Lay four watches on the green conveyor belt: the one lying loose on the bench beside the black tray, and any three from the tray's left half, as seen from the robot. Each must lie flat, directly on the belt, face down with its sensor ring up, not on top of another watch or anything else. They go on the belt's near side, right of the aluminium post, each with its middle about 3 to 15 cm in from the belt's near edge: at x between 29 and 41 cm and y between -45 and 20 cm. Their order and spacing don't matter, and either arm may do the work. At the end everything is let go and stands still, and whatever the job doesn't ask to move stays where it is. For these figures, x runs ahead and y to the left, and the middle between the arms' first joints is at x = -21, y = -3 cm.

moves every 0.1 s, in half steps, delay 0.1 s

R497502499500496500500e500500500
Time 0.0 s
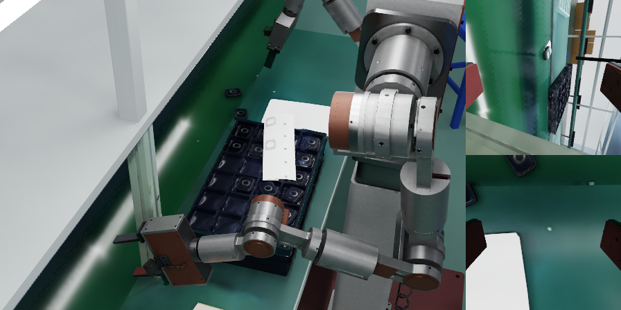C538 R537751697473596511536499593084e611738687 L447751497412539528463408513084e594739476

R492504488498486501500e502500499 L503506508
R485508480496476501500e503500501 L503506508
R478512474494466502500e505500502 L503504503
R476514466493456505500e506500504 L503504503
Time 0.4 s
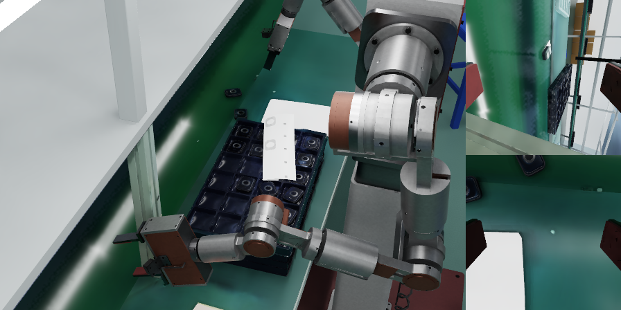C538 R534753695471596504520502598084e611738688 L447751497412539528463408513084e594739476

R472514461494450506500e508500506 L501504504
R470516455493446509500e508500506 L501504502
R468512452489446512500e510500505
R470508451489446517500e510500505
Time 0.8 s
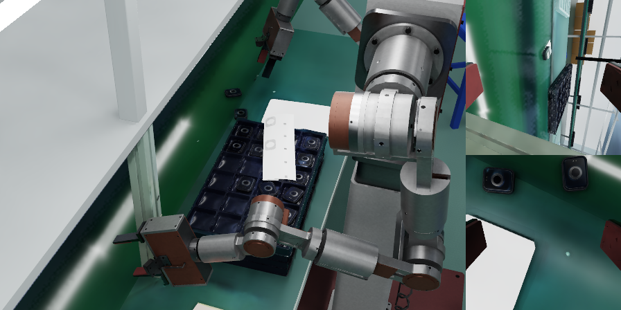C538 R528756687467593486480507598084e613737689 L447751497412539528463408513084e594739476

R470506451488446519500e511500507
R473500452488450521500e509498507
R474496456489454523500e508498506
R475494460490460525500e508500506
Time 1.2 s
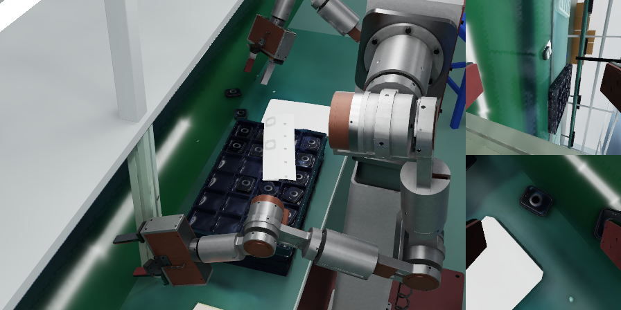C538 R521756678462586465443508582084e615737691 L447751497412539528463408513084e594739476

R477490464490464525500e508500506
R481490471490470520500e506498504
R486490477491478518500e505500502
R490490482494486515500e506500500
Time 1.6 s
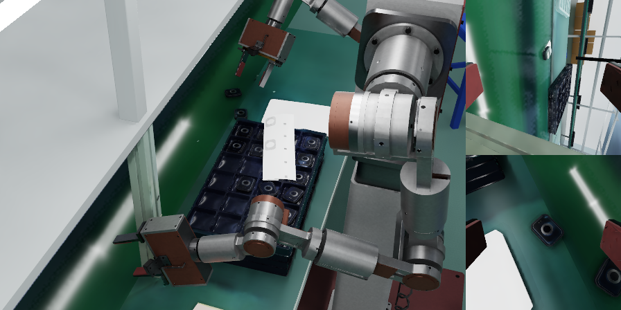C538 R517755673459576450425502566084e616737692 L447751497412539528463408513084e594739476

R494494487497492510500e502500499
R497498491e500500500
R500500494
R500500494
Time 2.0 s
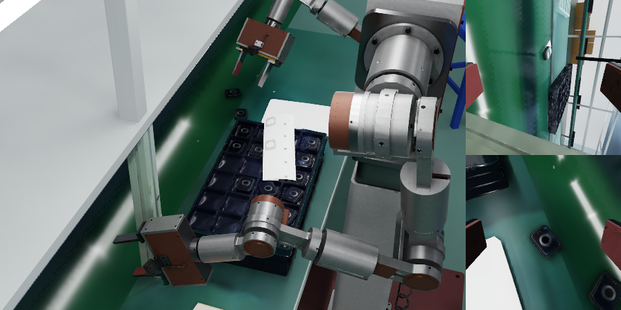C538 R516754672457574448423500564084e617737693 L447751497412539528463408513084e594739476

R500498494
R500498494
R499500496
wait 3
R496510495501494497500e490498501
R488534483503480497500e474496505
R478558474504468499500e458492508
R477572470505464496500e450490509
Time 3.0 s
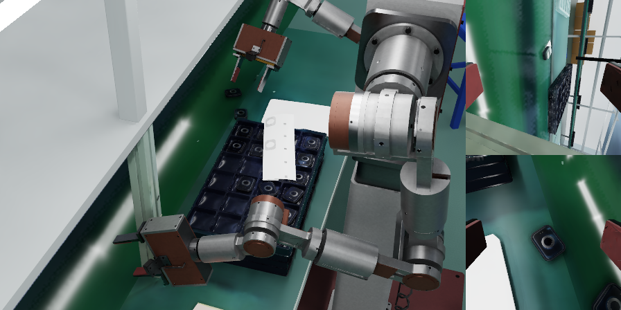C538 R514762669466576444415500552084e613736694 L447751497412539528463408513084e594739476

R481566477505466496500e452488508
R489542487504478499500e467490507
R494516496502492499500e486496503
hold
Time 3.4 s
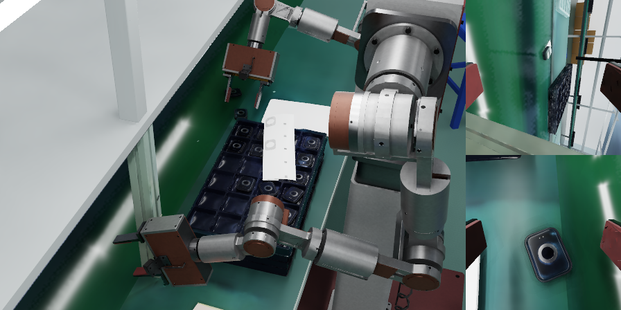C538 R512771665477578441407501537084e606734695 L447751497412539528463408513084e594739476

hold
hold
hold
R501506502500484500469
R503514503500470500469
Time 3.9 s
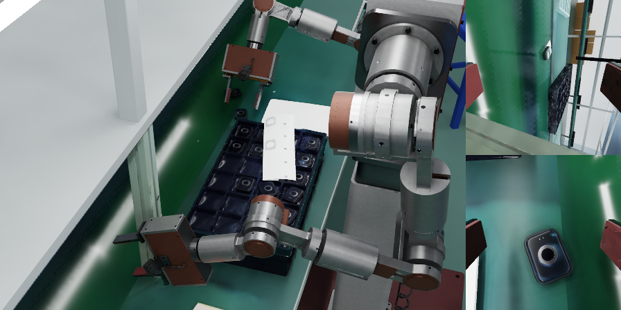C538 R512772665480578440405500532067e603733695 L447751497412539528463408513084e594739476

R499514504499468498487
R499514504499468498500
R498512505500468500500
R498514507500468500500
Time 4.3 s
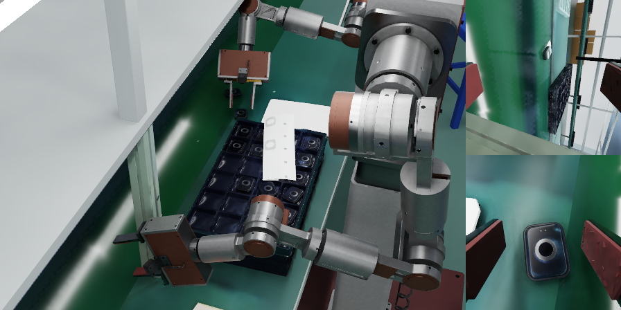C538 R512775666496578437400501507055e595730698 L447751497412539528463408513084e594739476

R499516503500482500500
R500518500
R502518499
R502512499
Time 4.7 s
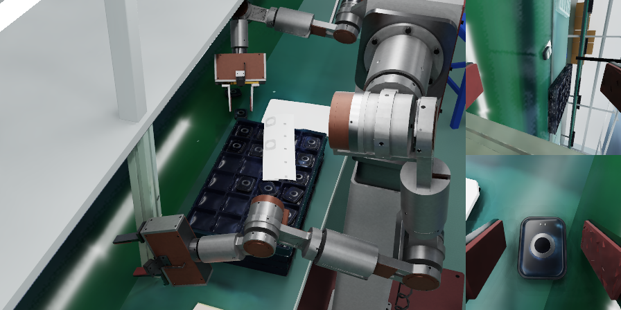C538 R512778667501577437400501499055e590728698 L447751497412539528463408513084e594739476

R502508499
R500508500
R500504500500502500473
R500502500500502500473
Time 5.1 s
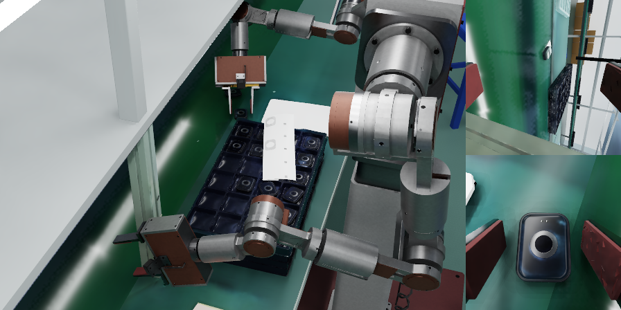C538 R512780666501577437400501499038e591728698 L447751497412539528463408513084e594739476

R501502502500500500490
R500500500500500500490
R500500500500500500490
R498488501
R499476503
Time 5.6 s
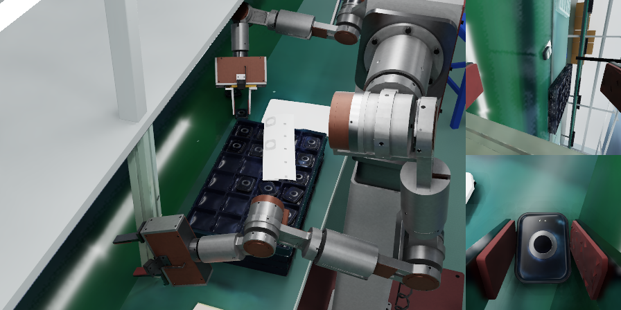C538 R512780666501577437400501499038e591728698 L447751497412539528463408513084e594739476

R497472503
R497472503
R499474503
R499486503
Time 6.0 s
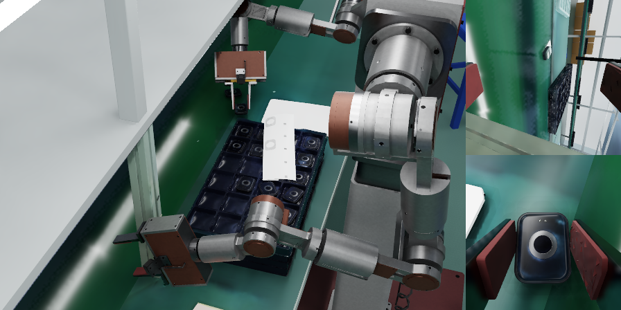C538 R512774666501577437400501499038e590727699 L447751497412539528463408513084e594739476

hold
hold
hold
R493502498502506499490e503502497
R475508494504518499490e504506492
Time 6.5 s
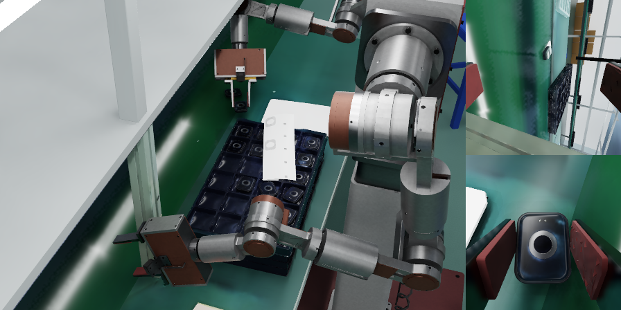C538 R511773667500578437400501501038e590727698 L447751497412539528463408513084e594739476

R451514487504530501490e502508487
R433514485504542501490e502510482
R423512485504550499490e501512478
R419508486503552501490e500512477
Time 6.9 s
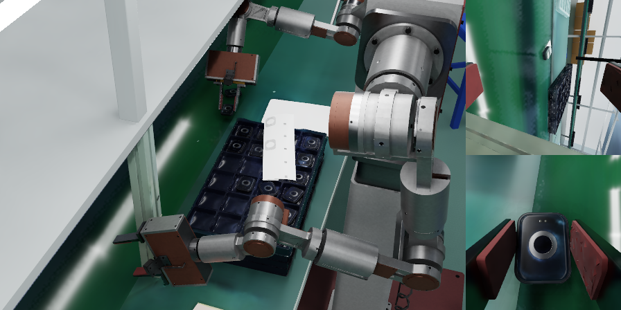C538 R497776665482580443405501532038e590729696 L447751497412539528463408513084e594739476

R423500485499548503490e502512476
R430496488495544504490e501510478
R447494493495534504490e503508484
R468496494497520503490e503506490
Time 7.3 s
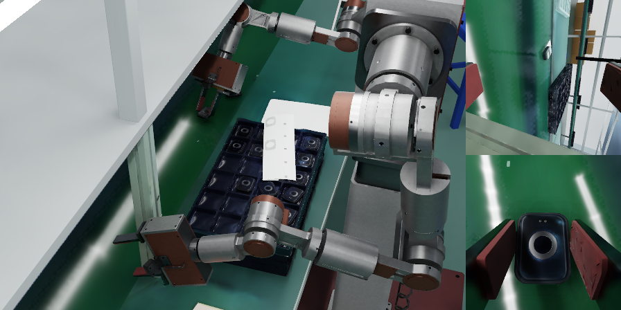C538 R484776663464579450419501559038e591731692 L447751497412539528463408513084e594739476

R489498498498506501490e501502496
hold
hold
hold
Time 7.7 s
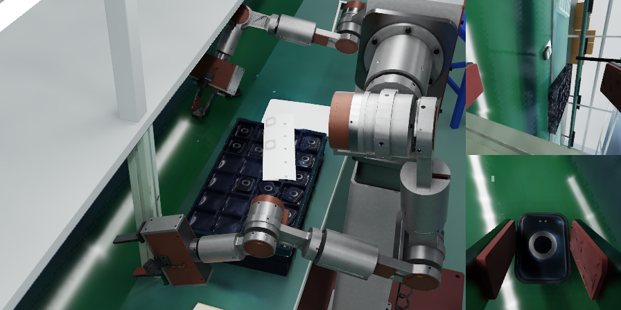C538 R481775662460578451423501564038e591731691 L447751497412539528463408513084e594739476

hold
R502508499
R501516497
R501518497
R502516499
R502514499
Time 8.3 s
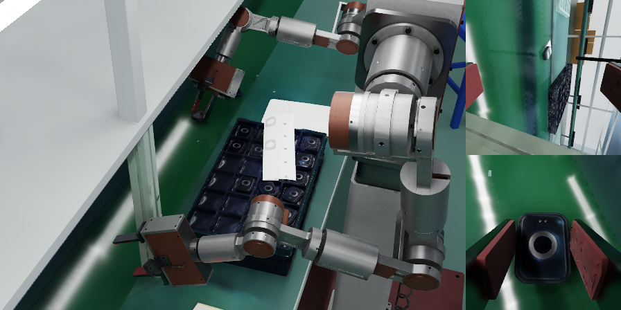C538 R481778662460578451423501564038e591732690 L447751497412539528463408513084e594739476

R499510498
R499506498
R500504500500500500514
R500502500500500500511
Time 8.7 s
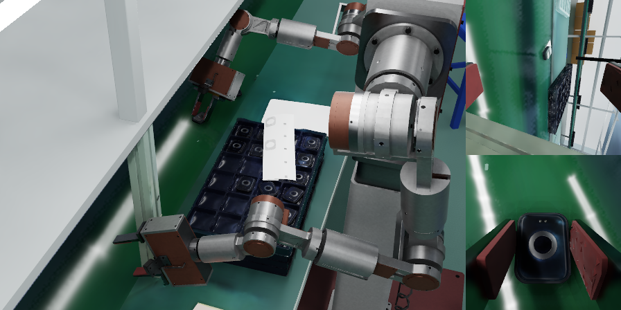C538 R481780662460578451423501564045e591732689 L447751497412539528463408513084e594739476

hold
hold
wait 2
R499488503
R499476504
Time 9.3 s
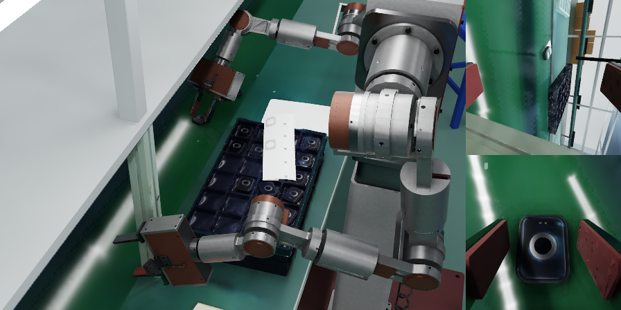C538 R481780662461578451423501563049e591732690 L447751497412539528463408513084e594739476

R498472505
R496472506501502502500
R497482503
R501496502
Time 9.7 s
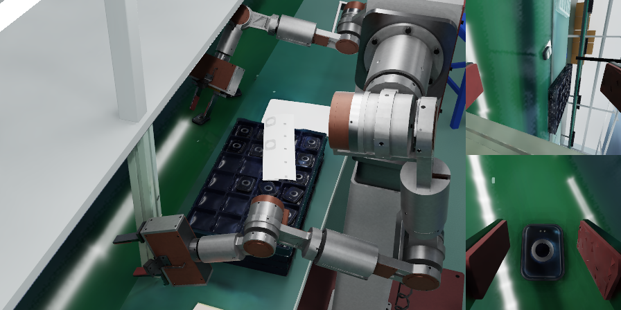C538 R481774662460577451423500564049e591732690 L447751497412539528463408513084e594739476

hold
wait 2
R509472442492484503500e493500492
R545410317478452510500e481502475
R588362241467428516500e475506460
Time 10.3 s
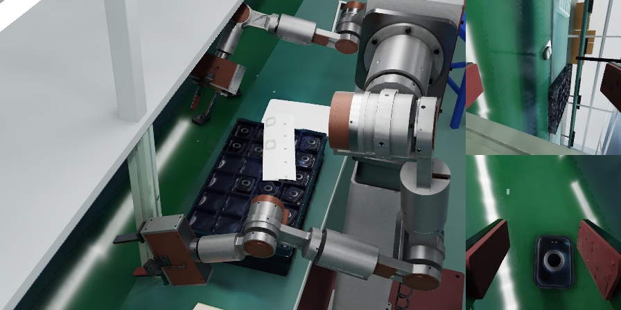C538 R485766645466572440414502551049e589732689 L447751497412539528463408513084e594739476

R592386296475438513500e479504465
R545454421489474506500e493502486
R508490487
hold
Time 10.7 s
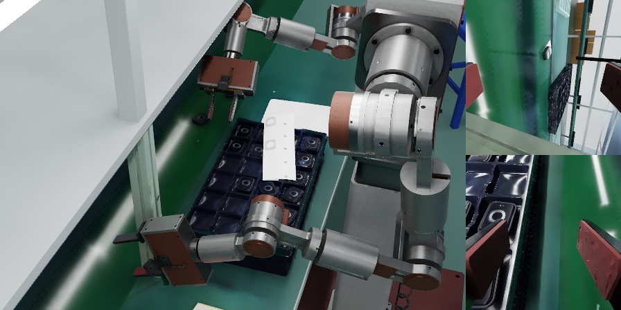C538 R496751619481563424403501525049e585732683 L447751497412539528463408513084e594739476

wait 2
R506502462500492500500e487498486
R524502373502470499500e451492451
R554502291506446498500e417478414
R579500265509434501500e404466394
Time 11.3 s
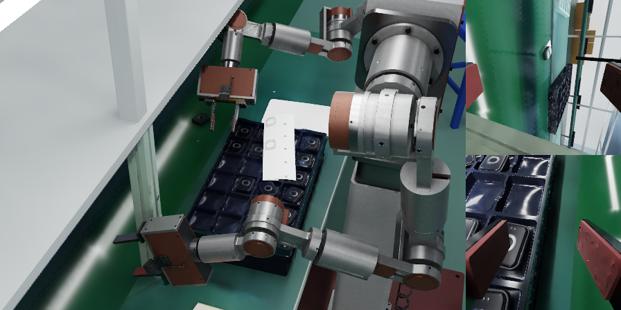C538 R501753595497564423400502505049e578730675 L447751497412539528463408513084e594739476

R585500301512438504500e417460400
R561500377510460503500e447470432
R524500454505484502500e478486472
R504500492
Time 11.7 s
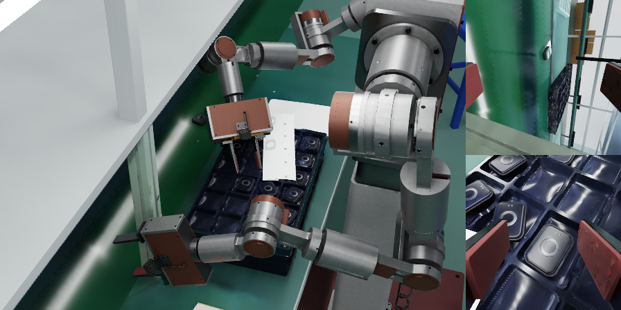C538 R514753566519569430403501474049e566725661 L447751497412539528463408513084e594739476

hold
hold
hold
R497504499502498499483
R495510498504498501483
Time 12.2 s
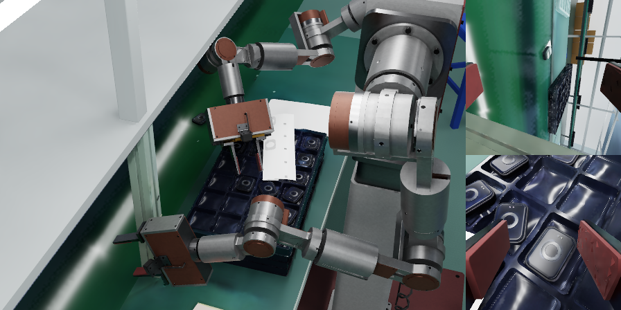C538 R513753567519569431403501474039e565724660 L447751497412539528463408513084e594739476

R495510498505498502493
R497508497505498502500
R495508498504498501500
R495508498
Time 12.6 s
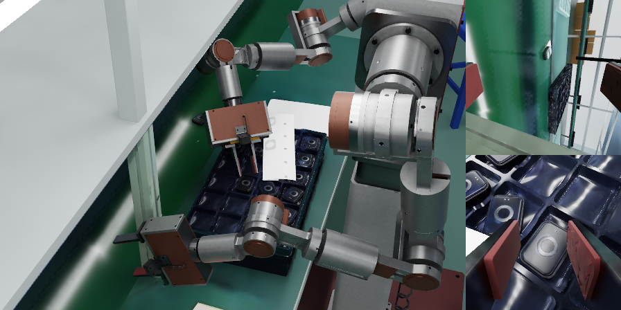C538 R513755566520572433404501473033e564723659 L447751497412539528463408513084e594739476

R497506497503498501500
R497506499
R497506499503498501500
R497504499e489490504
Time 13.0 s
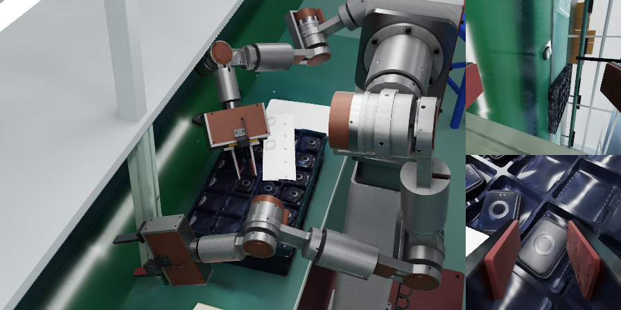C538 R512756566520573435404501471033e562722658 L447751497412539528463408513084e594739476

R497502499503498501500e489492506
R498504501
R500504500
R500506500
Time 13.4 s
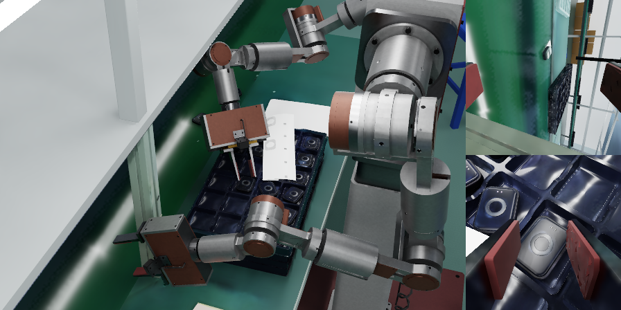C538 R512757566520574436405501470033e561721659 L447751497412539528463408513084e594739476

R502506499
R502504499
R500504500
R500504500
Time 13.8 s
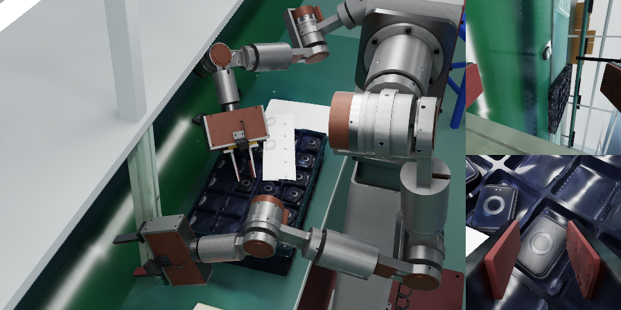C538 R512758566520574436405500470033e561721659 L447751497412539528463408513084e594739476

R500504500
R500506500
hold
hold
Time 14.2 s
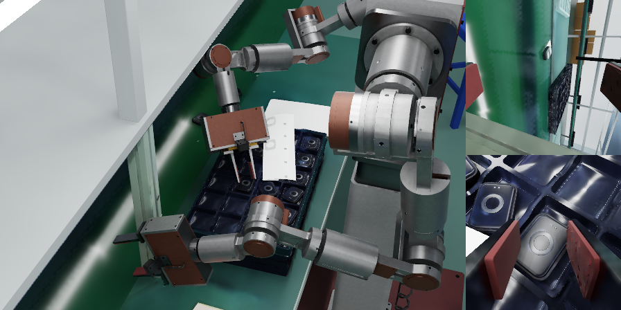C538 R512759566520574436405500470033e562722659 L447751497412539528463408513084e594739476

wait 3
R502500495
R507498491
R504502494
R500510500
R500506500
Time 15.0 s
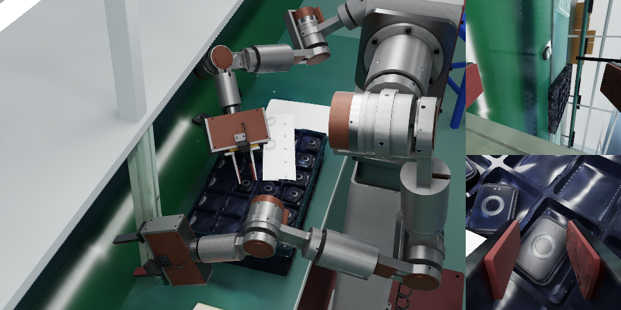C538 R512760565520574436405500470033e562722658 L447751497412539528463408513084e594739476

R500502500
R500504500
R496502499
R493500498
R493500498
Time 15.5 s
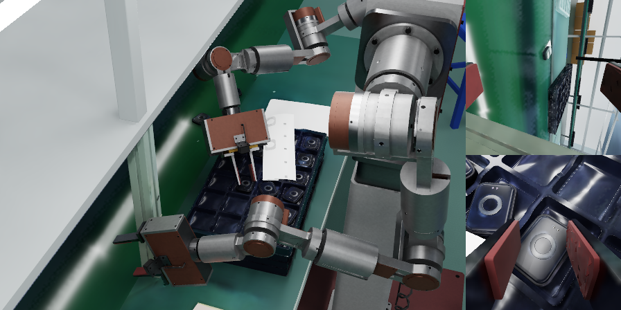C538 R512760565520574436405500470033e562722658 L447751497412539528463408513084e594739476

R493500498
R493500498
R492498496
R495500498e492494507
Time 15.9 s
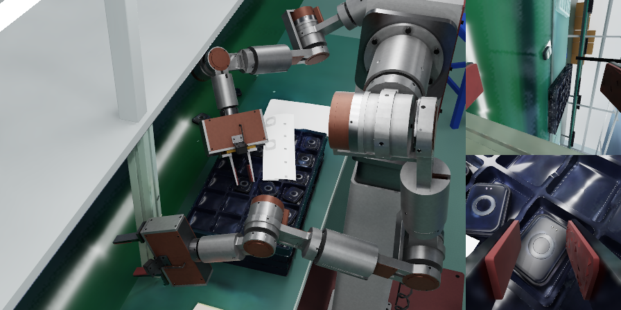C538 R510760564521574436405501470032e561721657 L447751497412539528463408513084e594739476

Re495496510
hold
R500492500
R500484500
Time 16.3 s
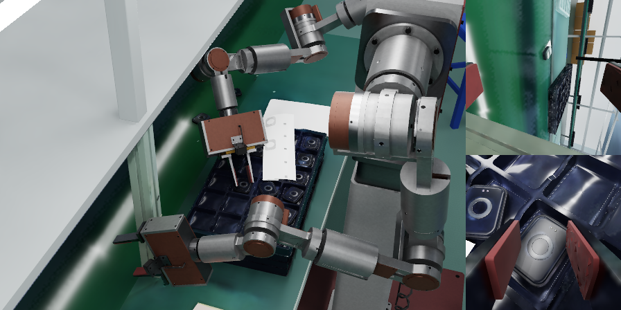C538 R510760563520574436405500470032e560720658 L447751497412539528463408513084e594739476

R502492499497502499507
R503502501497504499507
R503504501500504500500
R503504501502504499500
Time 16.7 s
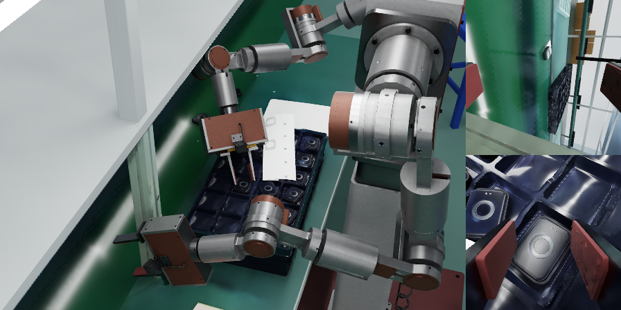C538 R511758564519574435404500472039e560721658 L447751497412539528463408513084e594739476

hold
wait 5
R501504497
R502508495
R501508497
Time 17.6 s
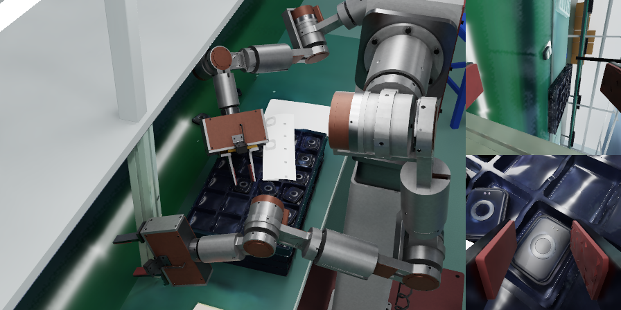C538 R511759564519574435404501473039e561721659 L447751497412539528463408513084e594739476

R500506500
R501502502500486500500
R499500503500472500500
R499500503500470500500
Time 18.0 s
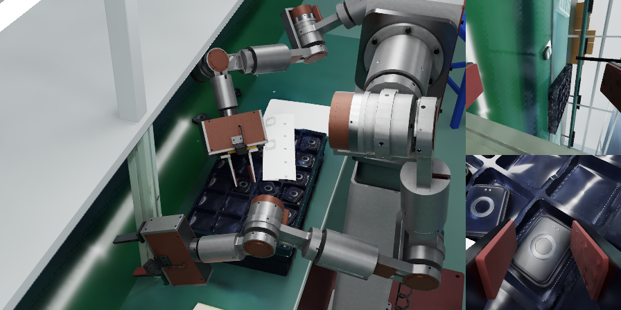C538 R511760564525574437407500463039e558718656 L447751497412539528463408513084e594739476

R501498502500470500500
R503498501500470500500
R502498499501470502500
R501500502503470501500
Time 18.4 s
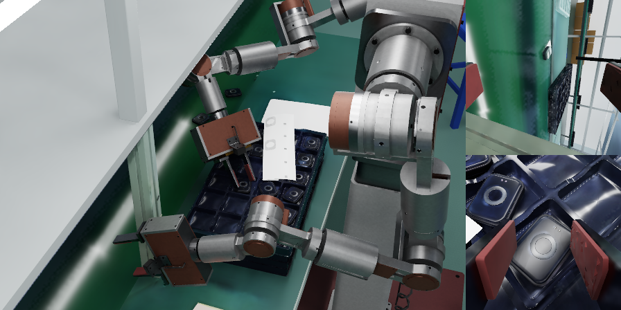C538 R511760564537573443416500445039e551711651 L447751497412539528463408513084e594739476

R499498503502470499500
R500498500500480500500
R502500499500488500500
R500496500500498500500e504502486
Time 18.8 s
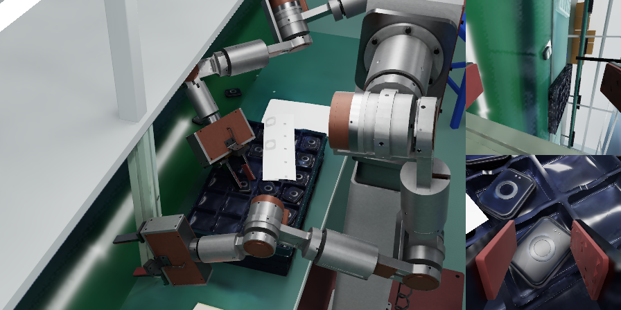C538 R511760564547574451427500431039e547704643 L447751497412539528463408513084e594739476

R499492498500506500500e512514498
R501496497500518500500
R500500500500530500500
R499506503500534500500
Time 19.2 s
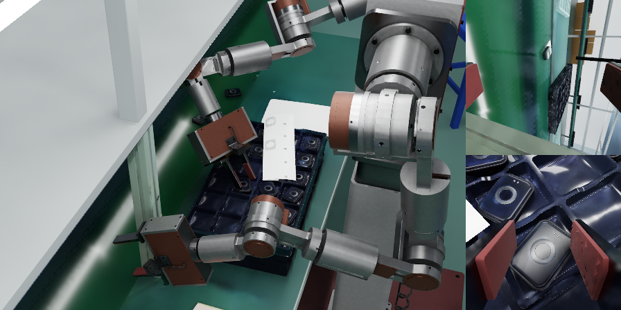C538 R512759563541574446420501440039e550709645 L447751497412539528463408513084e594739476

R497506503500536500500
R499506503500520500500
R501508502
R500508500
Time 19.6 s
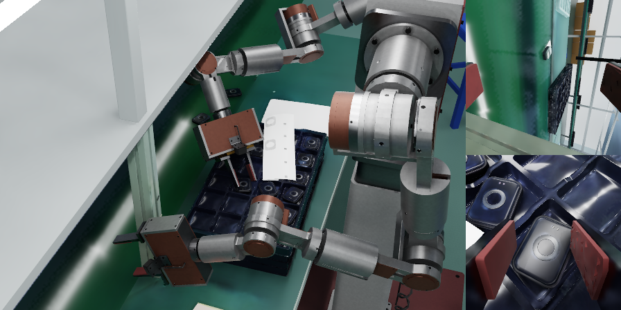C538 R511760564532574440411501454039e556716651 L447751497412539528463408513084e594739476

R501506502
R501500502500484500500
R500496500500470500500
R500496500501466502500
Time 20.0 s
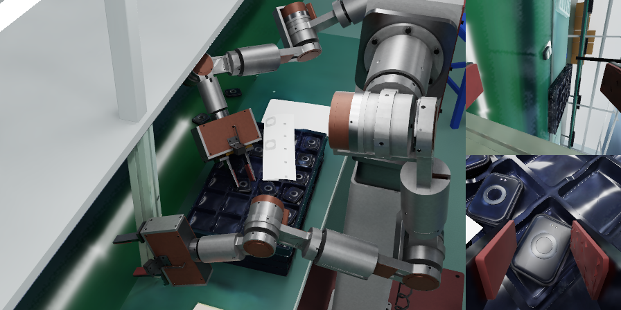C538 R511760564538574444417500444039e553712648 L447751497412539528463408513084e594739476

R501498502501466502500
R501496497500478500500
R499500498502488499500
R497496499500498500500
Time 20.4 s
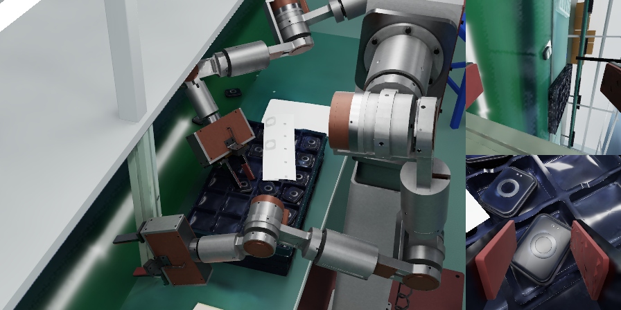C538 R511760564547574452428500431039e548705642 L447751497412539528463408513084e594739476

R497490499500506500500
R498494501500516500500
R498500501500526500500
R499504503500520500500
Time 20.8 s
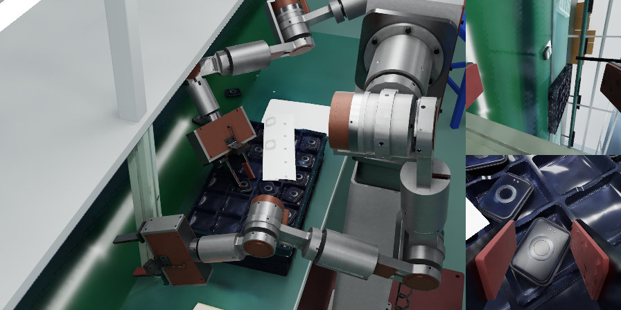C538 R511759564541574447421501439039e549707644 L447751497412539528463408513084e594739476

R501504502500510500500
hold
hold
hold
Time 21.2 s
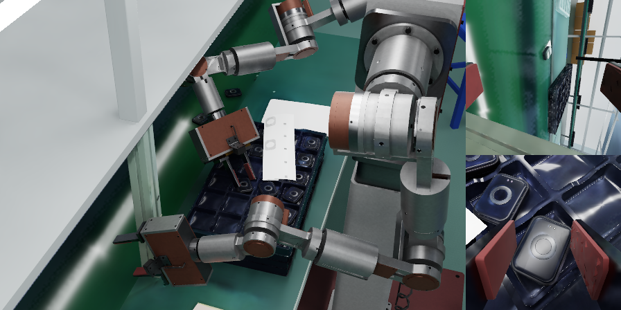C538 R511759564539574445418501443039e551711647 L447751497412539528463408513084e594739476

hold
R501500502500496500508
R501498502500492500508
R500500500
R499504498
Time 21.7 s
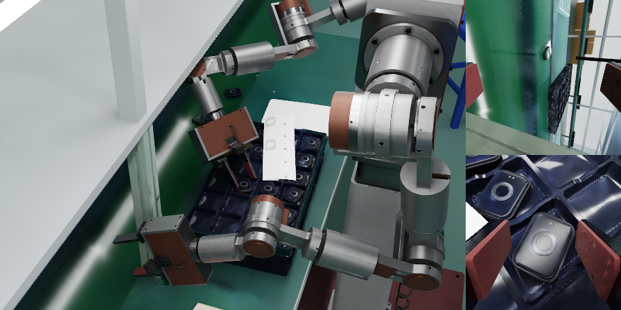C538 R511759564540574446419501441046e551710647 L447751497412539528463408513084e594739476

hold
R502502499
R503504501
R501506502
R500504500
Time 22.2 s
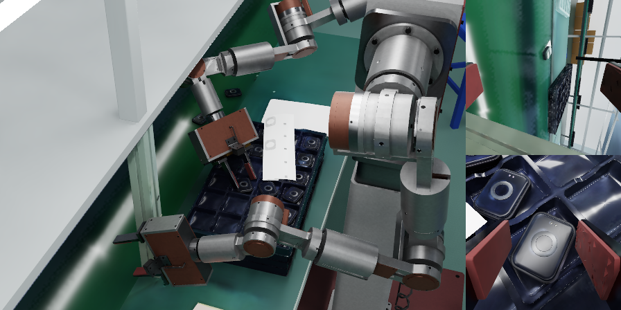C538 R511760564541574446420501441046e550710646 L447751497412539528463408513084e594739476

R500504500
R500506500
R500506500
R501504502
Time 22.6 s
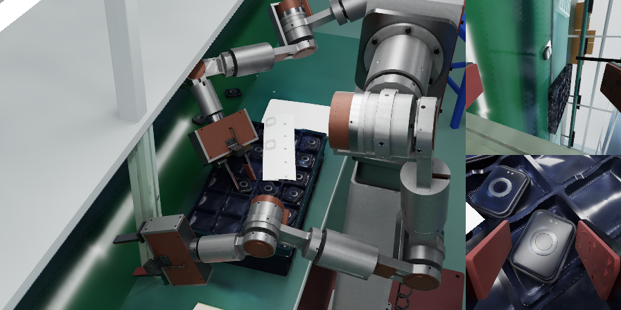C538 R511761564541574446419501441047e551710646 L447751497412539528463408513084e594739476

hold
hold
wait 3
R500500500500504500500
R497498499500508500500
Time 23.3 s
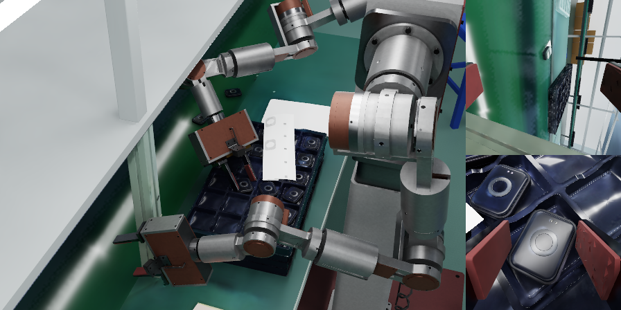C538 R511761564540574446419501441047e551711647 L447751497412539528463408513084e594739476

R497498499498512501500
R497500499500516500500
R498500501500514500495
R500500500500512500495
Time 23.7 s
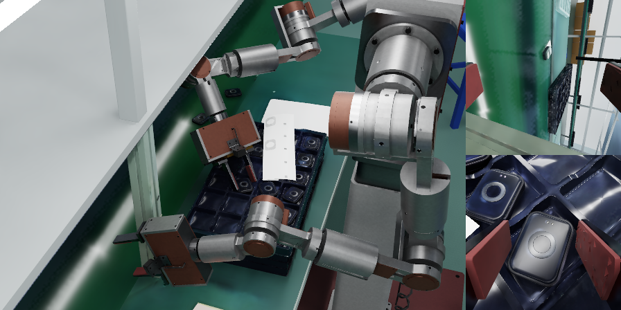C538 R511761564535574442414501449045e554714649 L447751497412539528463408513084e594739476

R500500500500510500500
hold
R498500501500504500491
R500500500500504500491
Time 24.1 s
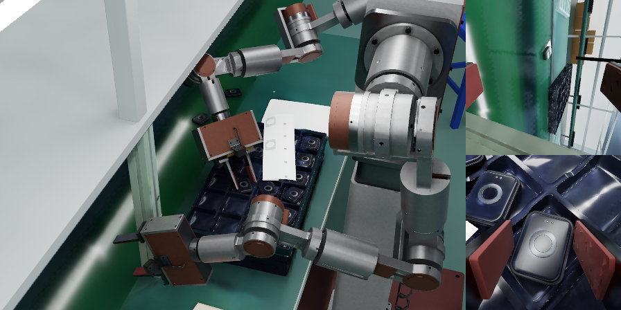C538 R511761564532574441412501453042e556716651 L447751497412539528463408513084e594739476

R500500500500506500487
R498498501500510500487
R500494500500514500488
R498490501500518500490
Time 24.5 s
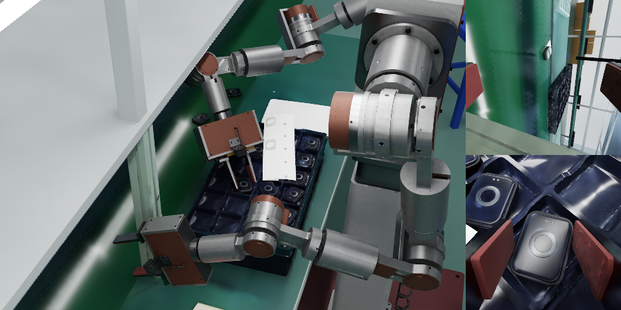C538 R511761564529574439410501457042e557717652 L447751497412539528463408513084e594739476

R498482501496516499490
R500474500493512498490
R500472500490510497490
R500472500490510497490
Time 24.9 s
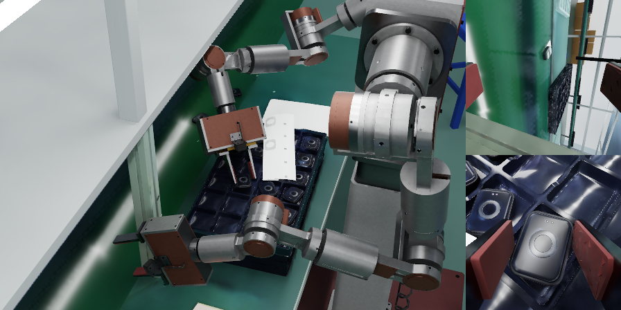C538 R511756564523571434406500467042e560720655 L447751497412539528463408513084e594739476

R500480500495508498490
R500494500
hold
hold
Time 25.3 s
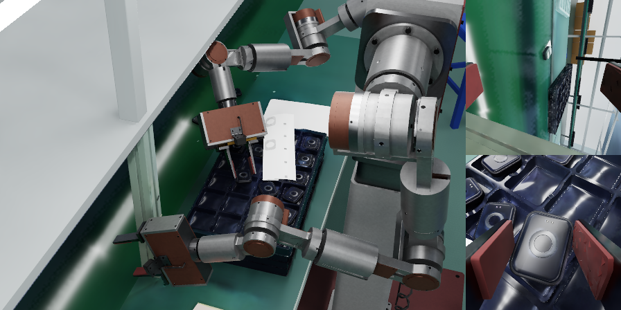C538 R511754564522569431405500470042e563722656 L447751497412539528463408513084e594739476

hold
R487498500498510501490e509506501
R449498505498534501490e522518503
R407498519496560499490e539530501
R382496543492576501490e551538501
R377494566490578501490e556538502
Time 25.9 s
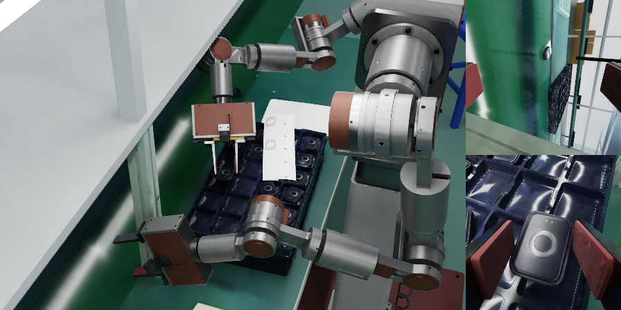C538 R496753567498567426400500502042e567726656 L447751497412539528463408513084e594739476

R395492577490568501490e547530503
R434494559492544503490e531520504
R476500528498516501490e513508502
R498502507
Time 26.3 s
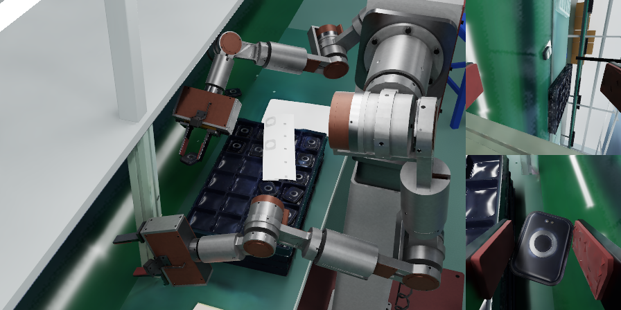C538 R478752580467563430410500543042e576731657 L447751497412539528463408513084e594739476

R500498500
hold
hold
R487512505501508497490e502502495
R455542516506526494490e500500481
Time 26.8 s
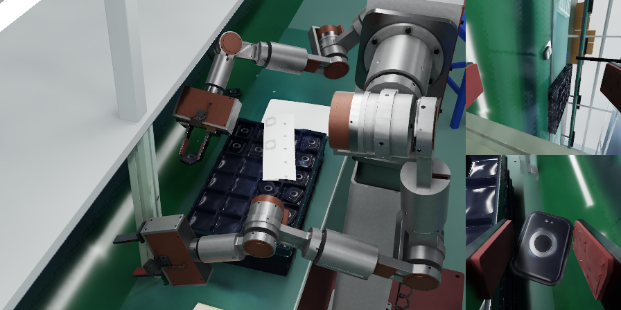C538 R477753581466564431411501545042e576731655 L447751497412539528463408513084e594739476

R423572529509544489490e496498465
R416586538512552487490e496494457
R423586540514552491490e494494453
R442570533513540495490e497494461
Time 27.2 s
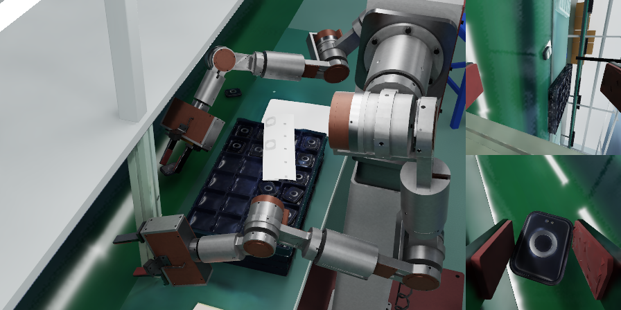C538 R460770589450572453434502575042e575731649 L447751497412539528463408513084e594739476

R466542518508524499490e497496473
R487514505503508501490e500500489
hold
hold
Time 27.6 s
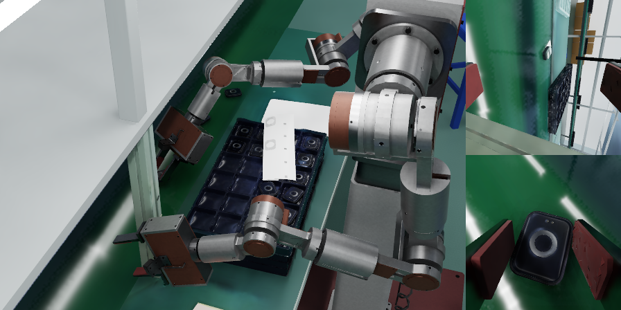C538 R456776592446574461442500581042e574730645 L447751497412539528463408513084e594739476

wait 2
R502508499
R504516499
R503518497
R501516497
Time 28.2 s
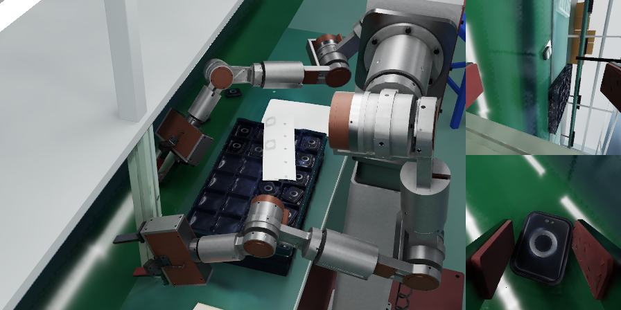C538 R456778592445574461442500581042e575730645 L447751497412539528463408513084e594739476

R501510497e493498517
R500506500e493498522
R500506500
R500504500500500500514
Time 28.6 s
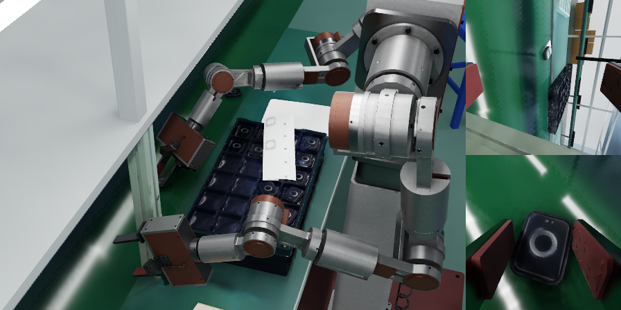C538 R457780590446574460441500581042e575730647 L447751497412539528463408513084e594739476

R500502500500500500511
hold
hold
hold
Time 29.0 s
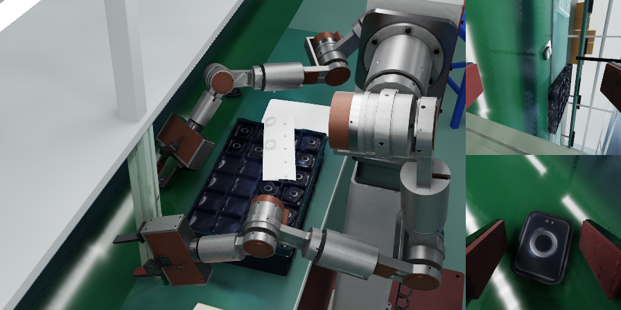C538 R457780590446574461441500581053e574730647 L447751497412539528463408513084e594739476

hold
R498488501
R497476503
R495472504
R495472504e488494519
R497486503e491496518
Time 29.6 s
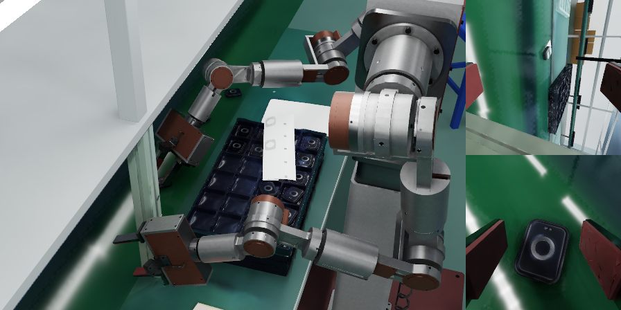C538 R456775591446574460442501581053e573730648 L447751497412539528463408513084e594739476

hold
hold
hold
R511488494498496501500e506504504
R535460479493482505500e515512520
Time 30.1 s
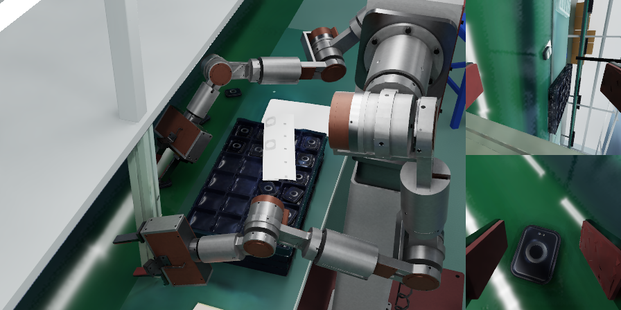C538 R456773591446574460441500581053e573730651 L447751497412539528463408513084e594739476

R565432467488466508500e525518536
R591416462485456512500e533520546
R593418463486458513500e532518542
R567448479491472510500e522512528
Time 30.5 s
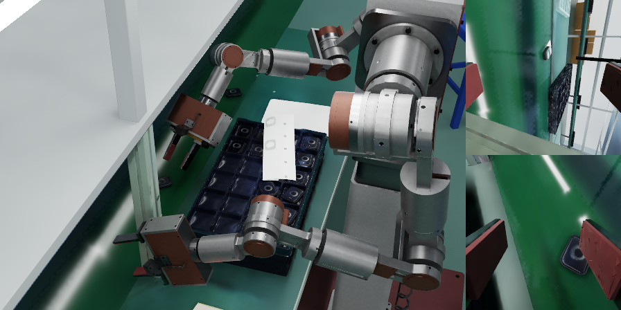C538 R473756583455564438420501560053e578733657 L447751497412539528463408513084e594739476

R527482493497490503500e510504511
R504498501
hold
hold
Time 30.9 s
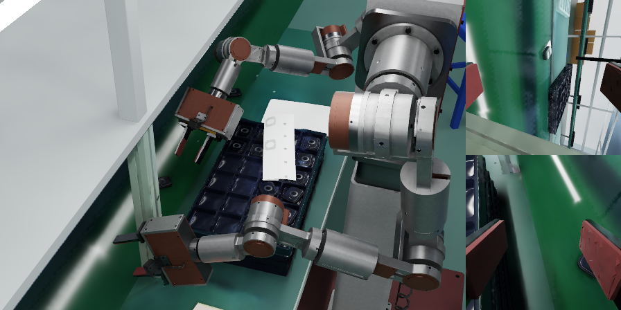C538 R476754582457563435417501556053e579733659 L447751497412539528463408513084e594739476

hold
R521500482502488499500e496498499
R572500439508462499500e482490496
R632500403514432497500e468484492
R675500401518412496500e458476489
R686498427516410499500e458476489
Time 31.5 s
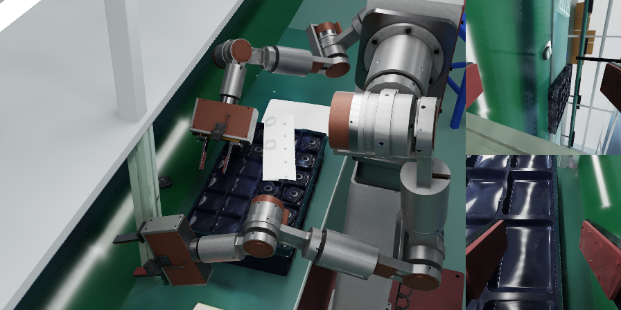C538 R497755568484569429402499522053e576732659 L447751497412539528463408513084e594739476

R660498461512422498500e466478493
R603498485508450497500e477484493
R539498497504482499500e490494497
R506500500
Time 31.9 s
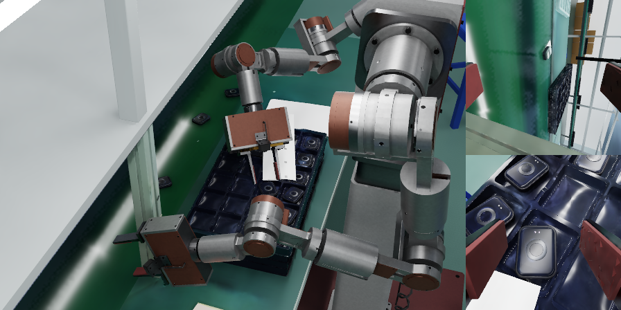C538 R525755560518574435403501475053e569728657 L447751497412539528463408513084e594739476

hold
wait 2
R503502501500486500493
R503506501500472500493
R503506501500468500500
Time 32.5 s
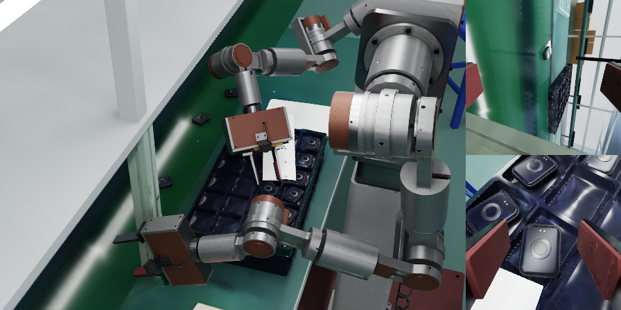C538 R525755560525574437407501464047e566725656 L447751497412539528463408513084e594739476

R503506501500470500500
R502502499500482500500
R498504501500484500500
R500506500500478500500
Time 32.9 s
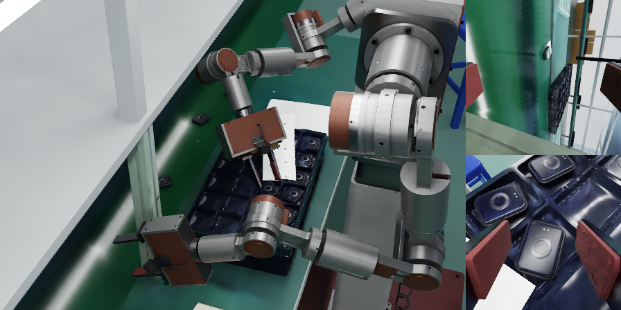C538 R525756560534574442414500450047e561721653 L447751497412539528463408513084e594739476

R502502499502480499500
R502502499500492500500
R500504500
R498504501
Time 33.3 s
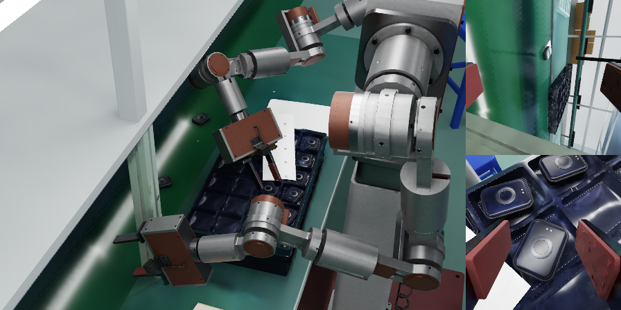C538 R525757560540574446419500441047e557718650 L447751497412539528463408513084e594739476

R500504500
R500504500
R500506500
R500506500
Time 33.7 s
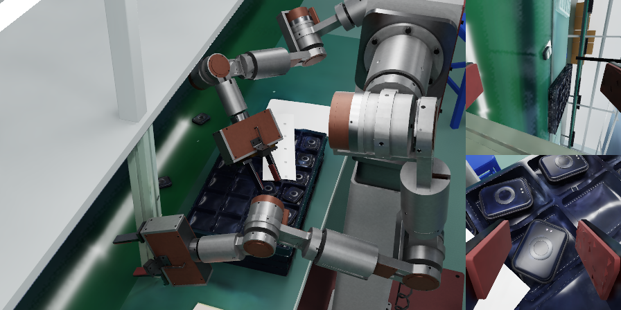C538 R526757559540574446419500441047e558718650 L447751497412539528463408513084e594739476

R500504500
R500504500
R500504500
hold
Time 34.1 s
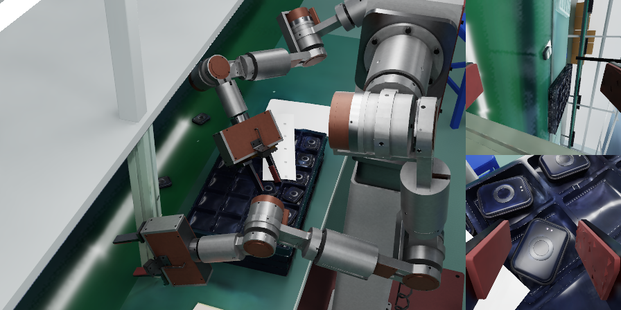C538 R526758559540574446420500441047e558718650 L447751497412539528463408513084e594739476

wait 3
R500504500
R501506502
R501504502
hold
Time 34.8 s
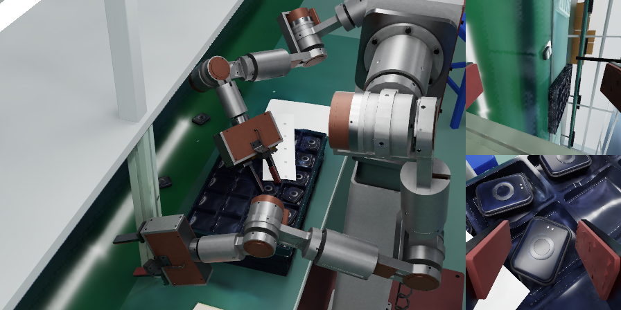C538 R526759560540574446419500441047e558719650 L447751497412539528463408513084e594739476

R500502500
R500504500
R500504500
R500504500
R500506500
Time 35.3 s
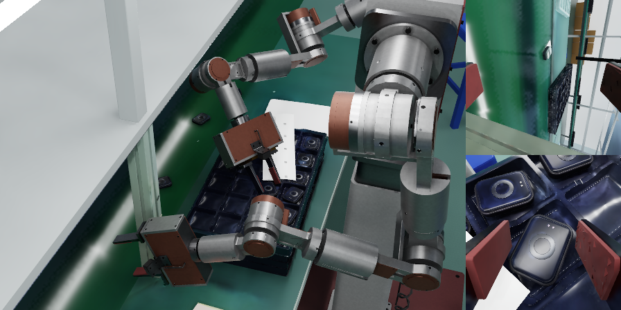C538 R526760560540574446420500441047e558719650 L447751497412539528463408513084e594739476

R500506500
R500504500
R500504500
R501504502
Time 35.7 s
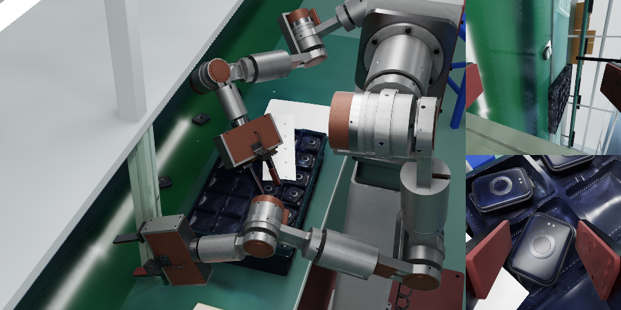C538 R526761560540574446419500441047e559719650 L447751497412539528463408513084e594739476

R500502500
hold
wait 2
R497500499502504499500
R497496497500508500500
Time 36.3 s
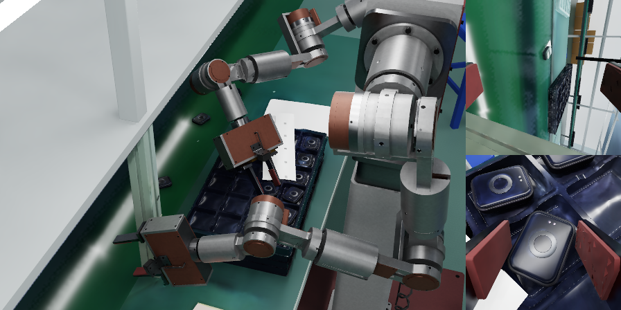C538 R526761560540574446419501442046e559720651 L447751497412539528463408513084e594739476

R497498499500510500500
R498500501500514500500
R500500500500514500495
R500500500500512500495
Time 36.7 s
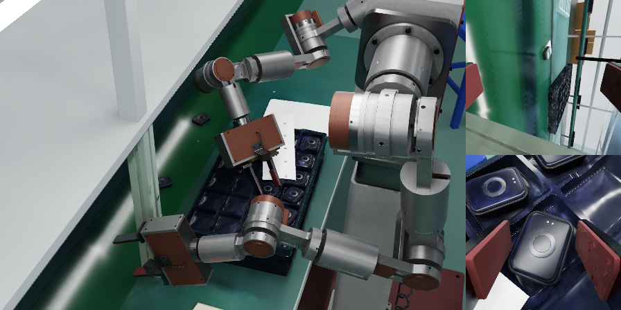C538 R526761560535574442414500449044e561722652 L447751497412539528463408513084e594739476

R500500500500508500500
R500500500500506500500
R500500500500504500491e496496512
R500500500501502497491e493494511
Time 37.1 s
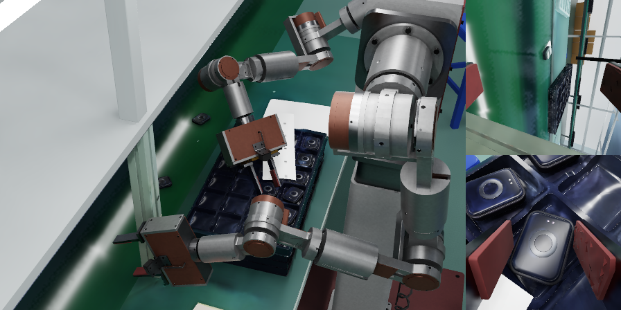C538 R526761559532573440412500452043e563723654 L447751497412539528463408513084e594739476

R498498501501506497487
R497496499500512500487
R497494499500514500487
R500492500500516500490
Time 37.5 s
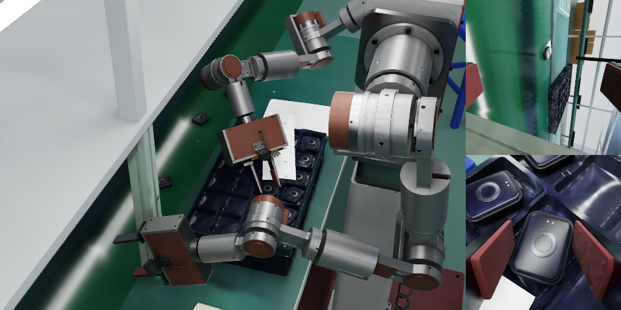C538 R525760560529574439409501458042e564724656 L447751497412539528463408513084e594739476

R500484500500514500490
R500476500500512500490
R500472500500512500490
R500472500499512498490e496496518
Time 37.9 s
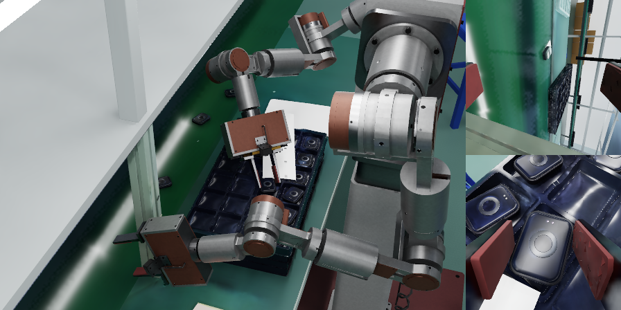C538 R525756560522574437405500467042e566725658 L447751497412539528463408513084e594739476

R501482502499506498490e493494517
R501496502
hold
hold
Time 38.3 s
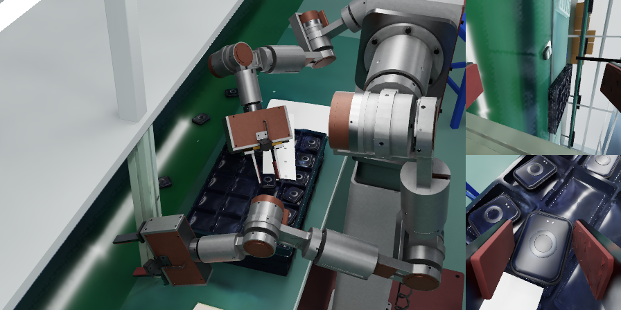C538 R525754560521574436405501470042e566725660 L447751497412539528463408513084e594739476

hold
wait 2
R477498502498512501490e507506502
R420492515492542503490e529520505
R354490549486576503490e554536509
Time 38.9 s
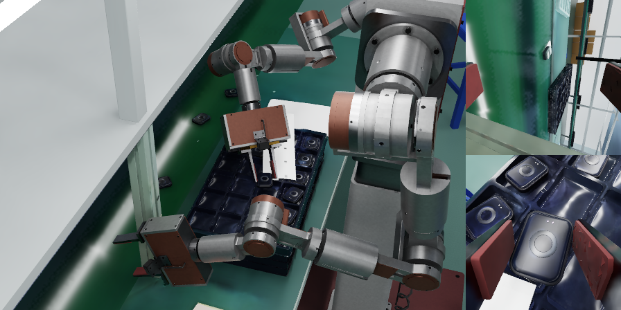C538 R520753560514573433402500479042e568726660 L447751497412539528463408513084e594739476

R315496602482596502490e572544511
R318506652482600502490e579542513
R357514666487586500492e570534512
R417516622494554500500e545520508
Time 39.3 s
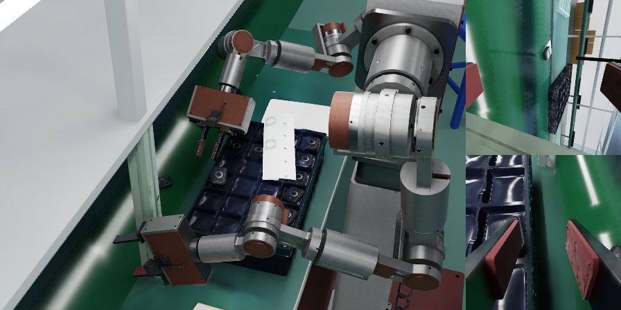C538 R481753589460564434414500552031e581734662 L447751497412539528463408513084e594739476

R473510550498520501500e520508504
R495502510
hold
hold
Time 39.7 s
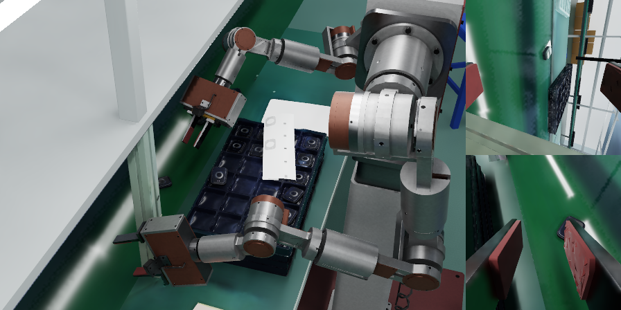C538 R477754596454563438420500560030e585736662 L447751497412539528463408513084e594739476

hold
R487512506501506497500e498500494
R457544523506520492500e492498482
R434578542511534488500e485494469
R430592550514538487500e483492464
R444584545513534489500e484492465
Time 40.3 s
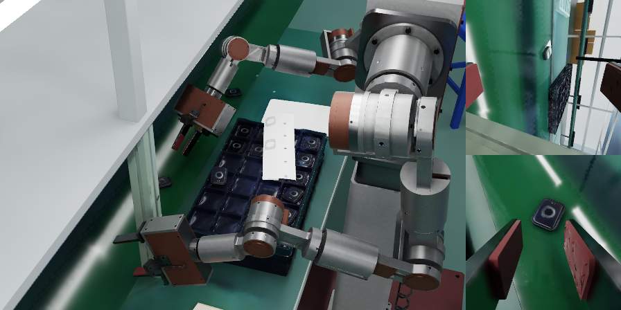C538 R466769604448571453435502576030e583735658 L447751497412539528463408513084e594739476

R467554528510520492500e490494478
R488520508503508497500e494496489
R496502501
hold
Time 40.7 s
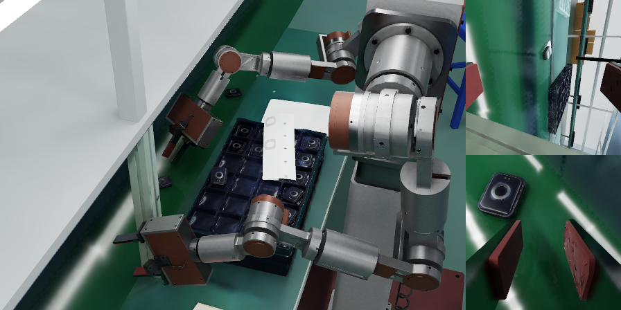C538 R462775608446574461442500581030e581734655 L447751497412539528463408513084e594739476

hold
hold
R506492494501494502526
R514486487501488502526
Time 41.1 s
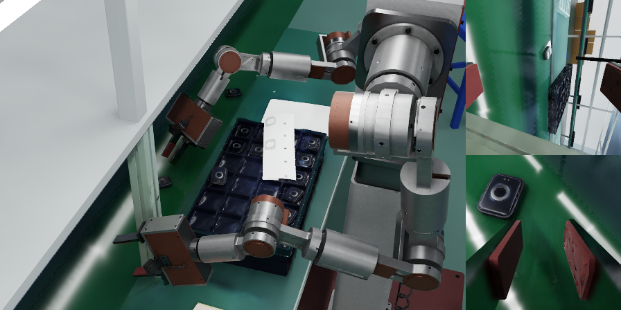C538 R462775607446574460441500581046e581734655 L447751497412539528463408513084e594739476

R518484483498486501510
R516484484498486501500
R514484487498488501500
R514484485498488501500
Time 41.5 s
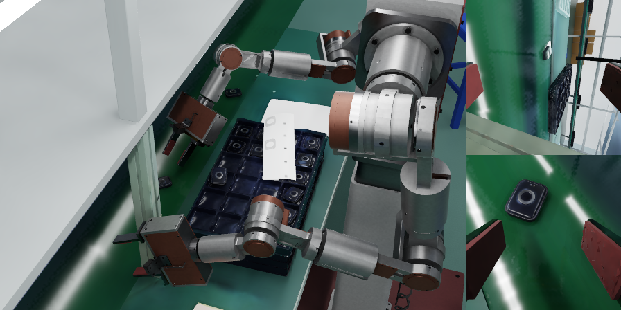C538 R466772604449573454434501575056e581734656 L447751497412539528463408513084e594739476

R516484484498488501500
R516484484499488503500
R516482484499486503500
R514486487500488500500
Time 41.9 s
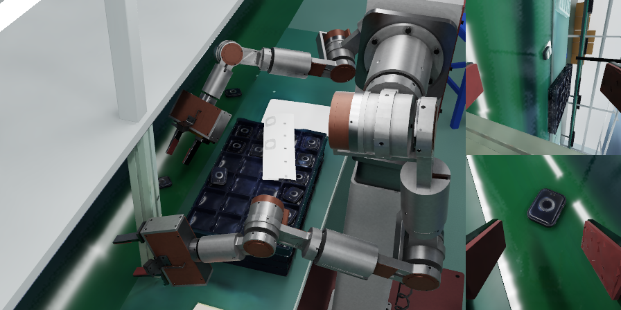C538 R469768600454572448426501567056e581734657 L447751497412539528463408513084e594739476

R514484487500490500500
R516482484498488501500
R516482484498486501500
R514484485498488501500
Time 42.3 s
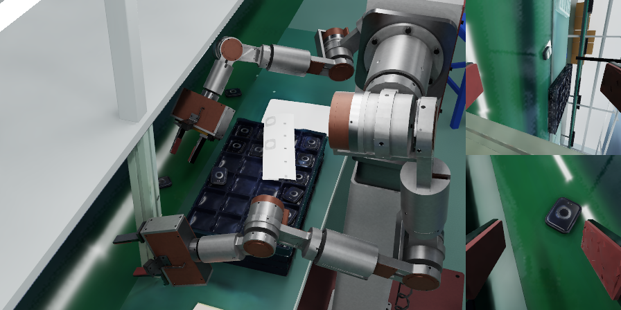C538 R472764596459571444420501560056e579733658 L447751497412539528463408513084e594739476

R512484485498490501500
R514484485498488501500
R516484484499488503500
R516484484499488503500
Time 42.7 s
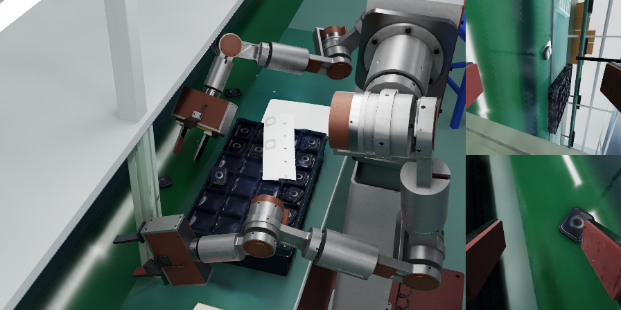C538 R475761593463570439415501553056e578733658 L447751497412539528463408513084e594739476

R515484482498488501500
R513482483498488501500
R507488491498492501500
R509490490498492501500
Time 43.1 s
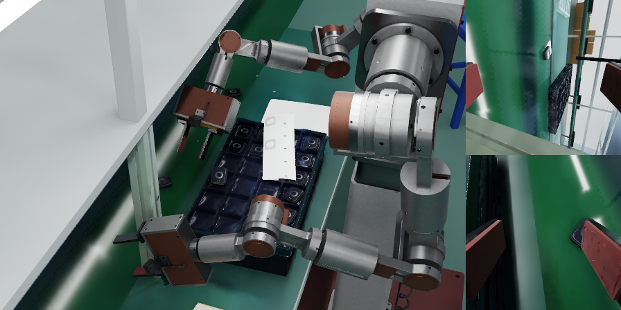C538 R478758590467569436412501547056e577732659 L447751497412539528463408513084e594739476

R516486484498488501500
R518484483498486501500
R516484484498486501500
R512486487500490500500
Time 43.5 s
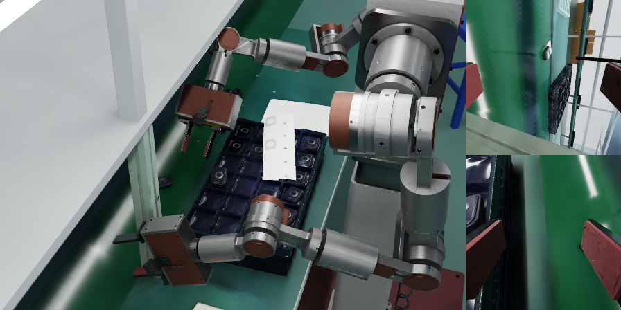C538 R481755587473568432407501538056e575731659 L447751497412539528463408513084e594739476

R512486487500490500500
R516484484498488501500
R515482482499488503500
R516482484499488503500e488492508
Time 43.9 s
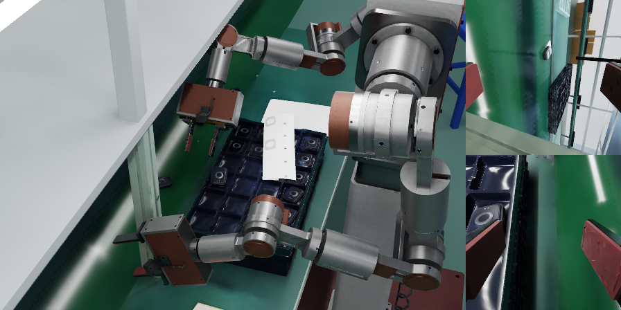C538 R484752584478568430405501530056e573730659 L447751497412539528463408513084e594739476

R514484487498488501500e487492511
R506492494498494501500
hold
hold
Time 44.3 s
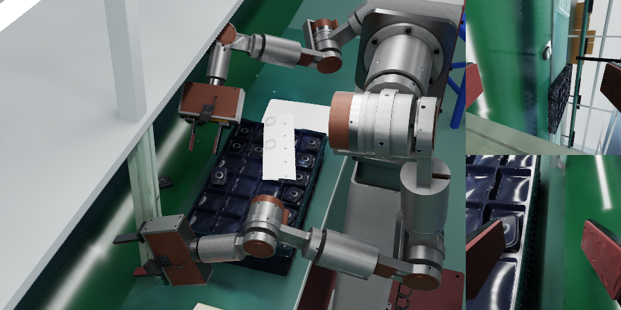C538 R486749582482567428403500525056e572729659 L447751497412539528463408513084e594739476

hold
R502502495500508500500e511508502
R508504487498526501500e542526506
R517498477492538503500e567540509
R523496479491528505500e558534509
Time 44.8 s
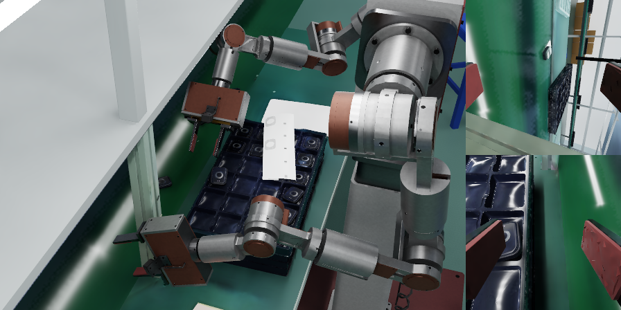C538 R487748579469564430409501541056e577732660 L447751497412539528463408513084e594739476

R514500491497510503500e527514505
R502504499
hold
hold
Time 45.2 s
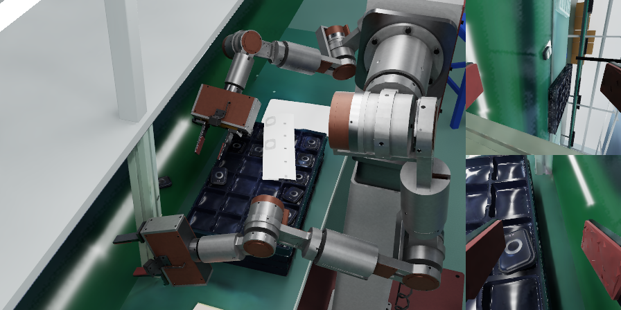C538 R489749577465563431411500545056e582735661 L447751497412539528463408513084e594739476

hold
R501502497499502498500e502500499
R506508492502506495500e499500498
R511514488508512493500e497500497
R514518485512516492500e496498495
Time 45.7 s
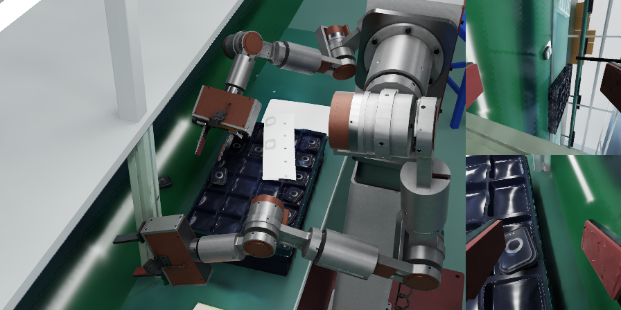C538 R490751577464566434414503550056e582735661 L447751497412539528463408513084e594739476

R514518480512520492500e493498492
R512516481510524492500e493498492
R511514482509524495500e493498492
R511508483508524497500e491498493
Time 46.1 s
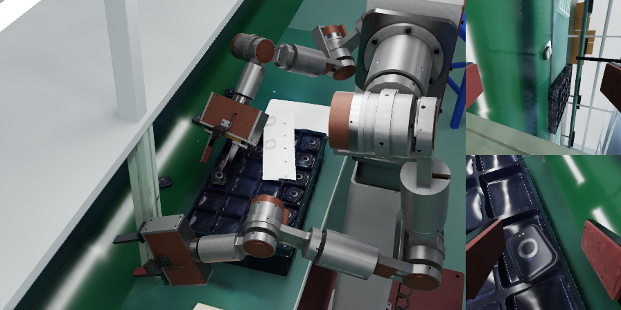C538 R493755573457573447424504565056e581735659 L447751497412539528463408513084e594739476

R509502484506524500500e492496494
R506498487505522502500e494498494
R506498492503516503500e497498497
R504498492501508502500e497500499
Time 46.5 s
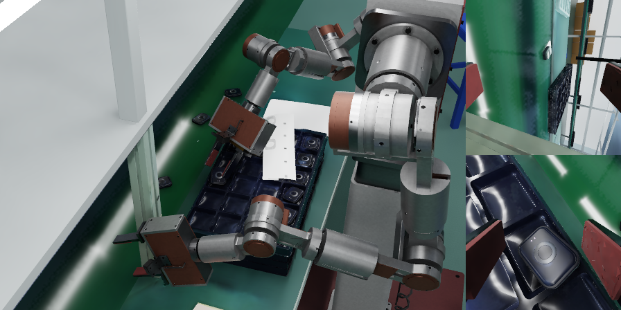C538 R495755570449575457436501577056e580734658 L447751497412539528463408513084e594739476

Re500500500
hold
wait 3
R501504508
R500508517
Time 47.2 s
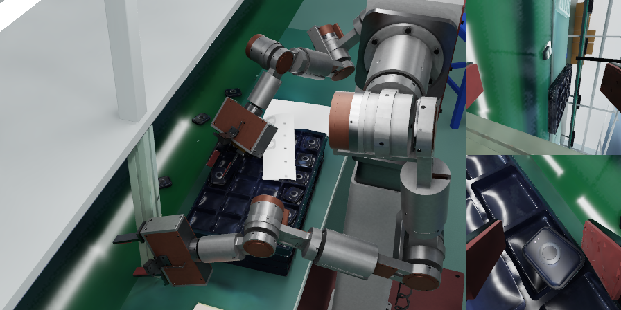C538 R495754570449574457437501577056e580734658 L447751497412539528463408513084e594739476

R500510517
R500510513
R499508509
R499508504
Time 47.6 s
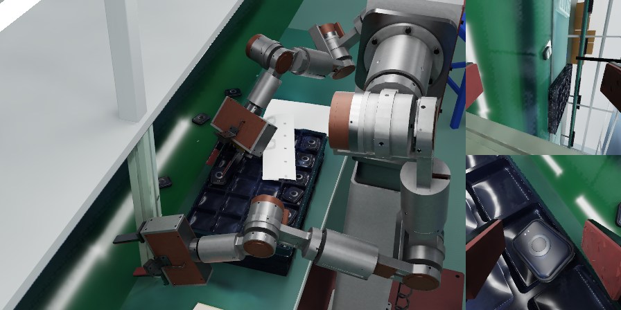C538 R495756573448574458437500578056e581735660 L447751497412539528463408513084e594739476

R501512502
R501512502
R501510502
R501508502
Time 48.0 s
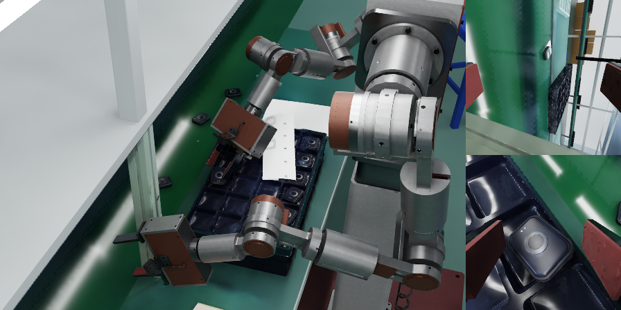C538 R495758573448574457437500578056e582735661 L447751497412539528463408513084e594739476

R500506500
R500504500
R501500496500500500494
R502500493500500500494
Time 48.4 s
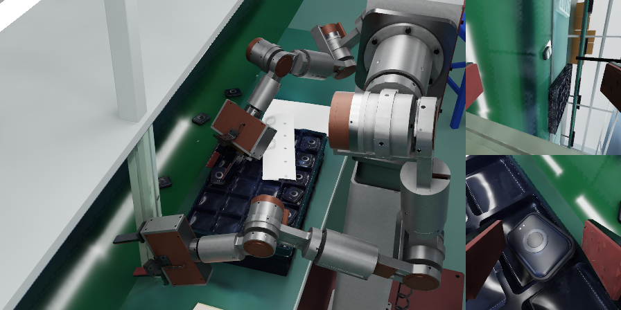C538 R495759573448574457437500578053e582735661 L447751497412539528463408513084e594739476

R500498494
R501500496500500500493
R501500496500500500493
R501500496500500500492
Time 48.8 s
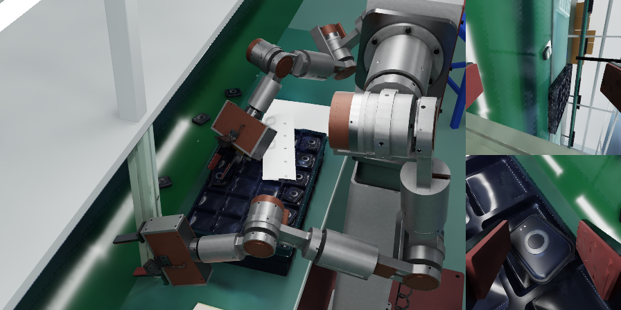C538 R495759572448574457437500577046e582735661 L447751497412539528463408513084e594739476

R501500496500500500494
R501500496
R501500496
R501500496
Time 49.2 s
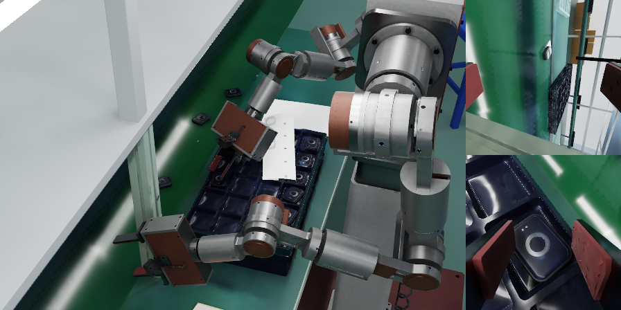C538 R495759571448574457437500577041e582735660 L447751497412539528463408513084e594739476

R501500496
R502500495500498500500
R502500495
R502500495
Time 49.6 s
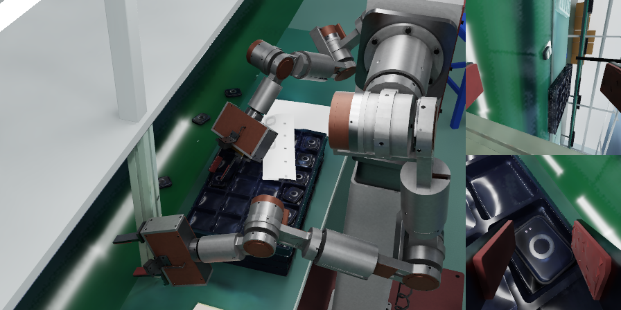C538 R495759571448574457436500577041e582735659 L447751497412539528463408513084e594739476

R502500495500498500500
R503502497
R502502499
hold
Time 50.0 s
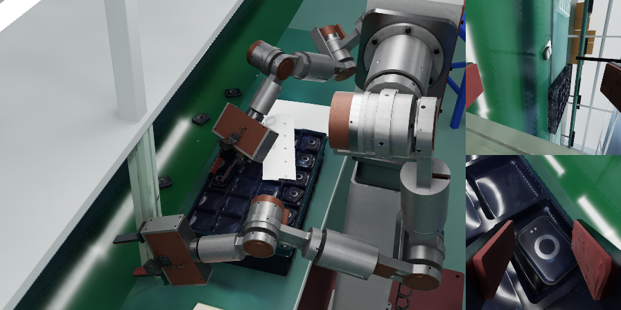C538 R496759570449574457436500577041e582735659 L447751497412539528463408513084e594739476

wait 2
R498498501500502500491
R497498503500504500491
R497498503500506500500
R497500503500506500500
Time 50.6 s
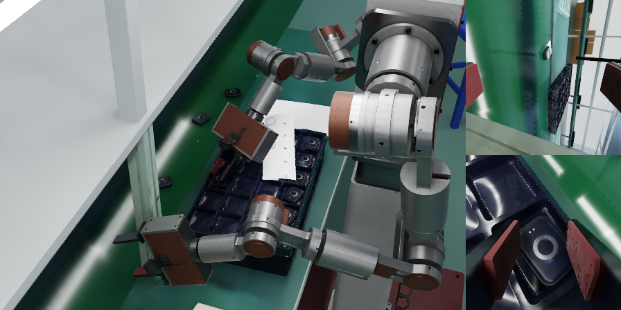C538 R495759570448574458437500578033e582735659 L447751497412539528463408513084e594739476

R497500503500506500500
hold
hold
hold
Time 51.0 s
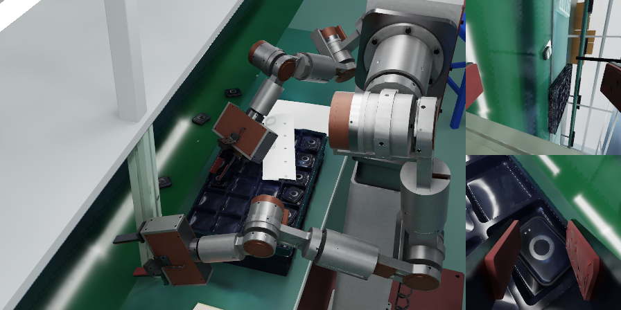C538 R495759571447574460439500580032e582736658 L447751497412539528463408513084e594739476

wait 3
R504504499
R504508499
R502510499
R501508502
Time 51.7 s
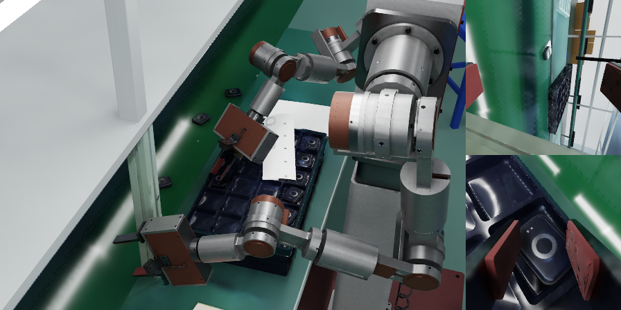C538 R495760570447574459440500580032e583736658 L447751497412539528463408513084e594739476

R502502499
R504500494
R504498494
R504498494
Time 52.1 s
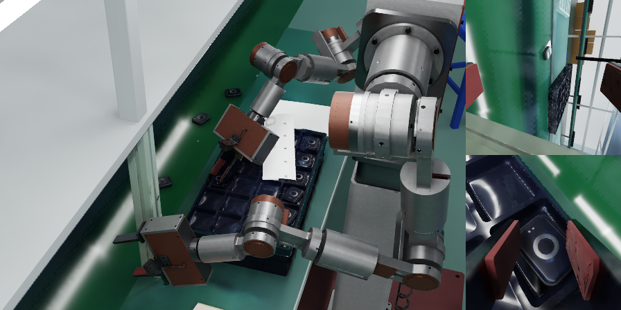C538 R495760570446574459440500580032e583736657 L447751497412539528463408513084e594739476

R504500494
R503500497
hold
R497492499
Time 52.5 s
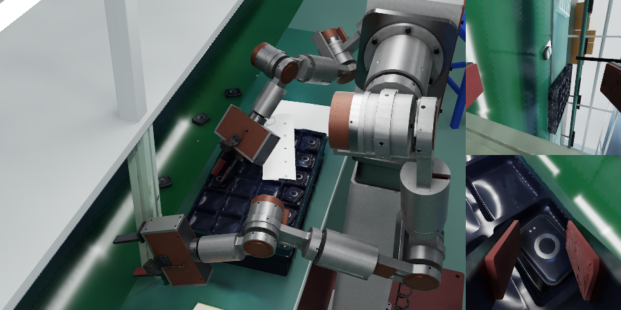C538 R496760569446574460440500580032e583736657 L447751497412539528463408513084e594739476

R494486502
R494492502500496500507
R497500503500494500507
R498502505500494500500
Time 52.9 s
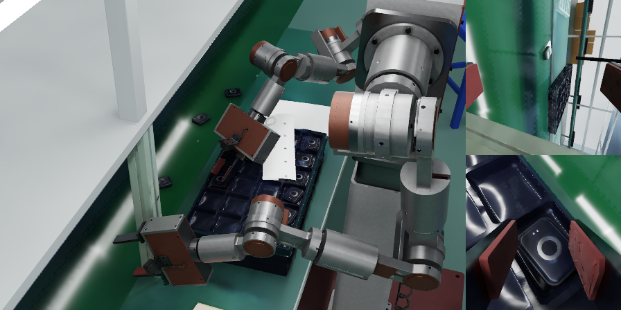C538 R496758569448574458438500578039e582735658 L447751497412539528463408513084e594739476

R497504503500494500500e488494521
R499502503500494500500e489494518
hold
hold
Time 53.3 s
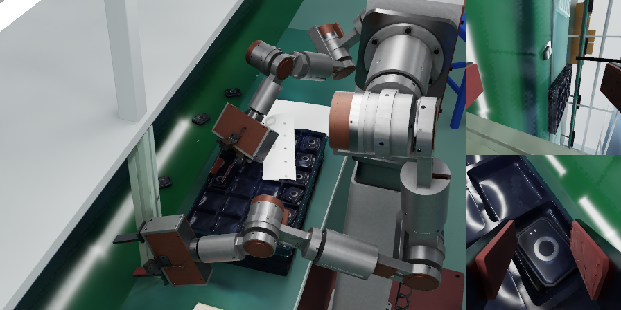C538 R496759569450574456435501576039e580735660 L447751497412539528463408513084e594739476

hold
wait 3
R502506499
R504510501
R503508503
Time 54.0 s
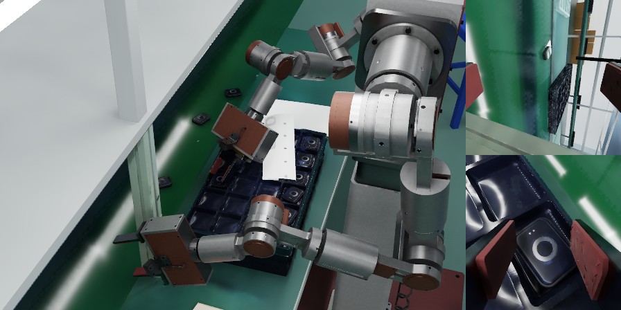C538 R496759569449574456435501576039e581735660 L447751497412539528463408513084e594739476

R501506502
R500506500
R499500498500514500500
R499494496500528500500
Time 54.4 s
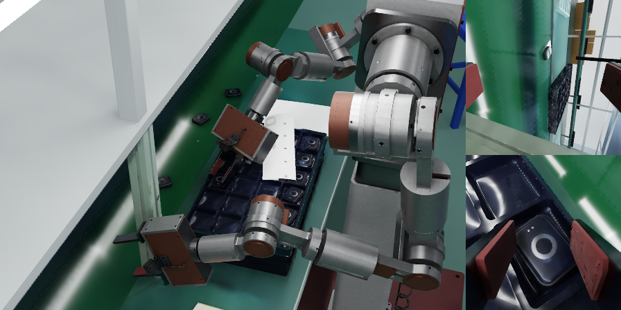C538 R495760570447574458438500579039e582735658 L447751497412539528463408513084e594739476

R501498497500532500500
R503502497500532500500
R502502499502532499500
R502504499502532499500
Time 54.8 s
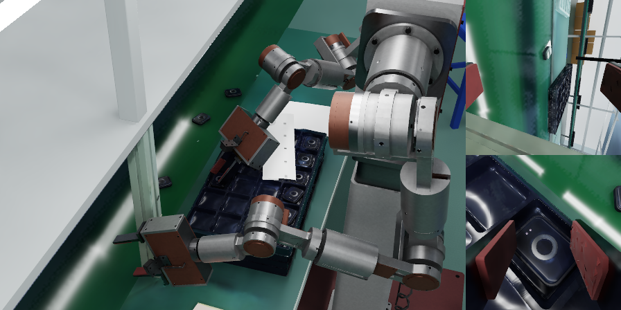C538 R495760570438574473460500592039e586737649 L447751497412539528463408513084e594739476

R502502499500532500500e508498457
R500500500500532500500e505496458
R499500498500520500500
R501500497500510500500
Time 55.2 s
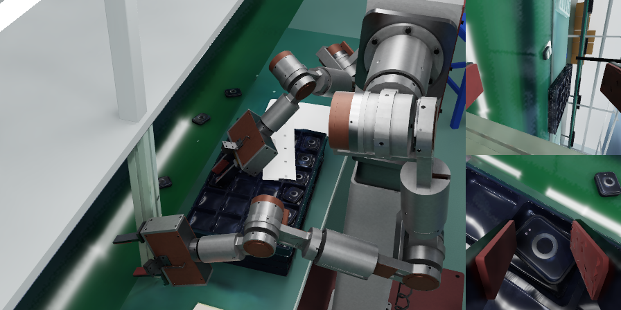C538 R495760570434574487480500598039e588737640 L447751497412539528463408513084e594739476

R499492503500502500500
R496484506500496500500
R497490503500482500500
R497496499501468502500
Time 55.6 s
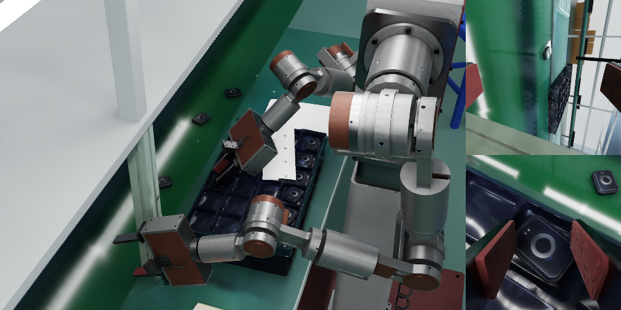C538 R496759570435574483475500597039e587737642 L447751497412539528463408513084e594739476

R498500501498466501500e473494569
R501500502500468500500e470490567
R499502503500466500500
R498504501500466500500
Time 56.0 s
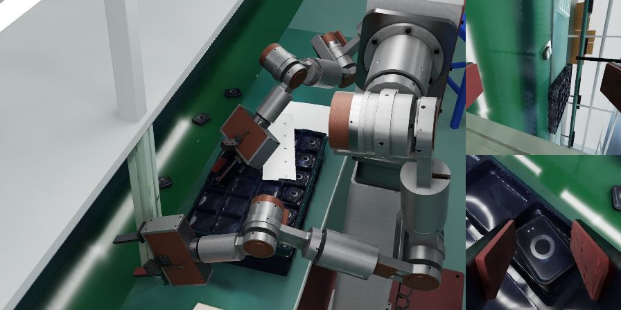C538 R495758569442574466450500587039e582736654 L447751497412539528463408513084e594739476

R499502503500482500500
hold
hold
hold
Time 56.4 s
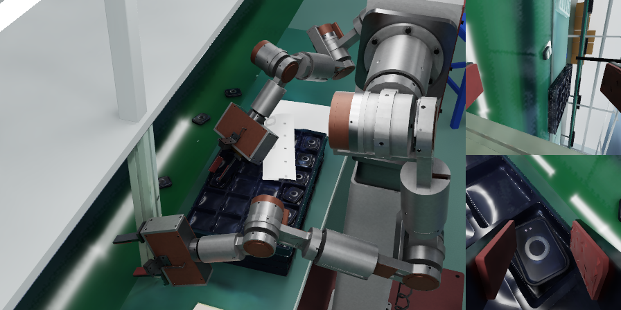C538 R495759570444574462443499582039e580734659 L447751497412539528463408513084e594739476

R504500494
R511498488
R507506495499502498500
R501514504
R499512504
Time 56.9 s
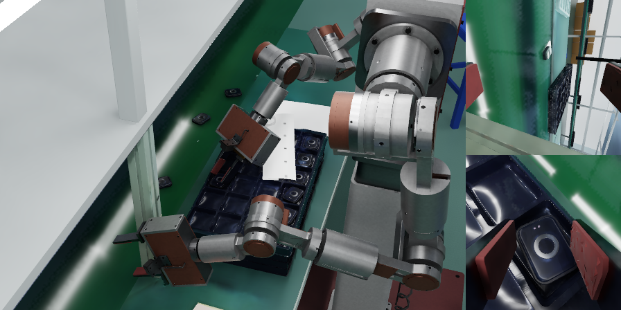C538 R496760569445574462444500583039e581735658 L447751497412539528463408513084e594739476

R499508503
R499502498502514499500
R502498495500528500500
R504502499500534500500e530512441
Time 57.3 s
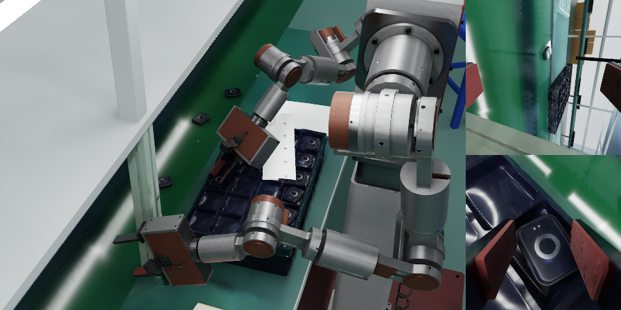C538 R495760569440574468453500588039e583736653 L447751497412539528463408513084e594739476

R503504501502534499500
R503504501501532497500
R502500499500532500500
R504500499500522500500
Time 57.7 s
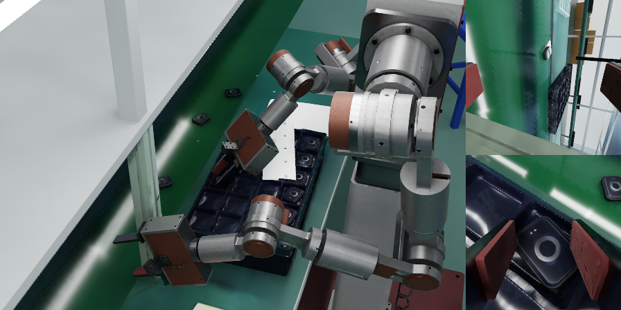C538 R495760569434573485477500597039e587737643 L447751497412539528463408513084e594739476

R504502499500512500500
R499494503500504500500
R497486503500496500500
R496490501500482500500
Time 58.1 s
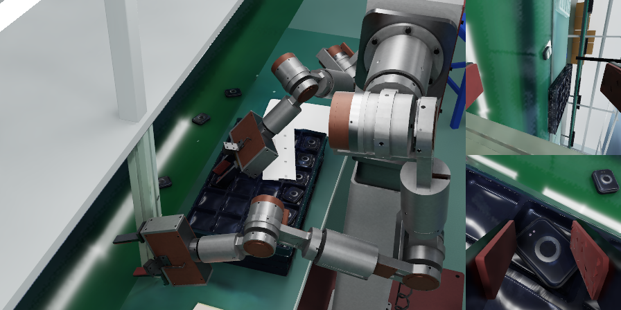C538 R496759569434574487480500598039e587737641 L447751497412539528463408513084e594739476

R498496501500470500500
R499500503498474501500
R501504502498482501500
R500504500500484500500e483494536
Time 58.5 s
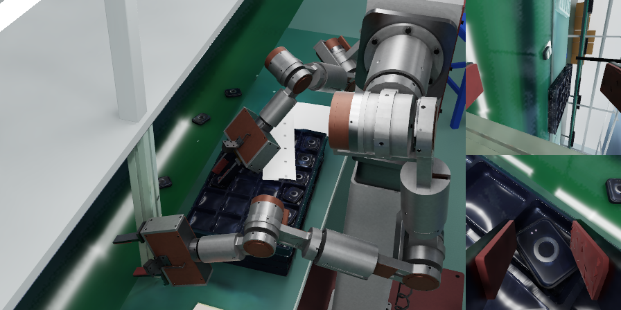C538 R496759569438574474462500593039e585737648 L447751497412539528463408513084e594739476

R500504500502482499500e480492534
R499506503502490499500
R501508502
R504506499
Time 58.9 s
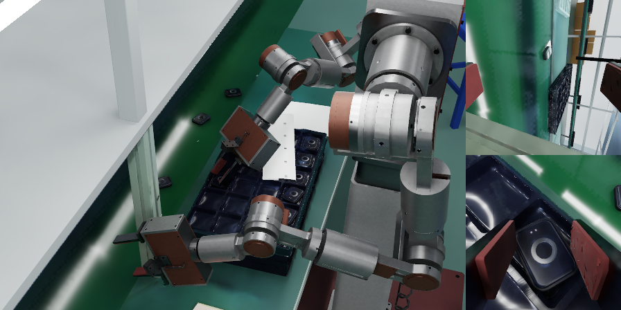C538 R495760569440574470455500589039e583736653 L447751497412539528463408513084e594739476

R504506499
R503504501
R500502500499514498500
R500500500499530498500
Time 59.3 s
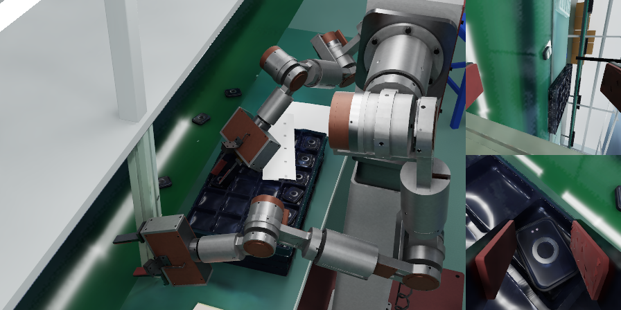C538 R495760569438574472459500591039e584736650 L447751497412539528463408513084e594739476

R502500499500532500500
R502500499500532500500
R502502499500522500500
R503500497500510500500
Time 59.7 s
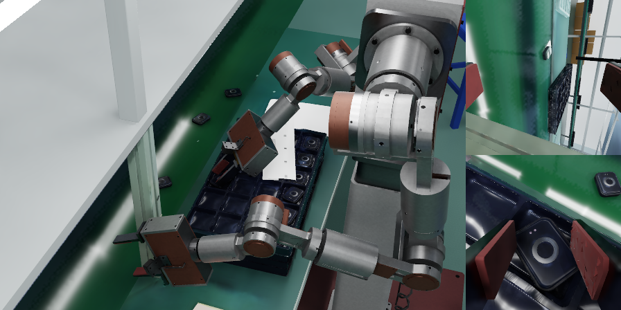C538 R495760570433573487480500598039e587737642 L447751497412539528463408513084e594739476

R501492502500502500500
R498486505500496500500
R498490501500486500500
R497496499500476500500
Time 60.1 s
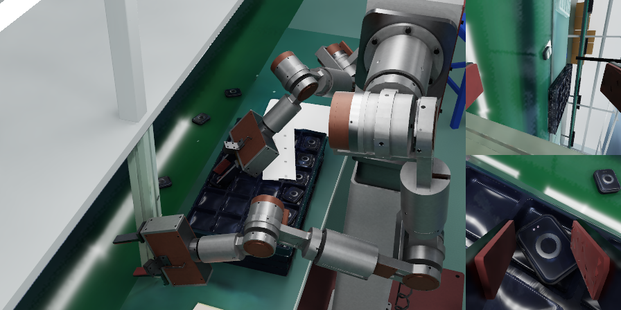C538 R496759569435574484476500597039e587737642 L447751497412539528463408513084e594739476

R498500501500480500500
R499502503500490500500
hold
hold
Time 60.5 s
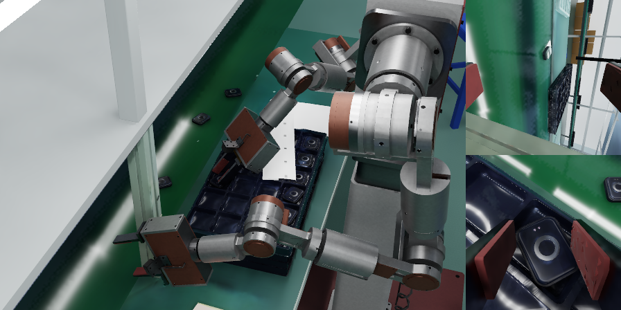C538 R496759569437574478467500594039e585737647 L447751497412539528463408513084e594739476

hold
hold
R501502502500502500509
R501504502499506498509
R503504501
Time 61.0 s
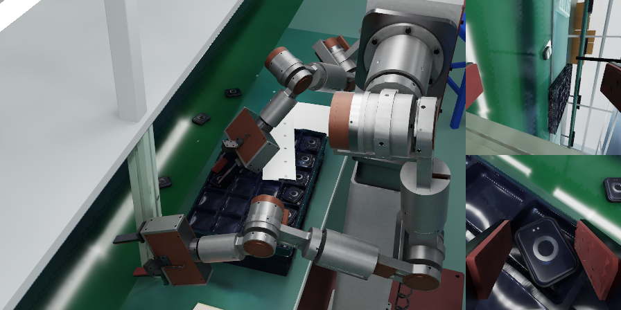C538 R495759570436574479468500595048e585737647 L447751497412539528463408513084e594739476

R502504499
R500504500
hold
R501504502
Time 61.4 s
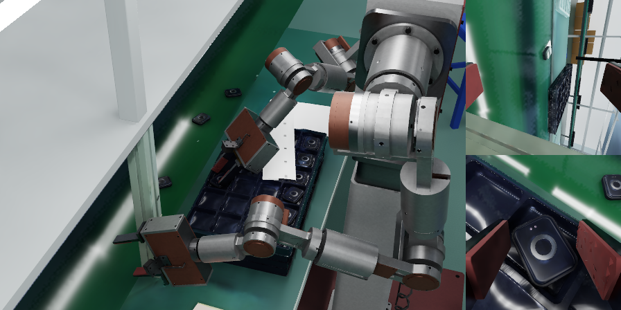C538 R496760570437574479469500595048e585737646 L447751497412539528463408513084e594739476

R501506502
R500504500
R500504500
R501506502
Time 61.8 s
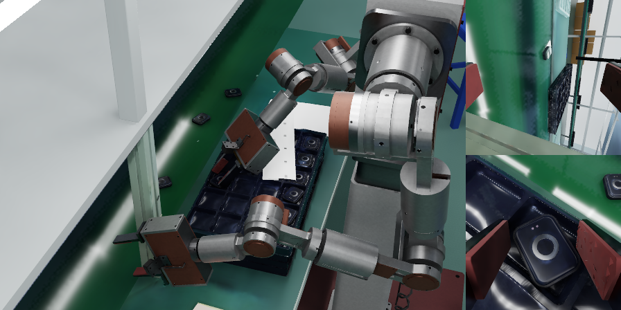C538 R496760570436574479469501595048e586737646 L447751497412539528463408513084e594739476

R501506502
R500504500
R500504500
hold
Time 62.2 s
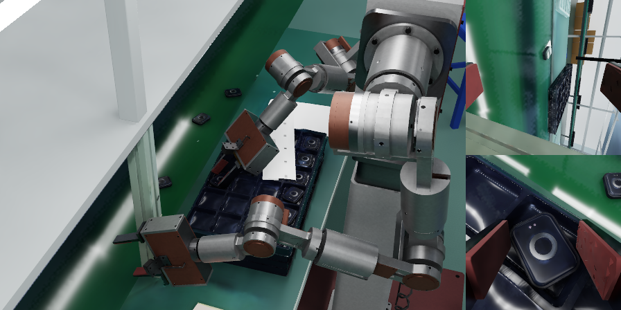C538 R495761570436574479469500595048e586737647 L447751497412539528463408513084e594739476

hold
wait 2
R500498500501496502500
R497496499501492502500
R497496499500488500500
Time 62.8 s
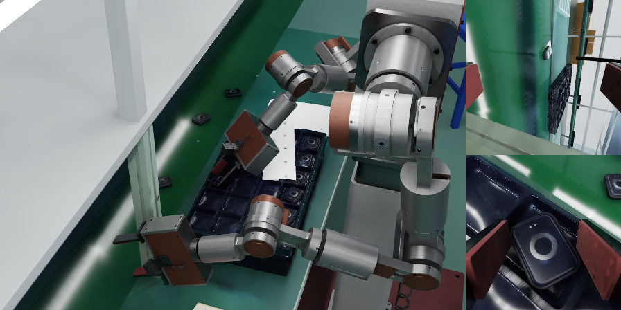C538 R495761570436574477467500594048e586737648 L447751497412539528463408513084e594739476

R497496499500484500500
R498498501501484502494
R500498500501486502494
R500500500500492500500
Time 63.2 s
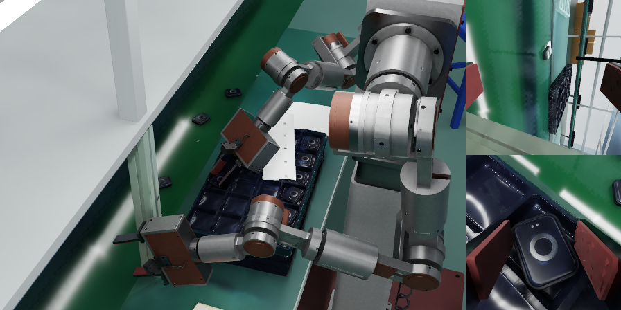C538 R495761570439574471457500590045e584737652 L447751497412539528463408513084e594739476

R501502502500496500500
R501500502500496500491
R500500500500496500491
R500500500500494500486
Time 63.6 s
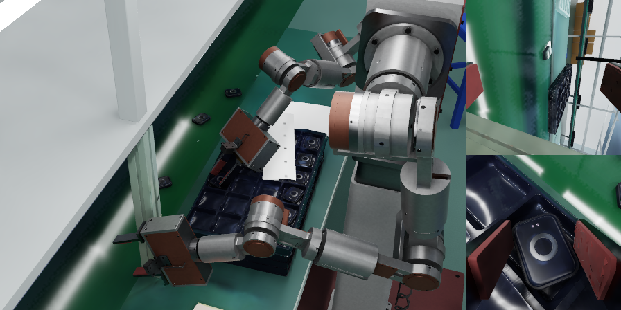C538 R495761570440574469455501589044e584736654 L447751497412539528463408513084e594739476

R500498500500490500486
R500494500500486500486
R499490498500484500490
R499480498500486500490
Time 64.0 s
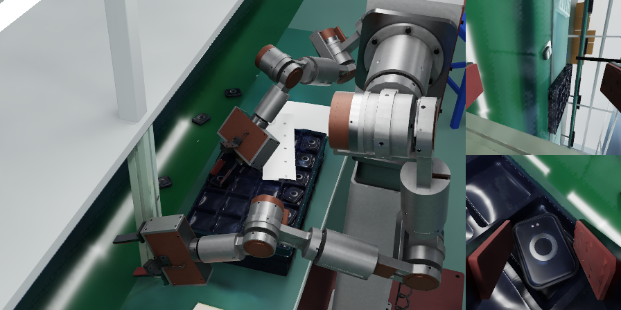C538 R496760569443574464447500584044e581735657 L447751497412539528463408513084e594739476

R500472500500490500490
R501472502501490502490
R500472500501490502490
R500478500500494500490
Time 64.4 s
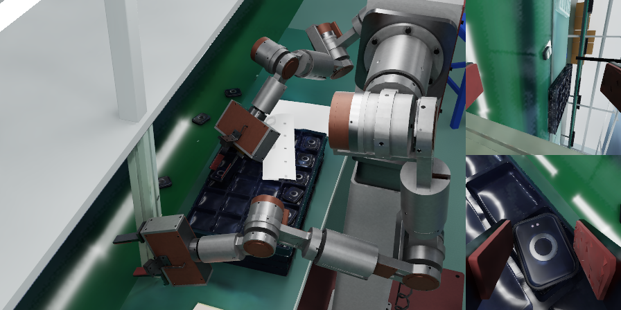C538 R496755569446574460441500581044e578733659 L447751497412539528463408513084e594739476

R500490500
hold
hold
hold
hold
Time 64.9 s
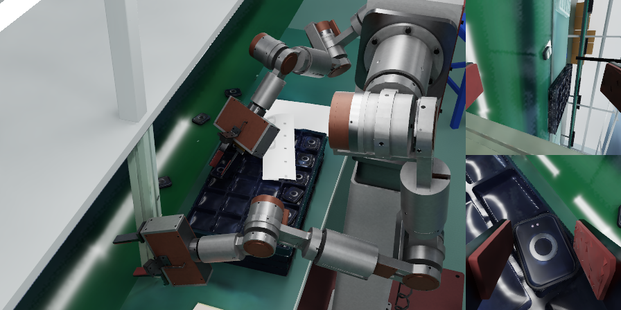C538 R496754569446574460440500580044e577733660 L447751497412539528463408513084e594739476

hold
R490500508e502502499
R464498531e508504497
R442500558e511506496
R435504574499504498490e515506495
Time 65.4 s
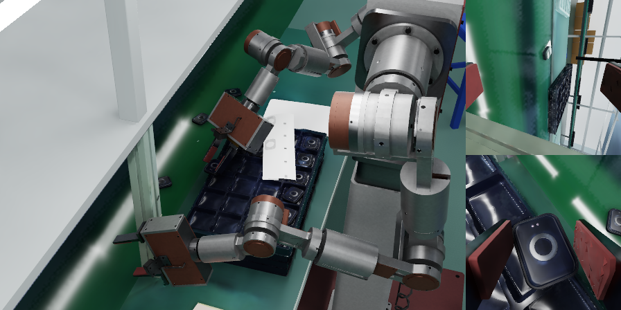C538 R488753576446574460439499579044e578733659 L447751497412539528463408513084e594739476

R444506570e513506495
R464508549e510504499
R486504520e506502500
hold
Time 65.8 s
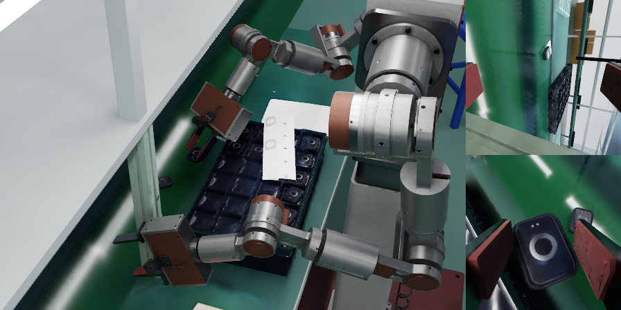C538 R480754586446574460441500580044e579734659 L447751497412539528463408513084e594739476

hold
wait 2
R488506508e504502499
R461526533e504502494
R433550557498502501490e507502489
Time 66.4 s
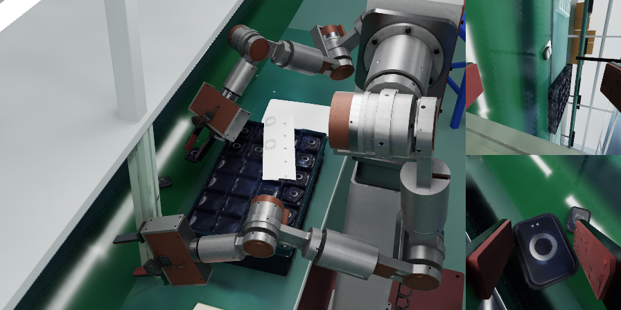C538 R476757590446575460440499580043e580734658 L447751497412539528463408513084e594739476

R426570574e507502485
R436584579e506502485
R453574567499504498490e504500488
R476550542e504500492
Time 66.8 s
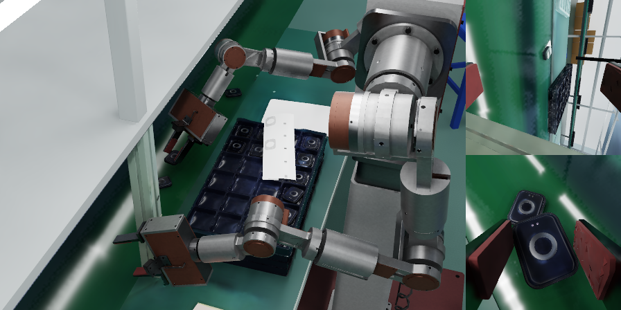C538 R463773606446575461441500581043e581734656 L447751497412539528463408513084e594739476

R491520516e503502497
R497502503
hold
hold
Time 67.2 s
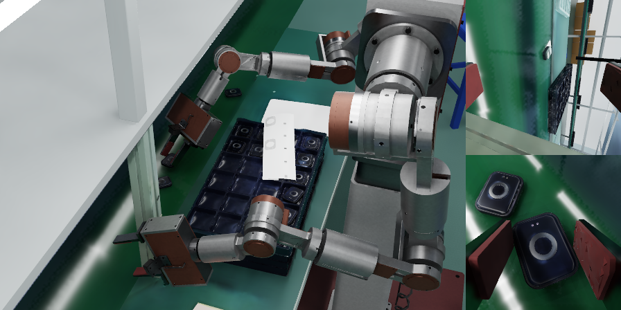C538 R462776608446575461442500581043e581734655 L447751497412539528463408513084e594739476

hold
R501508497
R501516497
R501516497
R501514497
R501510497
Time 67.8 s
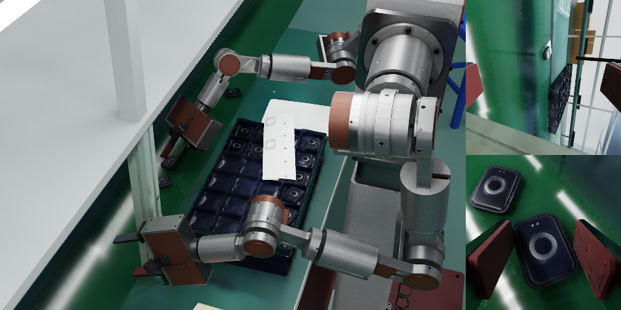C538 R462779608446575461442500581043e581734654 L447751497412539528463408513084e594739476

R502508499
R502508499
R500504500500500500514
R500500500500500500511
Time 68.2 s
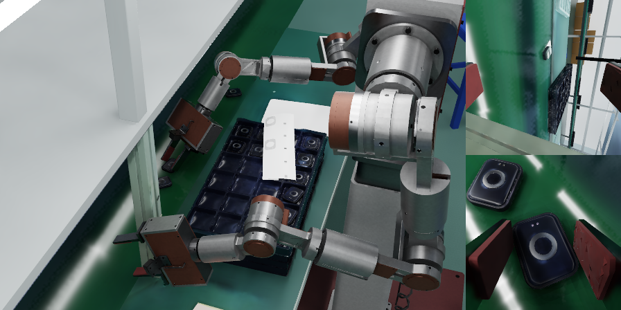C538 R462780608446575461442500581051e582735654 L447751497412539528463408513084e594739476

hold
hold
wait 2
R498488501
R496476501
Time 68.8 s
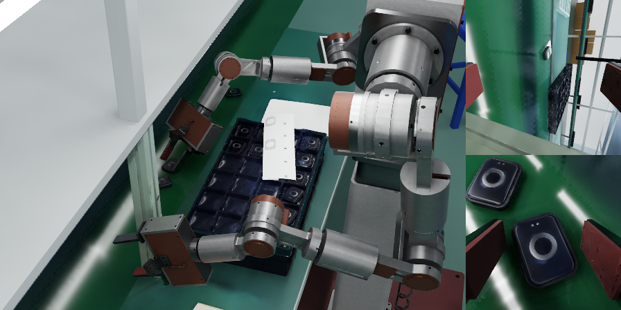C538 R462780607446575461442500581055e582735654 L447751497412539528463408513084e594739476

R495472504
R495472504499502503500e493496515
R496486501e496498514
hold
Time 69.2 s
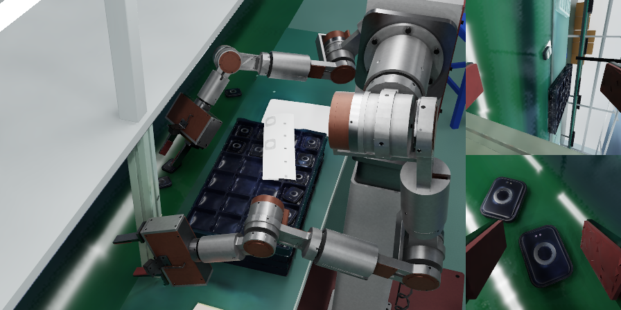C538 R462775607445574461442500582055e581734655 L447751497412539528463408513084e594739476

hold
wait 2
R512474492497494503500e507504508
R542418468488480513500e525512523
R572384452483468519500e539518533
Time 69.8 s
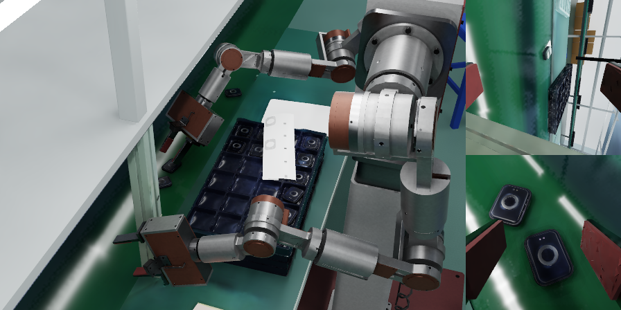C538 R465766604444569454437501577055e583735658 L447751497412539528463408513084e594739476

R570408463486474515500e533514527
R529464486494490506500e515506512
R506496500
hold
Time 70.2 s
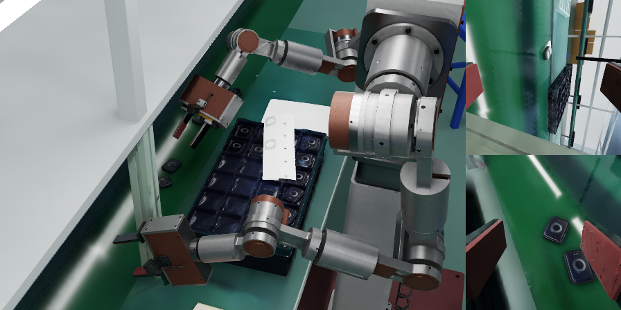C538 R473754599446562444428501570055e587737661 L447751497412539528463408513084e594739476

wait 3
R524498466502488499500e495498498
R588494387508454497500e483494489
R669494321513418495500e468488481
R732494309516396497500e463484479
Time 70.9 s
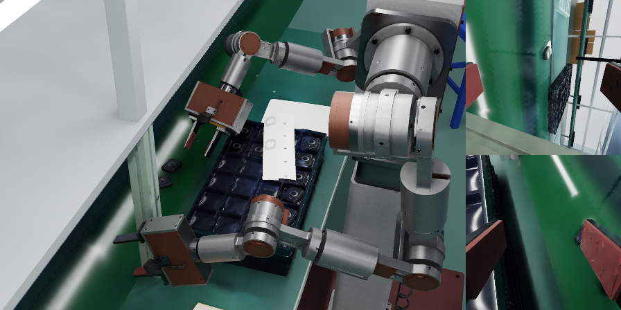C538 R493754578469567433409500542054e584736660 L447751497412539528463408513084e594739476

R759502351516390497500e463484479
R730508414516404497500e468484481
R646504464510440499500e479488488
R556500489504478499500e492496496
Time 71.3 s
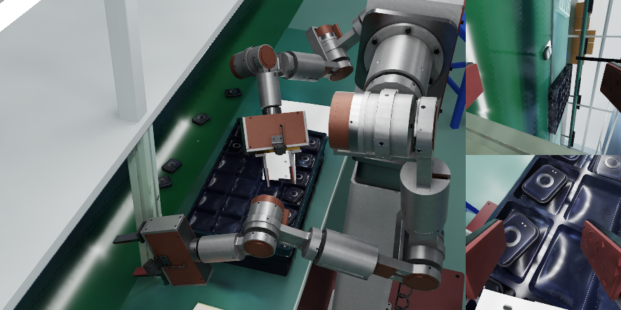C538 R538754555517574435403501475054e578733656 L447751497412539528463408513084e594739476

R508500499
hold
hold
hold
R500504500500498500478
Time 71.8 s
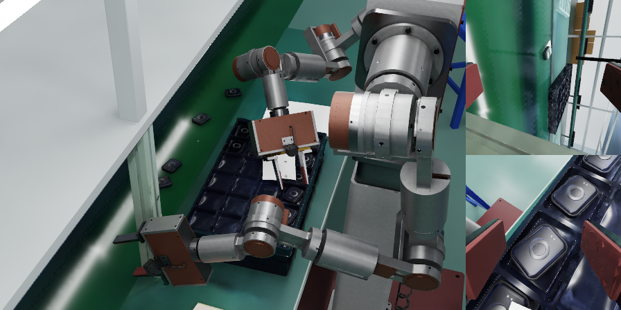C538 R539754555518574435403501474054e577733656 L447751497412539528463408513084e594739476

R502508499500496500478
R502508499500496500491
R502508499
R503508501500498500500
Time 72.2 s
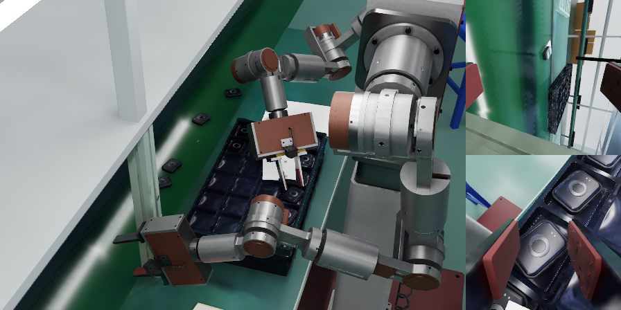C538 R539756555519574436404501472033e577733656 L447751497412539528463408513084e594739476

R503506501
R500504500500498500500
R500504500e493496509
R500504500e493496511
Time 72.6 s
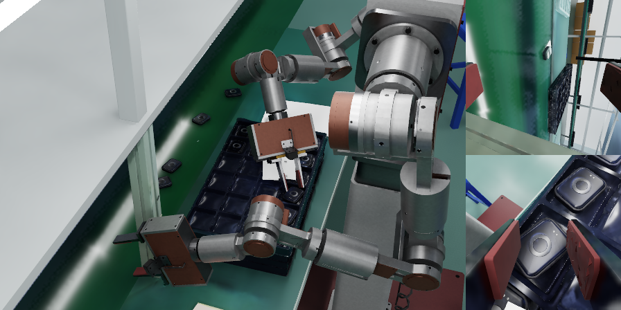C538 R540757555521574436405501470033e577733656 L447751497412539528463408513084e594739476

R501506502
R500506500
R500504500
R500504500
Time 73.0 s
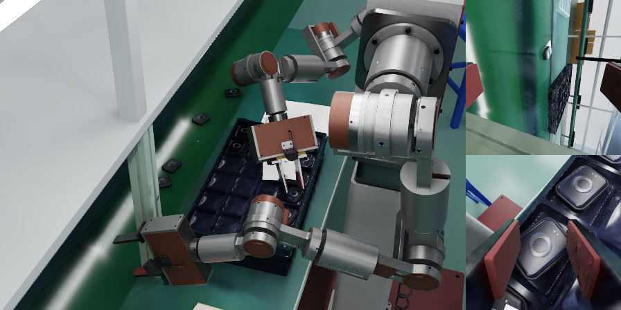C538 R540758555520574436404501470033e576732657 L447751497412539528463408513084e594739476

R500504500
R501506502
R501506502
R500504500
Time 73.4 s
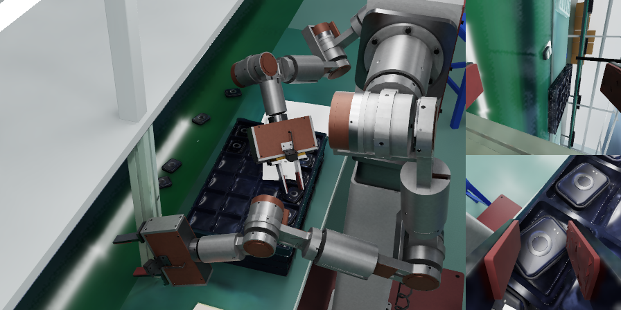C538 R540758555520574436404501470033e577733657 L447751497412539528463408513084e594739476

R500504500
hold
Re494496508
Re494496508
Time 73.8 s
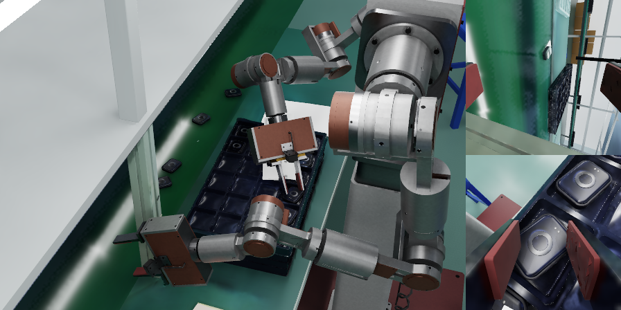C538 R540759555521574436405501470033e577733658 L447751497412539528463408513084e594739476

hold
hold
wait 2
R503498497
R504498492
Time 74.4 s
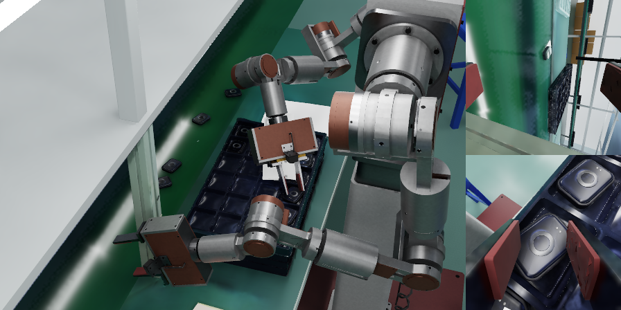C538 R540759555521574436404501470033e577732658 L447751497412539528463408513084e594739476

R502502495
R502504499
R501506502
R499508503
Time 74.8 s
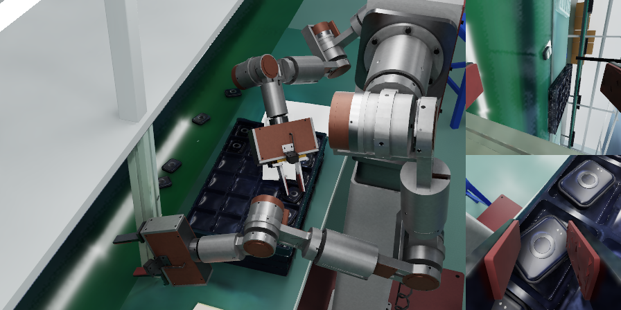C538 R540759555520574436404501470033e577732658 L447751497412539528463408513084e594739476

R496502501
R496498499
R494498500
R494498500
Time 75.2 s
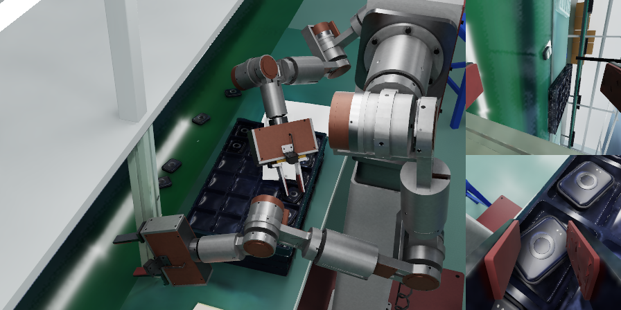C538 R540759554521574436404501470033e576732658 L447751497412539528463408513084e594739476

R496498499
R496498499
hold
hold
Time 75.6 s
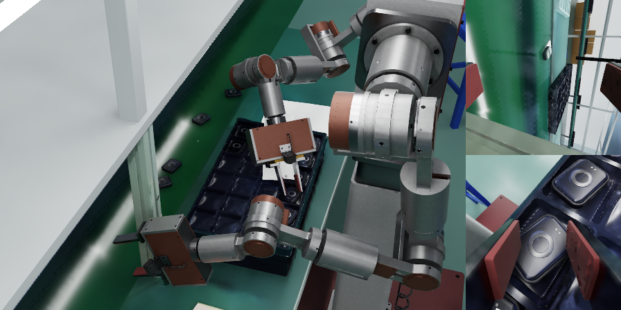C538 R539759555520574436404501471033e576732658 L447751497412539528463408513084e594739476

hold
R500494500
R503488501
R503494501498504501507
R502502499500510500507
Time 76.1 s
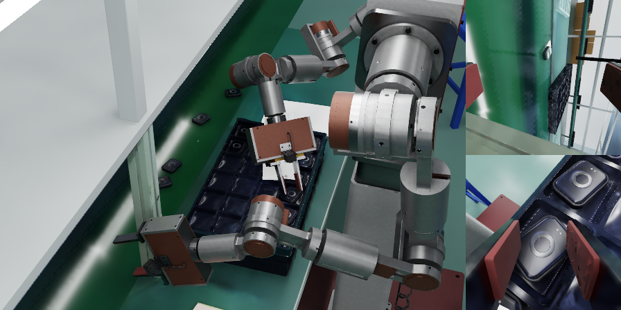C538 R539758555520574435404500471037e576732658 L447751497412539528463408513084e594739476

R503504501500512500500
R503502501500506500500
hold
hold
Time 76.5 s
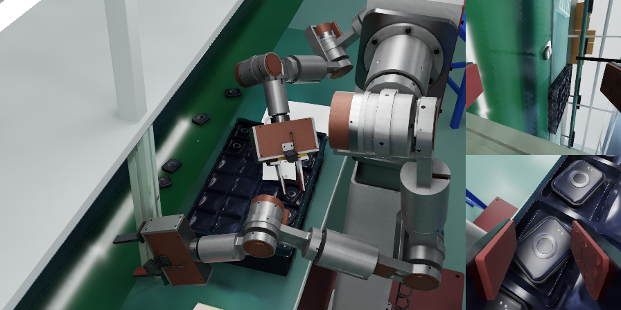C538 R539759555516574435403501476039e578733659 L447751497412539528463408513084e594739476

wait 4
R499502498
R499504496500496500500
R501506497
R502506499
R501506502
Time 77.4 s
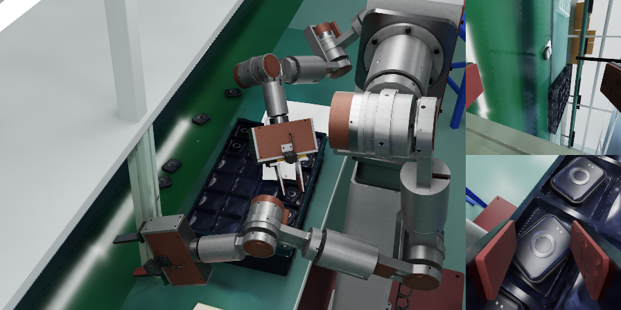C538 R539759555517574435403501475039e578733659 L447751497412539528463408513084e594739476

R501506502
hold
R500500500500486500500
R500498500500472500500
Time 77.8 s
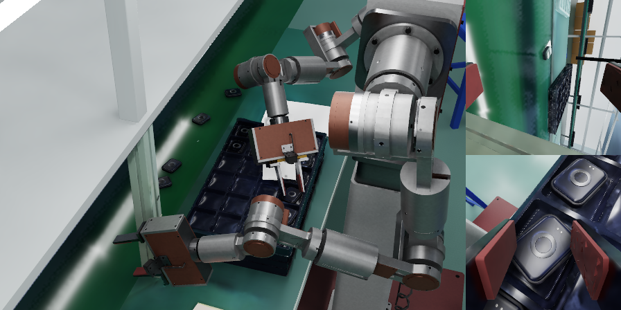C538 R539759554520573435404500471039e576732658 L447751497412539528463408513084e594739476

R501500502500468500500
R500498500500470500500
R501500502502470499500
R500498500501468502500
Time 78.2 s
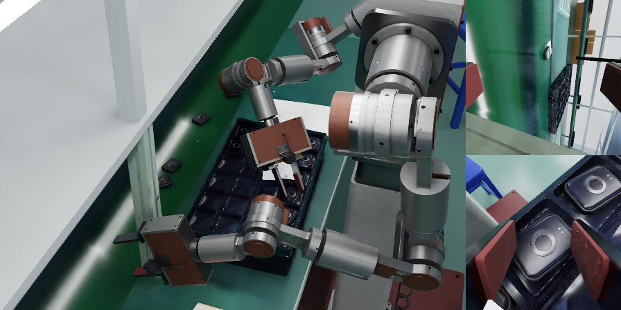C538 R539759555535574442414500449039e568727654 L447751497412539528463408513084e594739476

R501500502500468500500
R503500501500468500500
R502500499501478502500
R499500498502488499500
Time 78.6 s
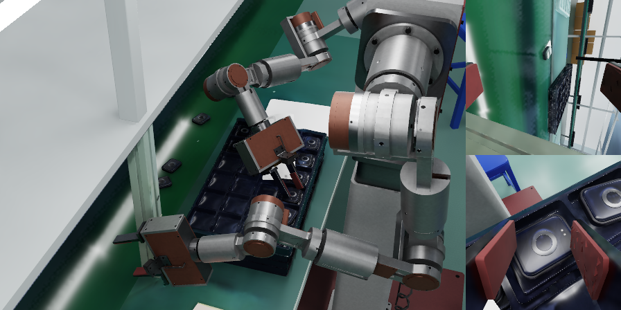C538 R540759555546574451427500432039e561722650 L447751497412539528463408513084e594739476

R497494499500498500500e506502485
R498490501500508500500e513512495
R501494497500518500500
R497500499500528500500
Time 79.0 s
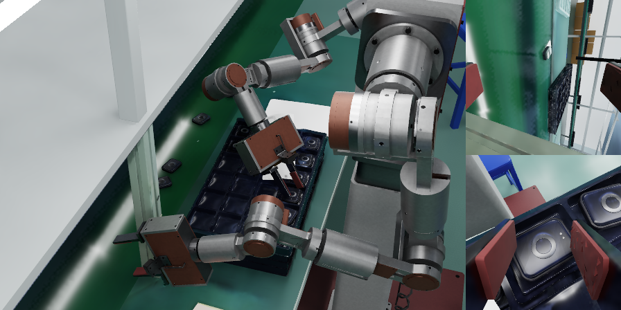C538 R540758555544574449424501435039e563723649 L447751497412539528463408513084e594739476

R498502501500530500500
R498502501500530500500
R498502501500530500500
R498502501498530501500
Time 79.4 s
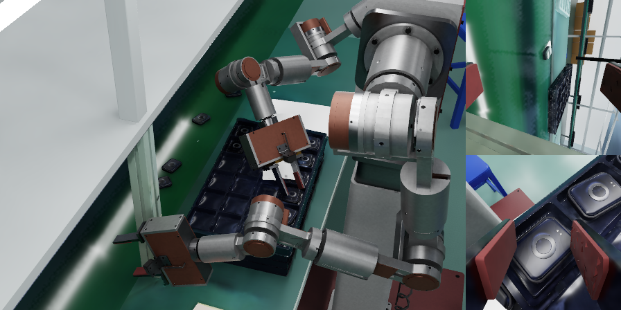C538 R540758555533574441412501452039e569728653 L447751497412539528463408513084e594739476

R498502501498528501500
R498502501500530500500
R498502501500516500500
Re499500509
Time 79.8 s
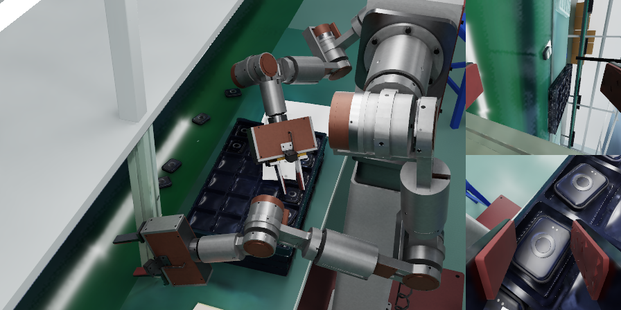C538 R540759554519574435404501472039e577733657 L447751497412539528463408513084e594739476

hold
hold
hold
hold
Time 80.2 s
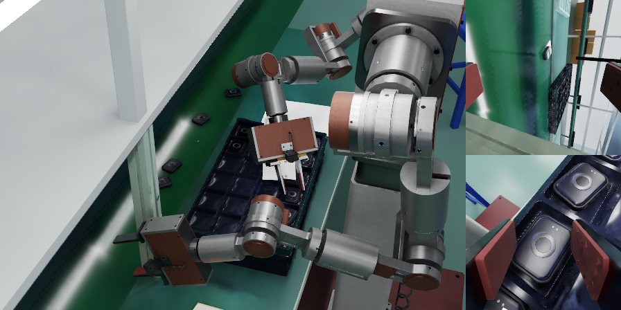C538 R539758555519574435404500472039e577733657 L447751497412539528463408513084e594739476

R501506497
R501510497
R500510500
R500508500
R500502500502486499500
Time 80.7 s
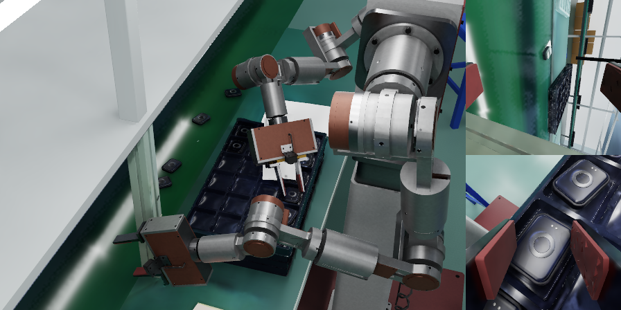C538 R539760554519574435404500472039e576732657 L447751497412539528463408513084e594739476

R502498499502472499500
R503500503500470500500
R501498502500472500500
R501500502500470500500
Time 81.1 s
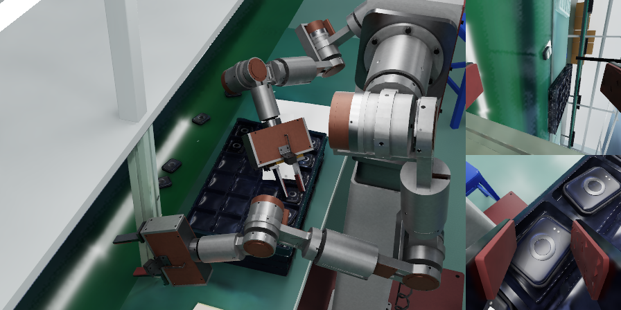C538 R540760554533573440412501453039e570728654 L447751497412539528463408513084e594739476

R501502502501470502500
R501500502502470499500
R501500502502470499500
R501498502500480500500
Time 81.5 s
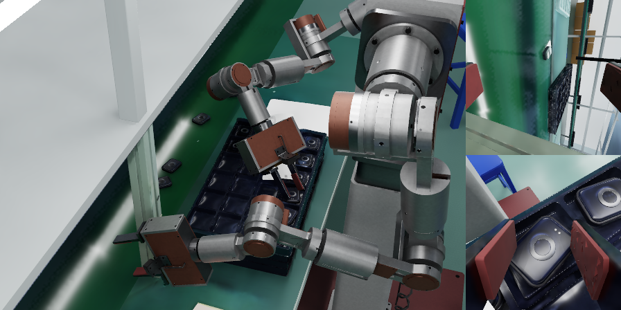C538 R540760554544574448423500436039e563723650 L447751497412539528463408513084e594739476

R500498500500488500500
R500496500500498500500
R500492500501506502500
R500494500500520500500e527524512
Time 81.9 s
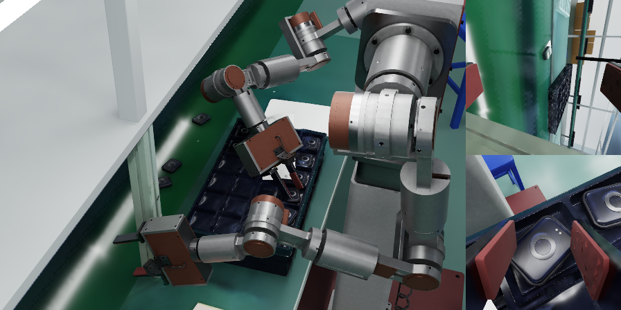C538 R540759555547574452428501431039e561721648 L447751497412539528463408513084e594739476

R497498499500530500500e539534520
R498504501500534500500
R498506501500534500500
R498508501500518500500
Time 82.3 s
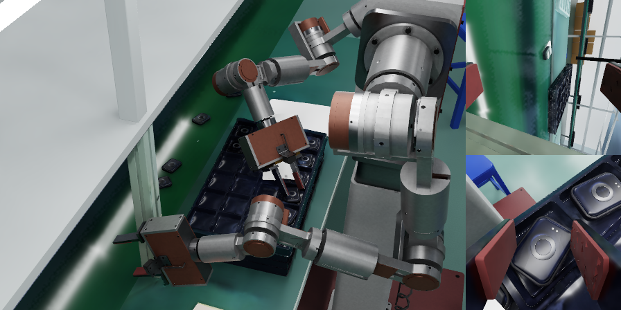C538 R540759555533574442412501452039e568727652 L447751497412539528463408513084e594739476

R501508502
R501506502
R500506500
hold
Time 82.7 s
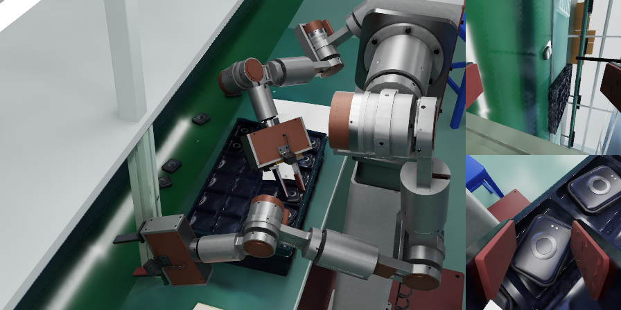C538 R540760555532574441412501453039e570728653 L447751497412539528463408513084e594739476

R500500500500486500500
R500496500500470500500
R500496500501466502500
R501498502500468500500
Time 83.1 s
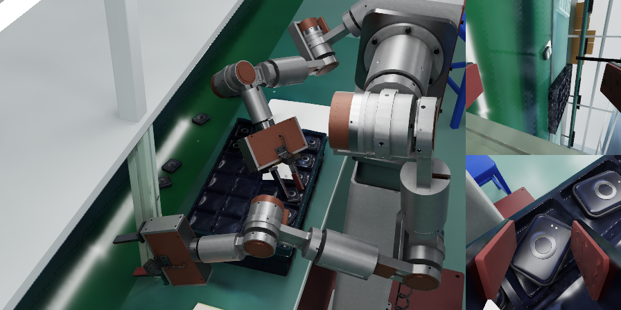C538 R540760555542574447421500439039e565725650 L447751497412539528463408513084e594739476

R501500502500478500500
R500498500501488502500
R498494501500498500500
R498490501500506500500
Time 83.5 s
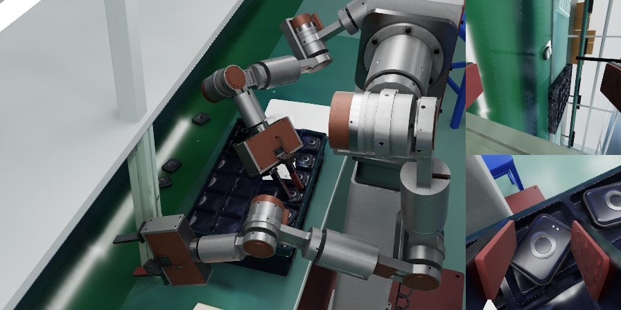C538 R540760555547574452428501431039e562722648 L447751497412539528463408513084e594739476

R498496501500516500500
R497500499500526500500
R498502501500520500500
R499502503500510500500
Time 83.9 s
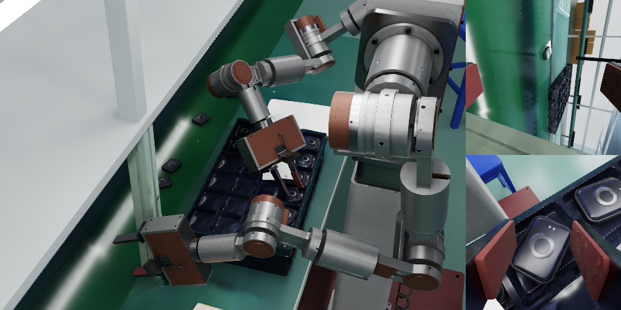C538 R540759555540574446419501441039e564724650 L447751497412539528463408513084e594739476

hold
hold
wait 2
R502500499500498500508
R504500499500494500508
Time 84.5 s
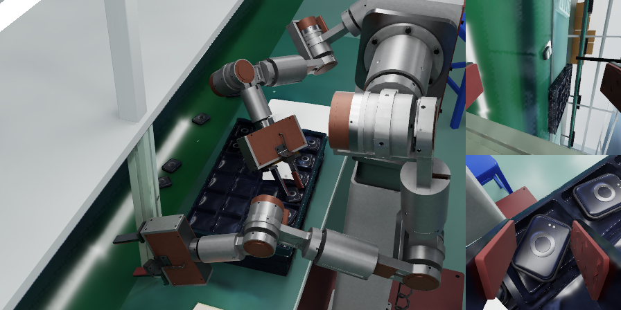C538 R540759555539574445418501443044e566725651 L447751497412539528463408513084e594739476

R504502499
R501504497
hold
R500504500
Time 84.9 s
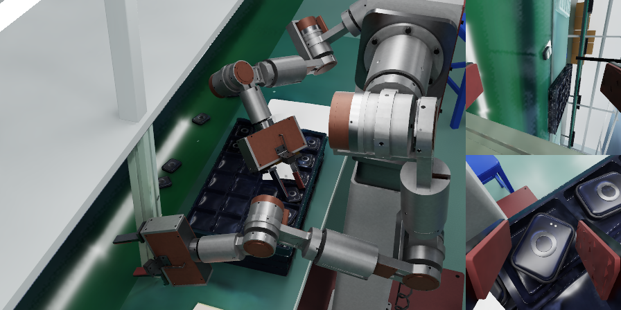C538 R540760555540574446419501441047e565725651 L447751497412539528463408513084e594739476

R501504502
R501504502
R500506500
R500506500
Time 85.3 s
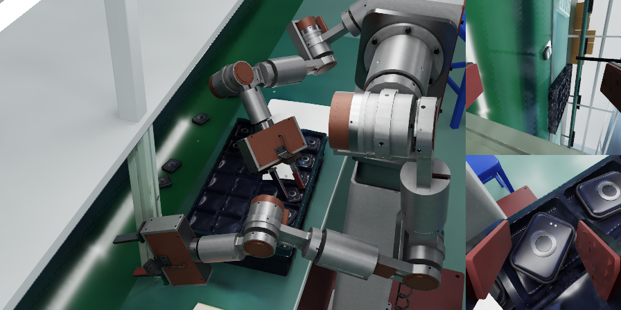C538 R540760555540574446419501441047e565725651 L447751497412539528463408513084e594739476

R501504502
R501504502
R500504500
R500504500
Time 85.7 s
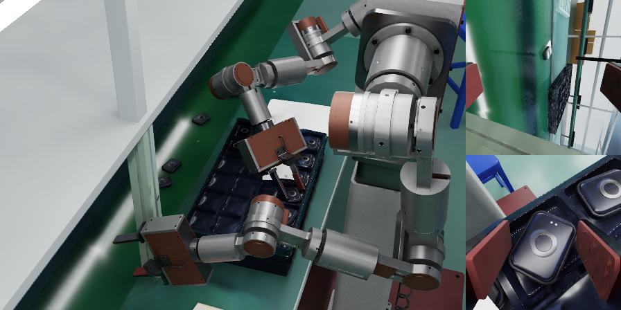C538 R540761555540574446419501441047e566725651 L447751497412539528463408513084e594739476

hold
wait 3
R499498498500504500500
R499498496500506500500
R499498498500512500500
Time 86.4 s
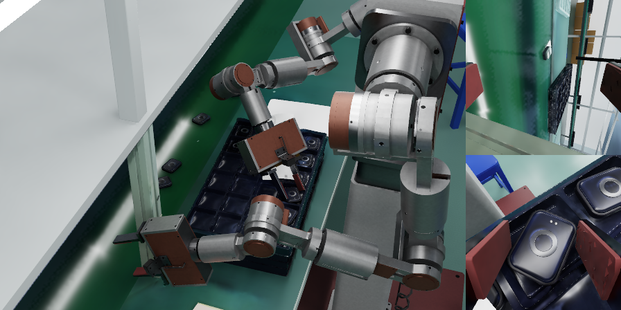C538 R540761555539574445418501442047e567726652 L447751497412539528463408513084e594739476

R499500498500516500500
R500500500500514500495
R500500500500512500495
R498502501500508500500
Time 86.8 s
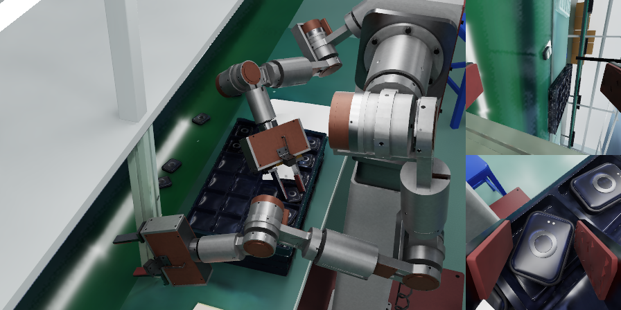C538 R540761555533574441413501451044e570728653 L447751497412539528463408513084e594739476

hold
R500500500500504500491
R500500500500504500491
R500500500500506500486
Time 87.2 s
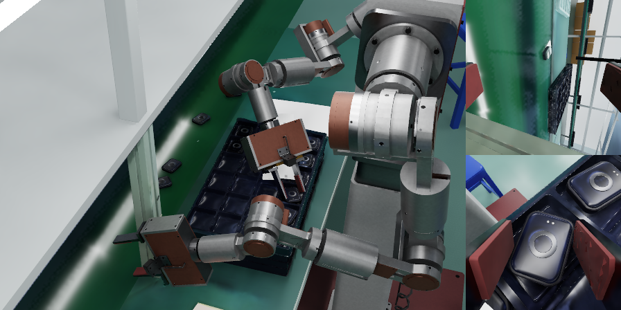C538 R540761555532574441411500454043e572729654 L447751497412539528463408513084e594739476

R500498500500510500487
R498494501500514500487
R498490501500516500490
R500482500500514500490
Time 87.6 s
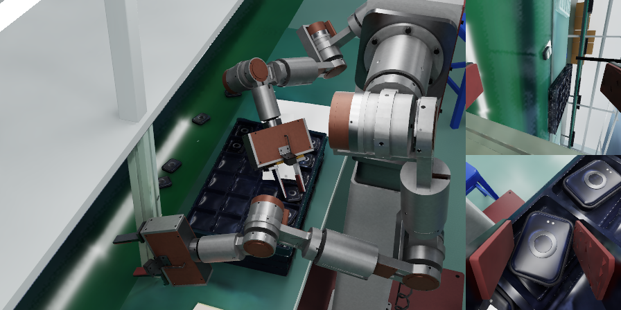C538 R539760555526574438408501462043e573731655 L447751497412539528463408513084e594739476

R500476500500512500490
R500472500500510500490e496498514
R500472500500510500490e493496515
R500482500500506500490
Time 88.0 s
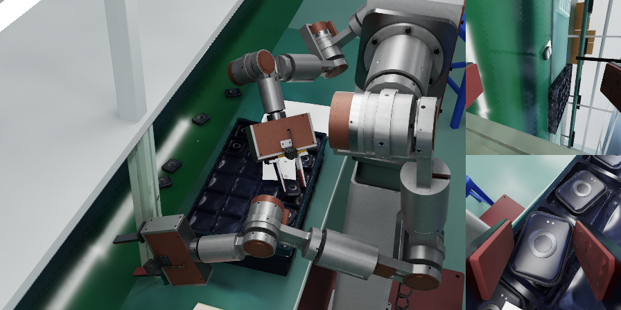C538 R539755555521574437405501470043e574731657 L447751497412539528463408513084e594739476

R500494500
hold
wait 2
R482496504498510501490e508504504
R429492520492532501490e519510512
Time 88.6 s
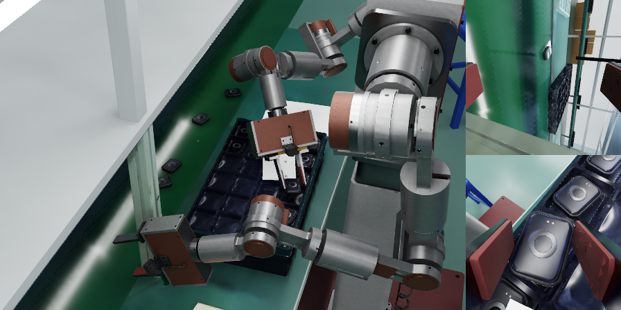C538 R538753555519574435404501473043e575731658 L447751497412539528463408513084e594739476

R363490552487558500490e533518520
R318490597485578501490e545522527
R299496648486588503490e552522533
R310508695488590502490e555522536
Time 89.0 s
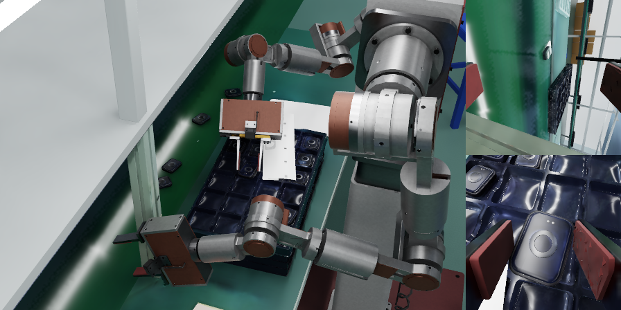C538 R502751575480567428404499526043e582735663 L447751497412539528463408513084e594739476

R346514708491580503490e552518533
R390514689494564502490e543512527
R441508624496540501490e527508516
R481504549498516501490e513504506
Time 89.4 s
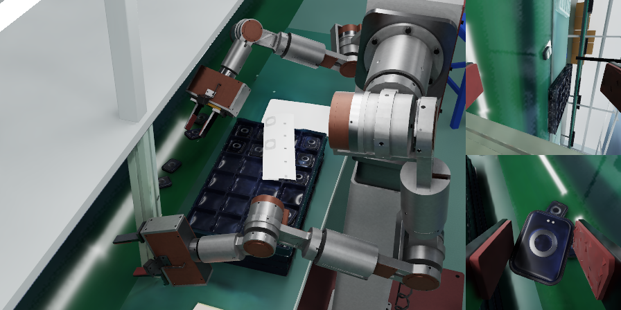C538 R477754613447563443427500568043e590738668 L447751497412539528463408513084e594739476

R497502510
hold
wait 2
R481526513503508497490e494498494
R447586542512522485490e478494480
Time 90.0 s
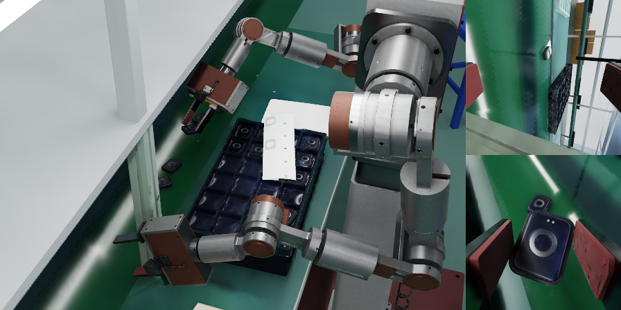C538 R477755615446563445429500570043e591738669 L447751497412539528463408513084e594739476

R434626559518530479490e467490471
R453598548516524486490e475492477
R481542519506510494490e490496489
R496506501
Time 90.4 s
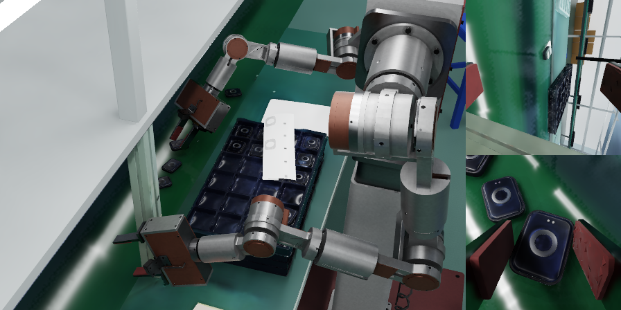C538 R467776625446575461442500581043e587737664 L447751497412539528463408513084e594739476

hold
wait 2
R501512497
R503524497
R503524497
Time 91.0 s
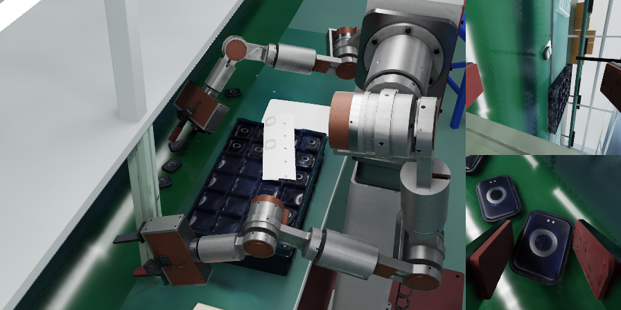C538 R466777625446574461442500582043e587736664 L447751497412539528463408513084e594739476

R501516497
R500508500
R500502500500500500514
R500500500500500500511
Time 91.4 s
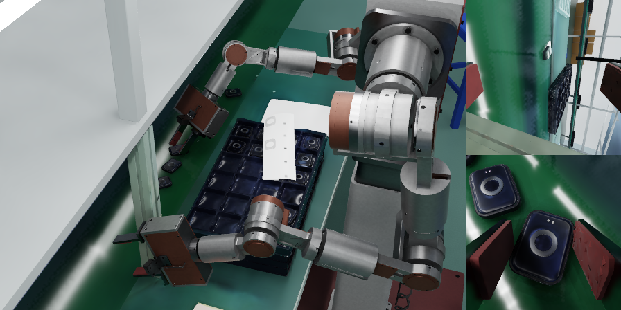C538 R467780624446574461442500582050e587737664 L447751497412539528463408513084e594739476

hold
hold
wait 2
R499488503
R497476503
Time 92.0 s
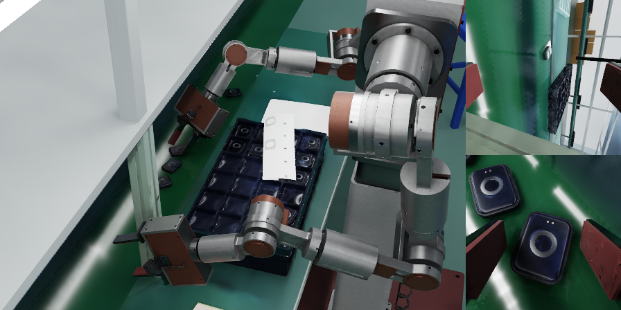C538 R467779624446575461442500581054e587737664 L447751497412539528463408513084e594739476

R498474505
R496472506
R497480503
R499478503
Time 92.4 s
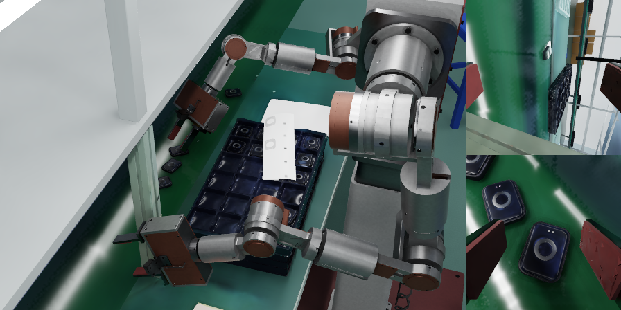C538 R466774624446574460442501581054e586736664 L447751497412539528463408513084e594739476

R501474502
R500472500
R500476500
R500488500
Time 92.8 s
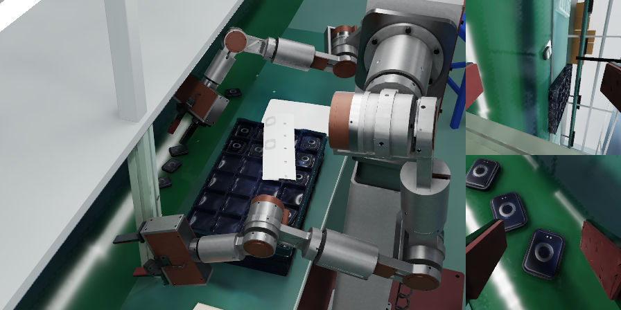C538 R466768624446574460442501581054e584735665 L447751497412539528463408513084e594739476

hold
hold
hold
hold
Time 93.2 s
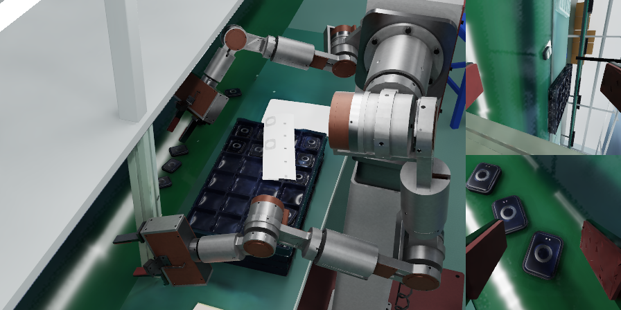C538 R466768624446574461442501581054e584735665 L447751497412539528463408513084e594739476

hold
hold
hold
hold
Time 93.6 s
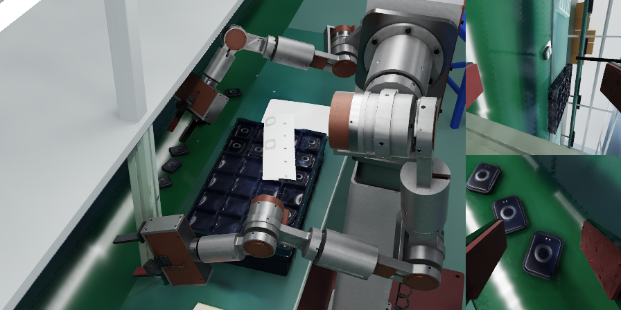C538 R466768624446574461442501581054e584735665 L447751497412539528463408513084e594739476

hold
hold
hold
hold
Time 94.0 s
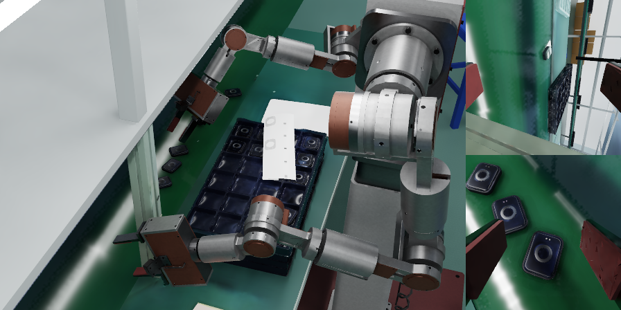C538 R466768624446574461442501581054e584735665 L447751497412539528463408513084e594739476

hold
hold
hold
hold
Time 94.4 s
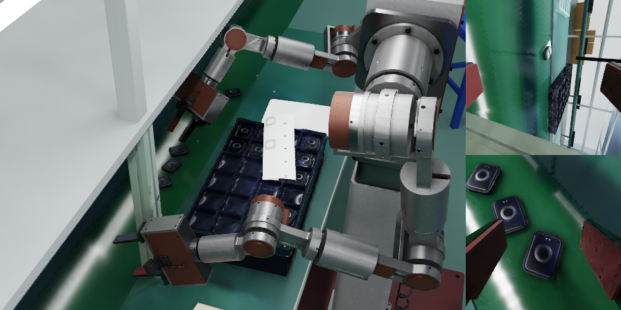C538 R466768624446574461442501581054e584735665 L447751497412539528463408513084e594739476

done
